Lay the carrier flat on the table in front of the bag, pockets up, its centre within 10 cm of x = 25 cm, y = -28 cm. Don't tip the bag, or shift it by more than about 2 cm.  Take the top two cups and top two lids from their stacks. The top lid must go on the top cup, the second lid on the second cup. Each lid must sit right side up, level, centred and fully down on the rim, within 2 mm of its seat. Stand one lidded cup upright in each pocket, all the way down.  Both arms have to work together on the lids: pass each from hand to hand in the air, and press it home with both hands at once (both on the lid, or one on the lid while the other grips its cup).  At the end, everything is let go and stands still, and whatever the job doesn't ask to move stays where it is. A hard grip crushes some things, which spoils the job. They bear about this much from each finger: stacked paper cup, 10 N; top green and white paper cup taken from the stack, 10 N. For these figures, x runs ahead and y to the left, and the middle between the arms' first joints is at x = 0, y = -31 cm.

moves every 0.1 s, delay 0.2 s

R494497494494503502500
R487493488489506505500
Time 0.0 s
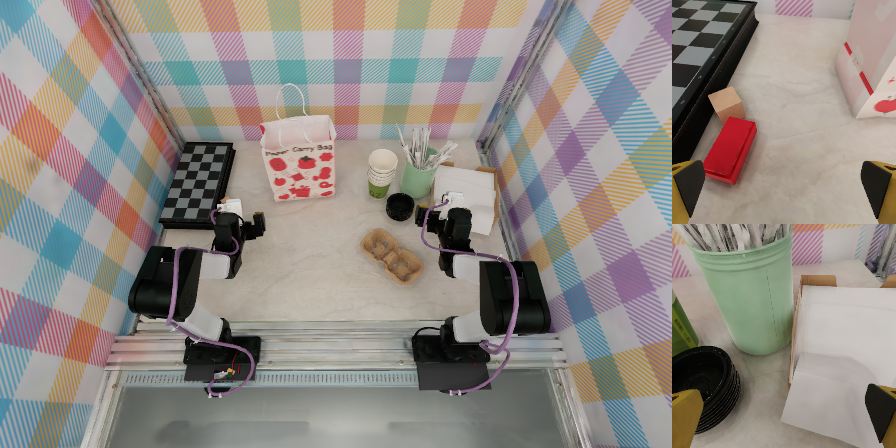C560 R574715389505538592600504493093 L422727385492547588599497510093

R477484479481512509494
R474471475476518511494
R475474468470523513492
R479487458464526512495
R483504448459528511493
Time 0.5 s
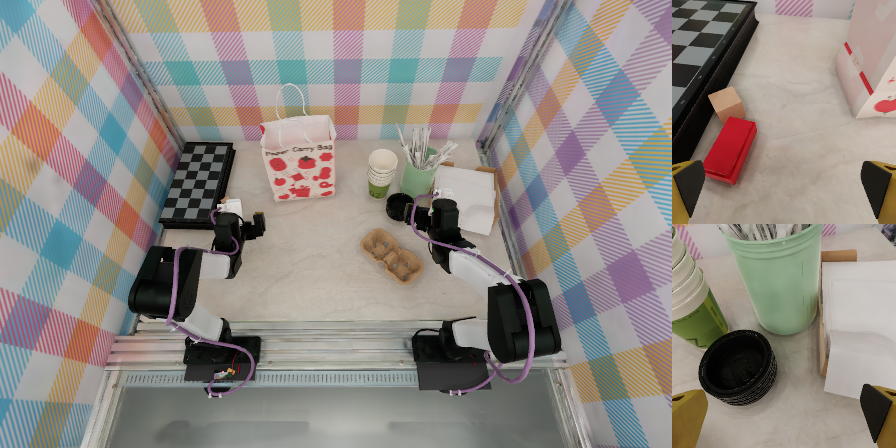C560 R563710385504553585599511489086 L422727385492547588599497510093

R484510444457528510495
R482517442456528509492
R481516441457528509494
R478517441458527510492
R475516442459526511494
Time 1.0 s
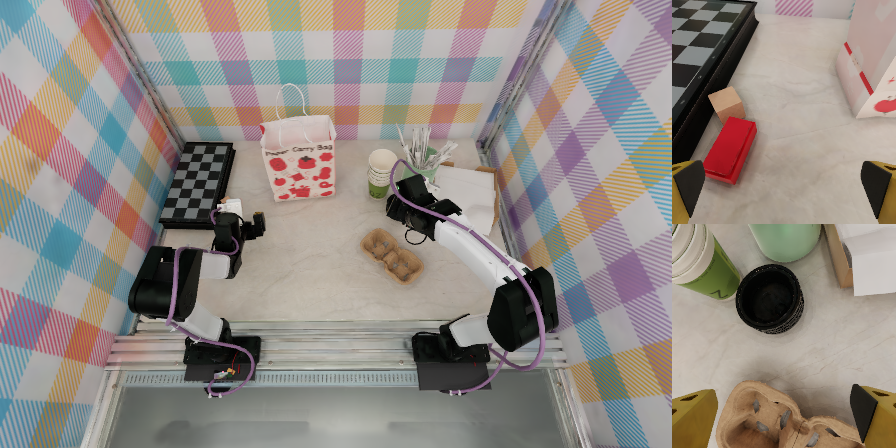C560 R548706373508585552590517459074 L422727385492547588599497510093

R478521447463523510500
R480523453468520509500
R488522463475515506500
R492518473481511504500
R496511481488507502500
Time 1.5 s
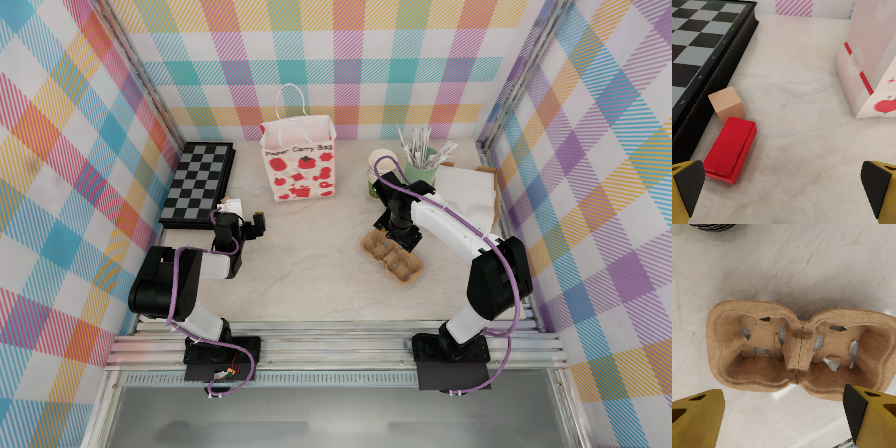C560 R538715359503599512574506434068 L422727385492547588599497510093

R500506484491505500500
R503504486492503499500
R504504486493502498500
R505504487493502497500
R506504487493502497500
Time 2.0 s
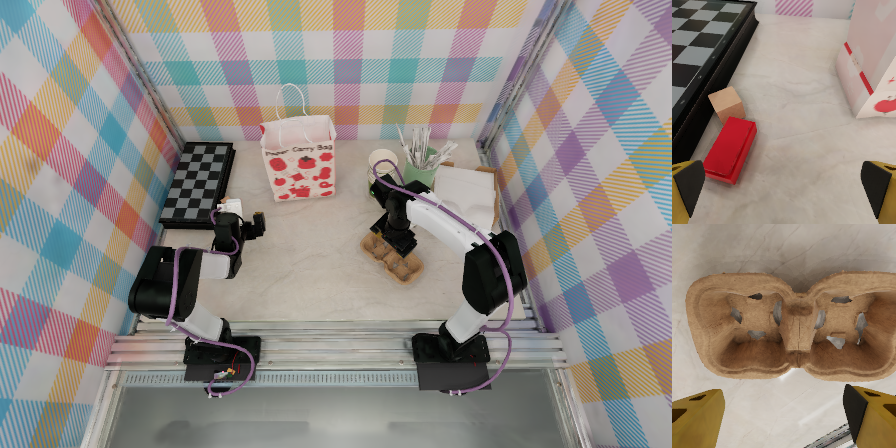C560 R535718356498600505570505429068 L422727385492547588599497510093

R506504488494501497500
R505502490495501497500
R503501493497500498500
R502501496
hold
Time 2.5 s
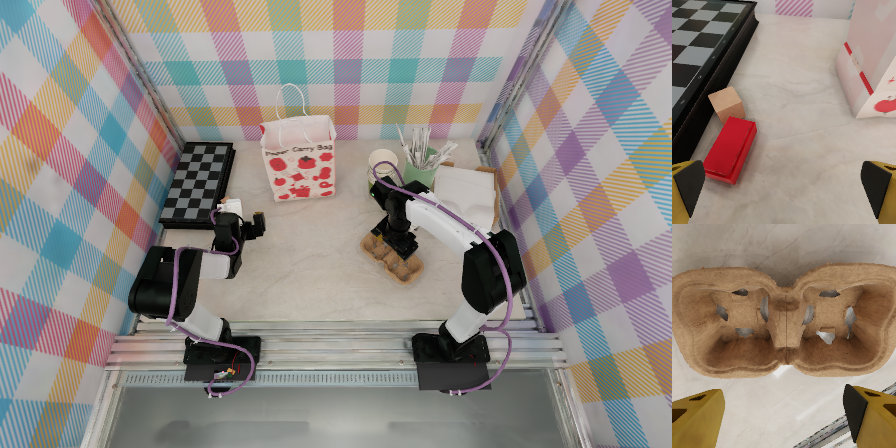C560 R536719353500600500569500427068 L422727385492547588599497510093

hold
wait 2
R502508504
R504516508
R505526512
R503531517503499501500
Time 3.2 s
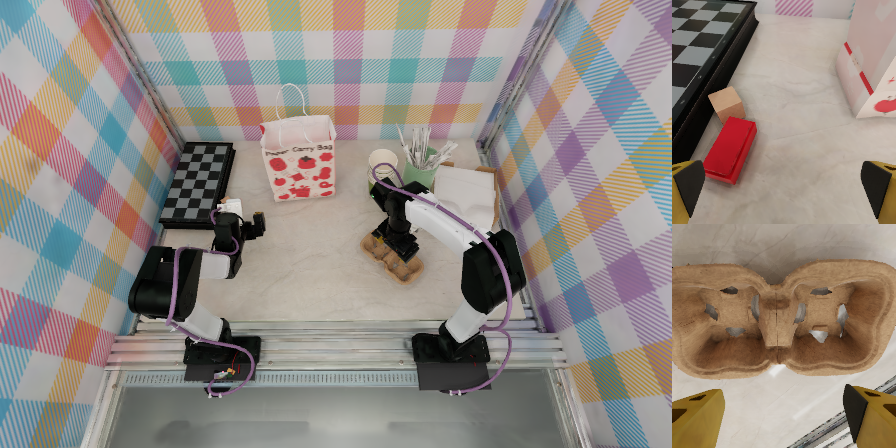C560 R537720352502600497569497427068 L422727385492547588599497510093

R501530518504499502500
R498527518506498503500
R497525517506498504500
R497524517506498504500
R496520517506499503500
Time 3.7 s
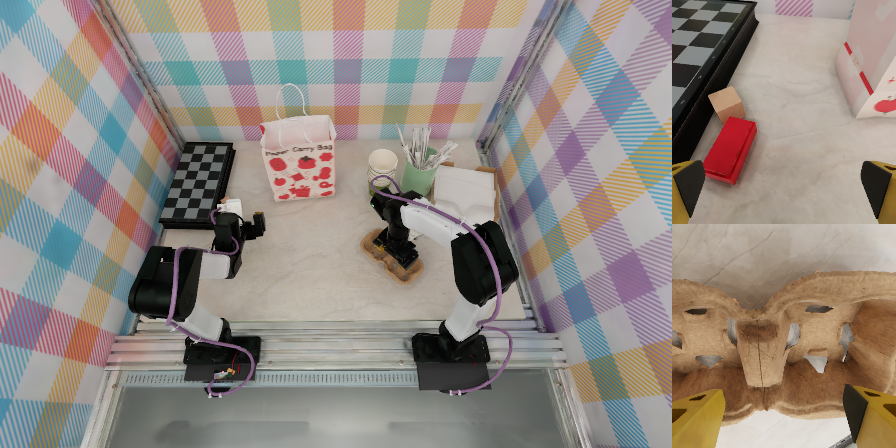C560 R539732351504600493568493428068 L422727385492547588599497510093

R496515516506499503500
R496508515506499503500
R497503514506499503500
R497501512505499503495
R498501511504499502495
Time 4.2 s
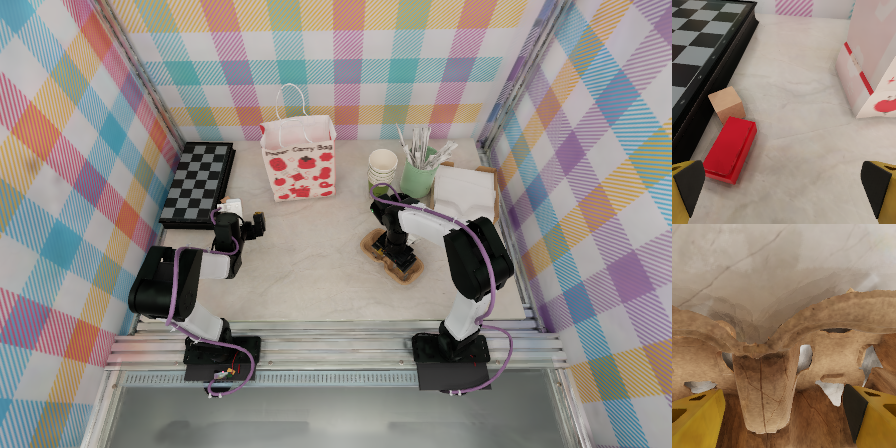C560 R539739352503600495569494428068 L422727385492547588599497510093

R498501510504499502492
R498500510504499502492
R499500509503499502492
R500500506502499501492
R500500504501500501492
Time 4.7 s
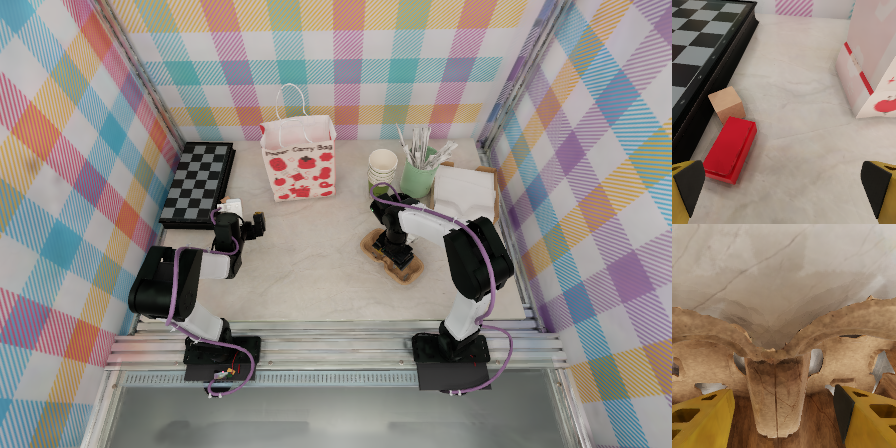C560 R538739354502600498569497428055 L422727385492547588599497510093

R499500501500500500492
R499500500500500500492
R500500500500500500492
R500500500500500500492
R500500500500500500492
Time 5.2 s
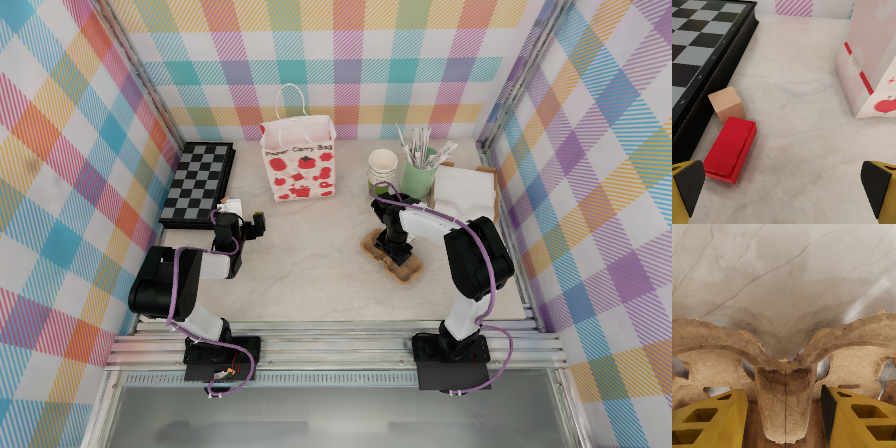C560 R538739355501600499569499428040 L422727385492547588599497510093

R500500500500500500492
R500500500500500500492
R500500500500500500492
R500500500500500500492
R500500500500500500492
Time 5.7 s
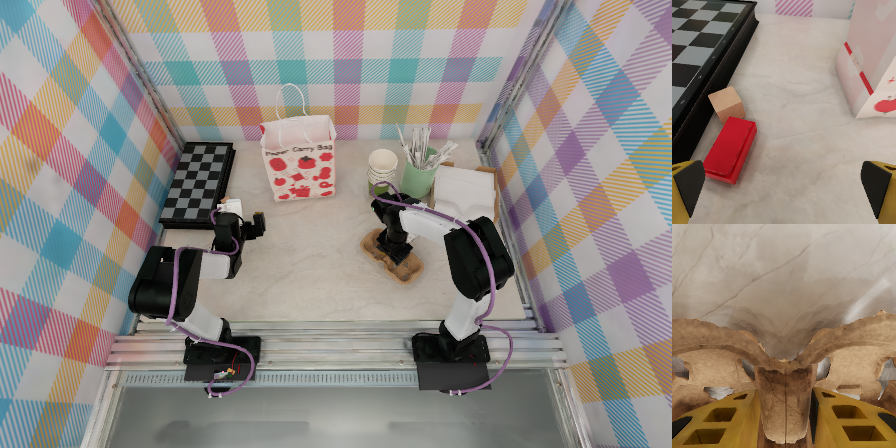C560 R538739355501600499570499428025 L422727385492547588599497510093

R500500500500500500492
R500500500500500500493
R500500500500500500494
R500500500500500500495
R500492500500500500506
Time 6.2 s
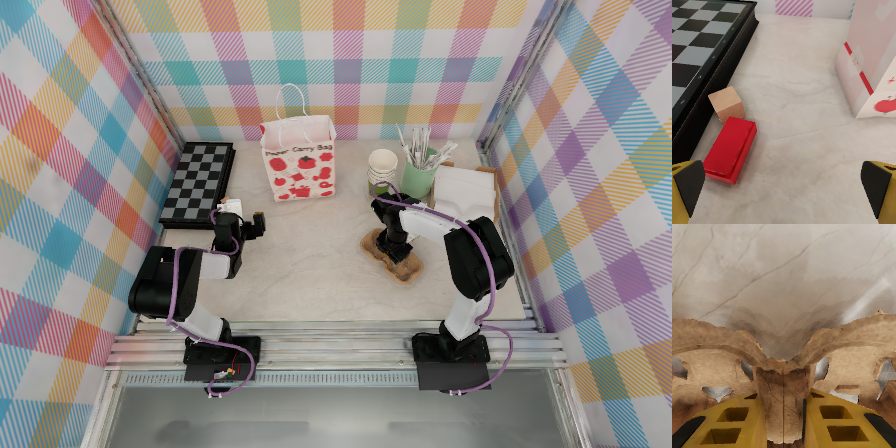C560 R538739355501600499570499428016 L422727385492547588599497510093

R500484500
R485475500500499500500
R471467500500498500500
R450469501500496500500
R437479496499496499500
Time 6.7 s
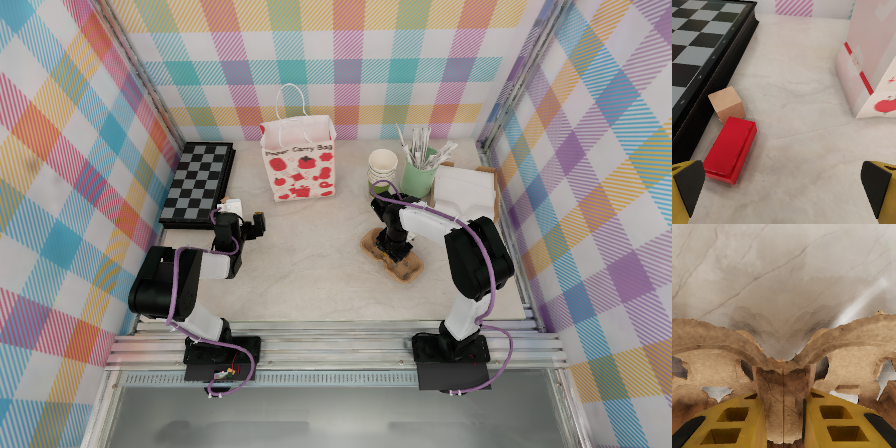C560 R537736356501600499570499429016 L422727385492547588599497510093

R434492492496497498500
R435496491496499497500
R435498494497500497500
R435500495498500498500
R445505494498500498500
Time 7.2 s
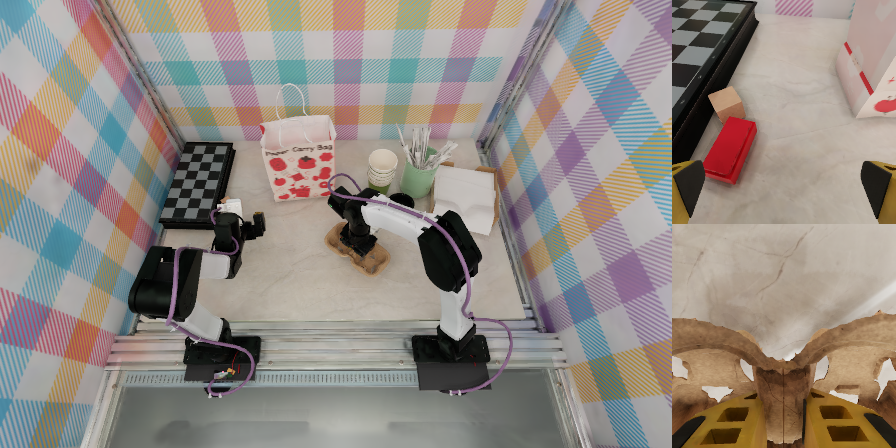C560 R509732358499600501578501437016 L422727385492547588599497510093

R455509493498501497500
R476511493498502497500
R490512494498503497500
R500509495499503497500
R501508497499503498500
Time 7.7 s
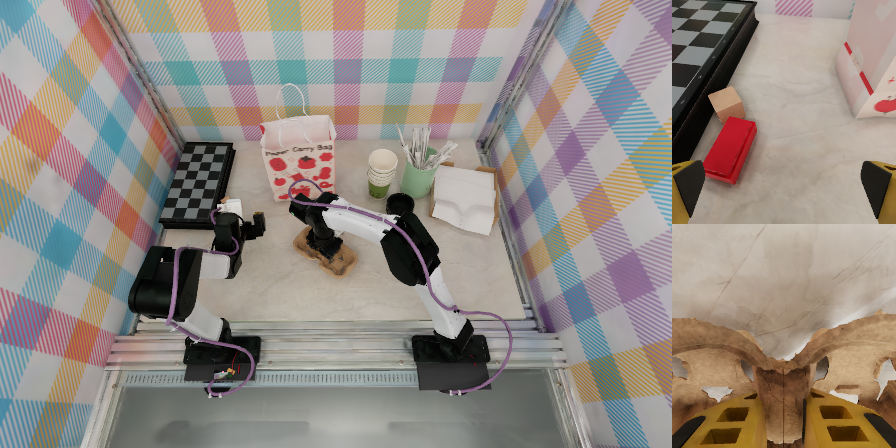C560 R488737358499600500581501441016 L422727385492547588599497510093

R501506497499503498500
R501506497
R501505497
R500504498
R500503498
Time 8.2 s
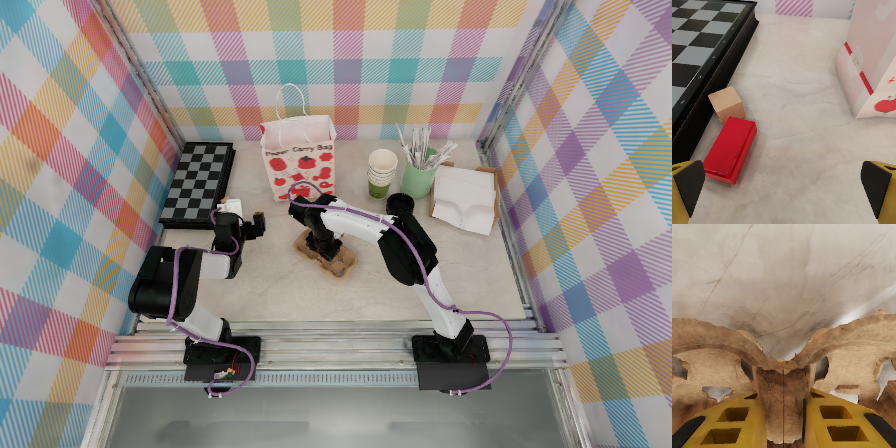C560 R488738357500600499580499440016 L422727385492547588599497510093

R500503498
R500502498
hold
hold
hold
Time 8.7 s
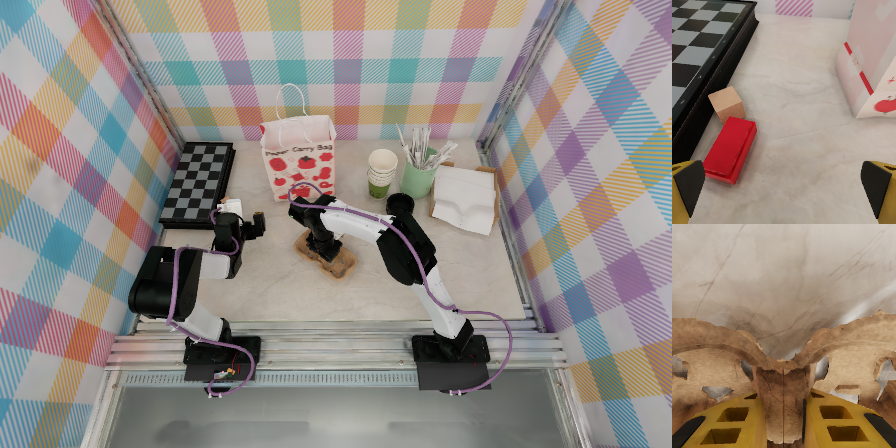C560 R488739357501600499579498438016 L422727385492547588599497510093

R500500499501499500529
R500500499501499500529
R501500499500499500516
hold
hold
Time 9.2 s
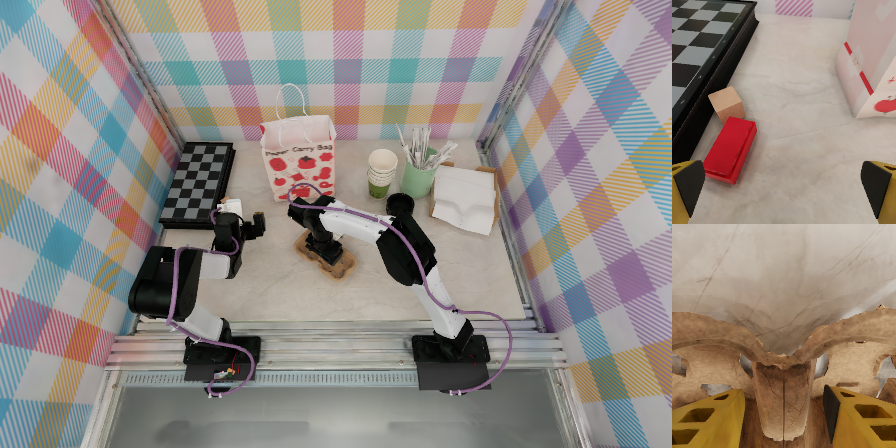C560 R488739356501600499579498438044 L422727385492547588599497510093

R502499501
R501483502
R500467502
R503453503502499500500
R505443505504498500500
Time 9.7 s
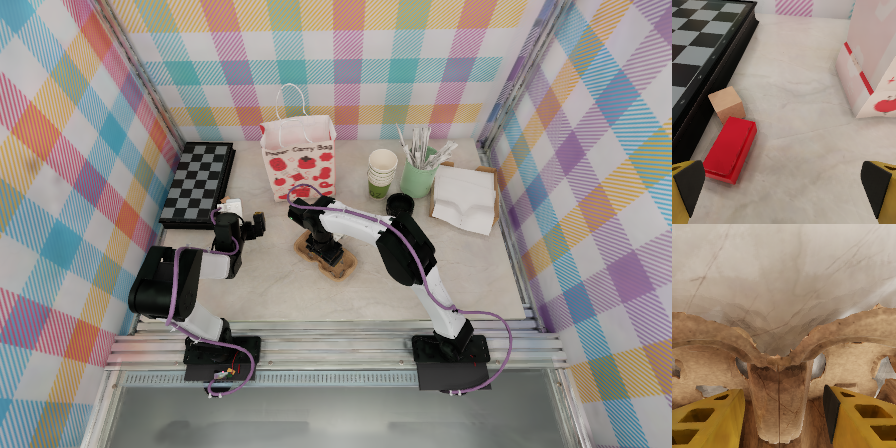C560 R488739356502600498579497438044 L422727385492547588599497510093

R525446511513493496500
R542448518523487493500
R555451524531482490540
R556456533536480491540
R555467542539479492528
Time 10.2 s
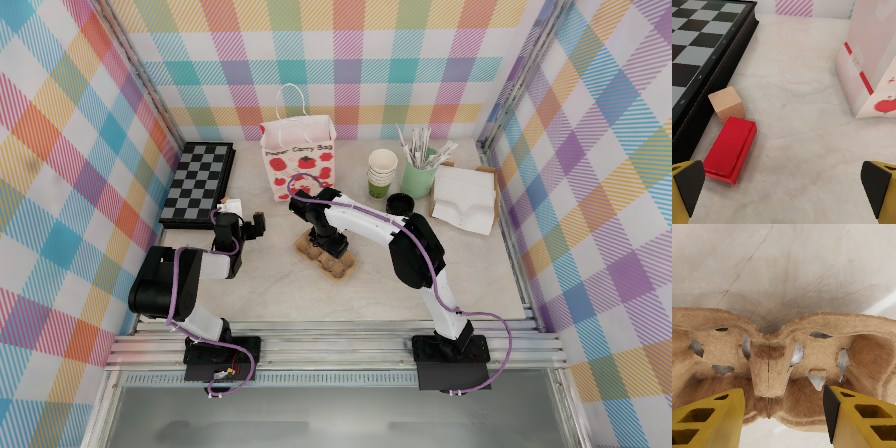C560 R495727357507599508583499444055 L422727385492547588599497510093

R556474547541479492509
R556480549543479492500
R553481552544478493500
R552484554546477494500
R550483555547477494500
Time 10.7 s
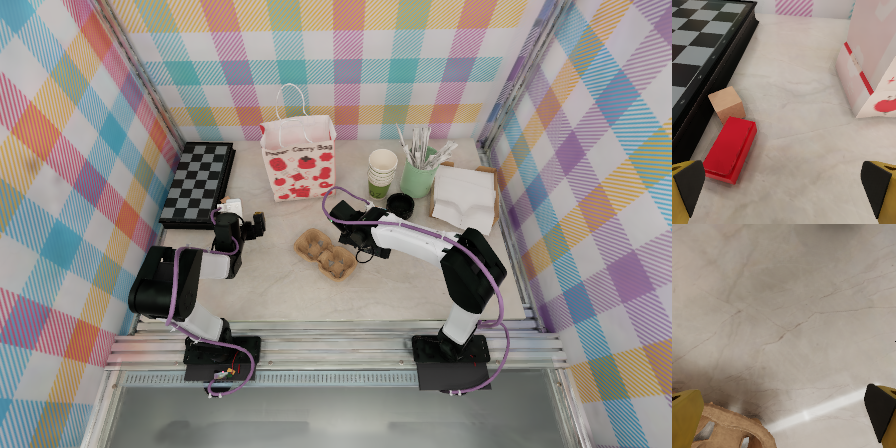C560 R522724363514589544595502468092 L422727385492547588599497510093

R543483557547477495500
R534480561547478496500
R517478562541480499500
R506481559536483501500
R497482549529486502500
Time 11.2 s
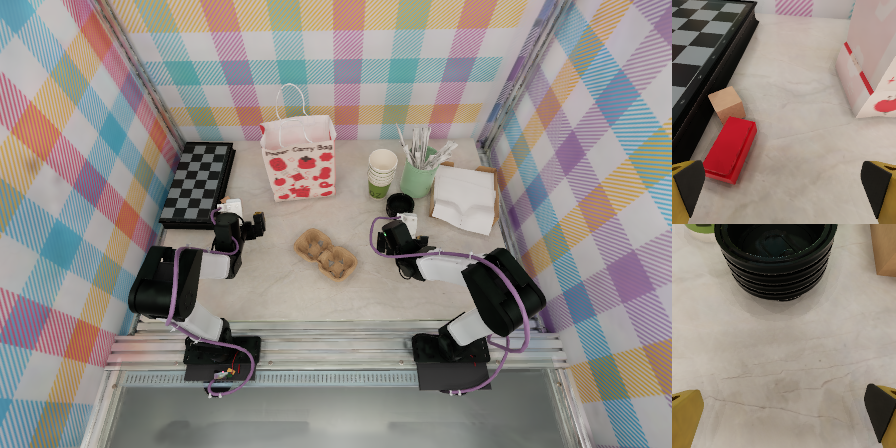C560 R548734373510567573599497489092 L422727385492547588599497510093

R489474540525488503500
R485463532522490505500
R488465525518493505500
R491471518514495504500
R493477514511497503500
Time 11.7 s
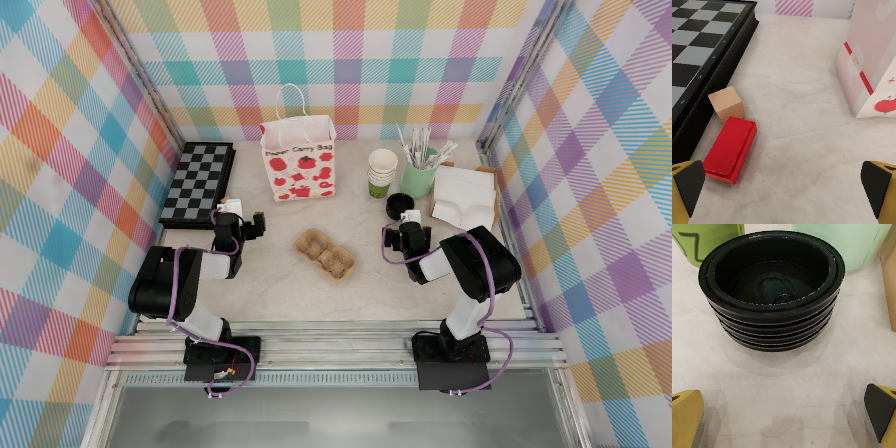C560 R551738384501553585600497500092 L422727385492547588599497510093

R495480512510497503500
R495481511509498503500
R496483510508498503500
R497487508506499502500
R498490506504499501500
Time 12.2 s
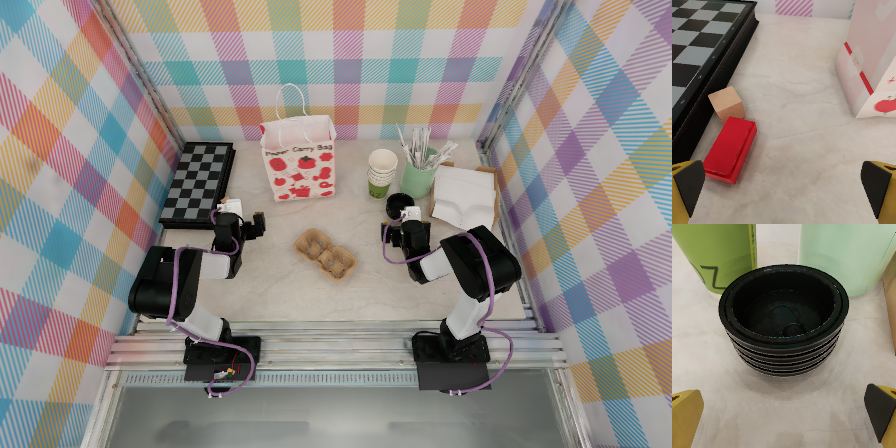C560 R549734386498548588600498503092 L422727385492547588599497510093

R499494504
R499496502
R499497502
R499498502
R499498502
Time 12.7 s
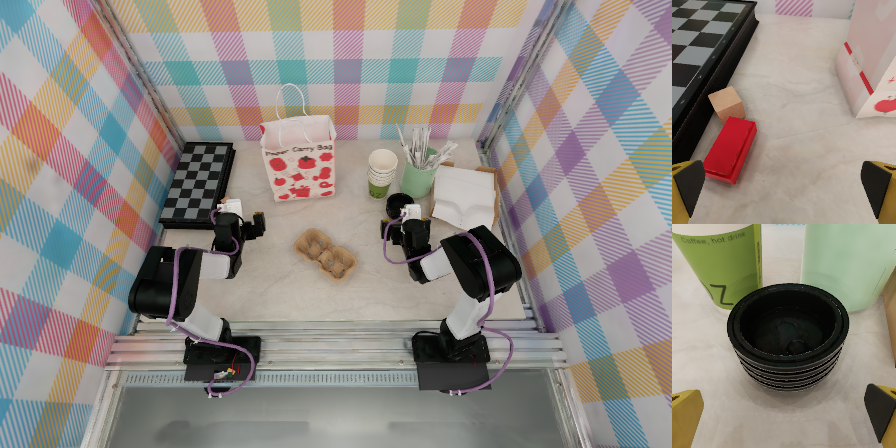C560 R549732388497544590600499504092 L422727385492547588599497510093

R499498502
R499498502
R499498501
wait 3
R501498506497501499500
R502496512494501497500
R502498516495501497500
R504502514495500497500
R504508511495500497500
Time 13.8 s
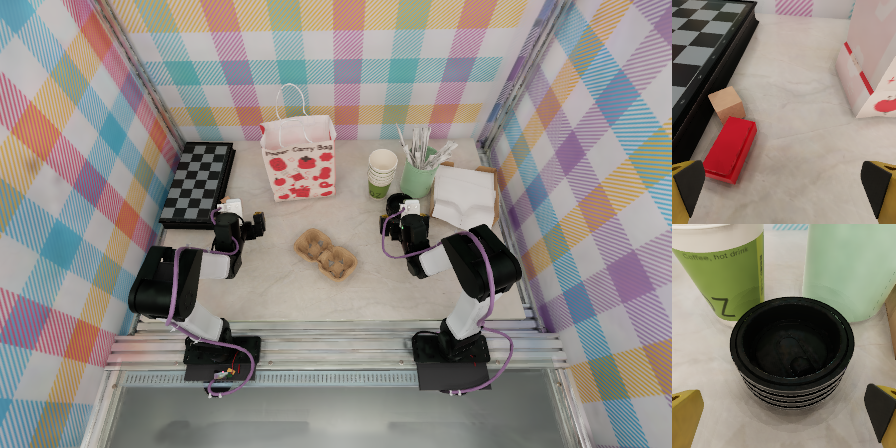C560 R548729392497544590600499504092 L422727385492547588599497510093

R503512511494500497500
R502515508494499498500
R502516504494499498500
R503515500495499498500 L500493497499501498500
R502513498495500498500 L501486495499502496500
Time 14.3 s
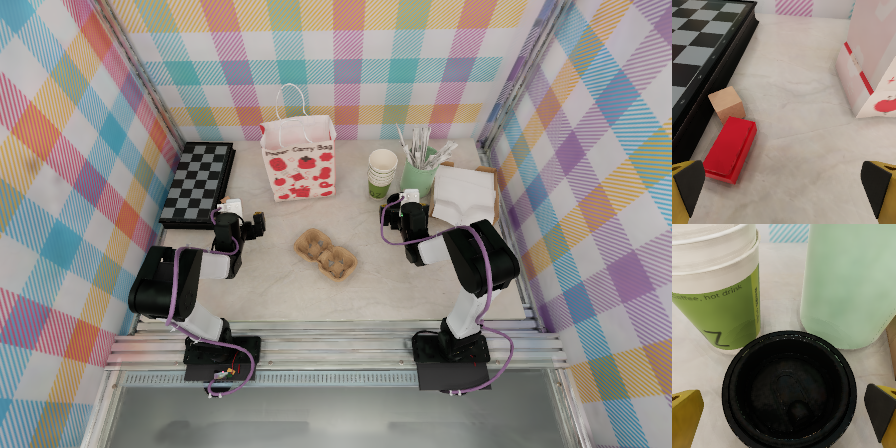C560 R548727398498544590600498503092 L422727385492547588599497510093

R502512497496500498500 L502473491498503493500
R502511498496500498500 L505462489498504489500
R502511498496500498495 L511462489497506486500
R502511498496500499495 L517466490495508483500
R502510497496500499495 L523475490492509482500
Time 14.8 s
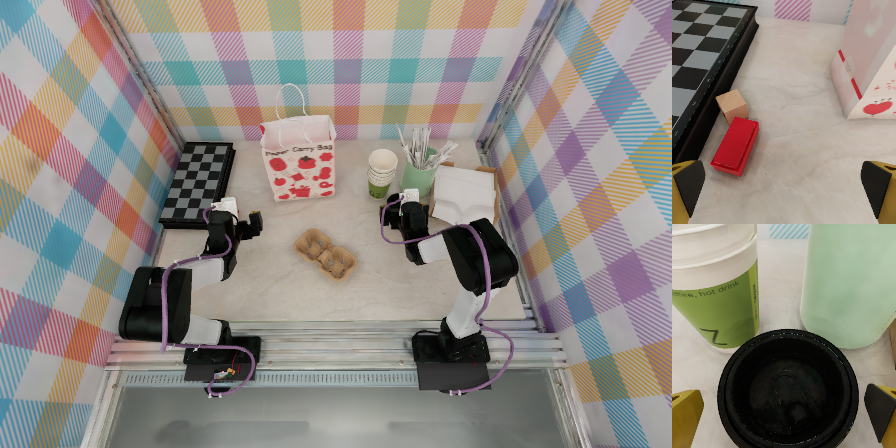C560 R549728399498545589600498503092 L422719382496548588599492509093

R502507498497500499495 L527479489490509480500
R501504499498500499495 L530478489491510479500
R501504498499500499495 L531476489492510478500
R501504498499500500495 L533474489493510478500
R501504498499500500509 L534472489494510478500
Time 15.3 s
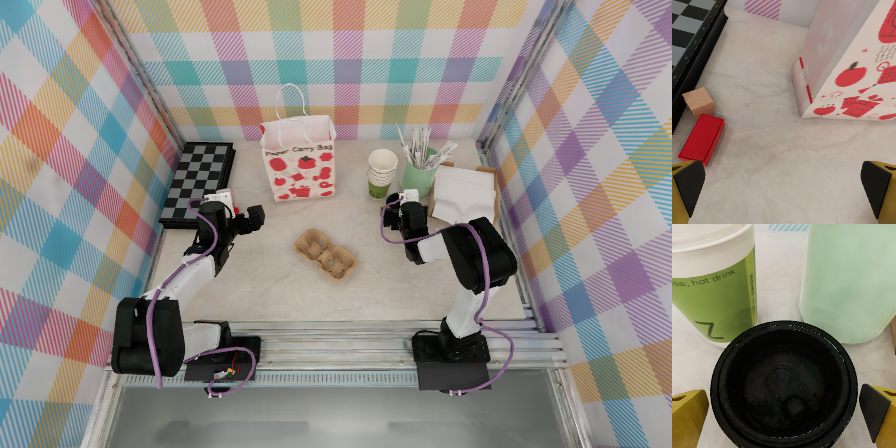C560 R549730399498547588600497503086 L429710379513553584596473502093

R501504498 L535470489494510478500
R501503498 L536469489495510478500
R501499498 L538468489495510478500
R500495498 L538469489495510478500
R500483499 L539469489495510478500
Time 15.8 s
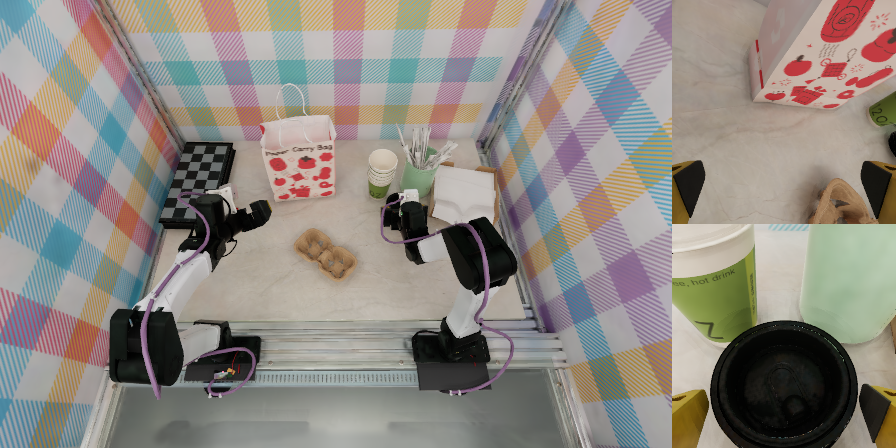C560 R549730399498547588600497503087 L438703376533555577587451498093

R500471499 L539469490496510478500
R492460490500501508500 L539469490496511478500
R484449483503502518500 L539470491496511478500
R474443475505503529500 L540470492496510478500
R467445467505504537500 L541471494496510477500
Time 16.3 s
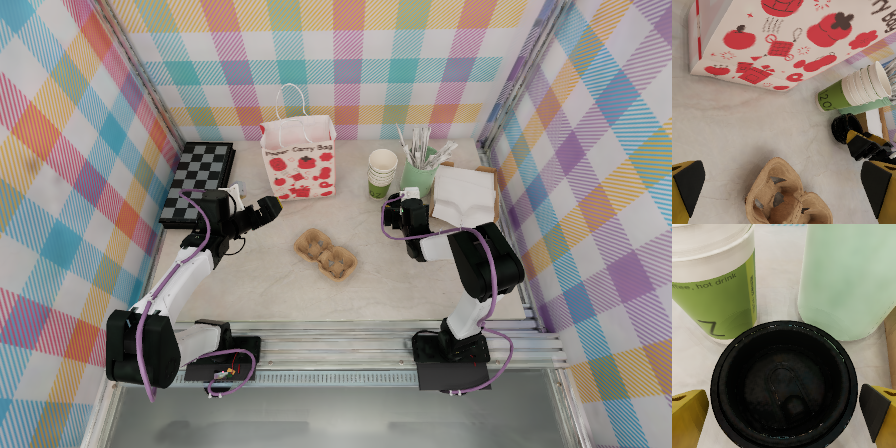C560 R549726397498550586600498503087 L451698373552551569572431495093

R465455463503505542500 L541471497498510477500
R467463463501505544500 L541471499499510477500
R471469469501506545500 L542471499499510477500
R474469474502506546500 L543473498499510477500
R475466477503507546500 L542476497498510477500
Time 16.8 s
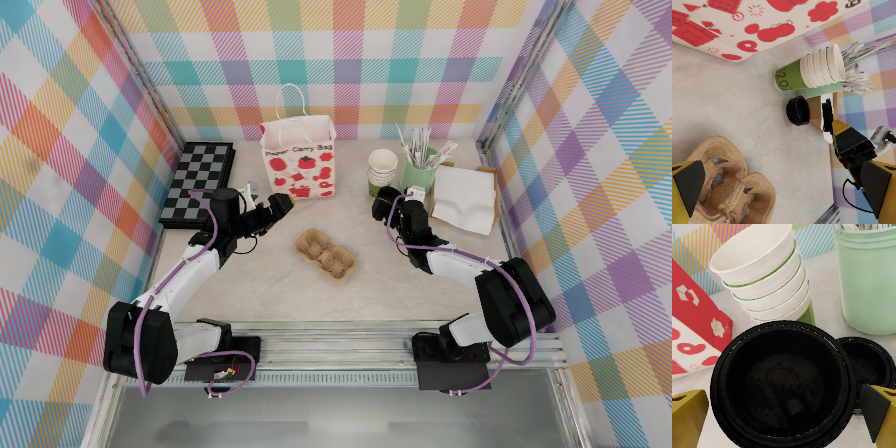C560 R537708387483541590592538500087 L464694370569542559553416497093

R475460480505507548500 L541478496498510477500
R474452482507508549500 L540480495498510477500
R477449483508509550500 L540482494497510477500
R479448483509510550500 L540481494498509477500
R482448483509511550500 L540479493498509477500
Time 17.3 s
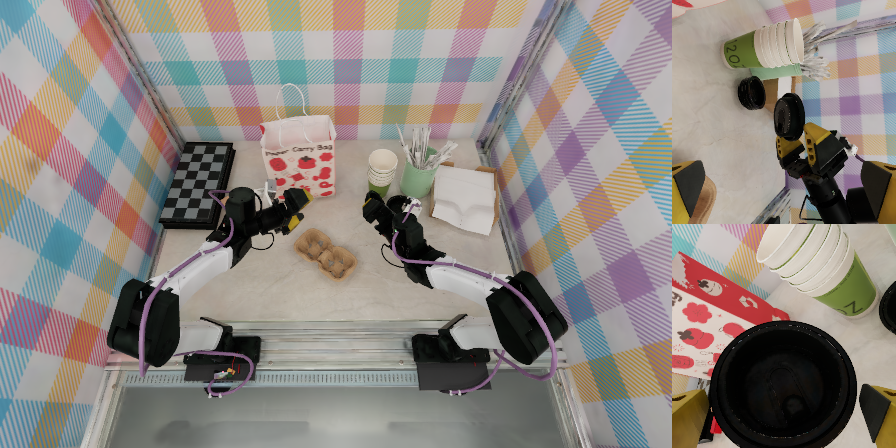C560 R526702378470532590564577494087 L479690369583527550531405499093

R487450486508511547500 L535478494499508479500
R491452488508510543500 L529478494500508481500
R498461491507509535500 L521480495501506484500
R500469493506508528500 L516482495502505487500
R504478496504506520500 L510485495503504491500
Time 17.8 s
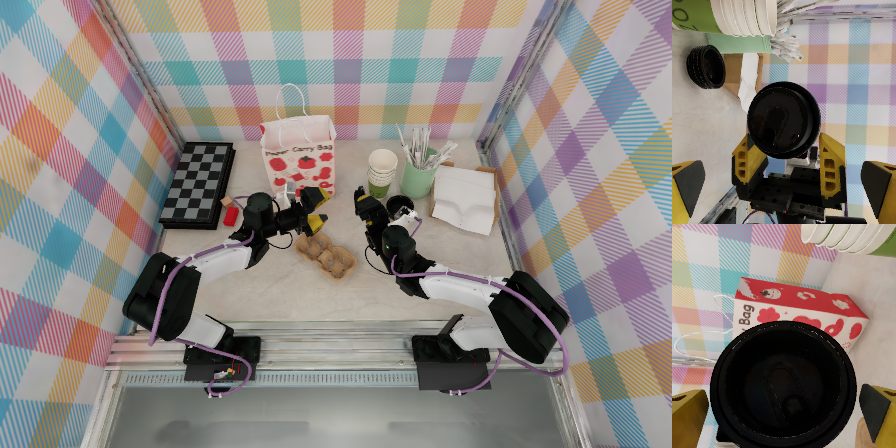C560 R516691372466513593522597494087 L492688368590511542510401505093

R505484497503505514500 L506488495503504494500
R505486497503504510500 L504491496503503496500
R504487496504503508500 L504494495502503497500
R503487496504502508500 L504496496502503498500
R503487496504502507500 L504497496502503498500
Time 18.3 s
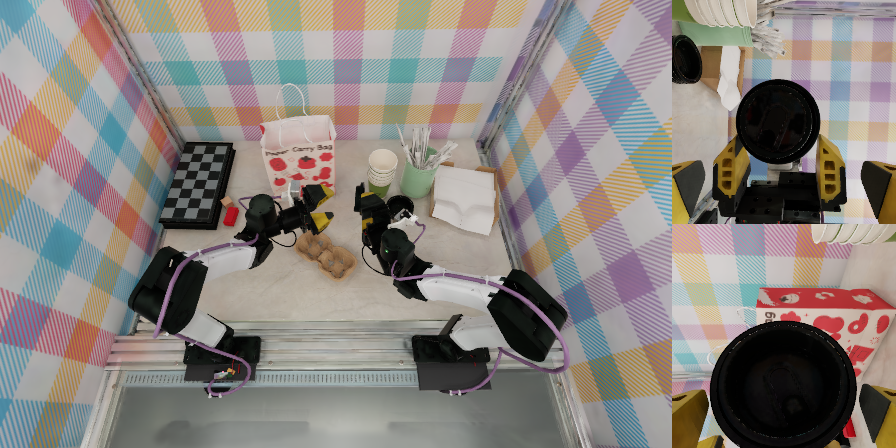C560 R515687372469507595507600495087 L494685368591503540502400504093

R503491496503501506500 L503498496502502499500
R503494497502501504500 L502498497
R502495498 L501499498
R501495499
R501496499
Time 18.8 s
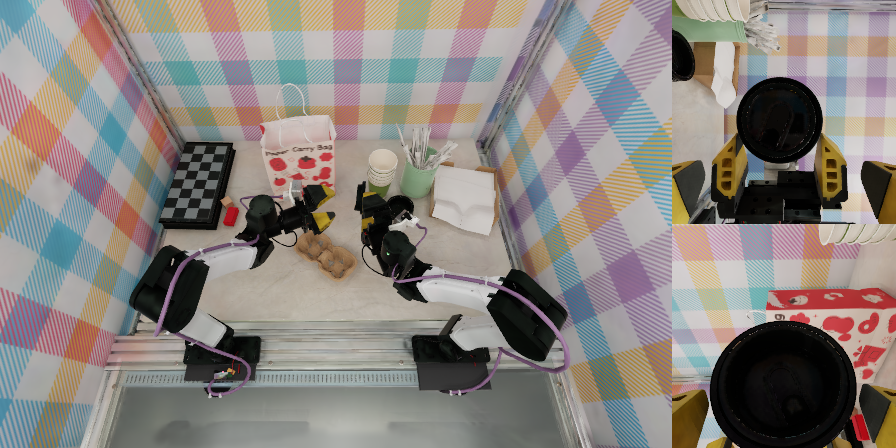C560 R516686371470503595502600497087 L495684368592501539500400502093

R501497499
R500497499
hold
hold
hold
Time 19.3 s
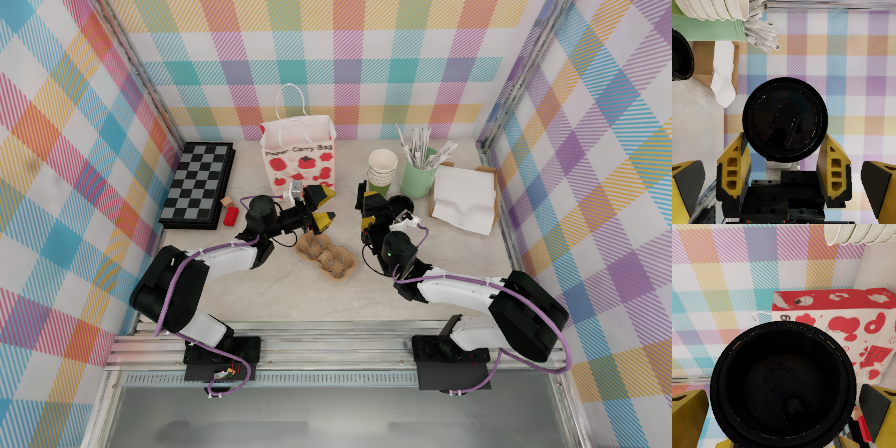C560 R516684371471501596500600499087 L495684367592501538500400502093

hold
L506500504
L512499507500501500500
L523498515500501501495
L530492524501501500495
L530486523502500499495
L526490519501498500495
L520495513500497501495
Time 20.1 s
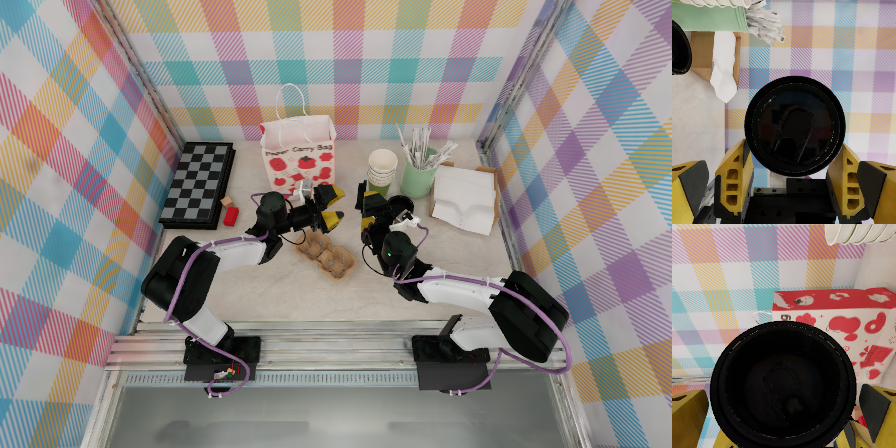C560 R516684371471501596500600499087 L503685369594502534501400503088

L518498511499496501500
L512498511499495501500
L509498512499495501500
L505497513500495501500
L503497514500495501500
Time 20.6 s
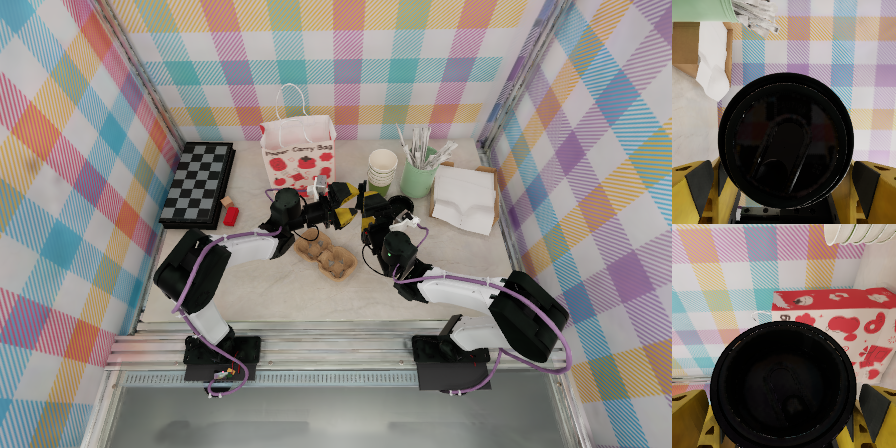C560 R516684371471502596500600498087 L510684370595501532500400502083

L502498512500495501495
L502497512500496501495
L502497511500496501495
L502497511500496501495
L501498509500497501495
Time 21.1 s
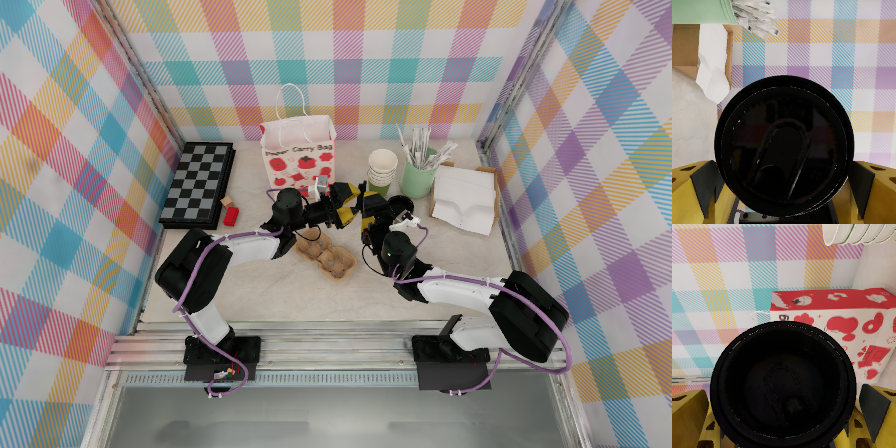C560 R516685371471502596501600498087 L511684370594501533500400502078

L500500506500498501495
L500499504500499501495
L500498502501499500495
R500500500500500500514 L499498502501499500495
R500500501500500499507 L499499502501499500495
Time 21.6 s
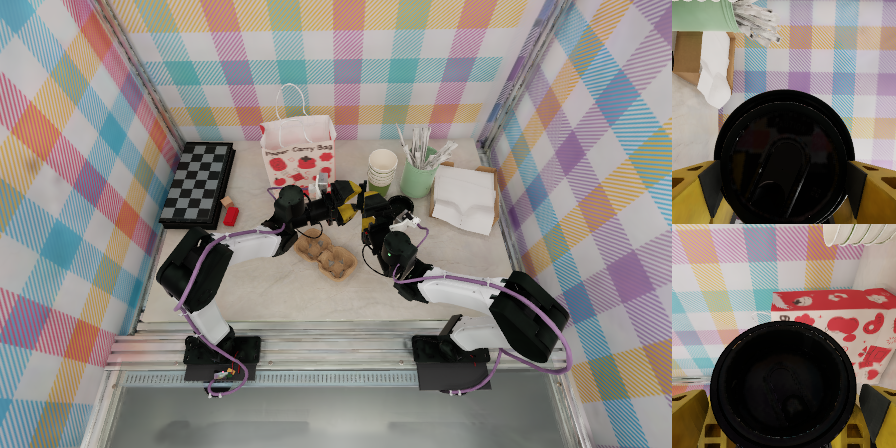C560 R516684371471502596500600498087 L512684372594502535501400503072

L499499501501500500508
hold
R511500496
R522500491
R529503493500500494500 L492501495503504504500
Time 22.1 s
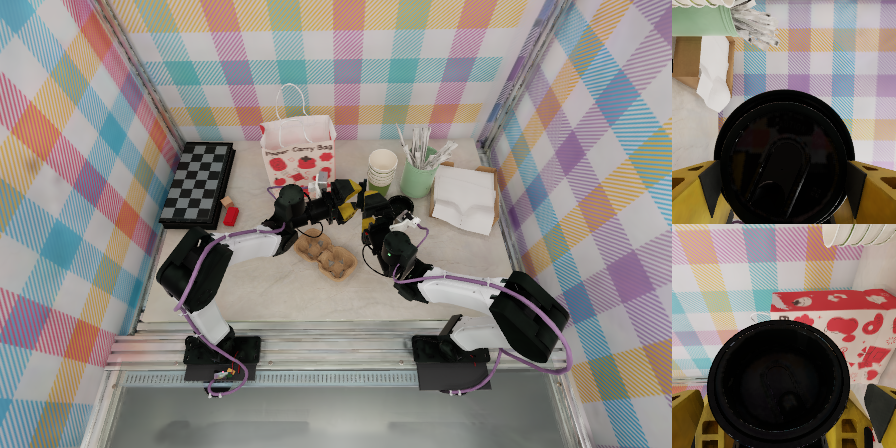C560 R516684371471502596501600498093 L512683373593502536502400502071

R531512500499502486500 L483501492507507508500
R520522514497503474500 L468501487513512514500
R511530523496504464500 L456496480519518518500
R505530529496504458500 L450491472523522521500
R502524535498504456500 L450494466524526523500
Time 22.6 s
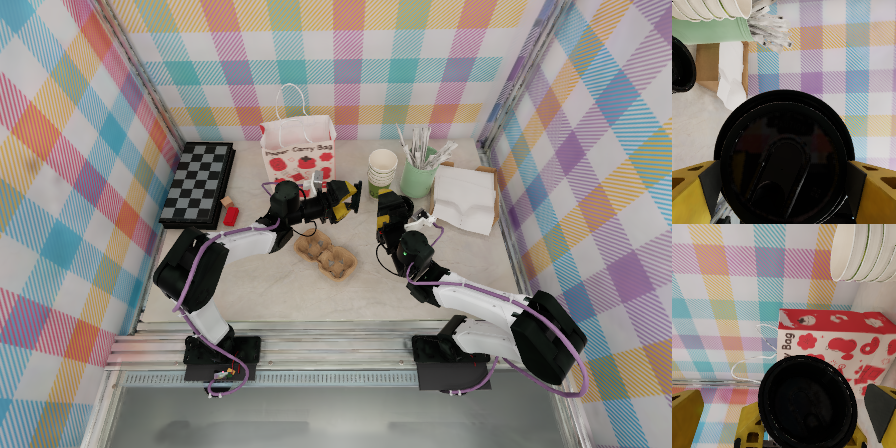C560 R526682371475503597511599500093 L506686374594510533511401496071

R503518536500504457500 L452501462523528524500
R505517536500505456500 L451508460521529525500
R506517536500506456500 L452514457520529525500
R508516535500507456500 L454516455519529525500
R511515534501508456500 L457518454518529524500
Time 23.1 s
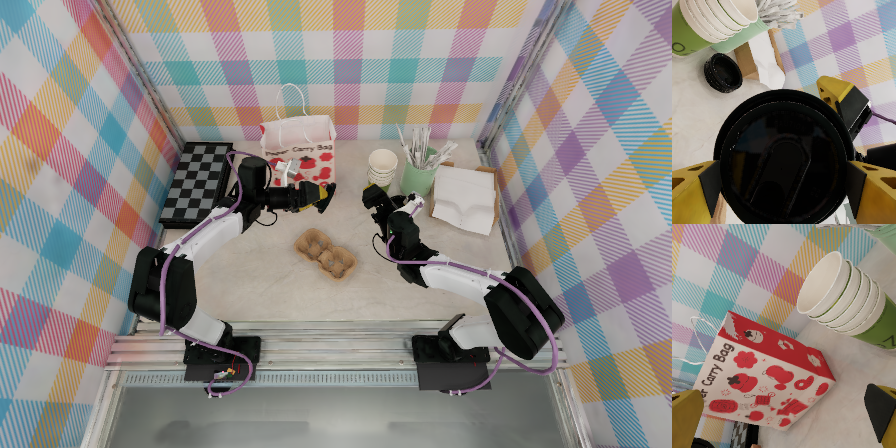C560 R526690383484516597559581497093 L485684372593531519536416461071

R514514532501509455500 L459521455516528524500
R515515537501510455500 L459527459514526524500
R516515542502510455500 L457530462514525526500
R516512539503510460500 L455527464515524526500
R516508533504509465500 L455525467516524526500
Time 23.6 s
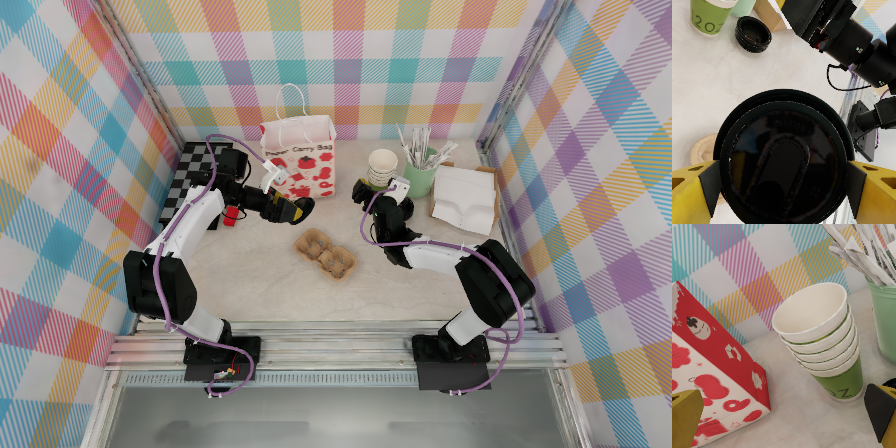C560 R527696396498521598592539493093 L468687364582557506542447427071

R513500523505508475500 L454523468516523525500
R511496518505507482500 L454519469517523525500
R510495513505506490500 L459515469516520522500
R510496510504505495500 L464513468513518520500
R509498508503505498500 L473512470507514515500
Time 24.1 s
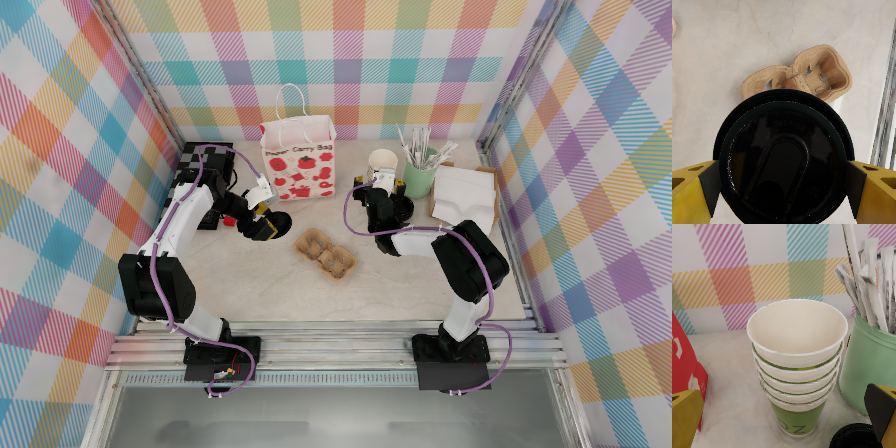C560 R528700405509519598599502490093 L451696360561579506532483407071

R509499507503505499500 L480511474503510511500
R508499507503505500500 L488510476499506506500
R507500507503505501500 L493507477496503503500
R506500505502504501500 L497504479495501500500
R504500503501503501500 L498503480494500499500
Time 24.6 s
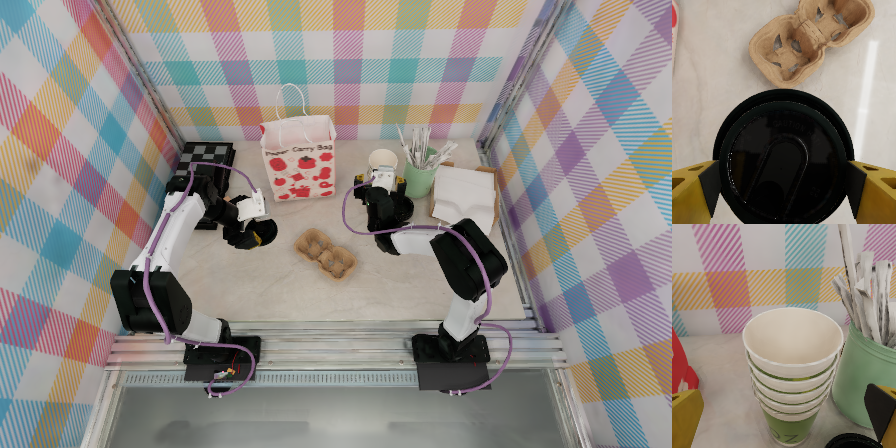C560 R529699406512517598599498488093 L442698357547587511518503402071

R502499501 L499502480494499499500
L499502480494499498500
L500502482494499498500
R500502500 L501501487495499498500
L502500492497500498500
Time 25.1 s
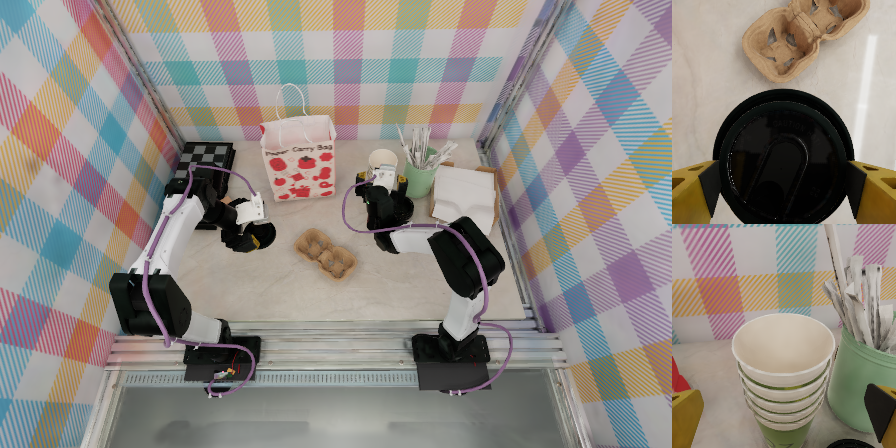C560 R531699407515515598599499485093 L441699355546588510518502402071

L503500496
L503499499
L503498500
L502498501
L502499501
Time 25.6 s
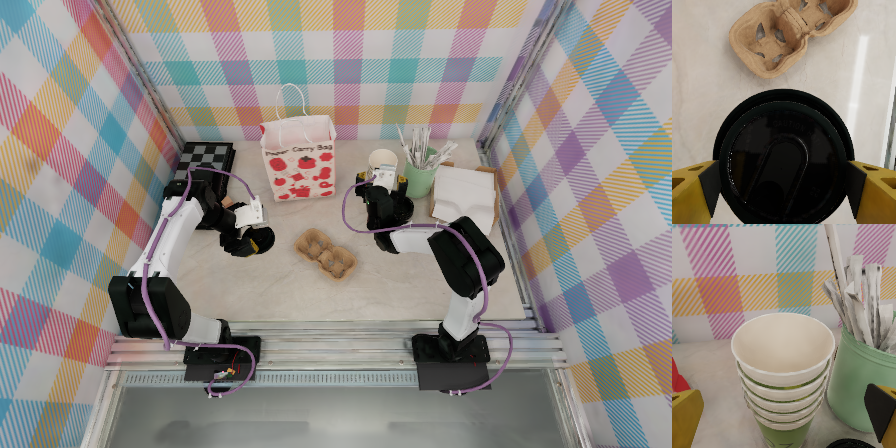C560 R531699407515515598599499485093 L441699352547588507518498402071

hold
hold
hold
hold
R501502515
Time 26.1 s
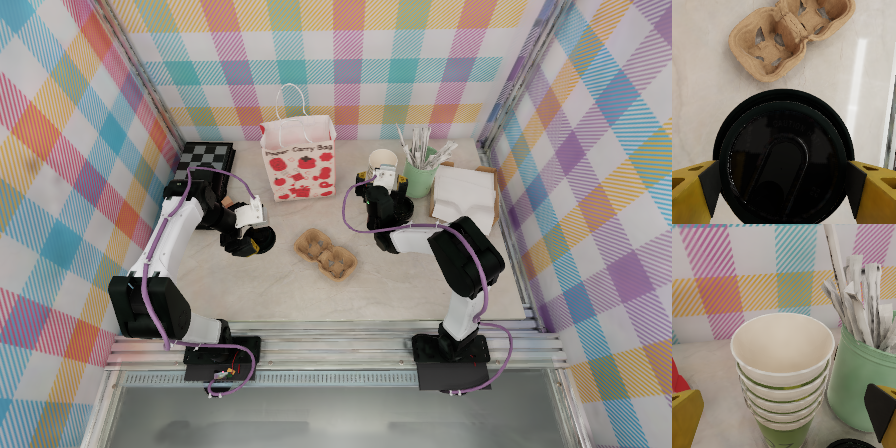C560 R531699407515515598599499485093 L442699352548588507518498402071

R503503530
R503504536
R502507532498497499500
R498507524498496498500
R496506521498495498500
R495506516498496497500
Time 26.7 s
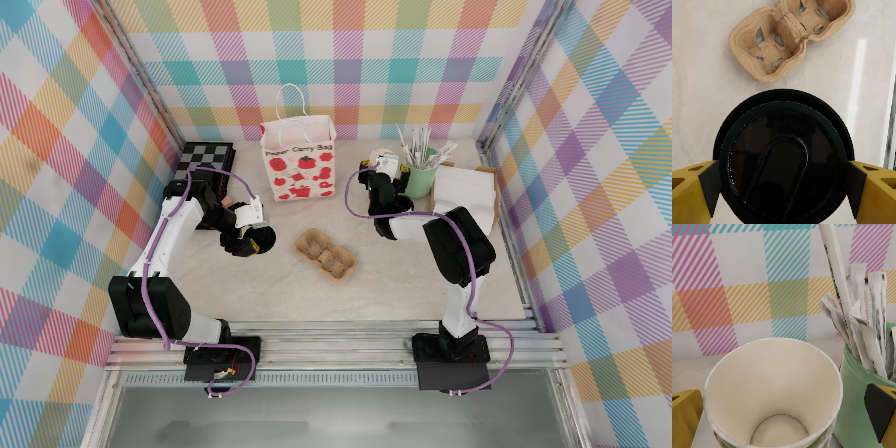C560 R534698418518514597598501481093 L442699352548588507518498402071

R496506512497496497500
R496506506497496497500
R496506503497497497500
R496506501498497496500
R496506500498497497500
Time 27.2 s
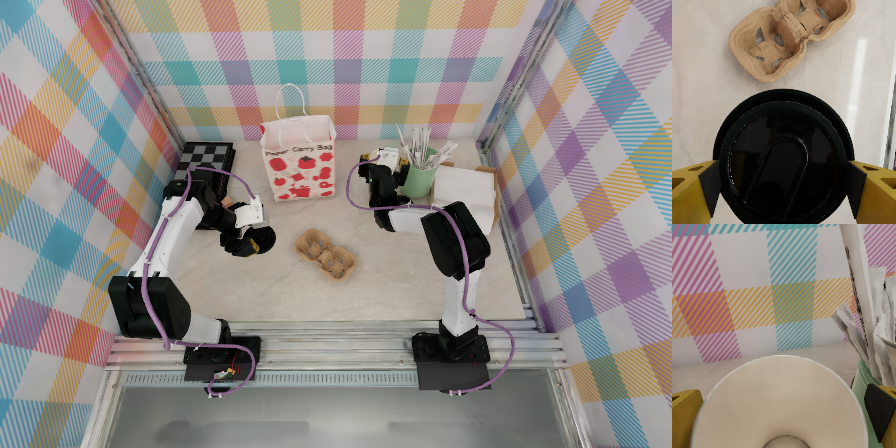C560 R534699424517514598598502483093 L442699352548588507518498402071

R496506500498497497495
R496505500498497497495
R497505500498498497495
R498505500499499497495
R499503500499499498495
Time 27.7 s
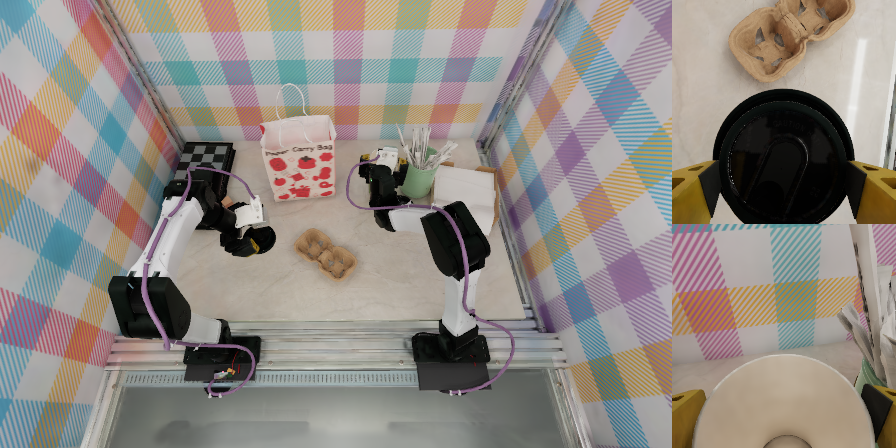C560 R534699424515515598599501484088 L442699352548588507518498402071

R499503500499500499495
R500503500499500499495
R500503500499500499509
R500496500
R500490500
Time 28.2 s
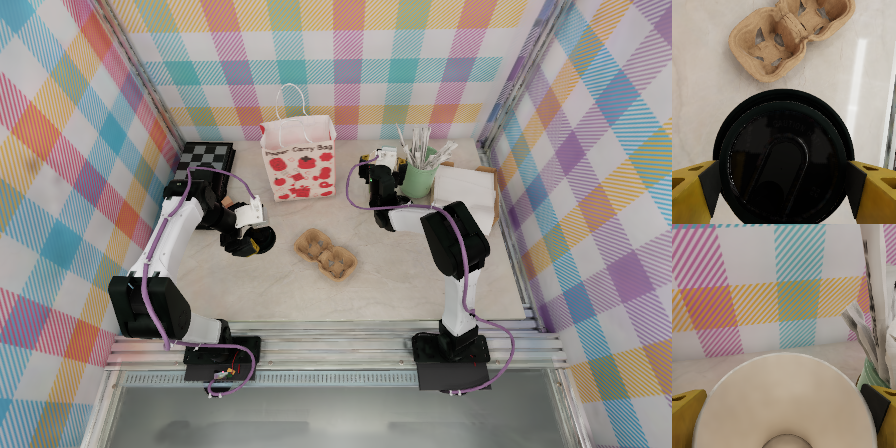C560 R533699424514515598599500485086 L442699352548588507518498402071

R500472500
R501454499
R501437498
R502420495503500502500
R502411492505500504500
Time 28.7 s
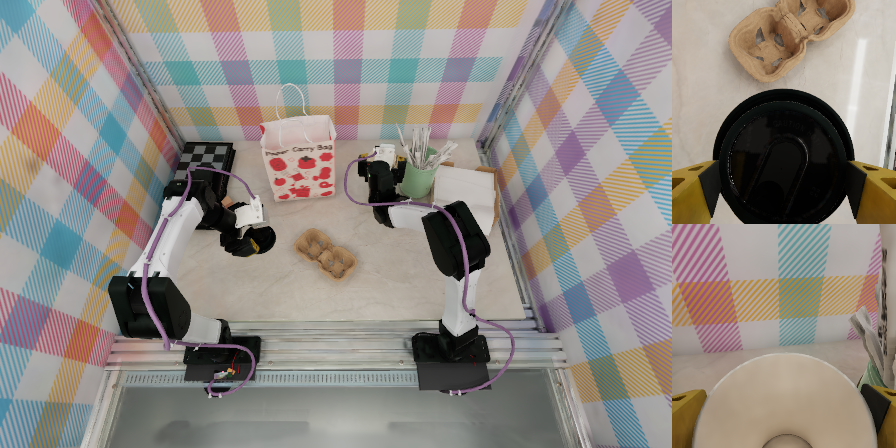C560 R532698426515519597599496486087 L442699352548588507518498402071

R502413489505500504500
R499436467503493503500
R495458447502486502500
R490477432501479502500
R479487429502475502500
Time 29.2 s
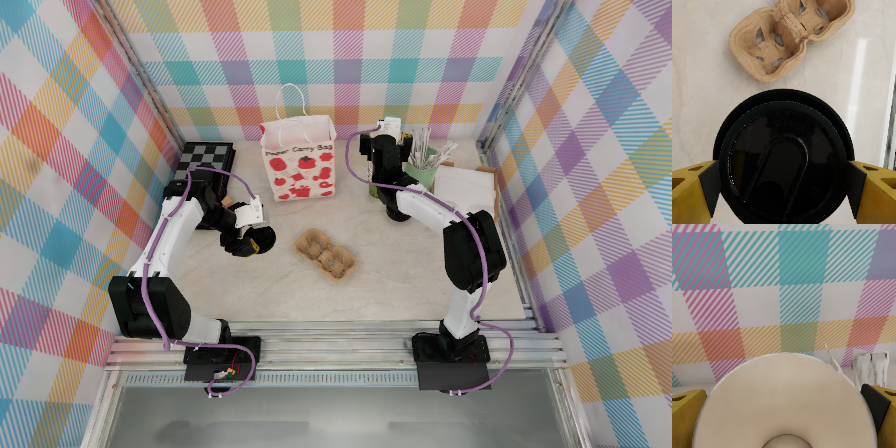C560 R533674423512517598599498488087 L442699352548588507518498402071

R465496438502468503500
R457502446503464503500
R451506452504461504500
R446504452505459506500
R443499451507457507500
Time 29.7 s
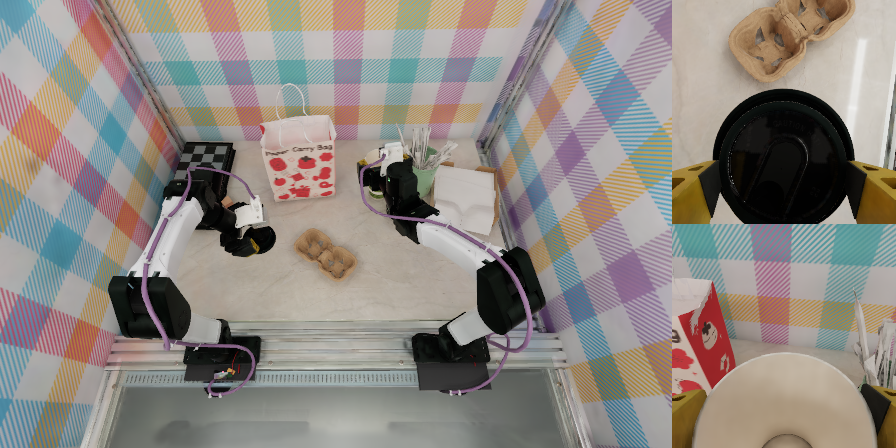C560 R525678401481523595598497521087 L442699352548588507518498402071

R442494450508457508500
R443492449509457509500
R443493448509457510500
R443498448508456509500
R444506448506456507500
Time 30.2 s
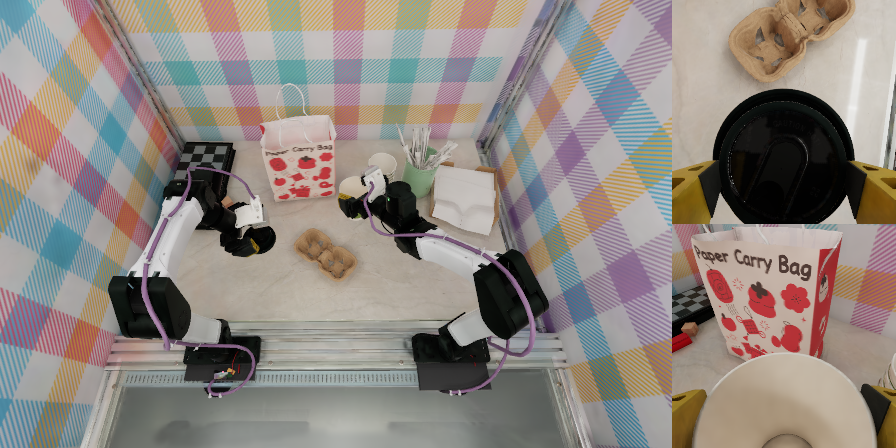C560 R506688386437525574577501564087 L442699352548588507518498402071

R445511451505459506500
R447510453505461506500
R453505462506468507500
R458495472507475508500
R468483482509482509500
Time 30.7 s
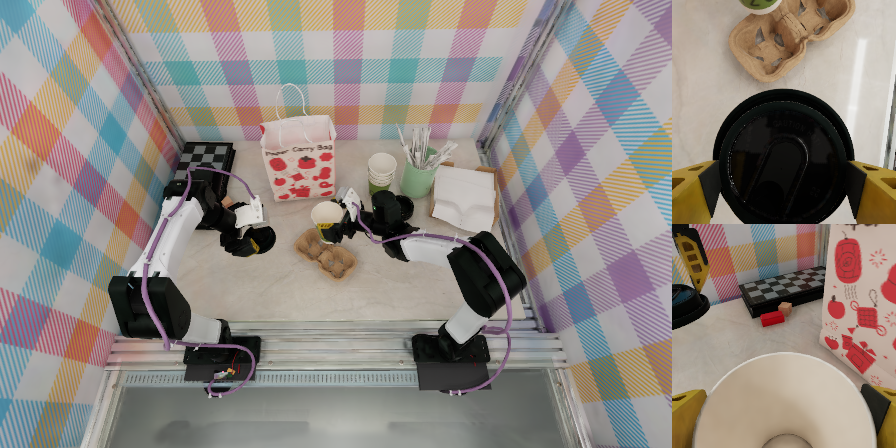C560 R485700371410524535538507592087 L442699352548588507518498402071

R475478488509487509500
R485477491508491508500
R491479493506494506500
R494480494505496505500
R494480495505497505500
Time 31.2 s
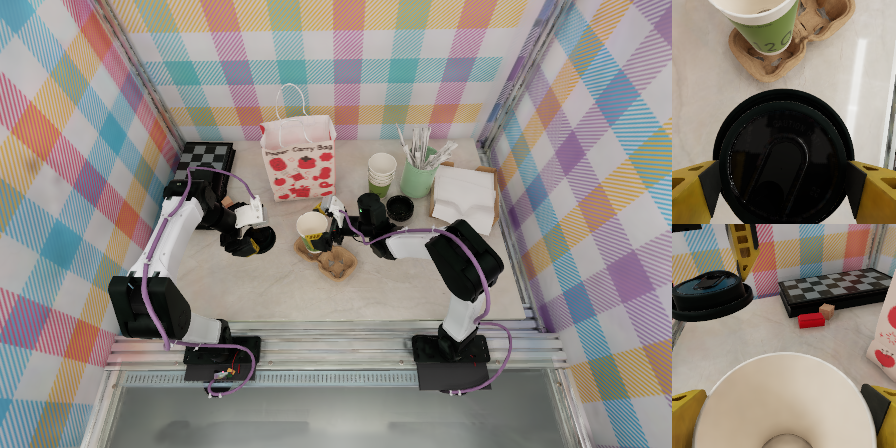C560 R476703366404521519521506598087 L442699352548588507518498402071

R494481495505497505500
R495481495505497505500
R495483496504498505500
R497486498503499504500
R499489499502499503500
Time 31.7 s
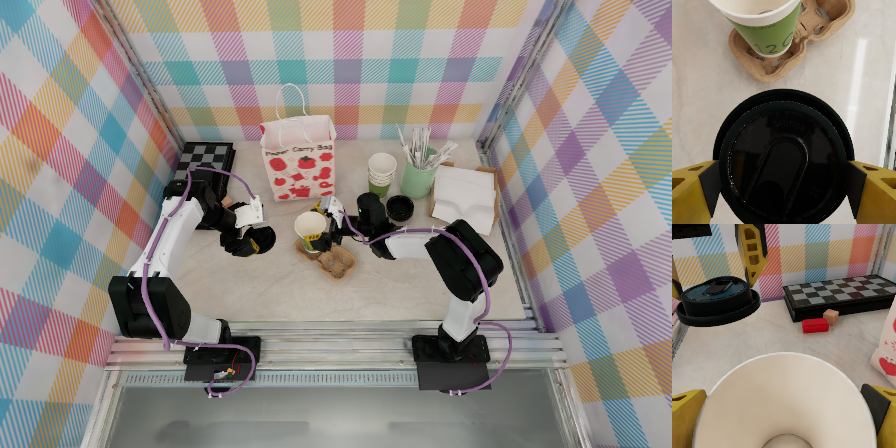C560 R475702365403519517518504598087 L442699352548588507518498402071

R500492500
R501494500
R501496500
R501497500
R501497500
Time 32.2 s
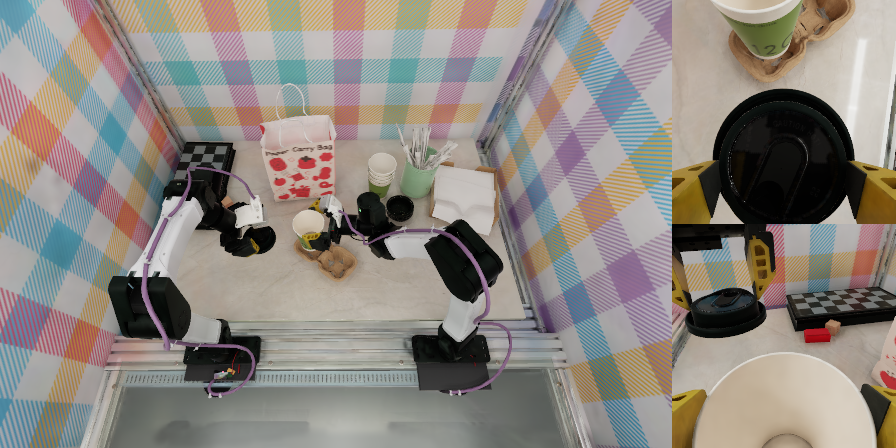C560 R474699365403516516517502599087 L442699352548588507518498402071

R501497500
R501497500
R501498500
hold
R501502501
R501502501
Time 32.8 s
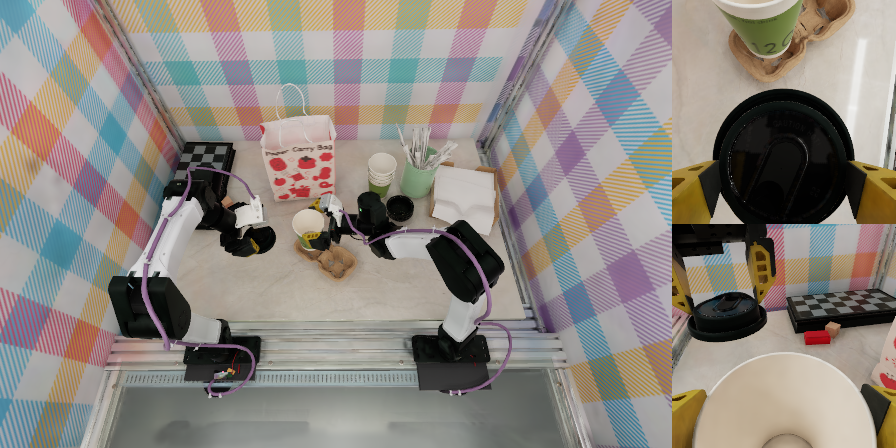C560 R474698365402515516517502599087 L442699352548588507518498402071

R501502500
R500502500
hold
R500502500
hold
R501502500
R503506501
R506511501
R505516500
R504523499
R504531499
R504538499497500497500
R504541499497500497500
R504540499497501497500
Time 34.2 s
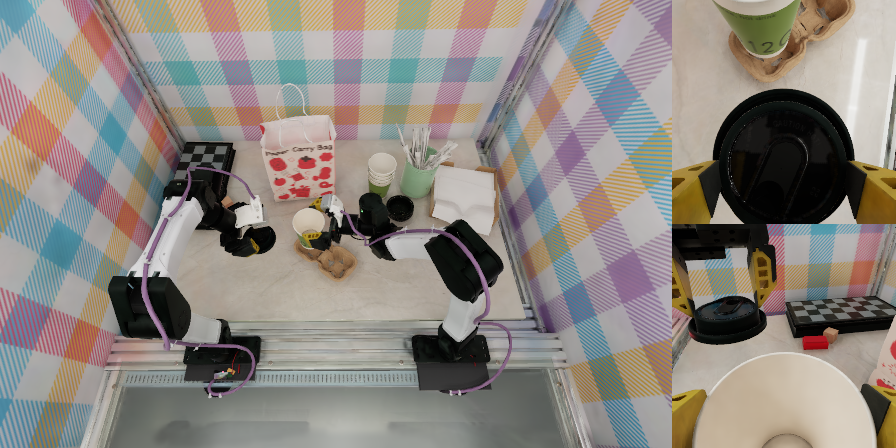C560 R474698365402512517517500599087 L442699352548588507518498402071

R504537499498501497500
R504536499498501497500
R504534499498501498500
R504534499498501498500
R504532499497501497500
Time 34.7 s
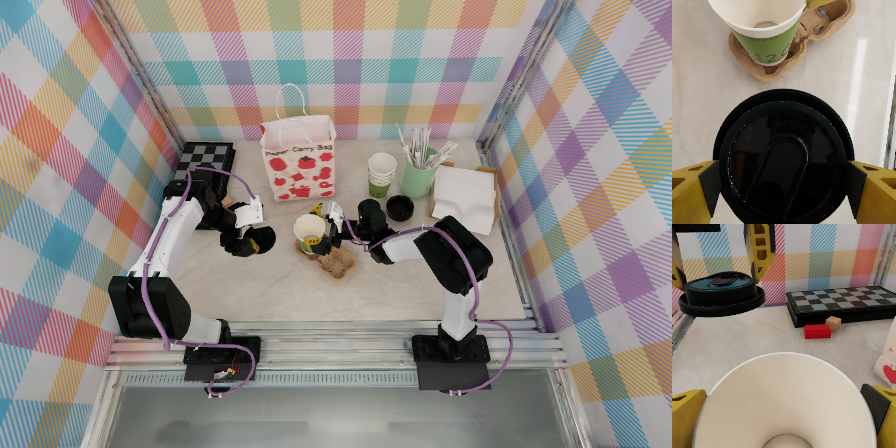C560 R474705365402513516516500599087 L442699352548588507518498402071

R505533499496501496500
R505532498495501495500
R505532498495501495500
R505532498494501495500
R506532498494501495500
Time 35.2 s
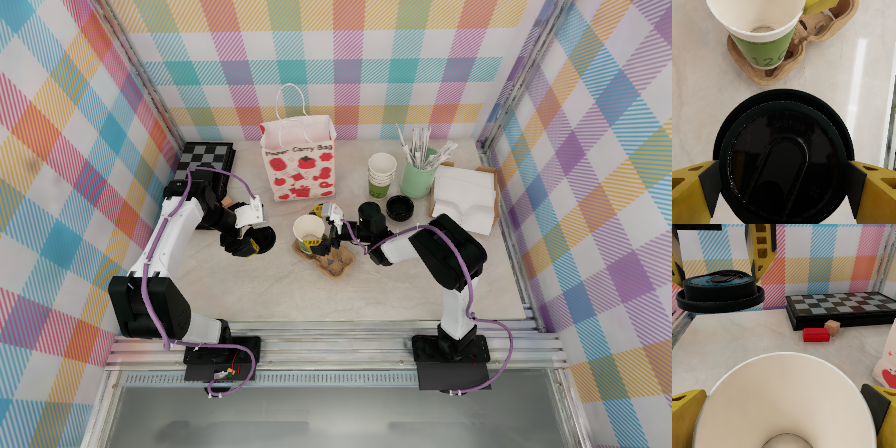C560 R474706365402510516516498599087 L442699352548588507518498402071

R506532498494501495500
R505529498494501494500
R503514500497501497500
R501502501
hold
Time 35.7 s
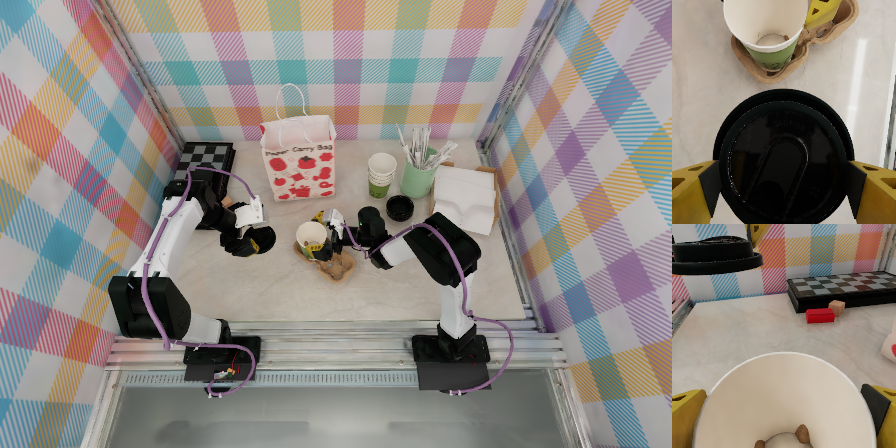C560 R475714364402515516517503599087 L442699352548588507518498402071

hold
R500500501501500500514
R500500501501500500507
hold
hold
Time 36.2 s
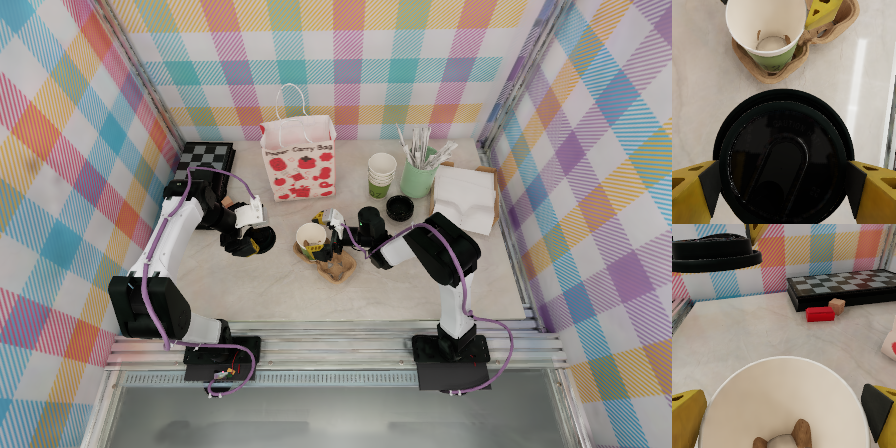C560 R475714364402515516517503599091 L442699352548588507518498402071

R499507500
R499514500
R499520500 L507502502
R499520499 L513504504
R499513499503500502500 L523507508500499501500
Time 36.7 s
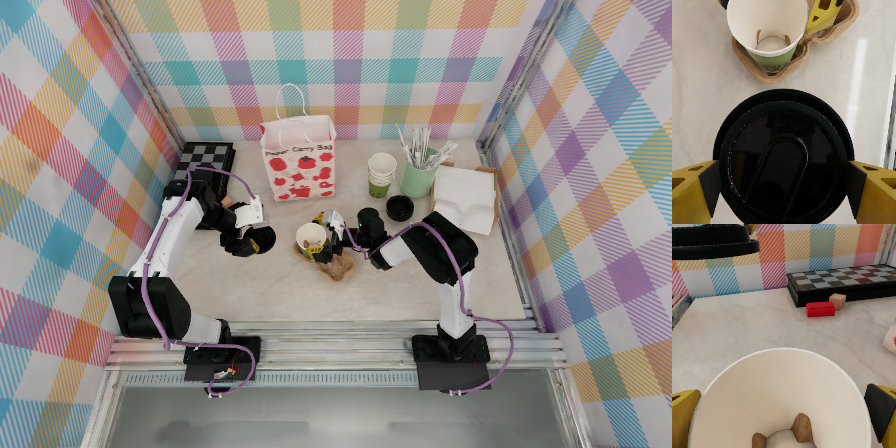C560 R475718364403517516517504599093 L442699352548588507518498402071

R498507500504500503500 L531511512
R498499500504500503500 L534513515500497502500
R498495500504500503500 L533517518499496502500
R498493500503500503500 L532518520499495503500
R498494500503500502500 L533518522500495503500
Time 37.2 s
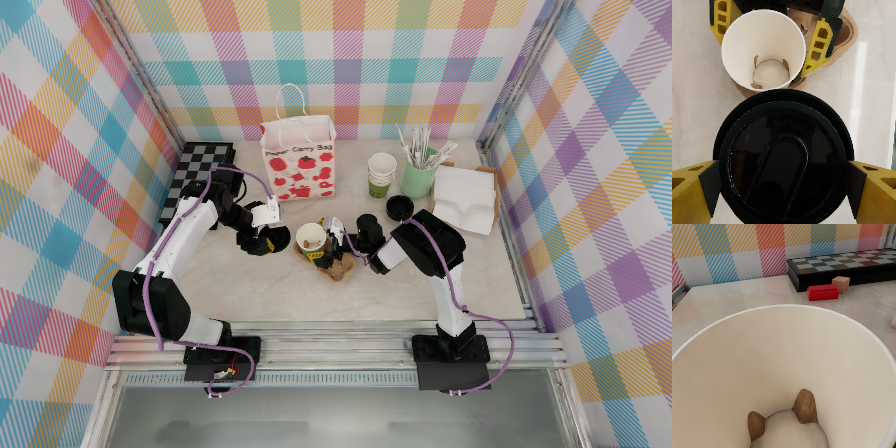C560 R475725364403518516517505598093 L453700354548587507514500401071

R498495500503500502495 L529515521500495503500
R498496500502500502495 L525511521502495502500
R498496499502500501495 L517506519502495502500
R499498499501500501495 L513502518503495501500
R499500499500500500495 L508499516503496501500
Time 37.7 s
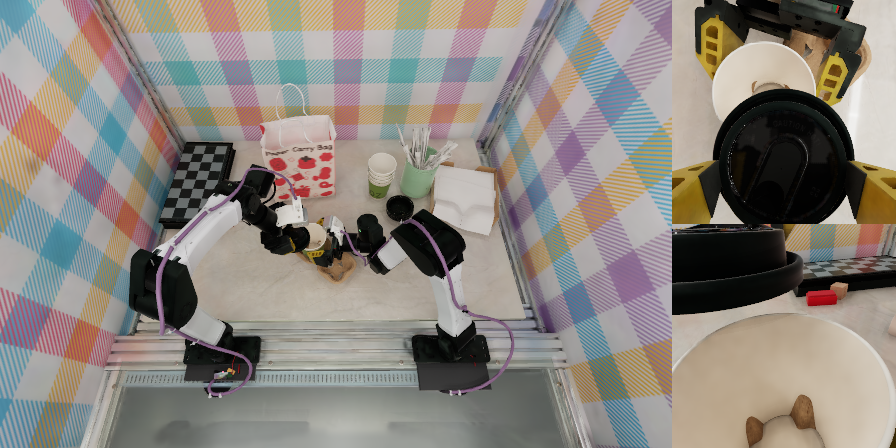C560 R475723364403516516517503599088 L465707357546589505515497401071

R500500500500500500495 L505498515503497501500
R500501500500500500495 L503497514503498501500
R500501500500500500495 L503497513503498501500
L503498512503498501500
L503498512503499501500
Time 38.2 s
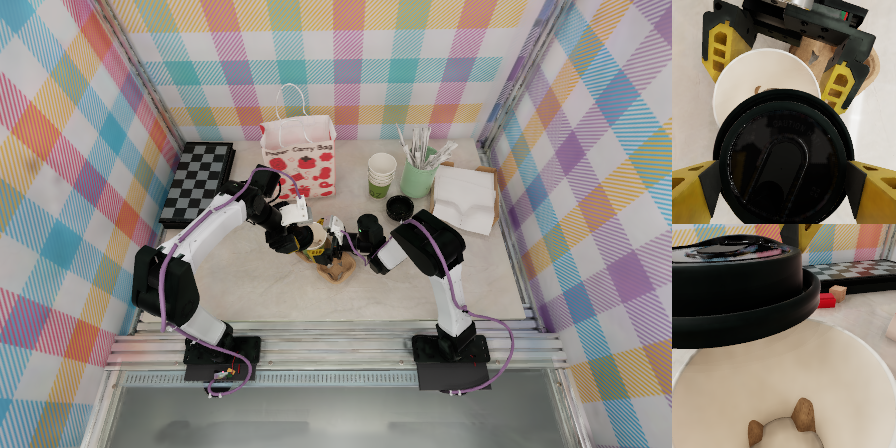C560 R475723364403515516517502599080 L467708358546589506517498402071

R500501500500500500509 L503498510
L502499506
L501499502
hold
hold
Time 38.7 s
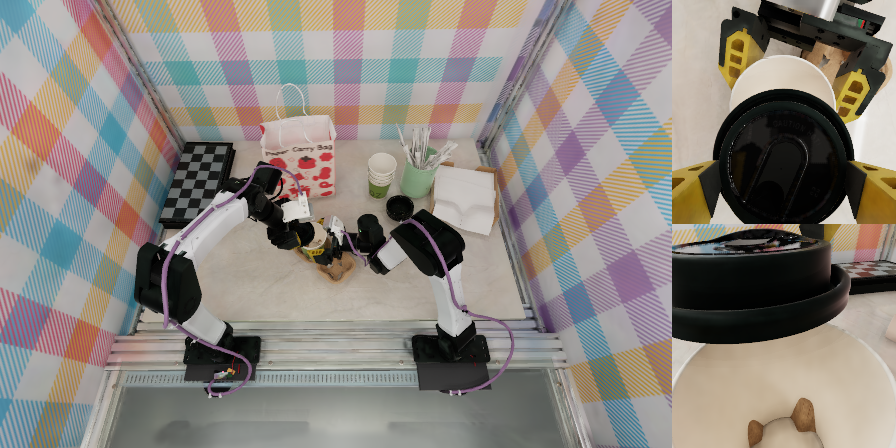C560 R475723364402515517517502599080 L467707361545589508518500402071

hold
L509500502500500499506
L518501504
L523502505
L521504506
L513504505
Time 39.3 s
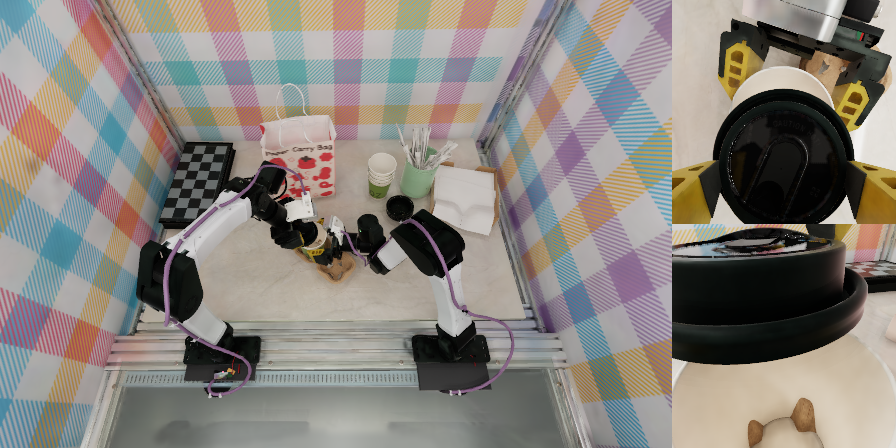C560 R475723364402515517517502599080 L471707361545589508517500402071

L507503505
L503503504
L502504503
L501505502
L500507501
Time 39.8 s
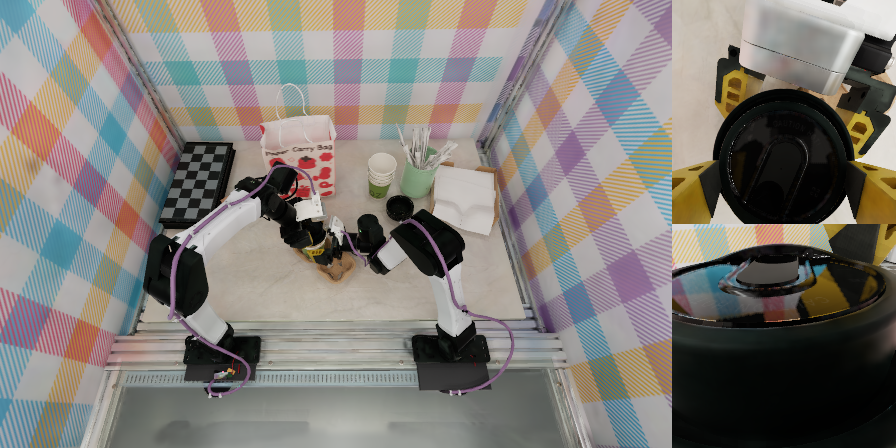C560 R475723364402515517517502599080 L476709362545589508518500402071

L500509500
L499512499
L498515497
L497517495
L496519494498500502500
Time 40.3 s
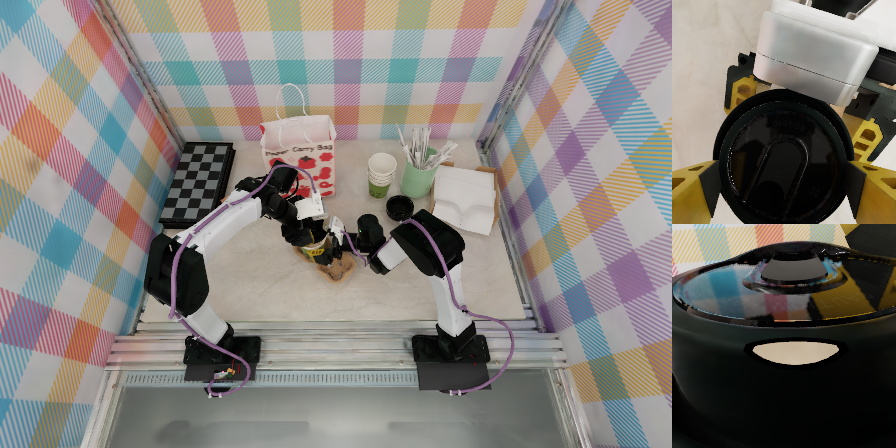C560 R475723364402515517517502599080 L476708364546588511518502402071

L496519494498500502500
L496519494
L496519494
L496519494
L495518497
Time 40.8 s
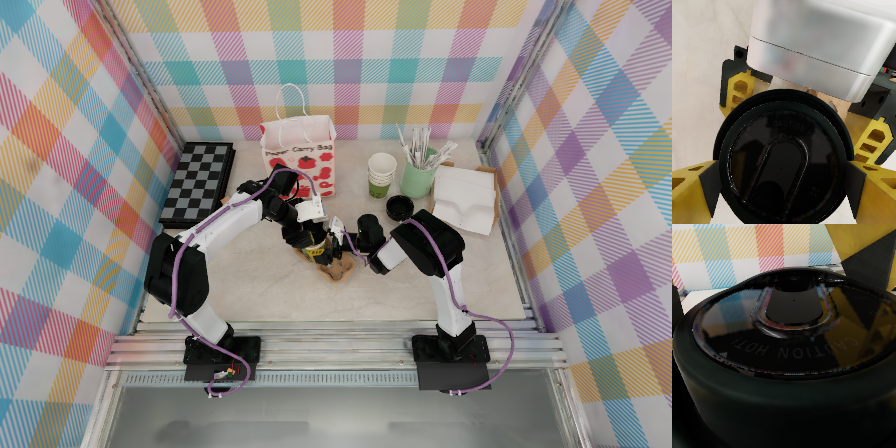C560 R475723364403515517517502599080 L476711364546588510518502402071

L496517497
L496515498
L496513498
L497511498
L497509498
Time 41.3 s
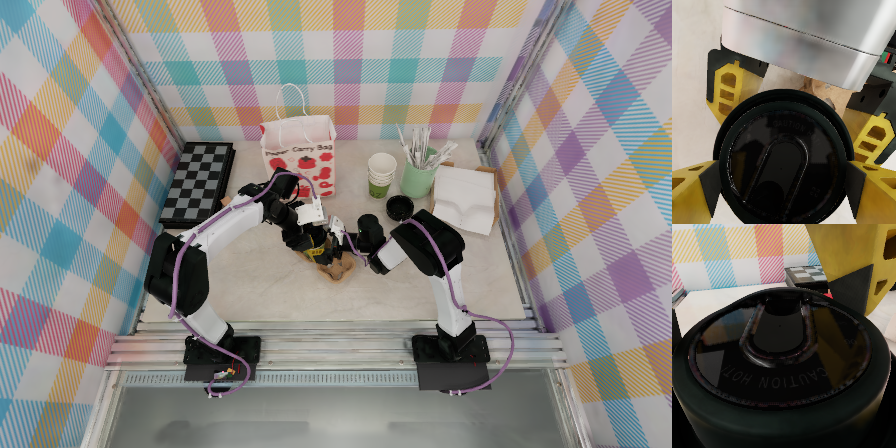C560 R475723364403515517517502598080 L476714363545589510518502402071

L497509498
L497509498
L498509498
L498508497
L498508497
L498508497
L498508498
L497508498
L498508497
L498508497
R500500500499500500514 L499504499499500501515
R500500500499500500513 L500499501499500501515
R500500500500500500507 L500499500499500501509
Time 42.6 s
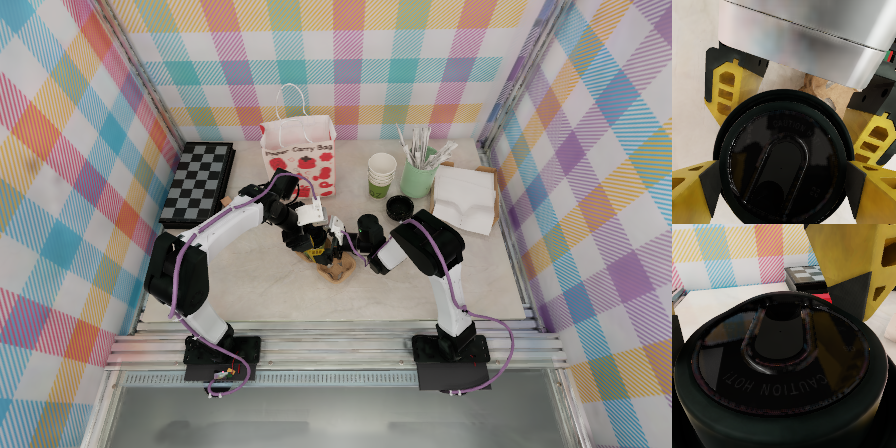C560 R475723364403515517517502598083 L476714363545589510518502402074

hold
R516498498 L495485500
R532498495 L491471500
R544496493 L472459493498500500500
R547483495505499503500 L452455485496500500500
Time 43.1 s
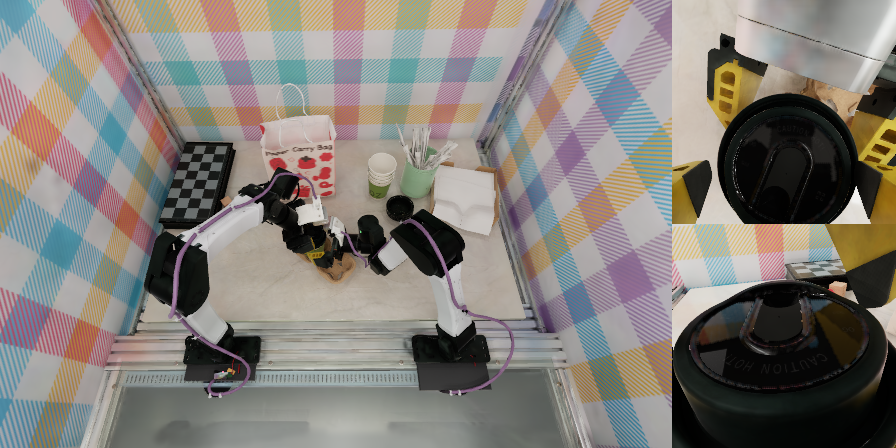C560 R477726363403518517518504598092 L476713364546588511518503402085

R545477501505508502500 L441460476494501500507
R543473507506517500500 L445458469495504498507
R542471514505525498500 L463465468496507497500
R545474524504532497500 L476473469495507496500
R548481529501536495500 L490480474496507496500
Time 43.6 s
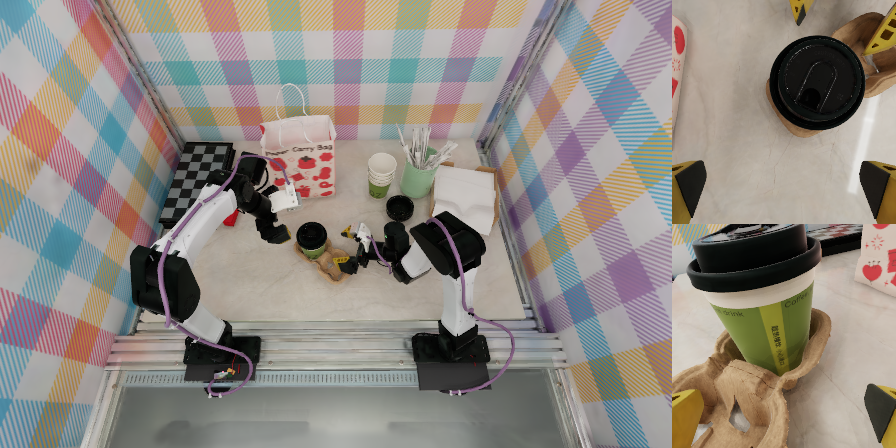C560 R497729362407524527531510595093 L458701365543589514525503403092

R552488531498538494500 L497483478497506496500
R554491530496540494500 L501483482498505496500
R556491529496541494500 L502483484499504496500
R558493528495541493500 L502483485499503496500
R560493527495541493500 L501483486499503496500
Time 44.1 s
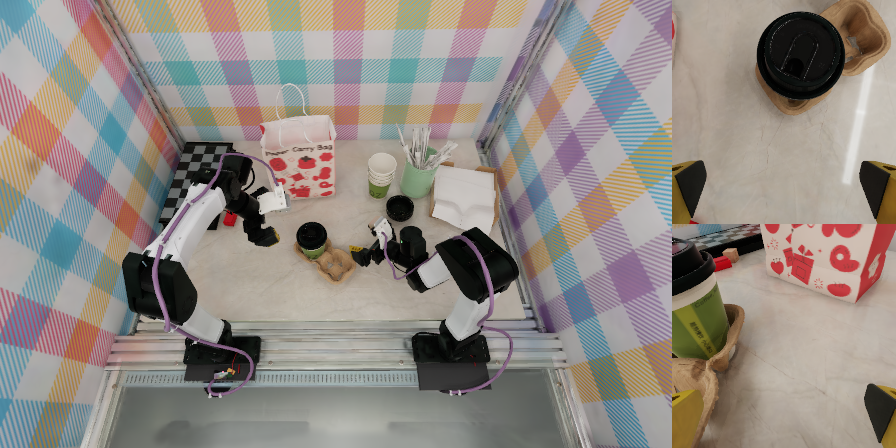C560 R515725370428532562567506574093 L453699362544589509521500402092

R562495526494542493500 L501485487499503497500
R562495525494542493500 L500490490499502498500
R558498527495540494500 L500498493
R553497532498537495500 L500502496
R541500534501529497500 L499502499
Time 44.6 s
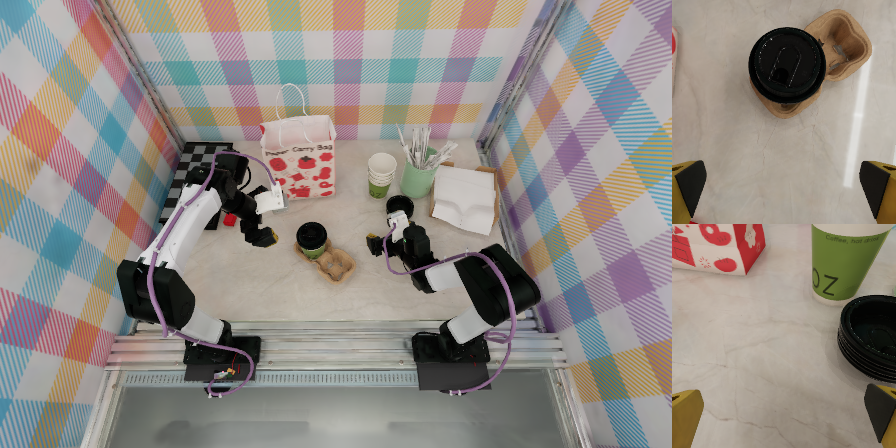C560 R535728377468547582593501536093 L454695359547588508518500402092

R532509532502522498500 L499502501
R521508526503515499500 L499502501
R513496525506510501500 L500502501
R505479525511507503500 L500502501
R502473523512505504500 L500502501
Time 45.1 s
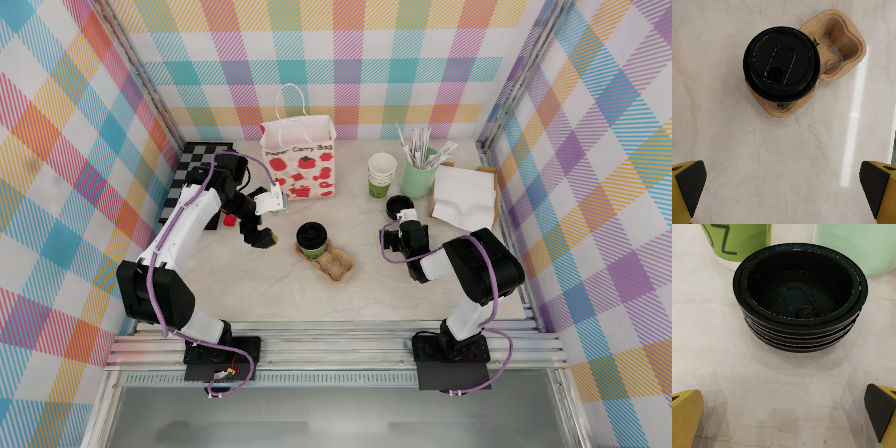C560 R548739383496557582599494509093 L454695358547588507518498402092

R501474519511504504500 L500502501
R501476517510504504500 L500502501
R501477517509504504500 L500502501
R501477516509504503500 L500502501
R501480514508503503500
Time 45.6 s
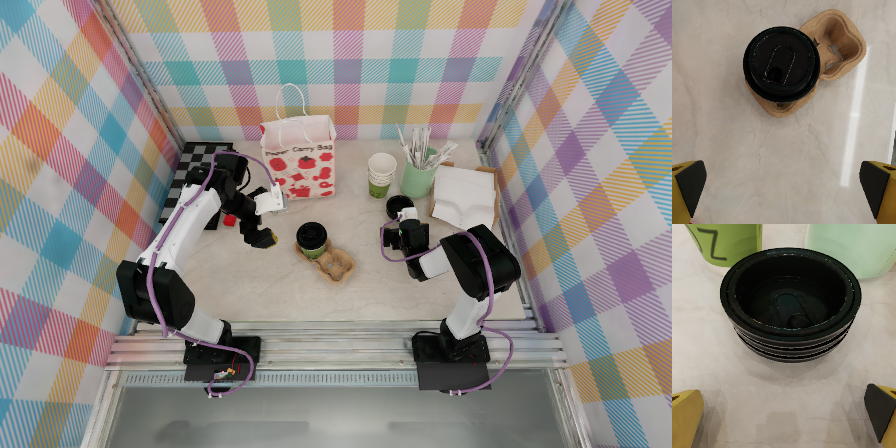C560 R549738385498555583600494507093 L454695358547588507518498402092

R500486509506502502500 L500502501
R500491505503501501500
R500495502
R499497501
R500498500
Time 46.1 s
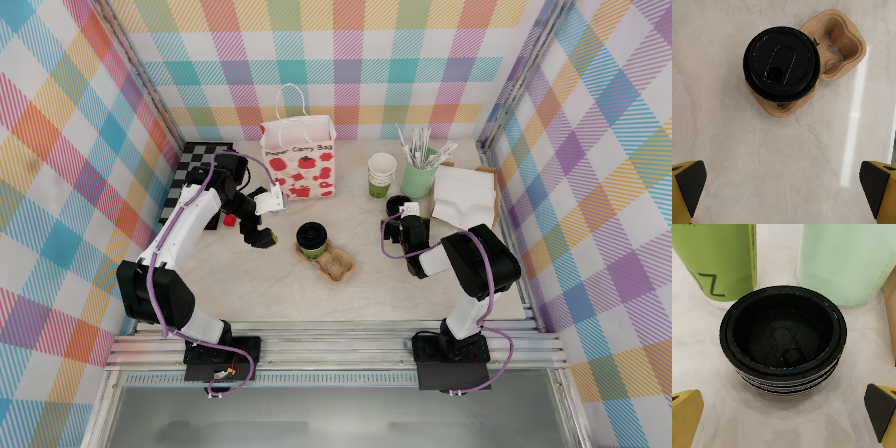C560 R549734389499549587600496503093 L454695358547588507518498402092

hold
hold
hold
hold
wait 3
R500502498
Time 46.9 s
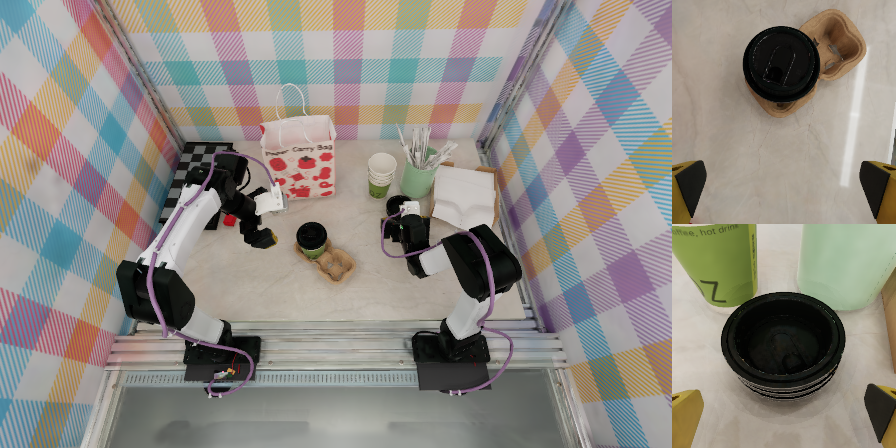C560 R549732389499548588600496503093 L454695358547588507518498402092

R500502498
R499503505
R499504512
R499505518
R498511518
R498519512495498499500
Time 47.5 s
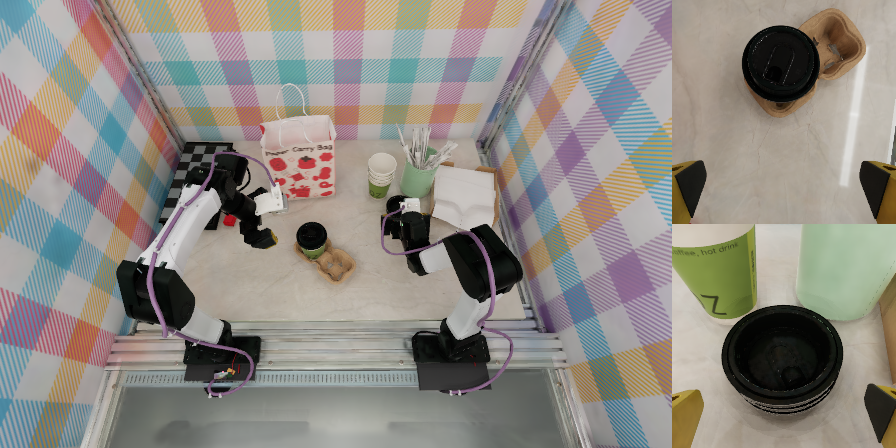C560 R549730392500546589600497502093 L454695358547588507518498402092

R497521506495497499500
R496520501495497498500
R496518499495497498500
R496516498496497498500 L501499500497498498500
R495516498496497498500 L503497500495496495500
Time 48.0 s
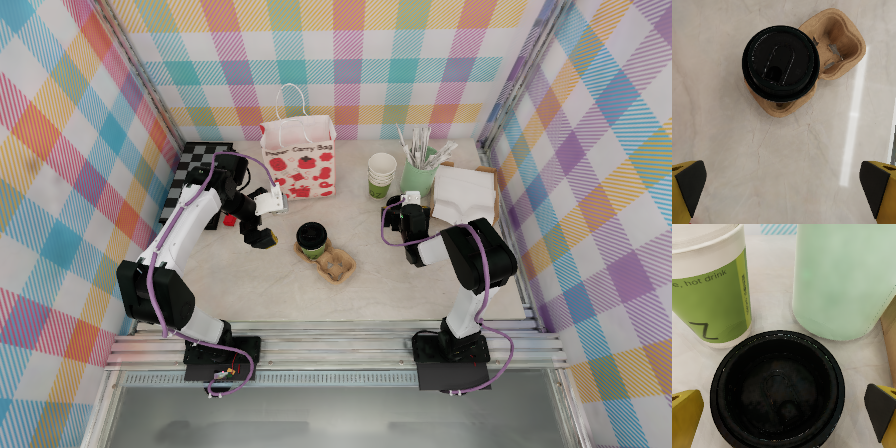C560 R550730398501545589600498500093 L454695358547588507518498402092

R496517497496497498495 L505493500491492491500
R496517497496497498495 L508488501488489486500
R496514498496497499495 L511483500486488483500
R497508498498497499495 L513480499485487481500
R498504499499498500495 L514476498485487480500
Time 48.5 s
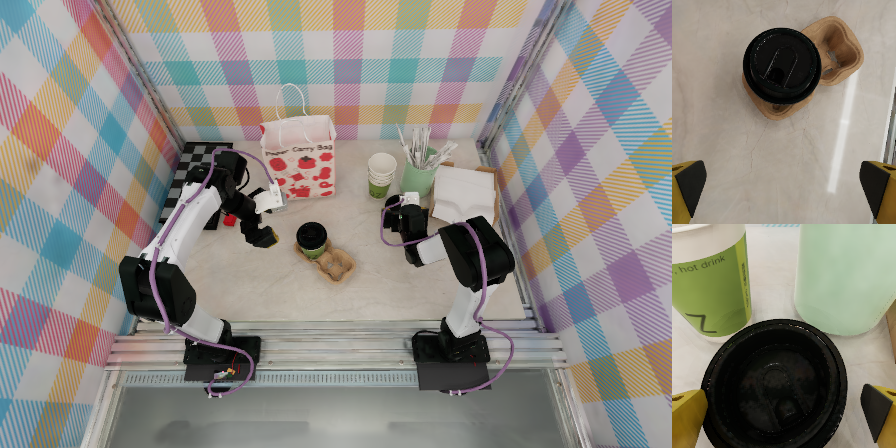C560 R550732397501547588600497501088 L454696359551586504524490404092

R499501499500499500495 L515474497485487480500
R500500500500500500495 L515474498485487480500
R500500500500500500495 L515474498484487480500
R500500500500500500495 L514474499484486480500
R500500500500500500495 L513475499484486479500
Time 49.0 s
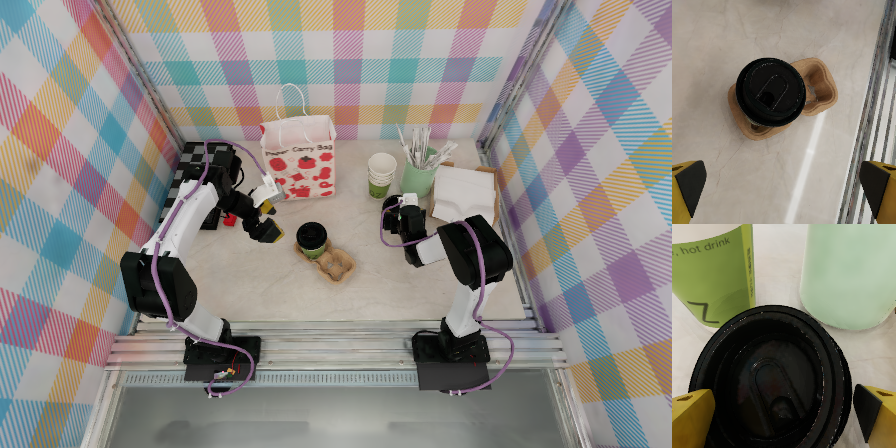C560 R549734397499549587600497503078 L458693358566575500535469412092

R500496500 L514476499484486479500
R500492500 L514478500484486479500
R499480501 L514478500485487479500
R499468501 L514476502487487479500
R491453496502501509500 L514474503489486479500
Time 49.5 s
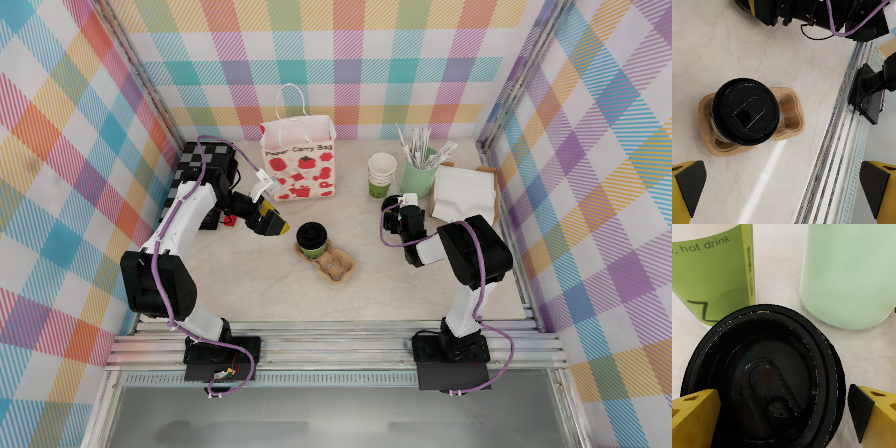C560 R549734397499549587600496503073 L461689357578562498542444428092

R484446490504502518500 L514472503490486479500
R477449480503504529500 L515470504491486478500
R469455474501504536500 L516469506492487478500
R468460470500505540500 L518470507492488478500
R470466468499505542500 L520469508493488479500
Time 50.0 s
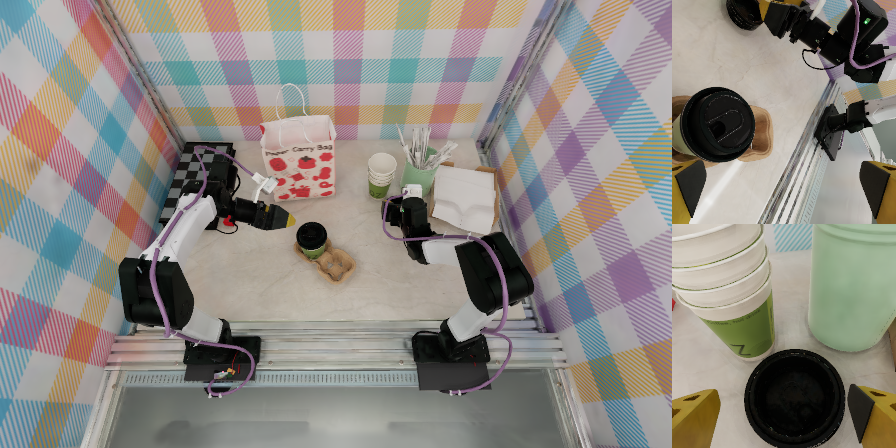C560 R545717395493544589599512502073 L465689357588547503542424451092

R474473468498506544500 L526469509493489479500
R477477470497506544500 L529468511494489479500
R479477472498506544500 L531468514494488478500
R479473473499506545500 L531469516495487479500
R478468474501506546500 L530469519496486480500
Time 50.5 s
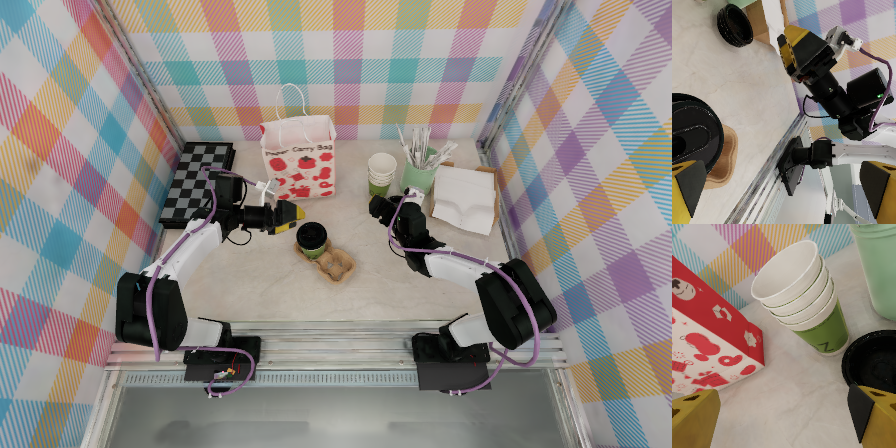C560 R532704386477535591582557499073 L474689358594531512533409475092

R480463477503508547500 L530468522498484480500
R482460478504510548500 L530472524497483480500
R485459479504511548500 L530479525495482480500
R490460482505511544500 L526480524496483482500
R495462485505511540500 L521476522498484482500
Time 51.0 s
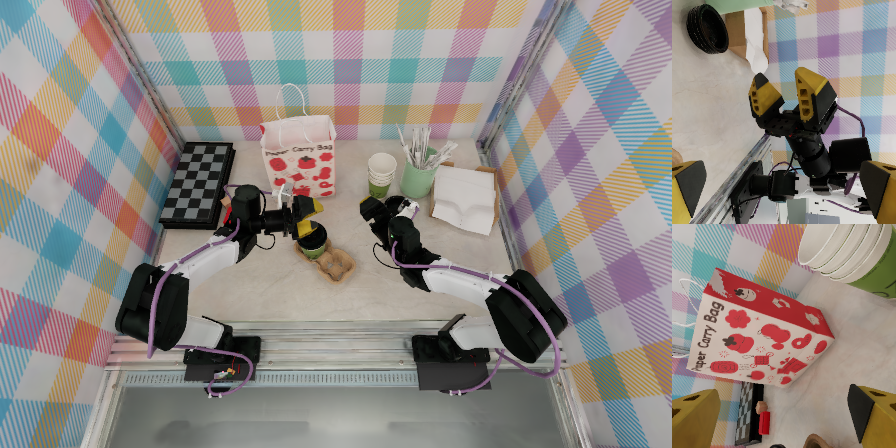C560 R520696376465522591545589495073 L487689361596517522518402495092

R502469489504510532500 L514473519501486485500
R505477492503508526500 L509474516503488487500
R509486495502507517500 L503476513505491490500
R509491496501506511500 L500479510506493492500
R509496496500504507500 L499481507506495494500
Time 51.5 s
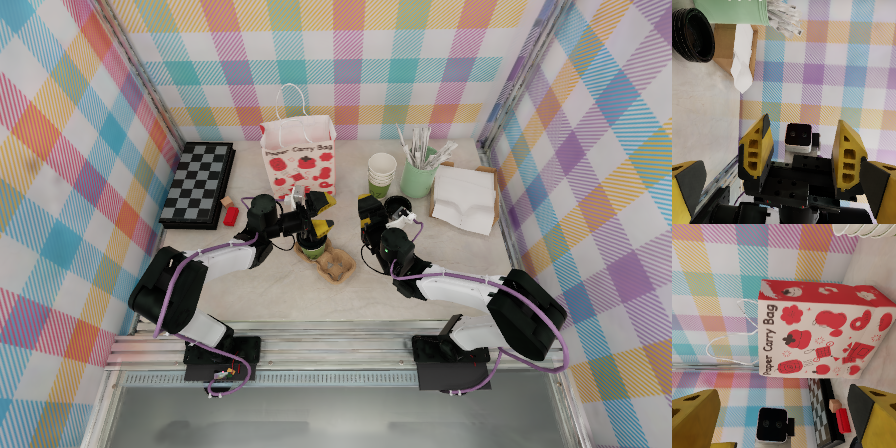C560 R514686372466506594509600497073 L495689365594509533507401508092

R508498497500503505500 L500482506507496495500
R507498497500503505500 L500483505507497496500
R507498497501503504500 L500483504507498496500
R506498497501502503500 L500485503506498496500
R504496497501501503500 L501487502505499497500
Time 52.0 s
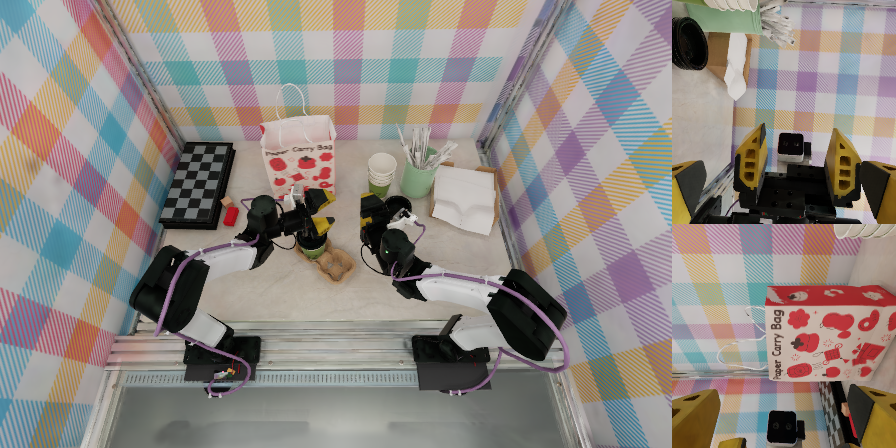C560 R515686372469504595504600497073 L495688366593506536504400507092

R502494498 L501491501504499498500
R501495498 L500495501
L500497501
hold
hold
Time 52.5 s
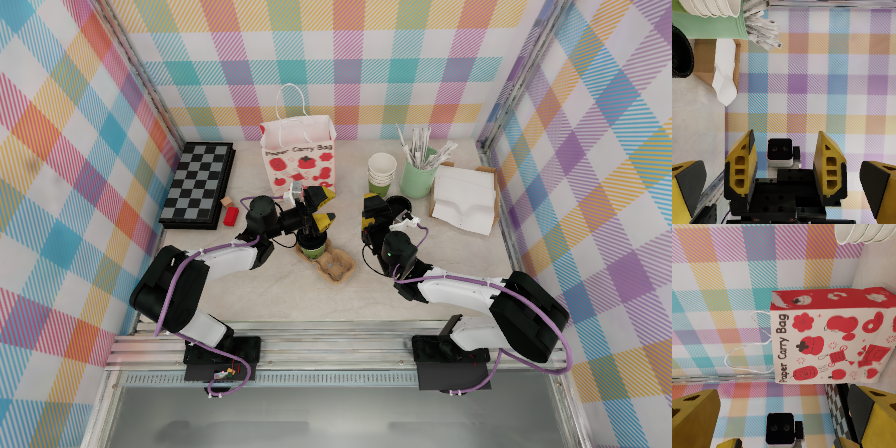C560 R516684371470502595501600498073 L495684367593501538500400503092

hold
hold
R503505501499499493520
R507509502499499487520
R513516504498497475510
R517525506496496465500
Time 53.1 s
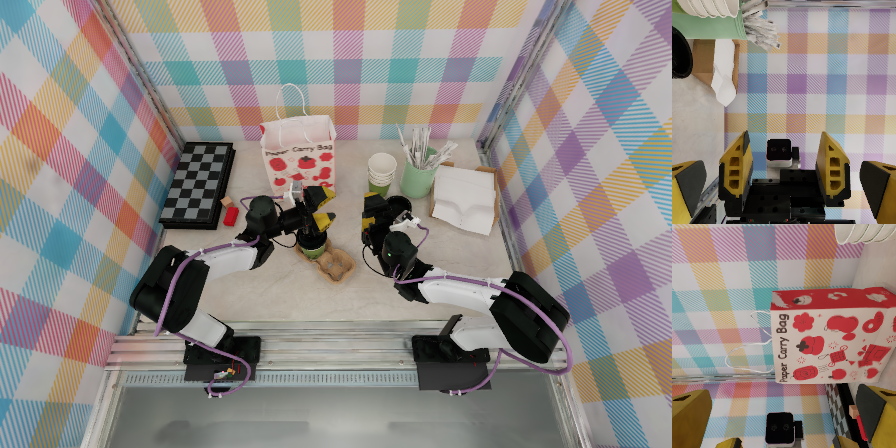C560 R516684371470502596501600498088 L495684367593501538500400502092

R518532507495495459500
R516537506494493456500
R515539505493492454500
R516538504493492454500
R516535503493491454500
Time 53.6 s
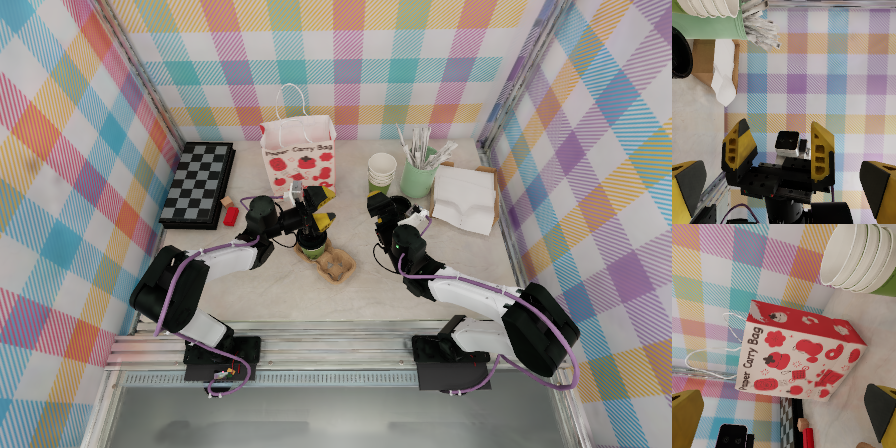C560 R525689373473513595535594497092 L495684367593501538500400502092

R516531504493491455500
R516528505494491455500
R516524507495492456500
R518526510496492457500
R522533513495493457500
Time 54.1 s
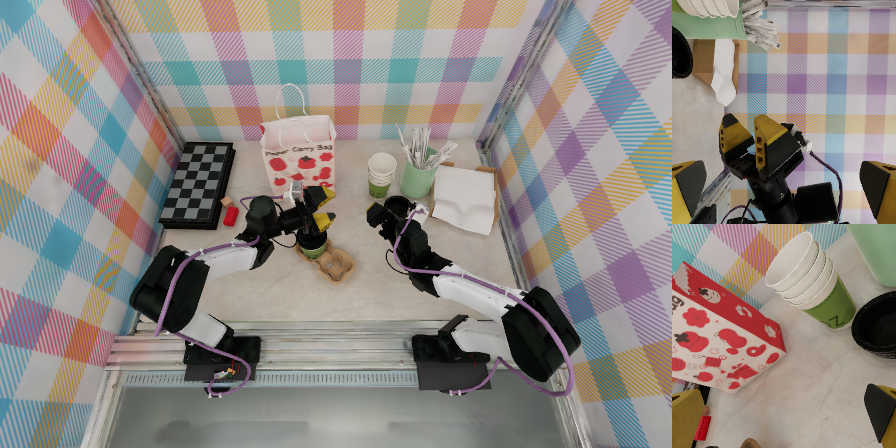C560 R532701374479533592577564494092 L495684367593501538500400502092

R528546516494493456500
R531554518495493456500
R530556521496494462500
R527554522498494468500
R519539525501495479500
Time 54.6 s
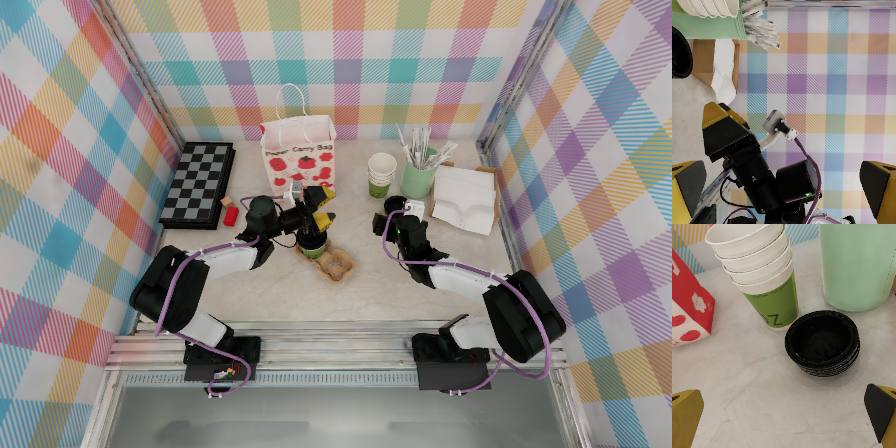C560 R542716379493547588598519498092 L495684367593501538500400502092

R513526527504496489500
R507513524505496495500
R503507521505496498500
R499501515504496500500
R497499512503497500500
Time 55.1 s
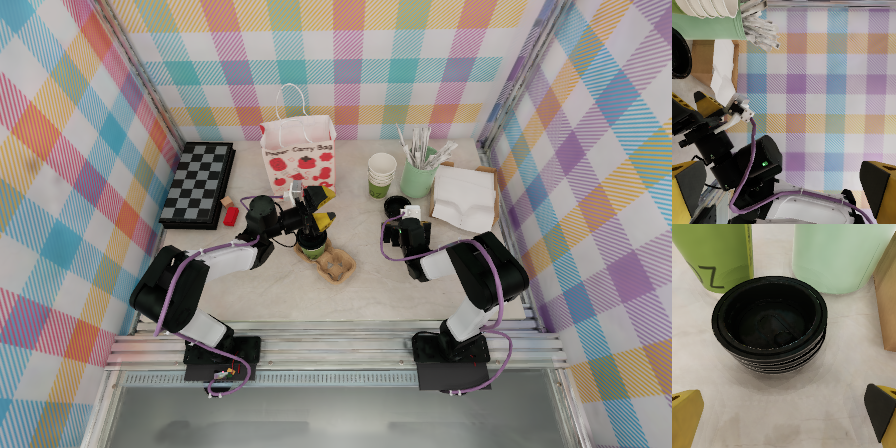C560 R550733385502551586600497500092 L495684367593501538500400502092

R497499509502497500500
R498501508
R498503507
R499504506
R499503506
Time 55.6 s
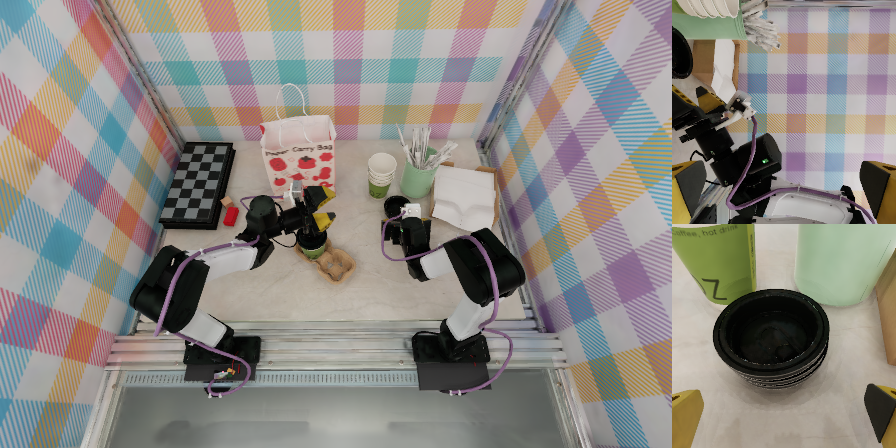C560 R550732387500548588600497501092 L495684367593501538501400502092

R498498506
R498496505
R499498502
hold
hold
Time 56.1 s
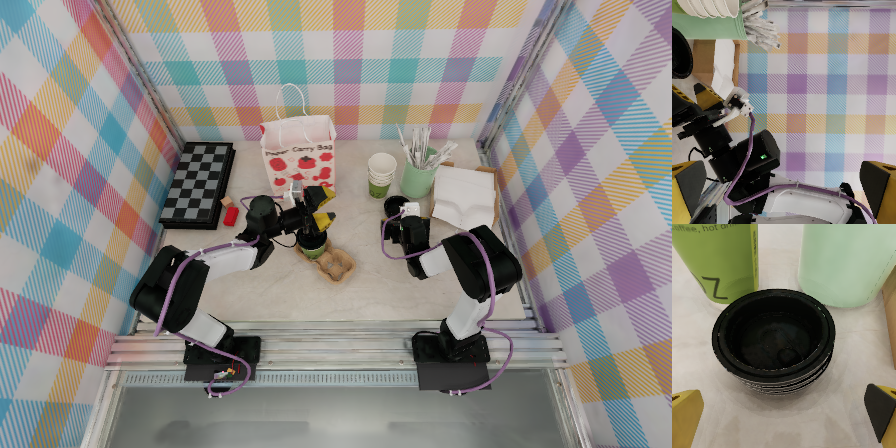C560 R549733388499548588600496503092 L495684367593501538501400502092

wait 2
R497502502
R493503505
R493502511
R495500515
R497499517
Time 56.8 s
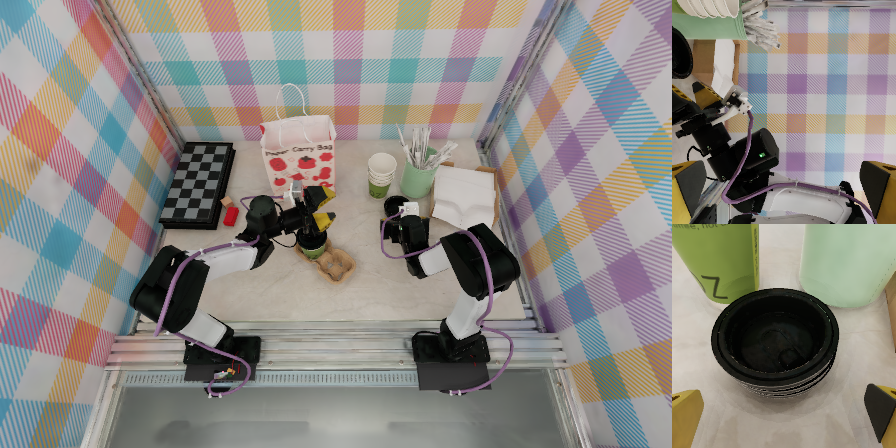C560 R549734390499549587600496503092 L495684367593501538501400502092

R498501516
R499502512
R500504508
R500504503
R500505500497500498500
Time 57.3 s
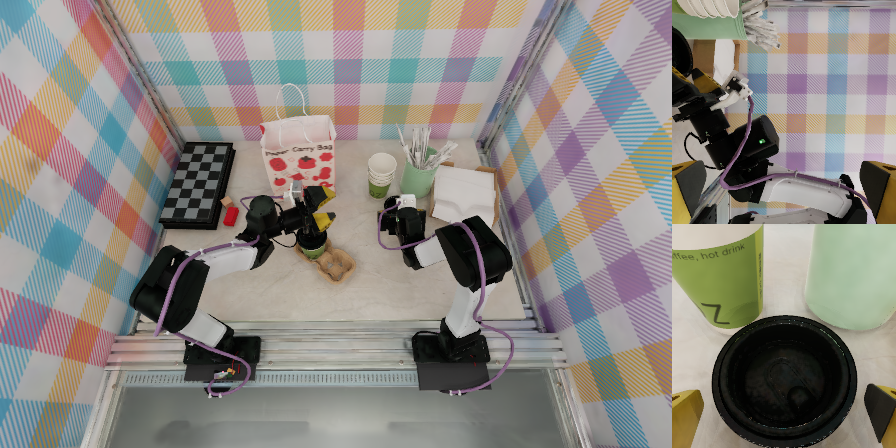C560 R547733396499547588600497503092 L495684367593501538501400502092

R500505499497500498500
R500505499497500498500
R501506498497500498500
R501507497497500498500
R501507497497500499500
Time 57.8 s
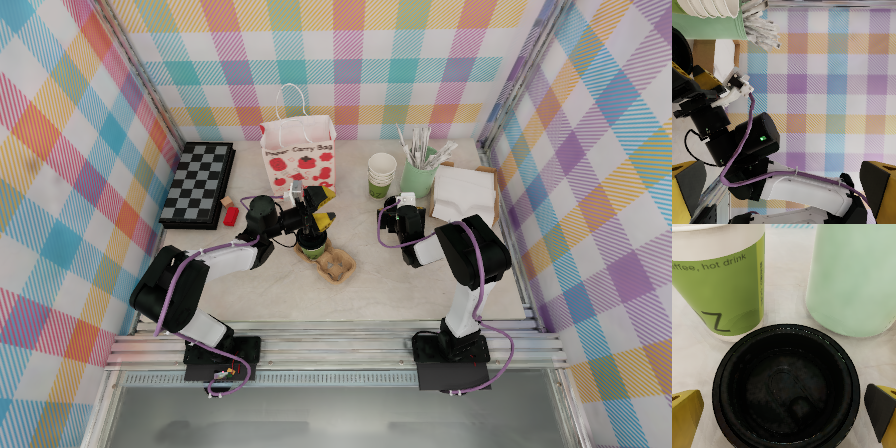C560 R547732398499546589600497503092 L495684367593501538501400502092

R501505497
R500503498
hold
hold
hold
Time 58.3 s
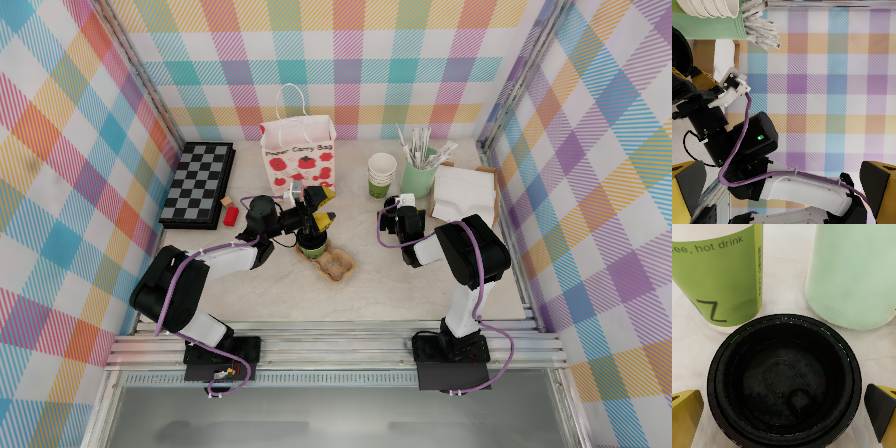C560 R547734397499548587600496503092 L495684367593501538501400502092

hold
R500498501
R500497501
R499497501
R499497502
R499496502501500500495
R499496502501500500495
R500497502501500500495
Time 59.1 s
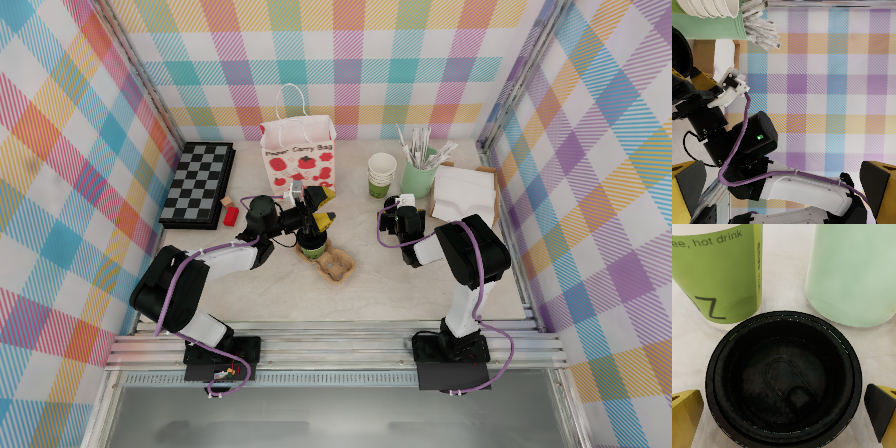C560 R547734397499549587600496503091 L495684367593501538501400502092

R500497501501500500495
R500497501501500500495
R500497501501500500495
R500497501501500500509
R500497501
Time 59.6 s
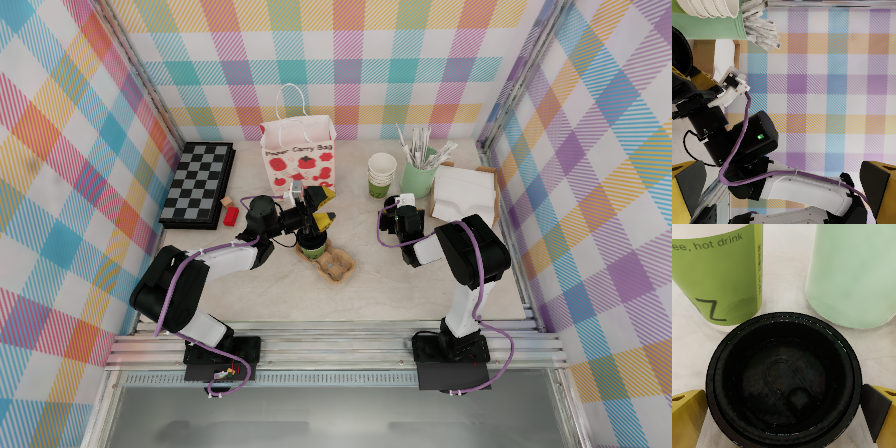C560 R547734397499549587600496503087 L495684367593501538501400502092

R500497501
R500497501
R500497501
R500498501
R500498501
R500498501
R500498501
R500498501
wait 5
R500495500
R500492500
R499484501
R499476501
R499473500
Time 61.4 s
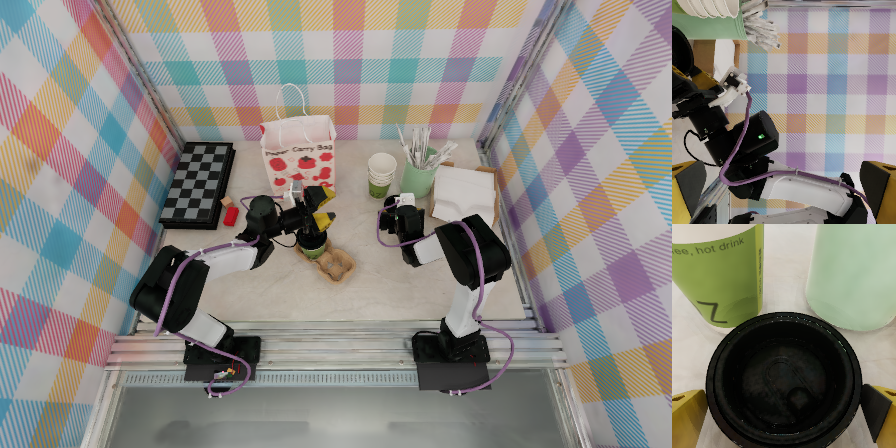C560 R547733397499548588600496503087 L495684367593501538501400502092

R500475498
R501489496496501499500
R502501494495501498500
R502508494494501498500
R503509494495501498500
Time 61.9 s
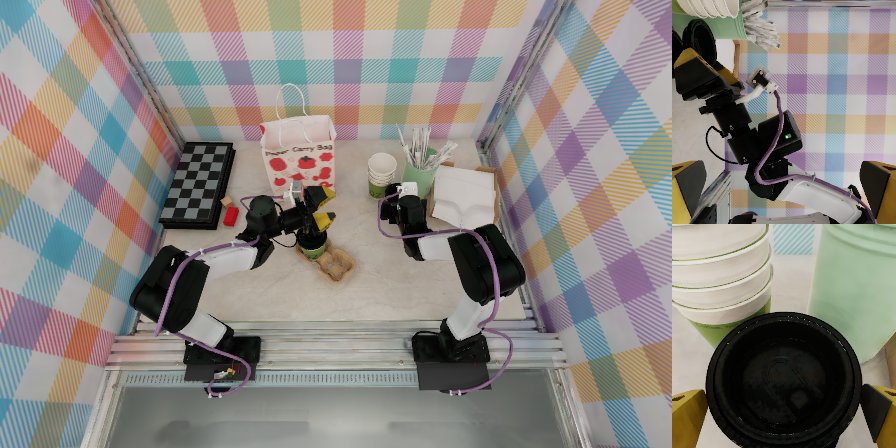C560 R546721400499544590600497503087 L495684367593501538501400502092

R502506496496501499500
R502504497
R502502498
hold
R500498500
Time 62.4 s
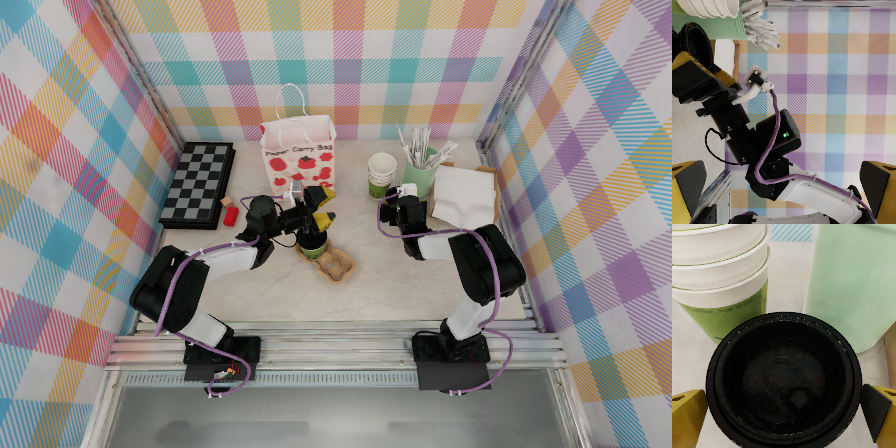C560 R547724398500549587600495503087 L495684367593501538501400502092

R500497500
R500497500
hold
hold
hold
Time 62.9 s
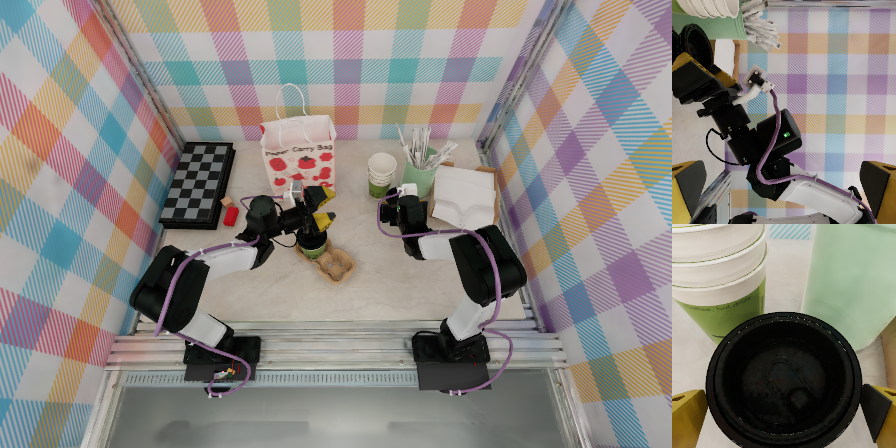C560 R547723398500549587600495502087 L495684367593501538501400502092

hold
R494494491501501507500
R489488483501501514500
R480478468502502525500
R475477455501502533500
R471481452498502538500
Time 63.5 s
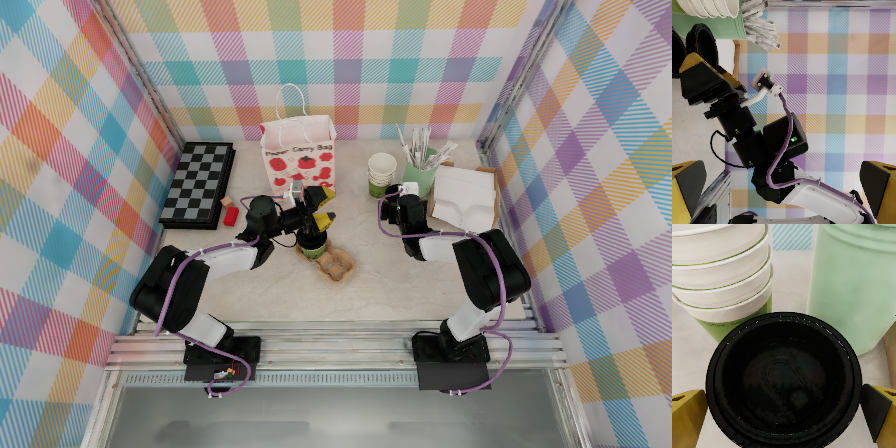C560 R545718397498545589600504501087 L495684367593501538501400502092

R469483456497503540500
R472488465496503541500
R476493471495503541500
R481495478495504541500
R479491481496504541500
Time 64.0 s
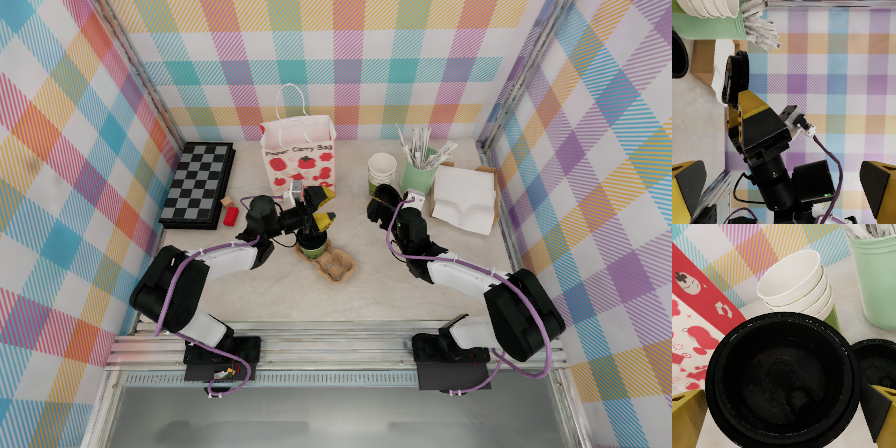C560 R533701382480533592587550501087 L495684367593501538501400502092

R477483484499504542500
R477477486501505543500
R479474487502506544500
R480473487502507545500
R484476489502506540500
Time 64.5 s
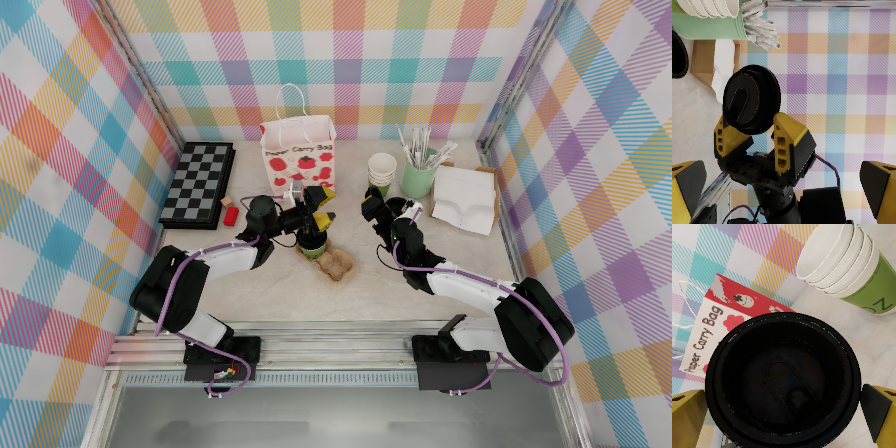C560 R523694375469522593552586497087 L495684367593501538501400502092

R487480491502506536500
R493488495501505527500
R495495497501504520500
R498502500500503511500
R498506500500502505500
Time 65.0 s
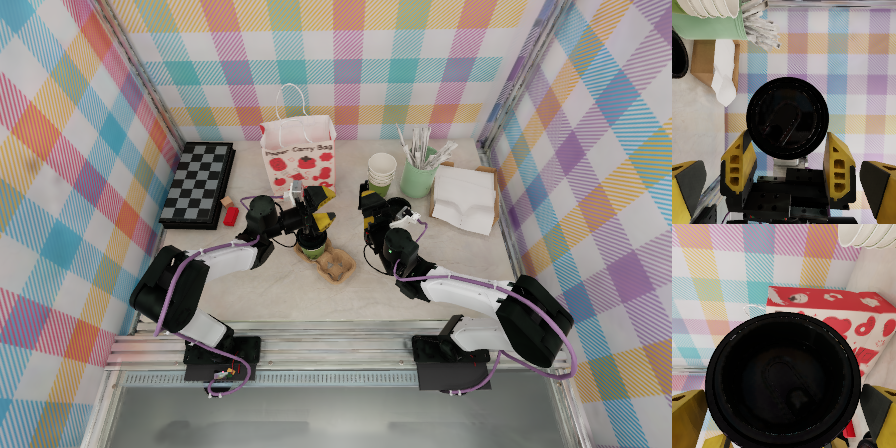C560 R516684371468504595508600498087 L495684367593501538501400502092

R498509500
R497510500
R497512500
R497512500
R497511500
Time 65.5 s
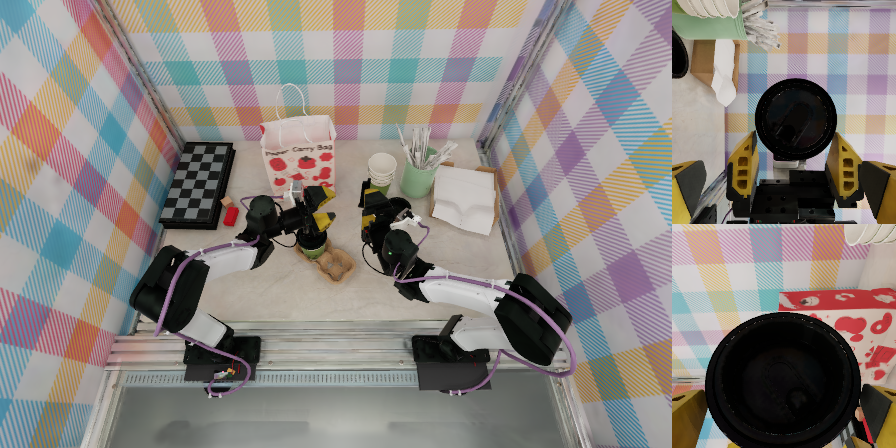C560 R516682371471501596500600499087 L495684367593501538501400502092

R499508499
R500507499
R500505499
R499503499
hold
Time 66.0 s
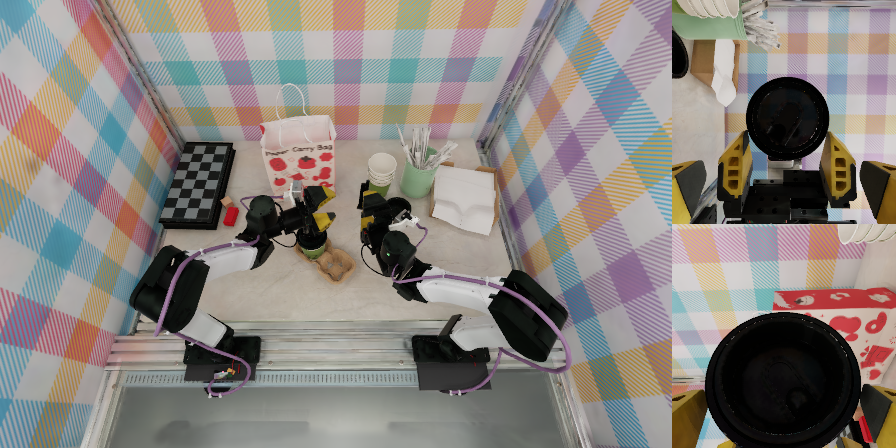C560 R516684371471502596500600499087 L495684367593501538501400502092

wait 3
L506500504500501500500
L513499508
L524498514500502501495
L532497517500503502495
L532498516499502502495
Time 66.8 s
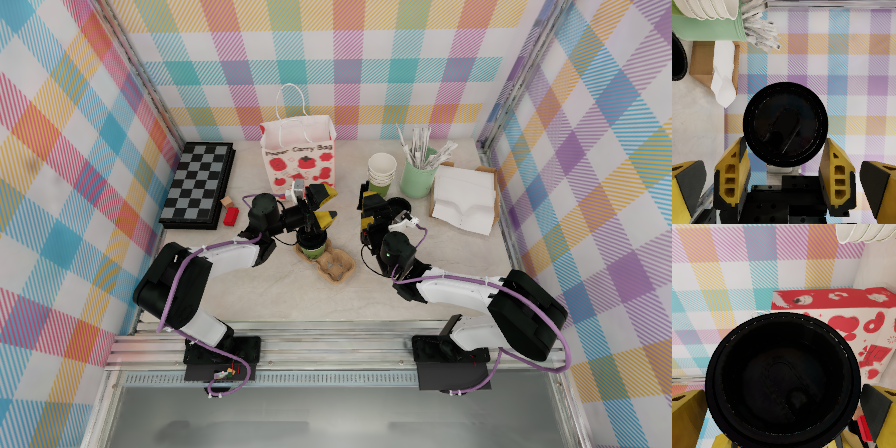C560 R516684371471502596501600498087 L497684369593501537501400502091

L528502513499501502495
L522506506498500502495
L519507503498499502500
L513506501499498502500
L510504502
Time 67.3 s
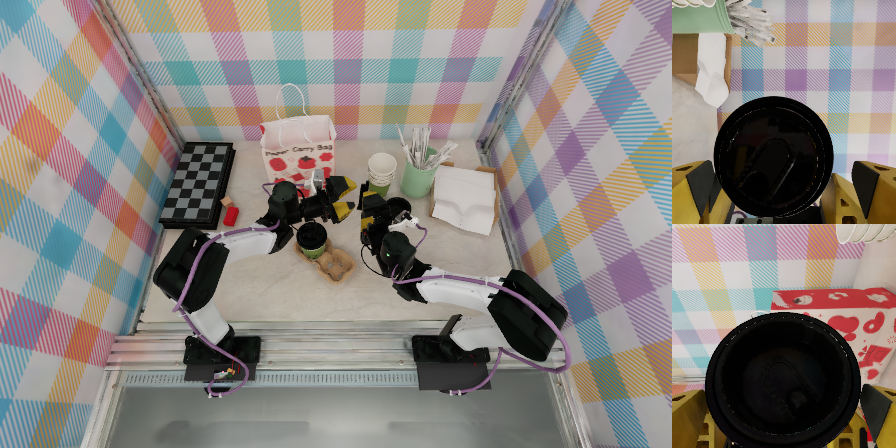C560 R516684371471502596501600498088 L509682373595501532501400502082

L505503503
L503503504
L502504503499498501495
L502504502499498501495
L502503502500499501495
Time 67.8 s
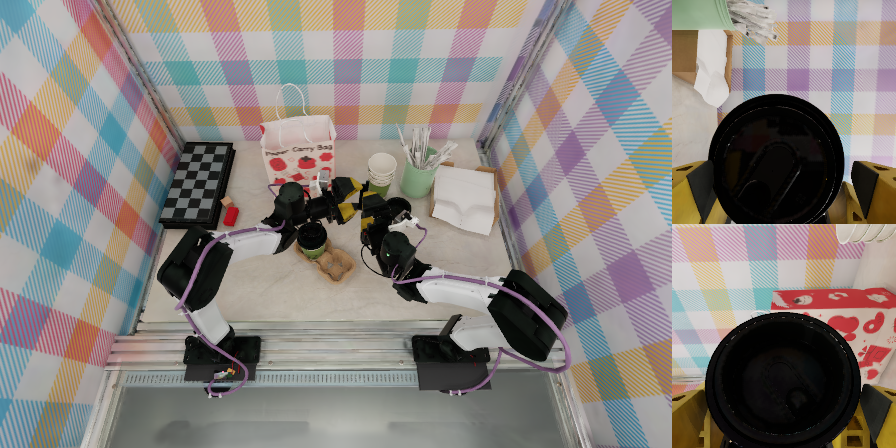C560 R516684371471502596501600498088 L512683373594502533502400502081

L502502502500499501495
L501501502500499501495
L501500501500499500495
L500499501501500500495
L500499500501500500495
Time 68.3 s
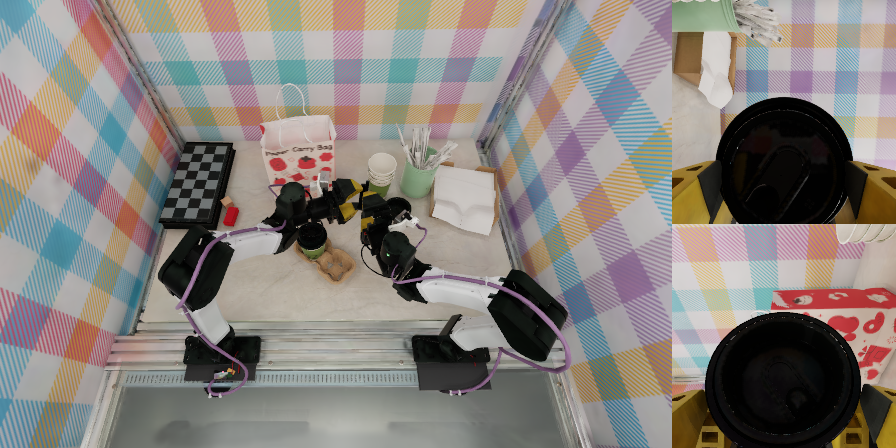C560 R516684371471502596501600499088 L513684373594504534503400503072

R500500501499500500514 L500498500501500500495
R500500501499500500506 L500499501501500500508
L500499500
hold
R511500496
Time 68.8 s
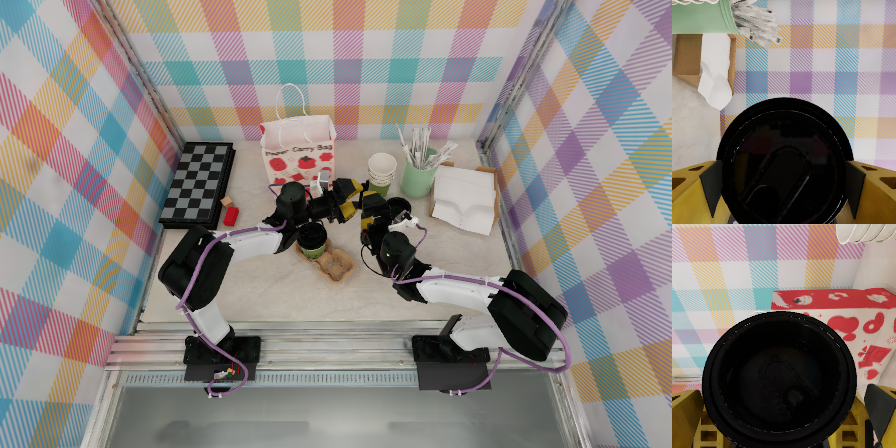C560 R516684371471502596501600499093 L513684374594503534503400502071

R523500490
R529503493500501495500 L494501494503503504500
R532505499500502489500 L487501489507507507500
R521510514500503478500 L476501479513512514500
R513516523500503468500 L466497469518517518500
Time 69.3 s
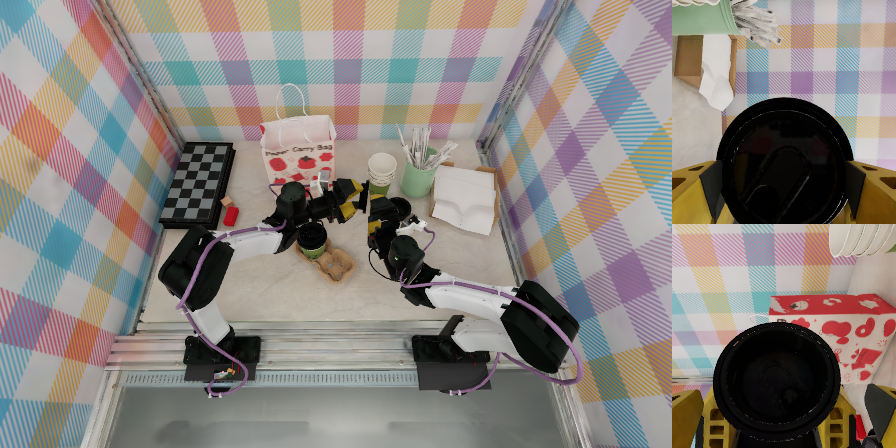C560 R521685369472503596503600498093 L513685373594505534505400500071

R506518530500503461500 L459494461522521521500
R503514536501503459500 L459499455523524523500
R502507538503503459500 L460510452521525526500
R504504538504504459500 L459515451520526526500
R505505538504504458500 L460515452520526526500
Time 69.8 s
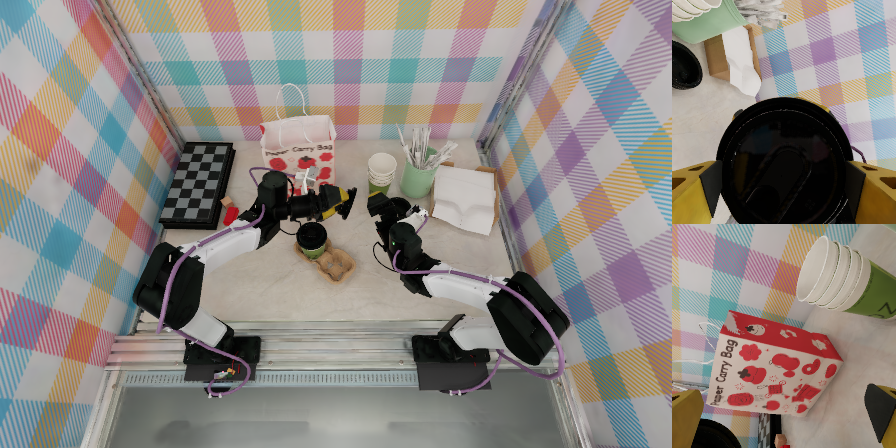C560 R527694378481516597543590493093 L500683367595520522526407474071

R507504538504505457500 L461515452520526525500
R510502537505507457500 L463515453520526525500
R512500535505508457500 L463516453519526524500
R514500538506509457500 L462516454519525524500
R515499543507509458500 L460516456520523525500
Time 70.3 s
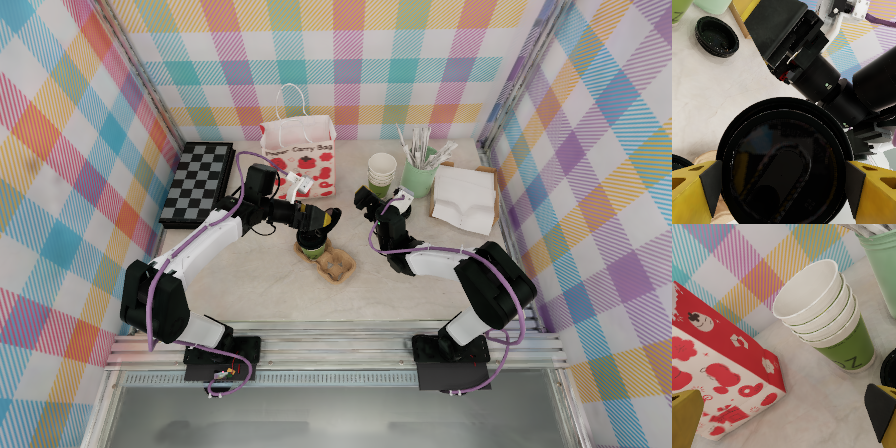C560 R526702391492524597582556493093 L487687357588548507542431440071

R515495541507509463500 L459516458520522525500
R513489535508508467500 L458515460521522525500
R511483526508507476500 L458515461521522525500
R509481520508506483500 L459516462521521526500
R509481514508505491500 L462517464517519524500
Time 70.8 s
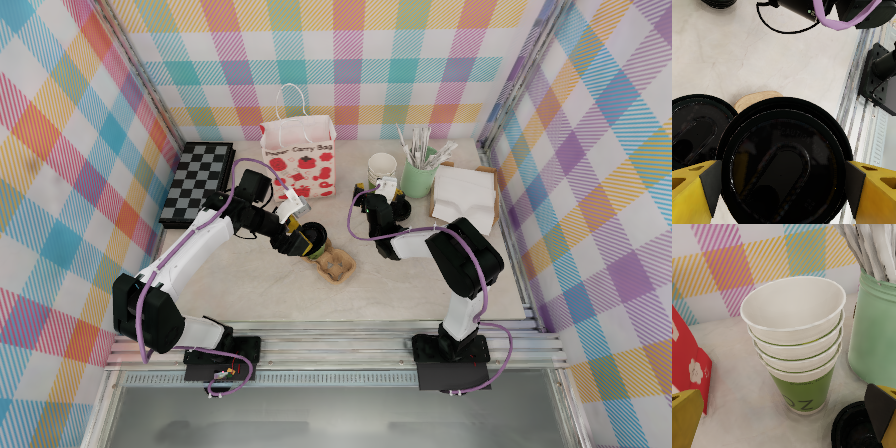C560 R528709404508524597599510490093 L475693346570571502537465414071

R508482511507505496500 L465520465513517522500
R507483509507505499500 L471521469507512518500
R507484509506505501500 L476519473503509514500
R506485509506504501500 L483514478500505509500
R506485509506504502500 L488511481497503506500
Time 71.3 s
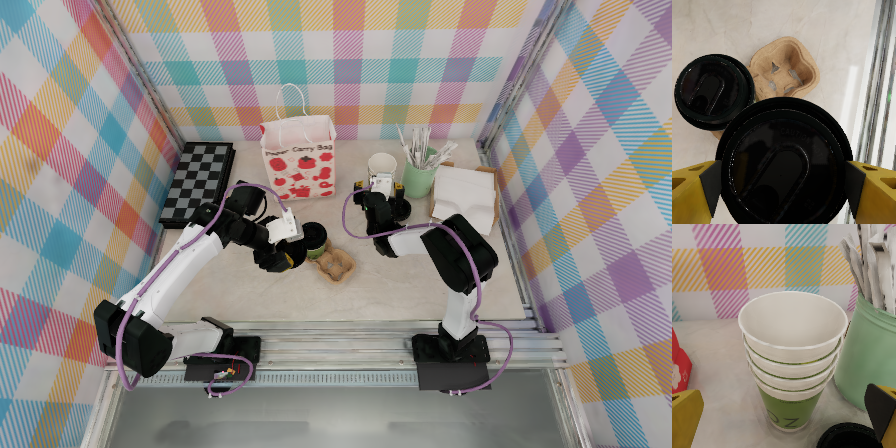C560 R529708406511520597599497489093 L464696340552585510522498403071

R505487507505503502500 L491510481495501503500
R503492504503502502500 L492509481494501502500
R501497501 L493509481494500502500
L493508482494500502500
L494506485494500501500
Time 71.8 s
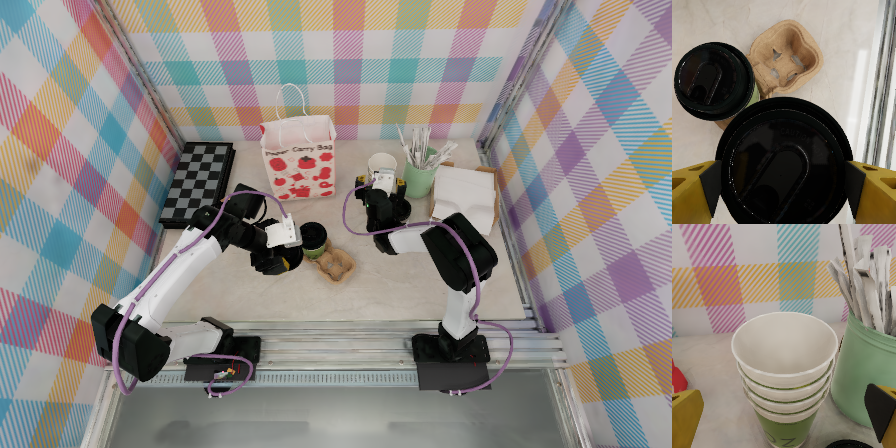C560 R531704408514516598599499486093 L462697339548587512519503402071

L497504490496499500500
L499502494
L500501497
hold
hold
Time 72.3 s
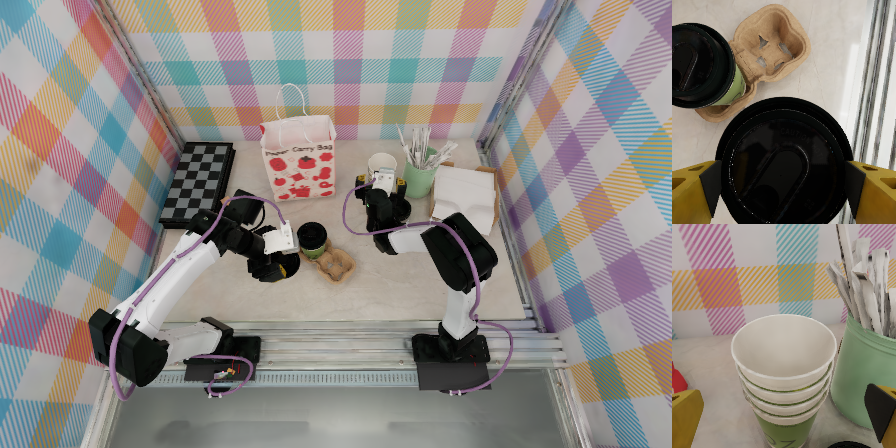C560 R531703408515515598599499485093 L460699335546588508518500402071

L502499500
L502499500
L502499499
hold
R502503515
R503504530
R504503535
R502502531
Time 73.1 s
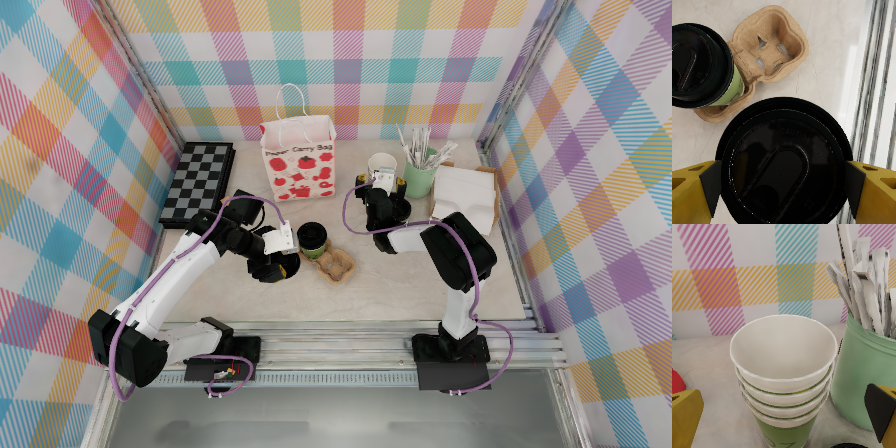C560 R531704410516515598599499484093 L460699335547588508519499402071

R498503523498497498500
R496504521498496498500
R497506516497496497500
R498507512497497497500
R497506507497497497500
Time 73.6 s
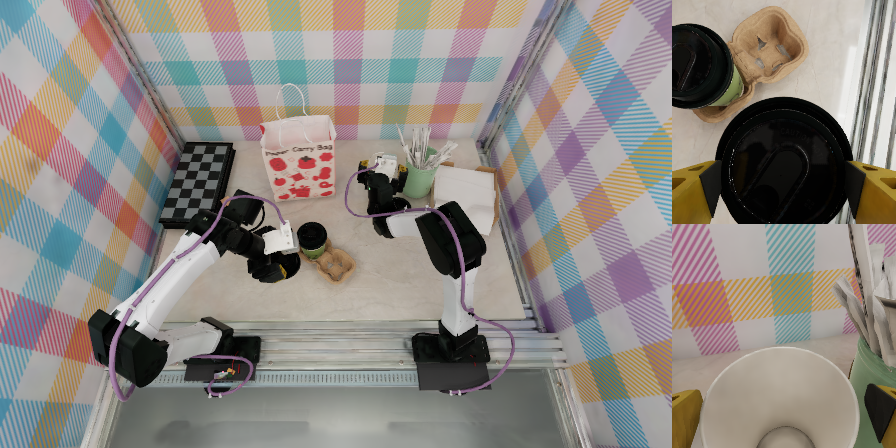C560 R534703422518513598598502482093 L461699334547588508519498402071

R496505503497497497500
R496505501497497497500
R496504501497497497500
R497504501497497497495
R497504501497497497495
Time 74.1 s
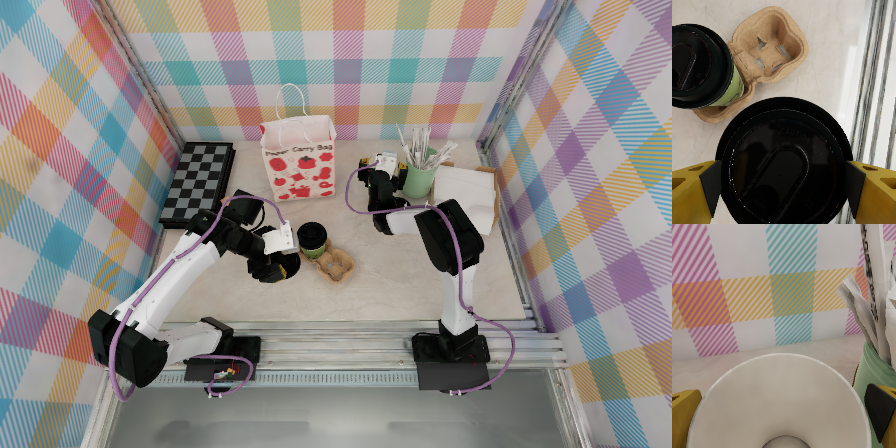C560 R534704424517513598598502482093 L461699334547588508519498402071

R497503501498498498495
R498501501499499499495
R499500501499499500495
R499500500500499500495
R500500500500500500495
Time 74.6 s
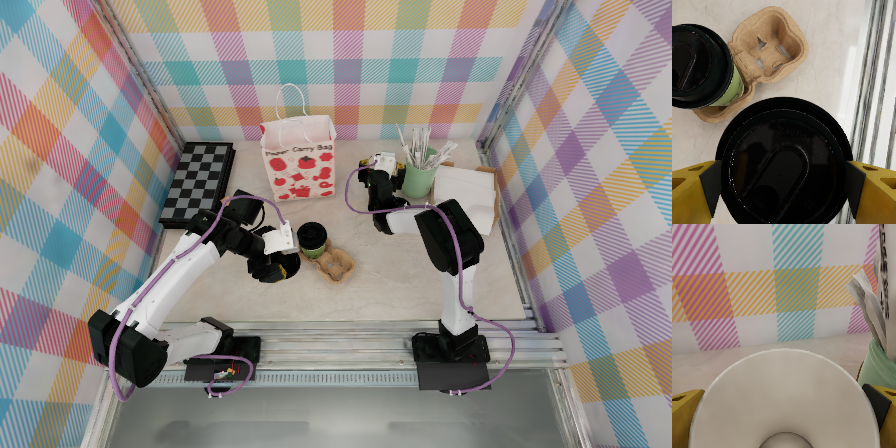C560 R533705424516515598599499484087 L461699334547588508519498402071

R500500500500500500509
R500494500
R500487500
R500469500
R500451499
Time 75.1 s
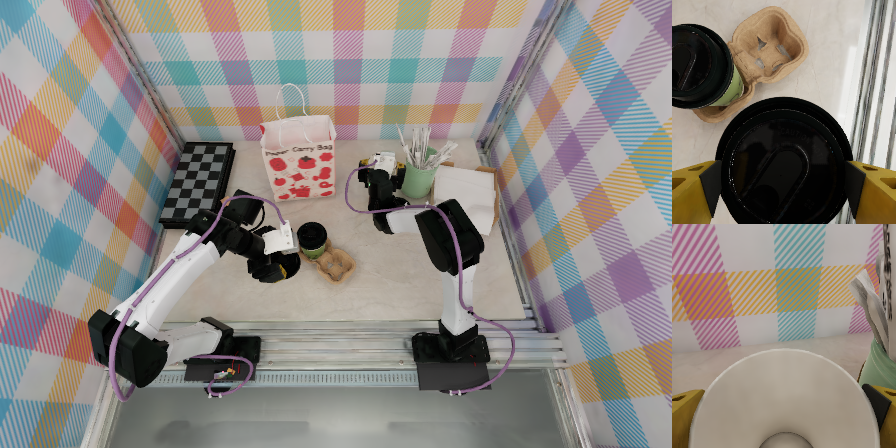C560 R533705425515516598599499485087 L461699334547588508519498402071

R501434497
R502420496504500502500
R502418494504500502500
R502425491
R498448470500493500500
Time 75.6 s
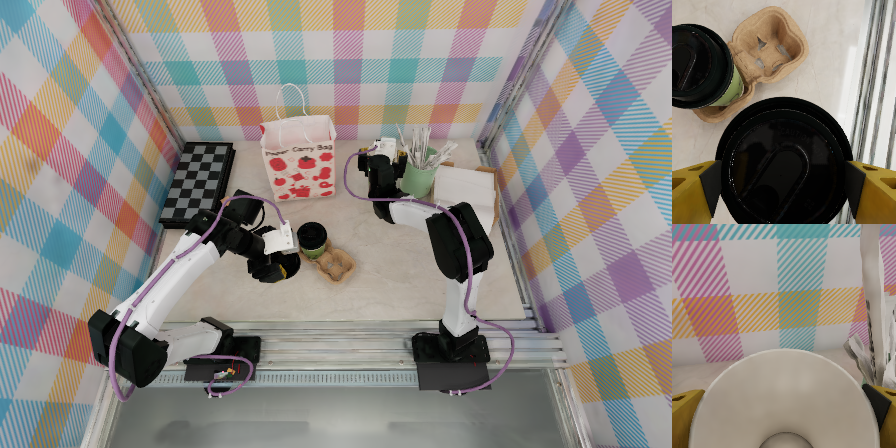C560 R532690426515517597599498485087 L461699334547588508519498402071

R495467449500486500500
R490484433499480500500
R484493428500476500500
R474500431501469500500
R471506433501465501500
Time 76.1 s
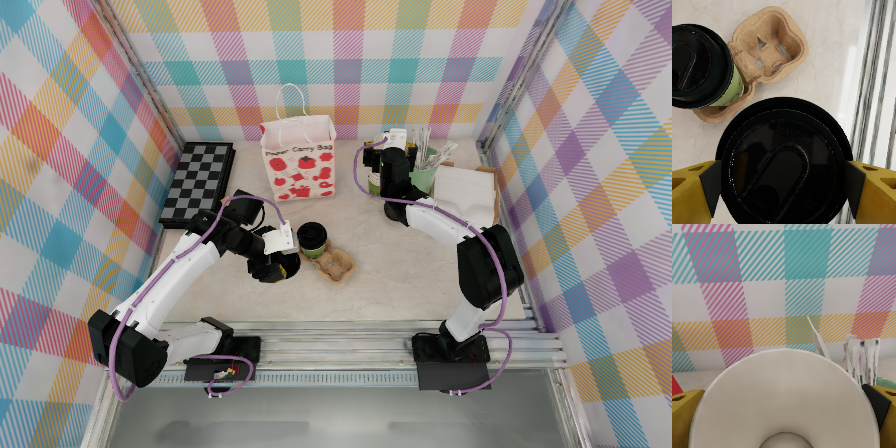C560 R533675413504517598600499496087 L461699334547588508519498402071

R468509436502461502500
R465508436504459503500
R463506435505458504500
R463503434506458505500
R465501434507458506500
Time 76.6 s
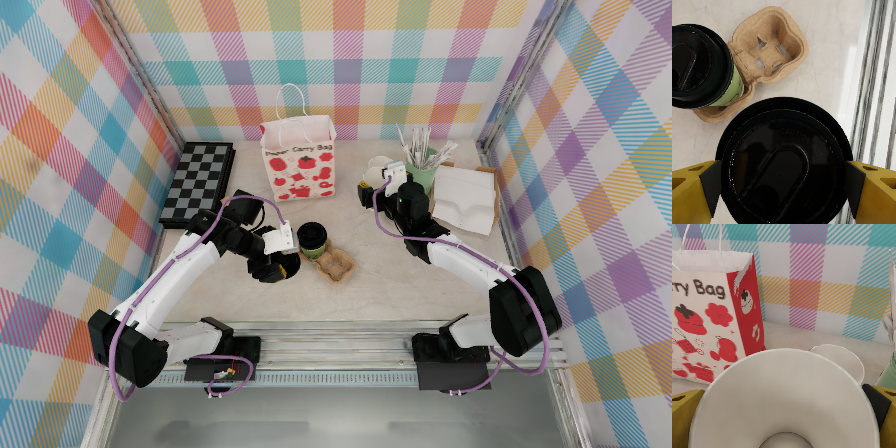C560 R523684389463523590592500538087 L461699334547588508519498402071

R466501433507458506500
R467502432507458506500
R468503430507457506500
R466505437507459506500
R463507444507460506500
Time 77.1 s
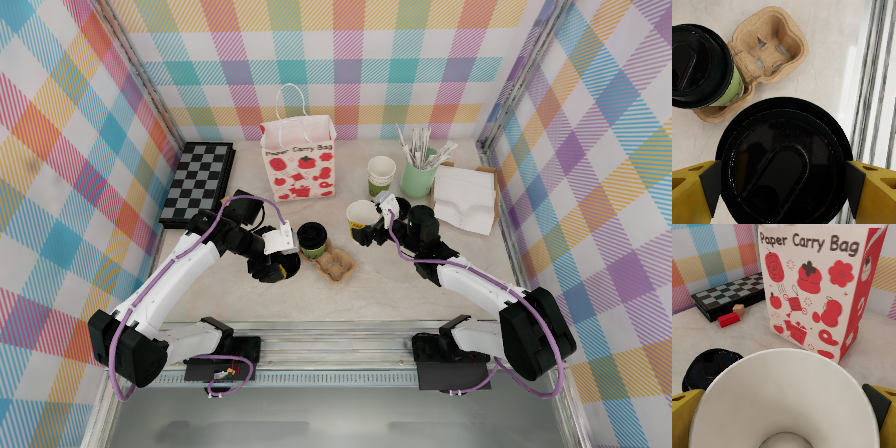C560 R511692366423523560563505578087 L461699334547588508519498402071

R462508462507467505500
R463513474506473504500
R471505483506481504500
R478493490508487506500
R485481494510491507500
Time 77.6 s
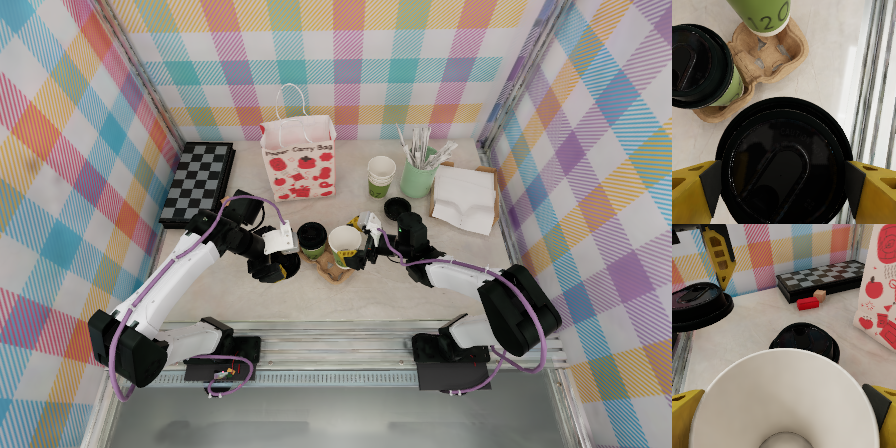C560 R498701352406522525528509596087 L461699334547588508519498402071

R490480496509494506500
R494483496508496505500
R495485496506497504500
R495487496506497504500
R496488496505497504500
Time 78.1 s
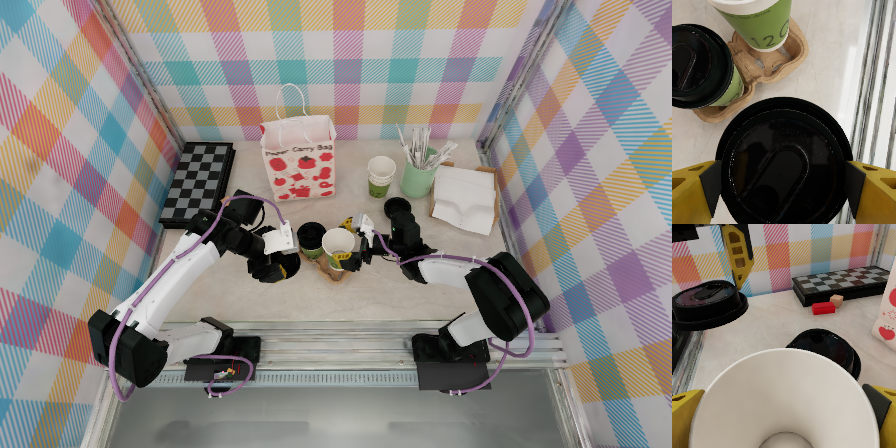C560 R495701351404519519520506598087 L461699334547588508519498402071

R496489496504498503500
R498493498503499502500
R499495499
R500497500
R500498500
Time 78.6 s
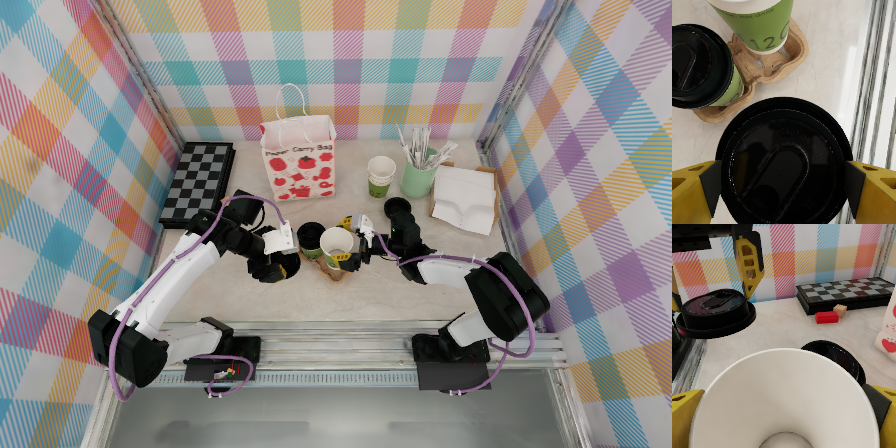C560 R493699350403516517518503598087 L461699334547588508519498402071

hold
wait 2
R500505496
R500510493
R501517494
R503526496
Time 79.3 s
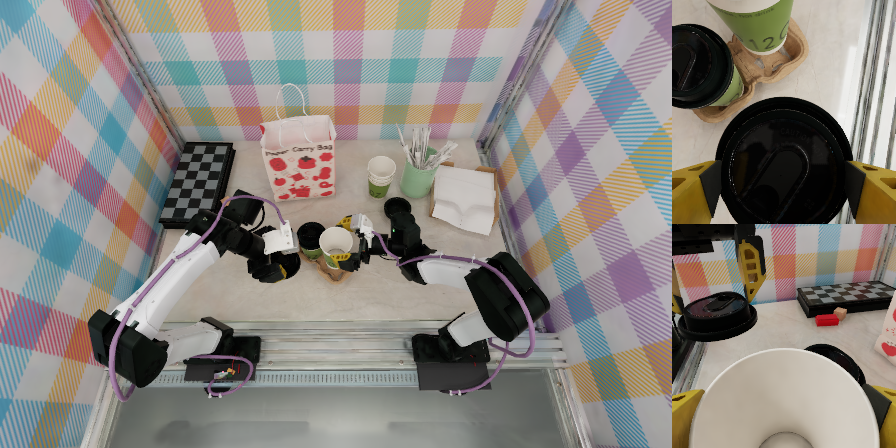C560 R493698349402515516517502599087 L461699334547588508519498402071

R504533498496502498500
R504535499496502497500
R504533498497502498500
R504531498497502498500
R504530498497502498500
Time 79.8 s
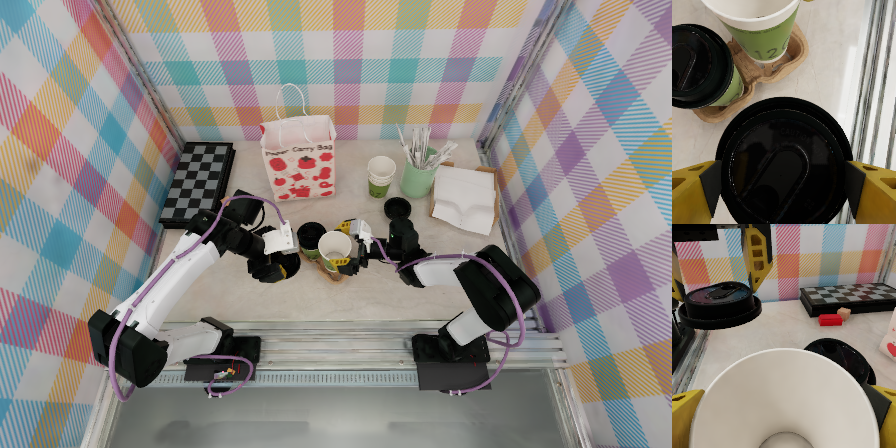C560 R492702348402513516516500599087 L461699334547588508519498402071

R504528498497502498500
R505526498497502498500
R506528497496503498500
R506529496495503497500
R506530496493503495500
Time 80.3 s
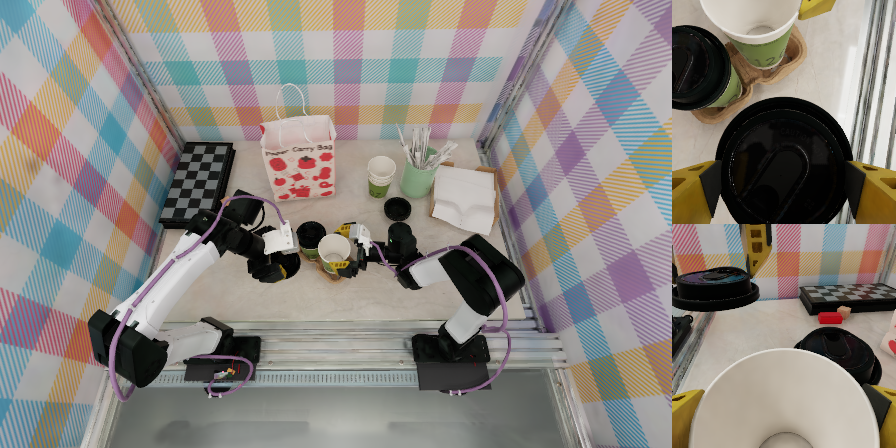C560 R492707349402511516515497599087 L461699334547588508519498402071

R506530496491503494500
R507530496491503494500
R507530496491503494500
R507530496490503493500
R507530496490503493500
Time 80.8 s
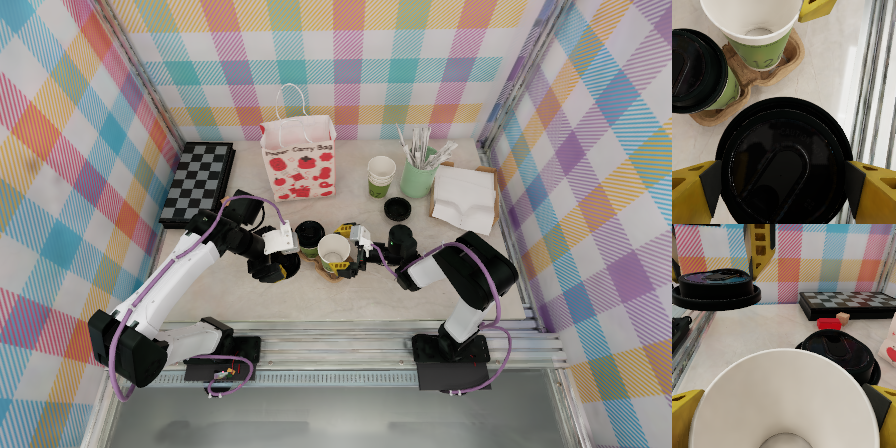C560 R492707349402508515515495599087 L461699334547588508519498402071

R507530496490503493500
R506529497490502493500
R505528497490502493500
R505526498490502493500
R505526498489502493500
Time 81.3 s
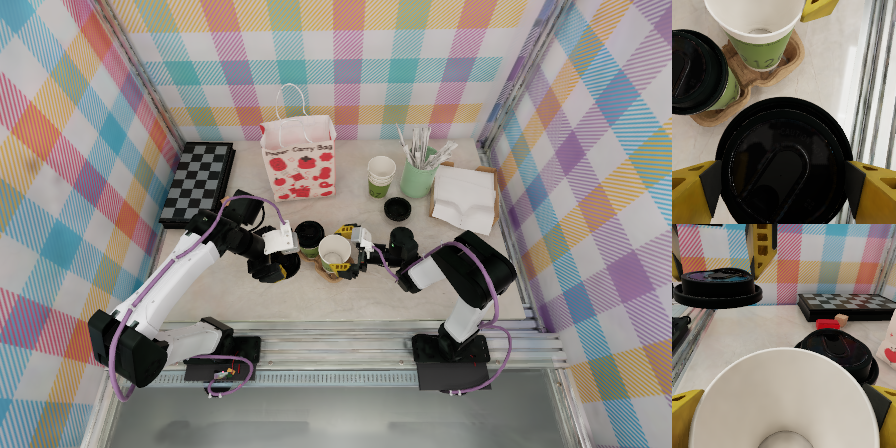C560 R492707348402507516516493599087 L461699334547588508519498402071

R504526498489502493500
R504525498490501493500
R504525498490501493500
R504525498490501493500
R504525498490501493500
R504525498489501493500
R503525498490501493500
R503525498490501493500
R504524498490501493500
R504524498490501493500
R504524498490501493500
R503524497490501493500
R503523497490500493500
R503523497490500494500
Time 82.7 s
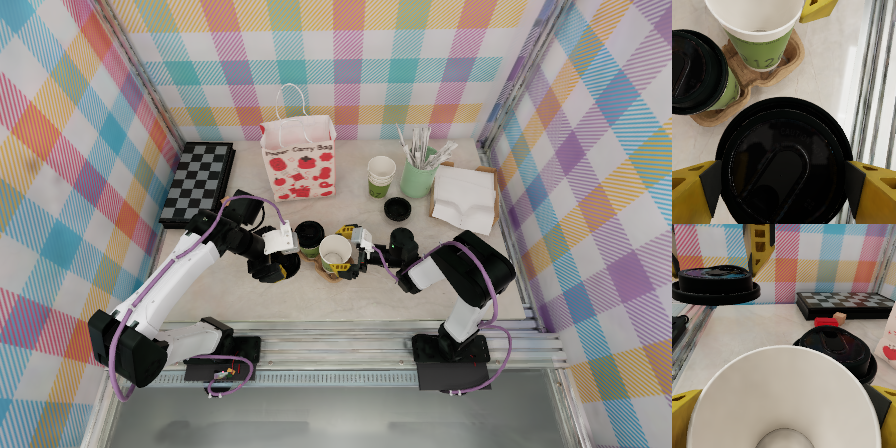C560 R492708348402507517517493598087 L461699334547588508519498402071

R503522497490500494500
R503522497490500494500
R503522496490500494500
R503522496490500494500
R503521496490500494500
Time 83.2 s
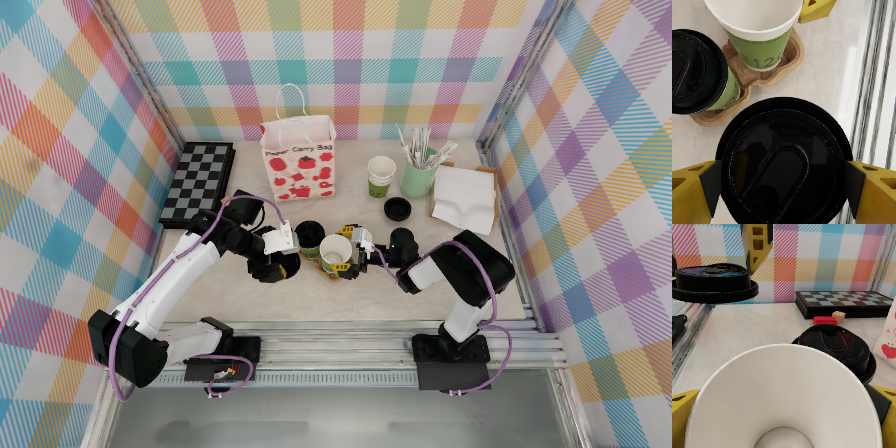C560 R493708349402508518518494598087 L461699334547588508519498402071

R502521496490500494500
R502521496490500494500
R502521496491500494500
R502520496491500494500
R502520496491499494500
R502520496491499494500
R502520496491499494500
R502520496491499494500
R502519496491499494500
R502519496491499494500
R502519496491499494500
R500504498491499493500
R499490500490499492500
R498485499491499491500
R495480500494499494500
R493471502
R492464505506499503500
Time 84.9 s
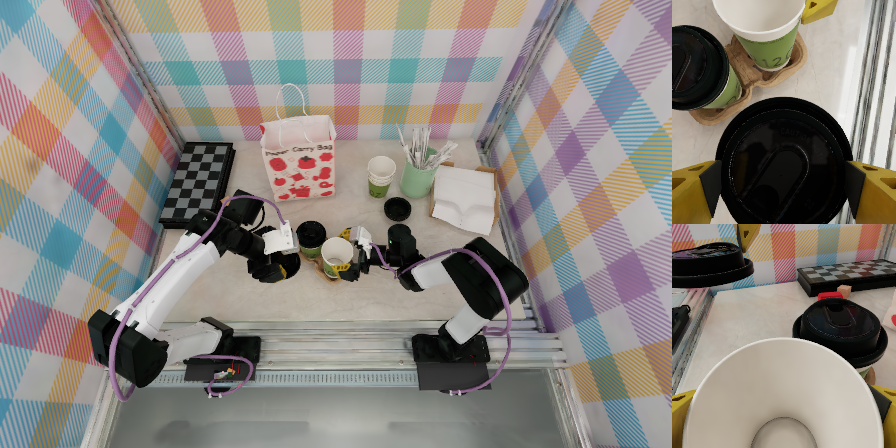C560 R494712348404521517519506598087 L461699334547588508519498402071

R492462506509499505500
R492460507512499507500
R492458507513498508500
R492457508514498509500
R491456508514498509500
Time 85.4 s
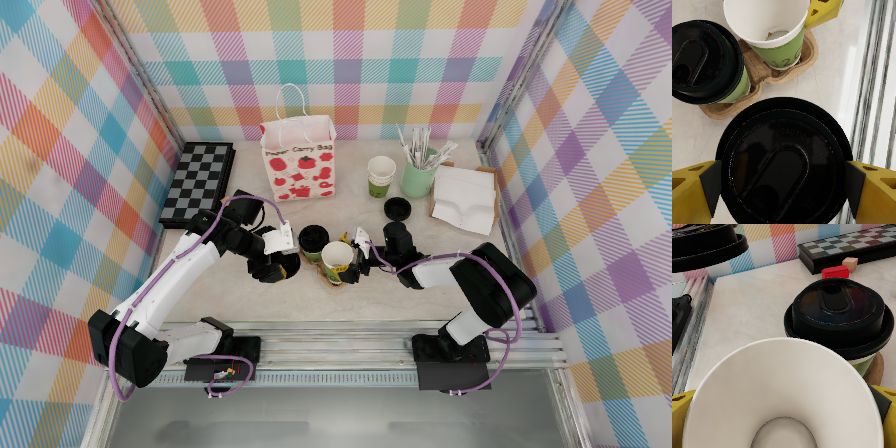C560 R494715347406529516520513597087 L461699334547588508519498402071

R491455508514498510500
R492460507513498509500
R495473503509498506500
R497485501506498504500
R498492499503498502500
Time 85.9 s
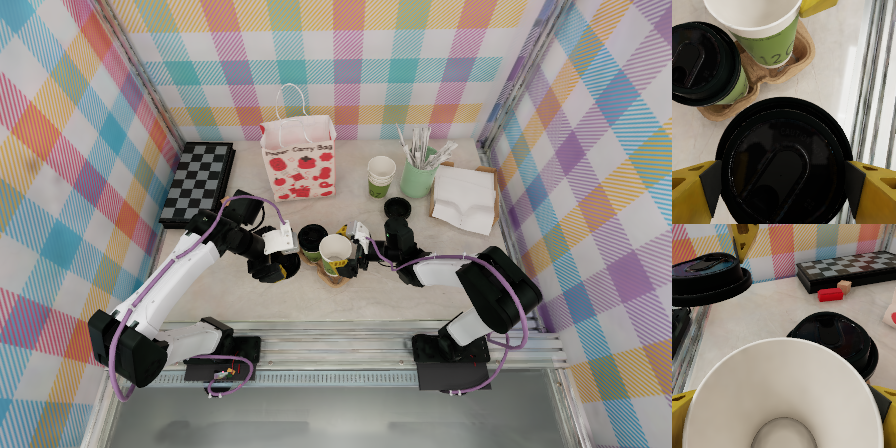C560 R492707349404523518519506598087 L461699334547588508519498402071

R499495499
R499496499
R499497499
hold
hold
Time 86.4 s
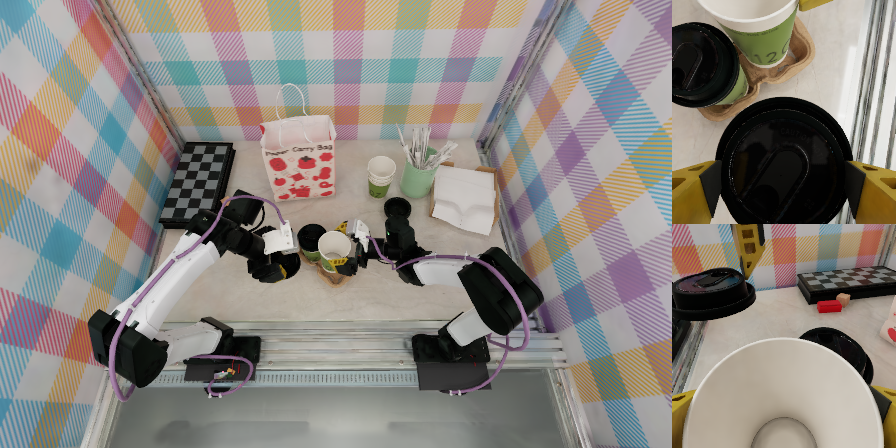C560 R492704349404520517518503598087 L461699334547588508519498402071

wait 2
R502501497500501499500
R504503493501501497500
R506505491501501496500
R508512489500501493500
R509521491497502492500
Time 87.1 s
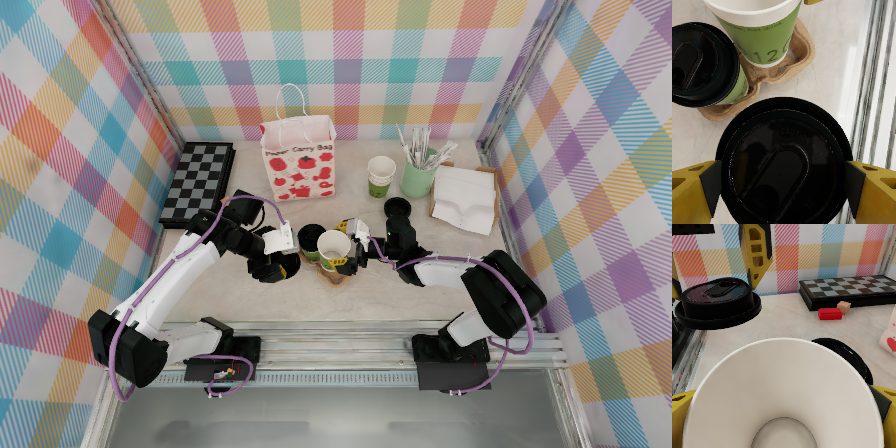C560 R491700348403518516516499599087 L461699334547588508519498402071

R509526492495503491500
R508528494493503491500
R508528495492504492500
R508527497493504493500
R507526498493504493500
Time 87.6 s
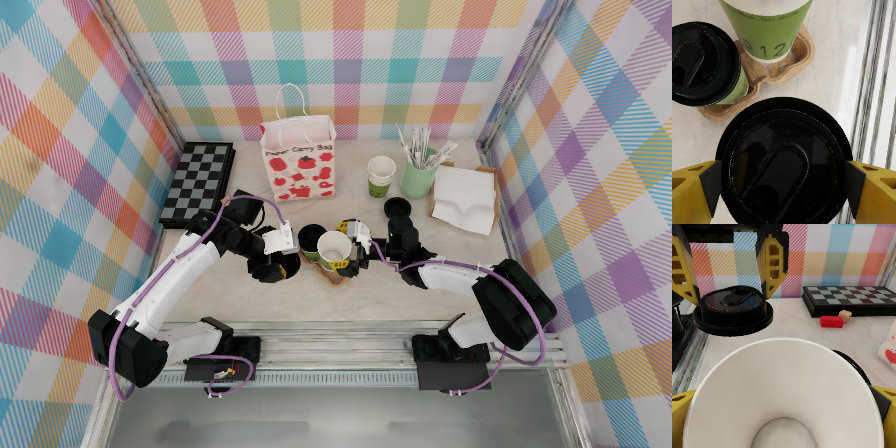C560 R492698345403518515514494599087 L461699334547588508519498402071

R507525498493504493500
R507525498493504494500
R506521498494503495500
R504513499496502497500
R501506501
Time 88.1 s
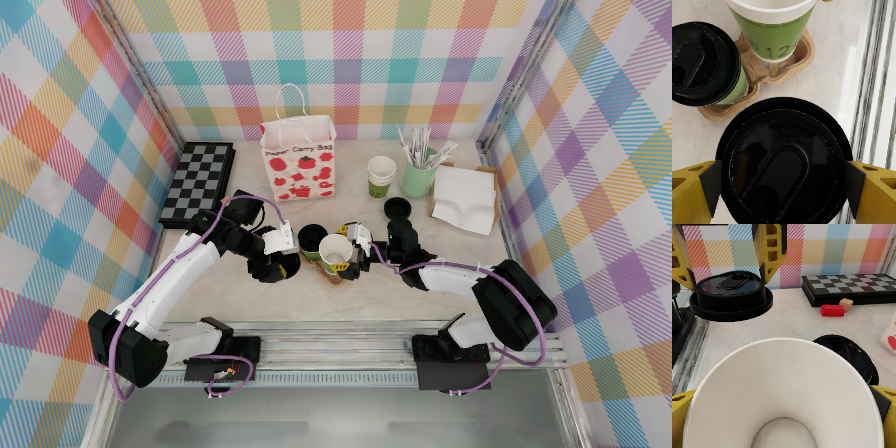C560 R493702345404522517516497599087 L461699334547588508519498402071

R500503501
R500502500
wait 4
R500504500
R499506500
R499508501
R499506501
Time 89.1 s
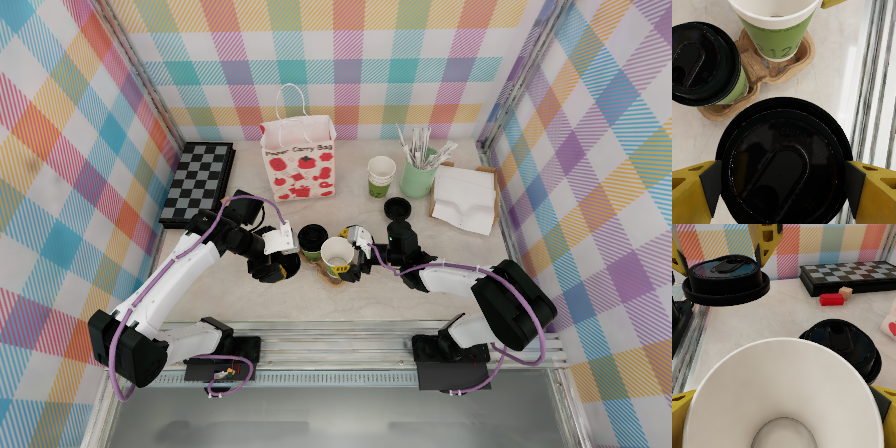C560 R494705344405525518518499598087 L461699334547588508519498402071

R499504502
R498503502503500502500
R498505502
R499508501
R500510501
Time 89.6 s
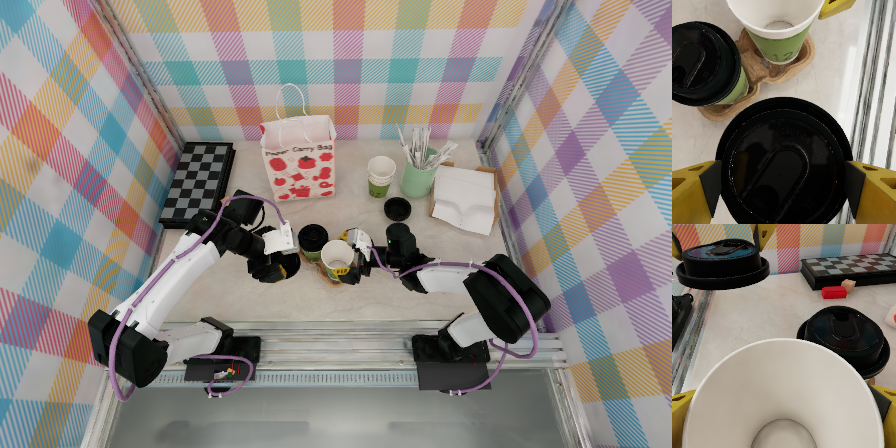C560 R494709344405525517518500598087 L461699334547588508519498402071

R500511501
R499504502
R499500503503500502500
R499497503504500502500
R499496503504500502500
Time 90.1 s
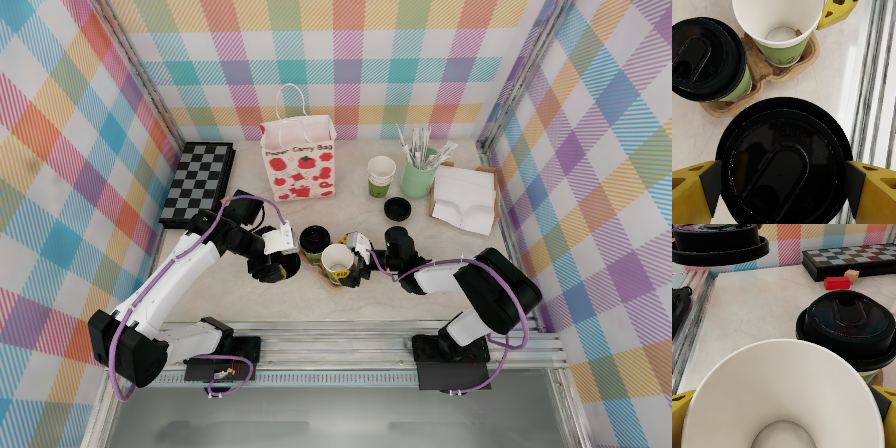C560 R494713344405527517518501598087 L461699334547588508519498402071

R499496503503500502500
R499496503503500502500
R499496503503500501500
R499497502
R499497501
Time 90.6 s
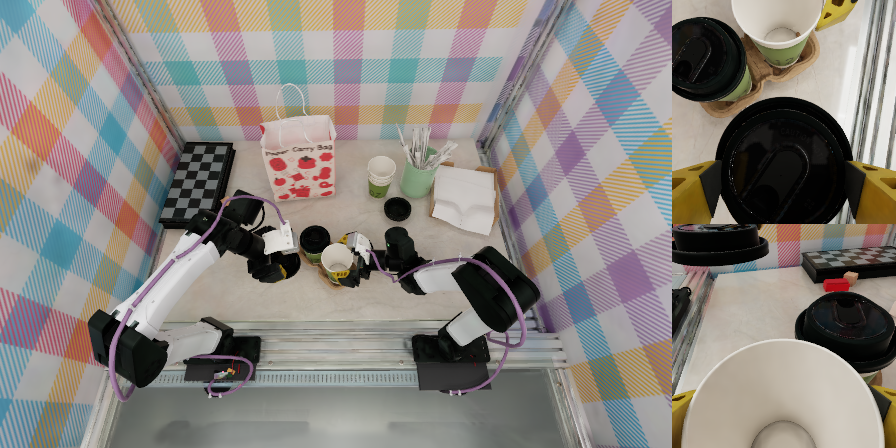C560 R494713344405526517518500598087 L461699334547588508519498402071

R500497501
R500498501
hold
hold
R500502501
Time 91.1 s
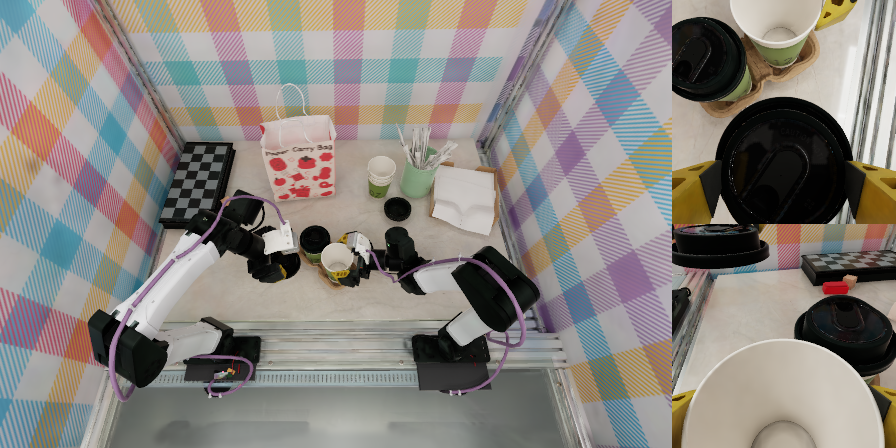C560 R494713344405525517518499598087 L461699334547588508519498402071

R500506501
R500509500
R500511499
R500510499
R500508499
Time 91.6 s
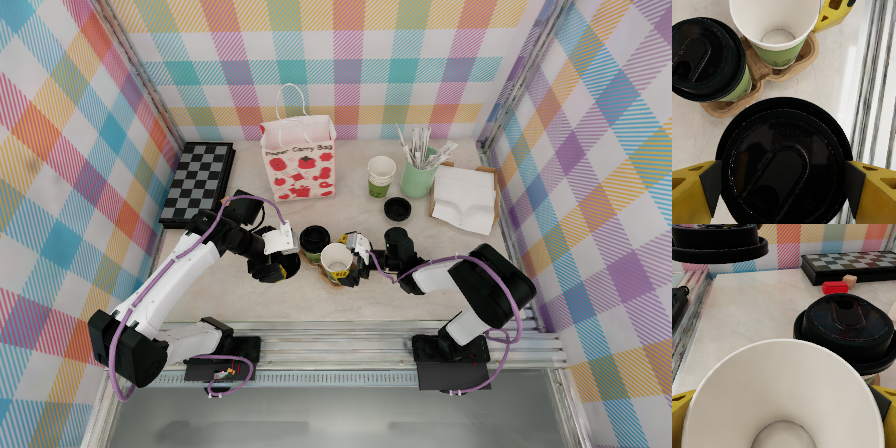C560 R493714345405525517517498598087 L461699334547588508519498402071

R501505499
R501503499
R501503500
R501503499
R501503499
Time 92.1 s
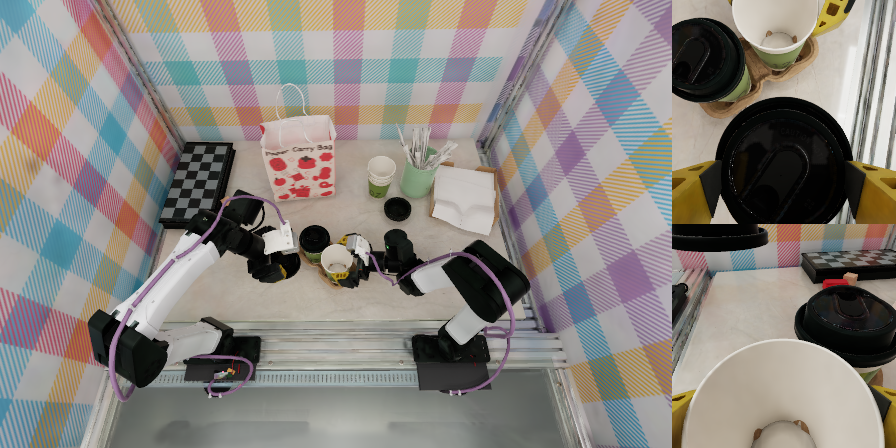C560 R493716345405525517517498598087 L461699334547588508519498402071

R501503499
R501503499
R500502500
hold
hold
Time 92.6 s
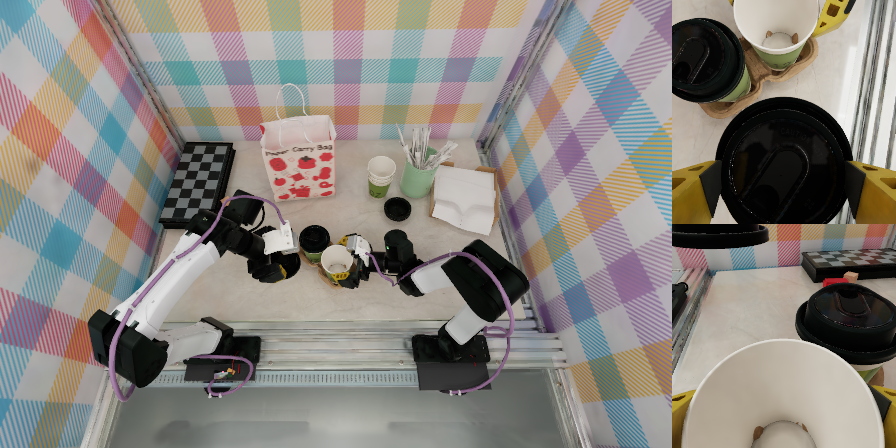C560 R493716344405525517517498598087 L461699334547588508519498402071

hold
hold
R500500500500500500514
R500500500500500500506
hold
hold
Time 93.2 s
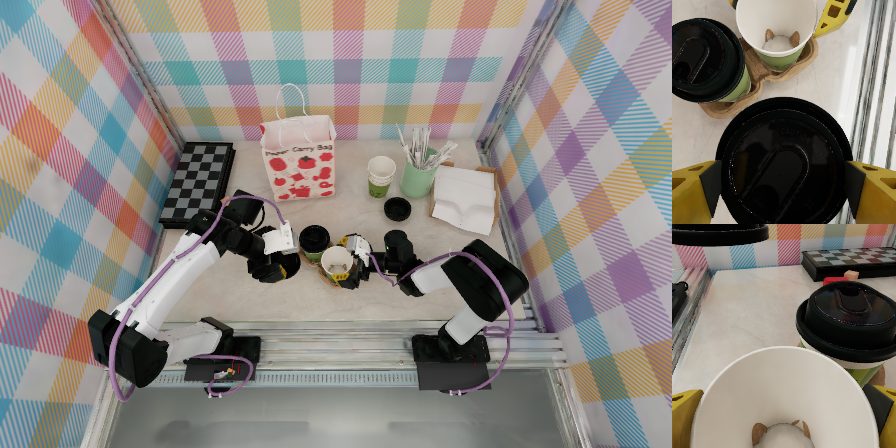C560 R493717344405525517517498598091 L461699334547588508519498402071

R501508499499500504500 L507502501
R502517499498500508500 L514504502
R502519497498500510500 L526507505501500501500
R502507498499499511500 L533511510
R499486500504499512500 L538514514501497502500
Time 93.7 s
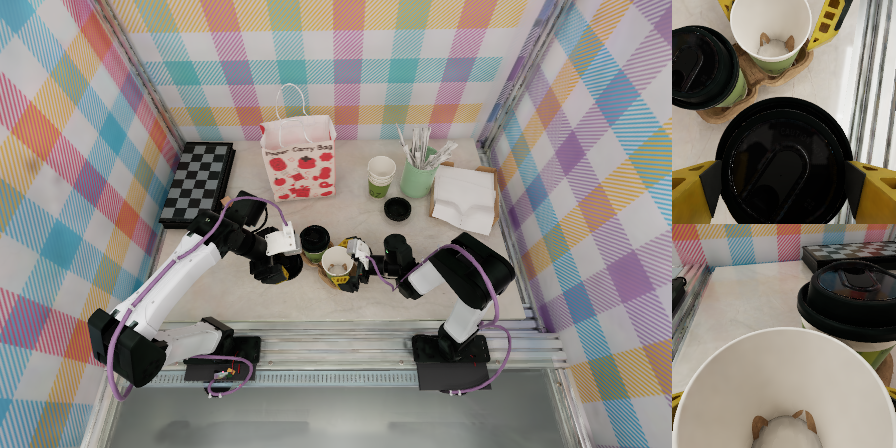C560 R494724344405525517518501598092 L463699333548588507517498401071

R498479501505498510500 L539514518502495502500
R499484499503498507500 L540511519504494501500
R500491497500497504500 L541508521505494500500
R500496497499498503495 L538504522506494499500
R500498497498498502495 L535500522506494498500
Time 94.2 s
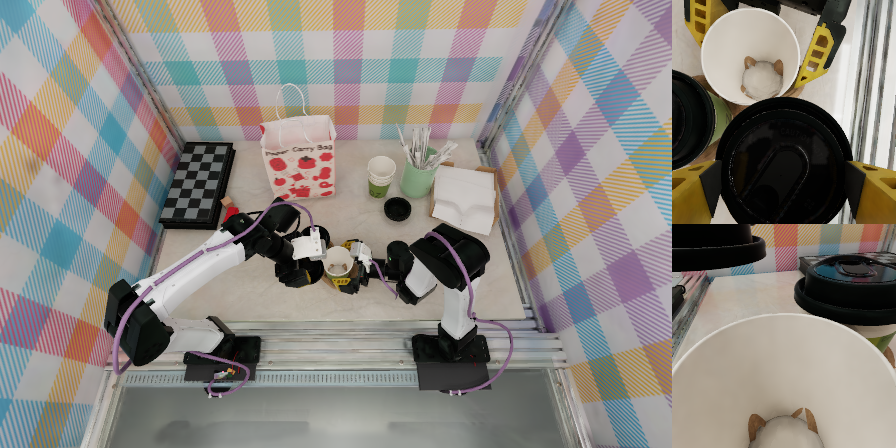C560 R494723344403517519519500598092 L477705333544590503514497401071

R500500497498498501495 L527496521506495498500
R501500498498499500495 L521495518505496498500
R501500499499499500495 L514494516505496498500
R500500499499500500495 L511495514504497498500
R500500500500500500495 L509495513504497499500
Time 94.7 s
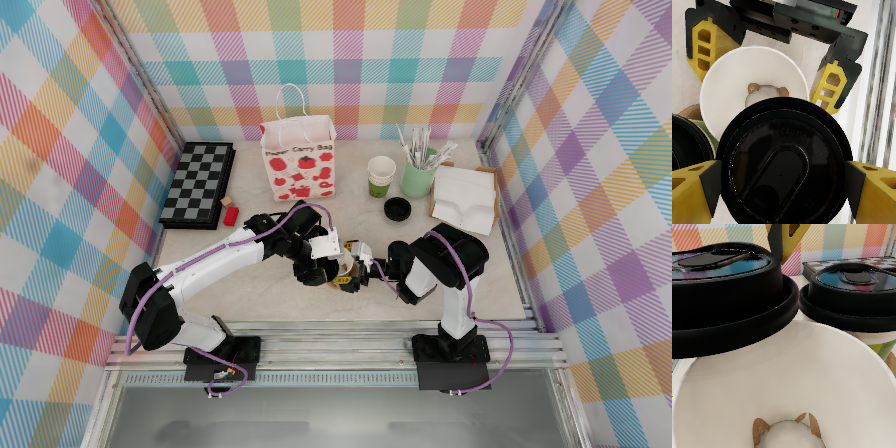C560 R494722344403515517517501598084 L486708335544590506516499401071

R500501500500500499495 L508495512504497499500
R500500500500500499495 L508495512504498499500
R500500500500500500495 L508495512504498499500
R500501500500500500509 L507496510503498499500
L504498506
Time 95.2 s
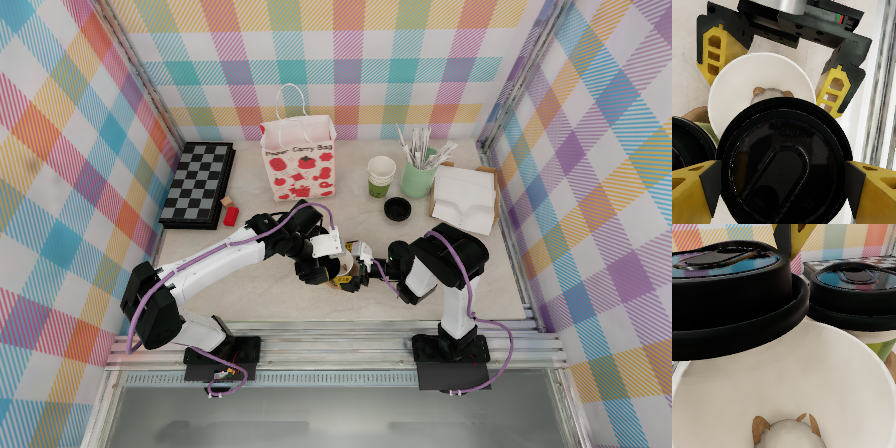C560 R494722344403515517517502598081 L487707337544589508517500402071

L502499503
hold
hold
hold
hold
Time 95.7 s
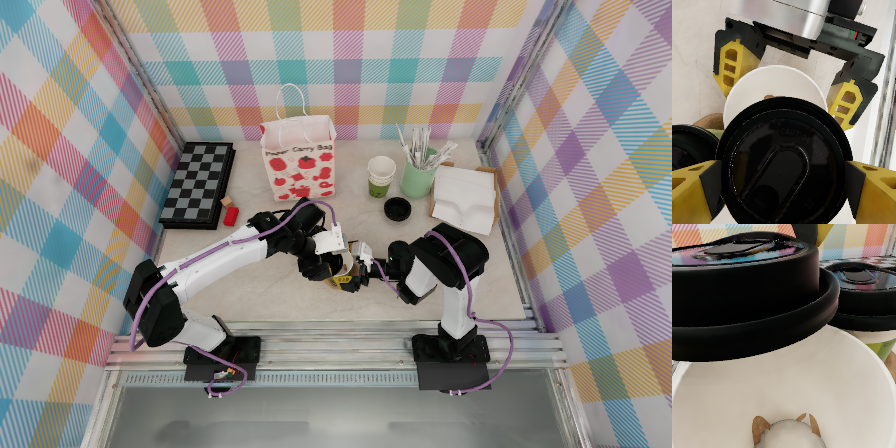C560 R494722344403515517517502598081 L488707339545589510519502402071

hold
L508500503500501500506
L516501507
L520502508501500500500
L518503508
L511503506
L507502506
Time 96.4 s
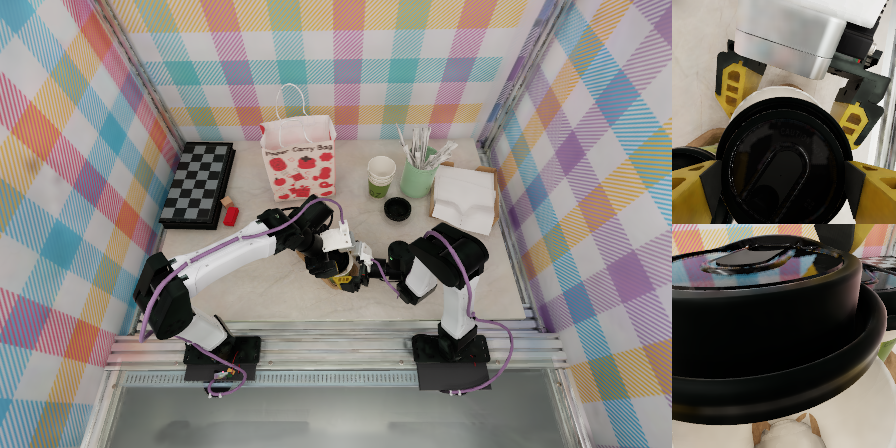C560 R494722344403515517517502598081 L493707341545589510518502402070

L503503504
L501503502
L501505501
L500507500
L499509499
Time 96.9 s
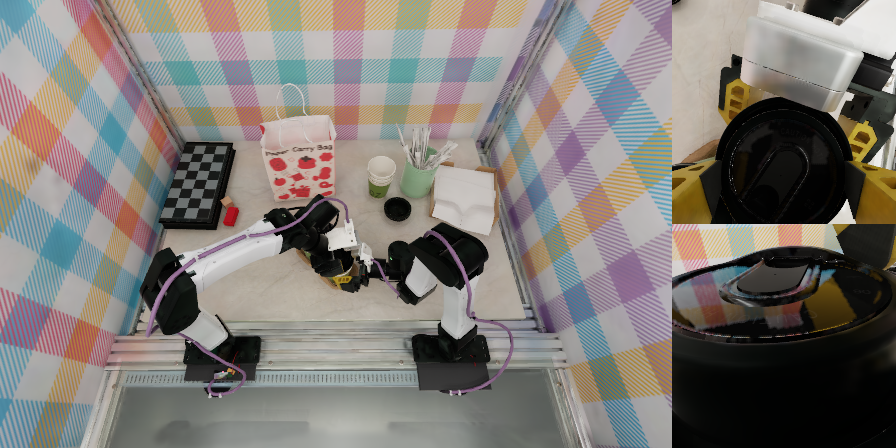C560 R494722344402515517517502599081 L496708342545589511519503402070

L498512498
L496515497
L494519496
L493521495498500502500
L493521495498500502500
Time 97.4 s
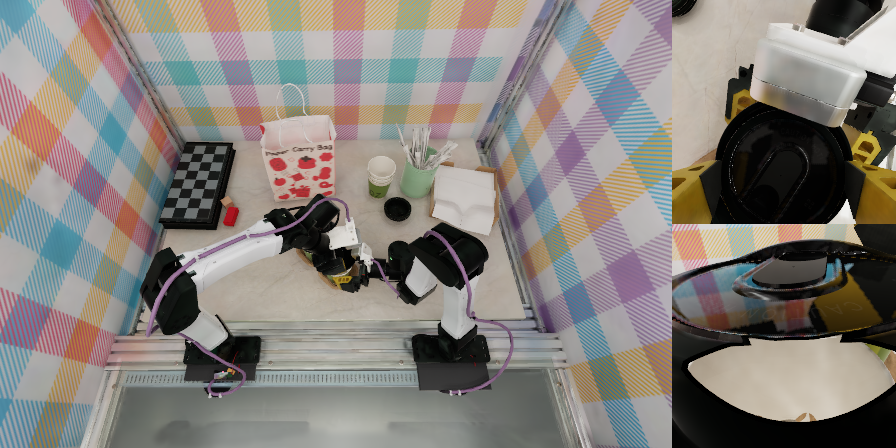C560 R494722344402515517517502599081 L497708343547587513519504402070

L493519496
L494518496
L493518496
L493519496
L494518496
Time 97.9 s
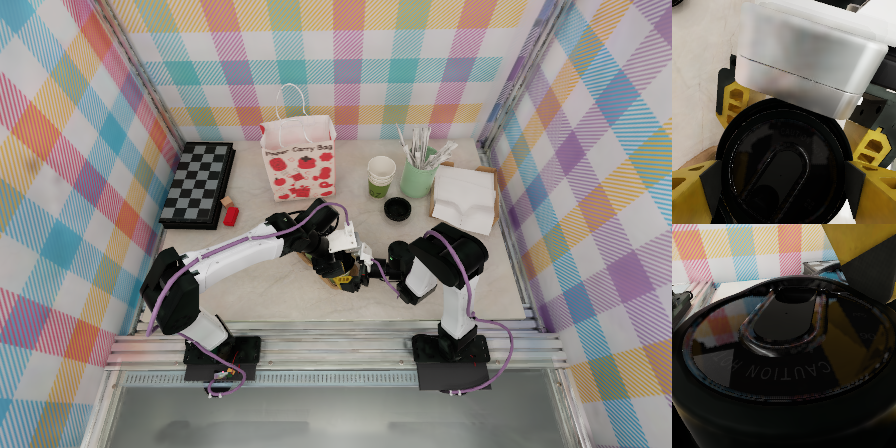C560 R494723344403515517517502598081 L497711343546588513519504402070

L495516496
L496513497
L495513496
L495513496
L495513496
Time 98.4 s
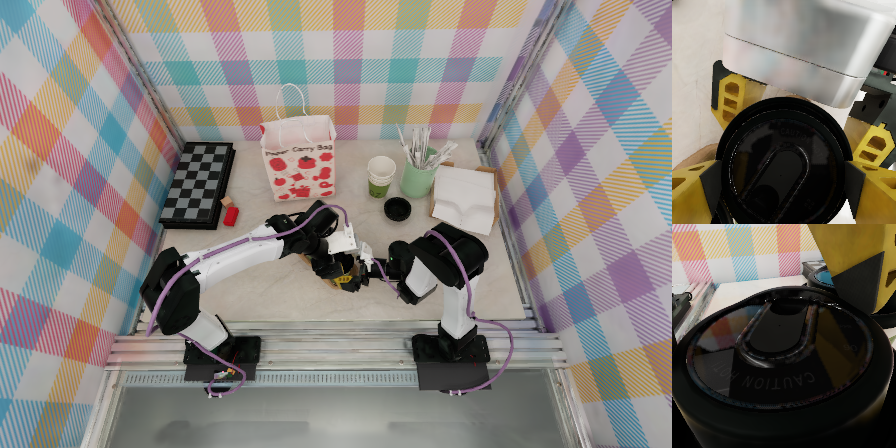C560 R494723344403515517518503598081 L496712342546588513519504402070

L496511497
L496508497
L496508497
L497508496
L497508496
L497508496
L496508497
L496508497
L496508497
L497508496
L497508496
R500499500500500500514 L498504498499501502516
R499499500500500500512 L499499500499501502516
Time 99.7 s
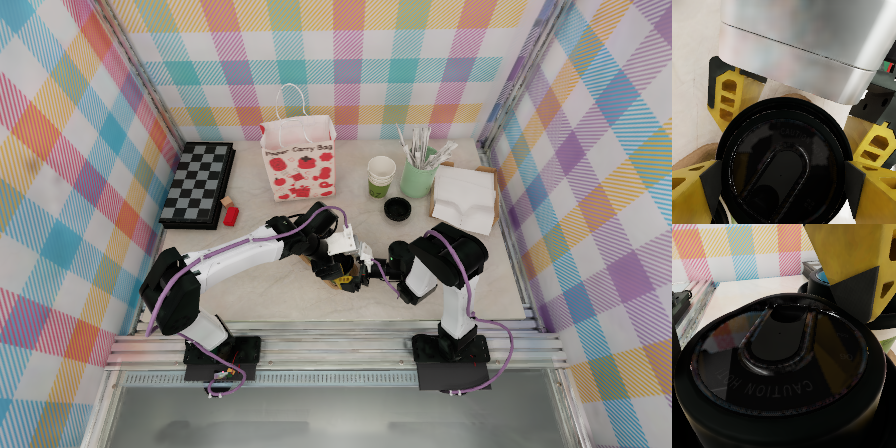C560 R494723344403515517517502598081 L496714342546588513519504402070

R500499500500500500507 L499499500499501502509
L499498500
R517499498 L496483499
R534499495 L492469499
R548494491 L472457494497501501500
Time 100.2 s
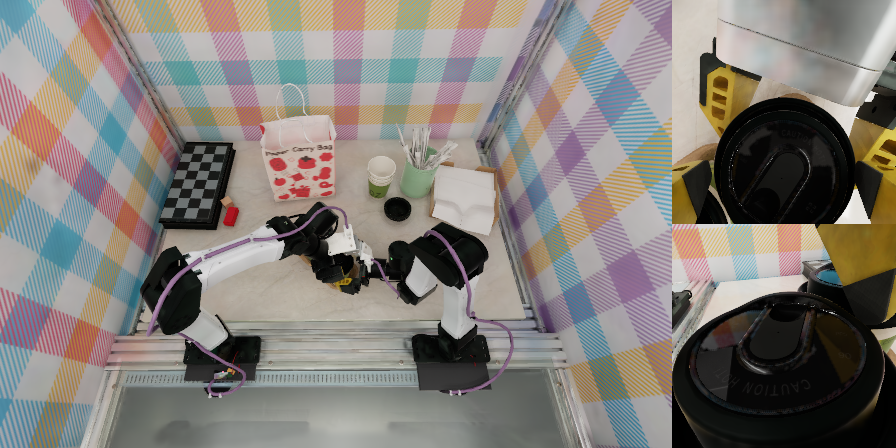C560 R495723344403515517517502598093 L496714342546588513519504402086

R550483488503497502500 L451453486496501501500
R539466485505494502500 L437457479494502501506
R530459483504493501500 L439459473494504500506
R519467481501492500500 L454471472494506500505
R514485482495493498500 L466480473493507501500
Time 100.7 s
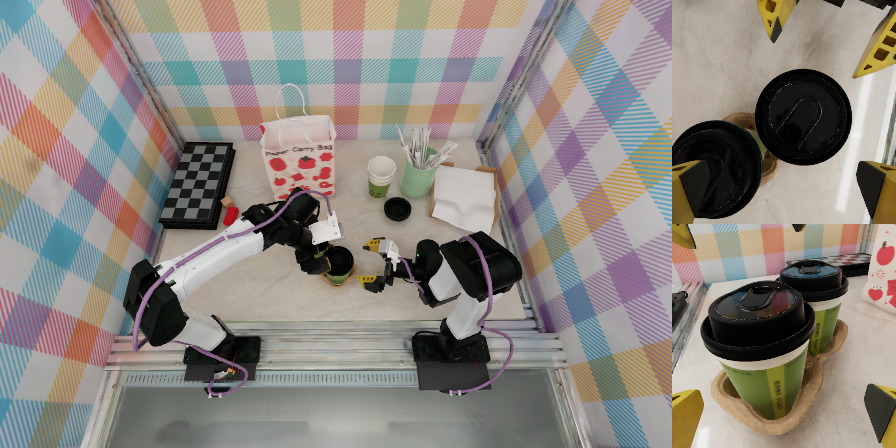C560 R513717344404514523524501597093 L485701344546587515524504403090

R507505486491494497500 L480486477494507501500
R503507491493495498500 L488488481496506500500
R501502495497496499500 L493487484497505499500
R500498497500497500500 L494486486498504498500
R500496499502497500500 L495486487498503498500
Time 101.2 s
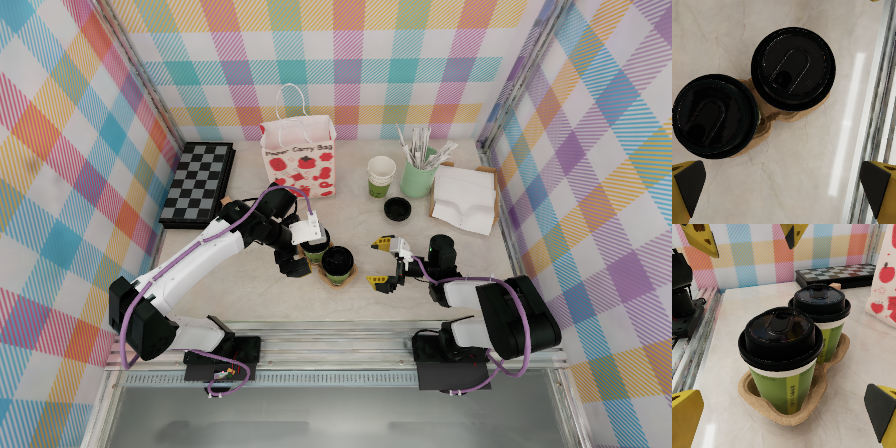C560 R517711340403515519520503598093 L475698340545589510521500402093

R500494500503497501500 L495486488499503498500
R500493501504498501500 L495487490499503498500
R500493501503498501500 L496493492
R499496500 L497499495
R500498500 L499502497
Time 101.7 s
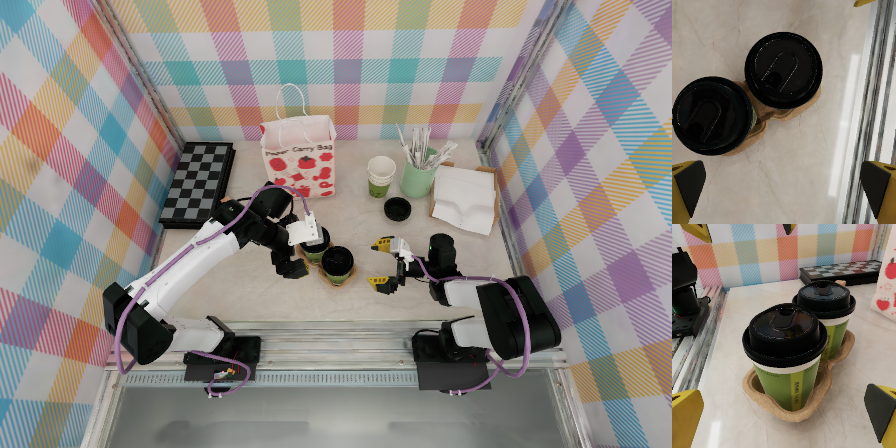C560 R517711340403515517518504598093 L474694338547588509519500402093

L500502499
hold
hold
hold
hold
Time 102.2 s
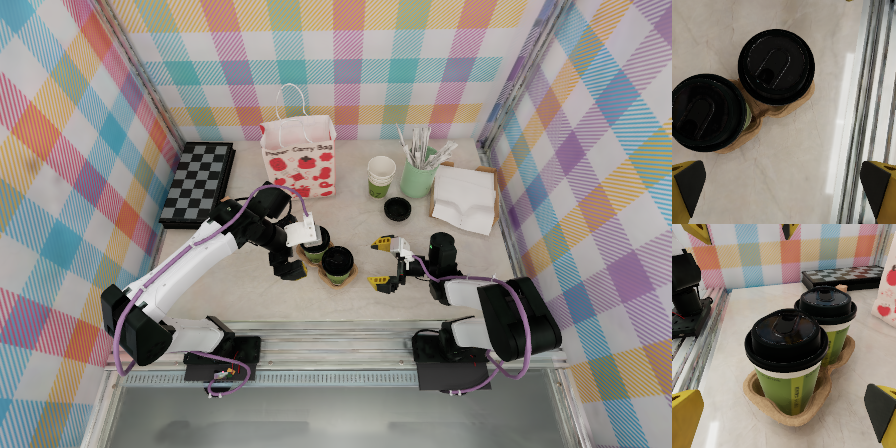C560 R517710340402514516517502599093 L474694337547588507518498402093

hold
hold
hold
hold
hold
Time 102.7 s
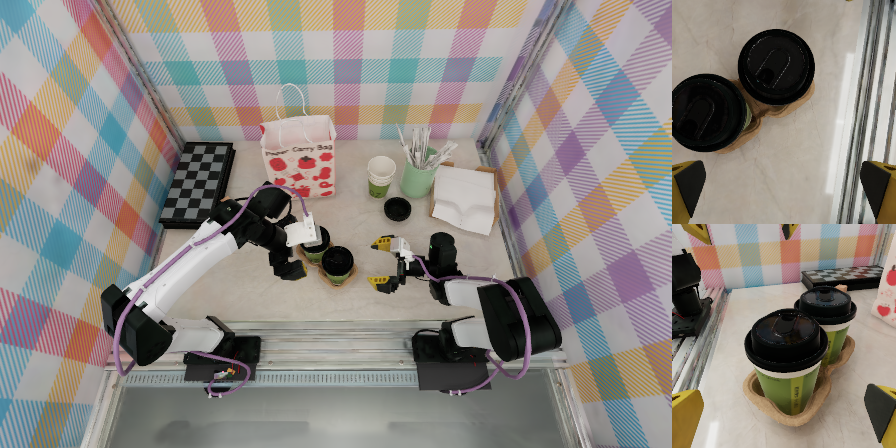C560 R517710340402514516517502599093 L474694337547588507518498402093

hold
hold
hold
hold
hold
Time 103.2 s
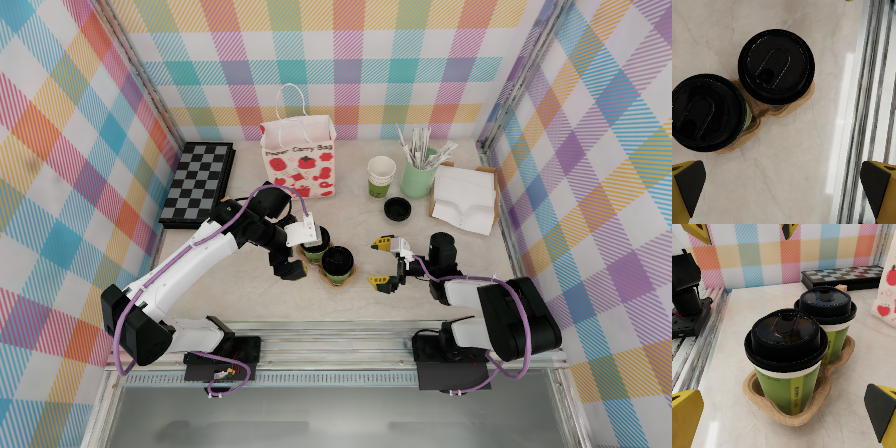C560 R517710340402514516517502599093 L474694337547588507518498402093

done
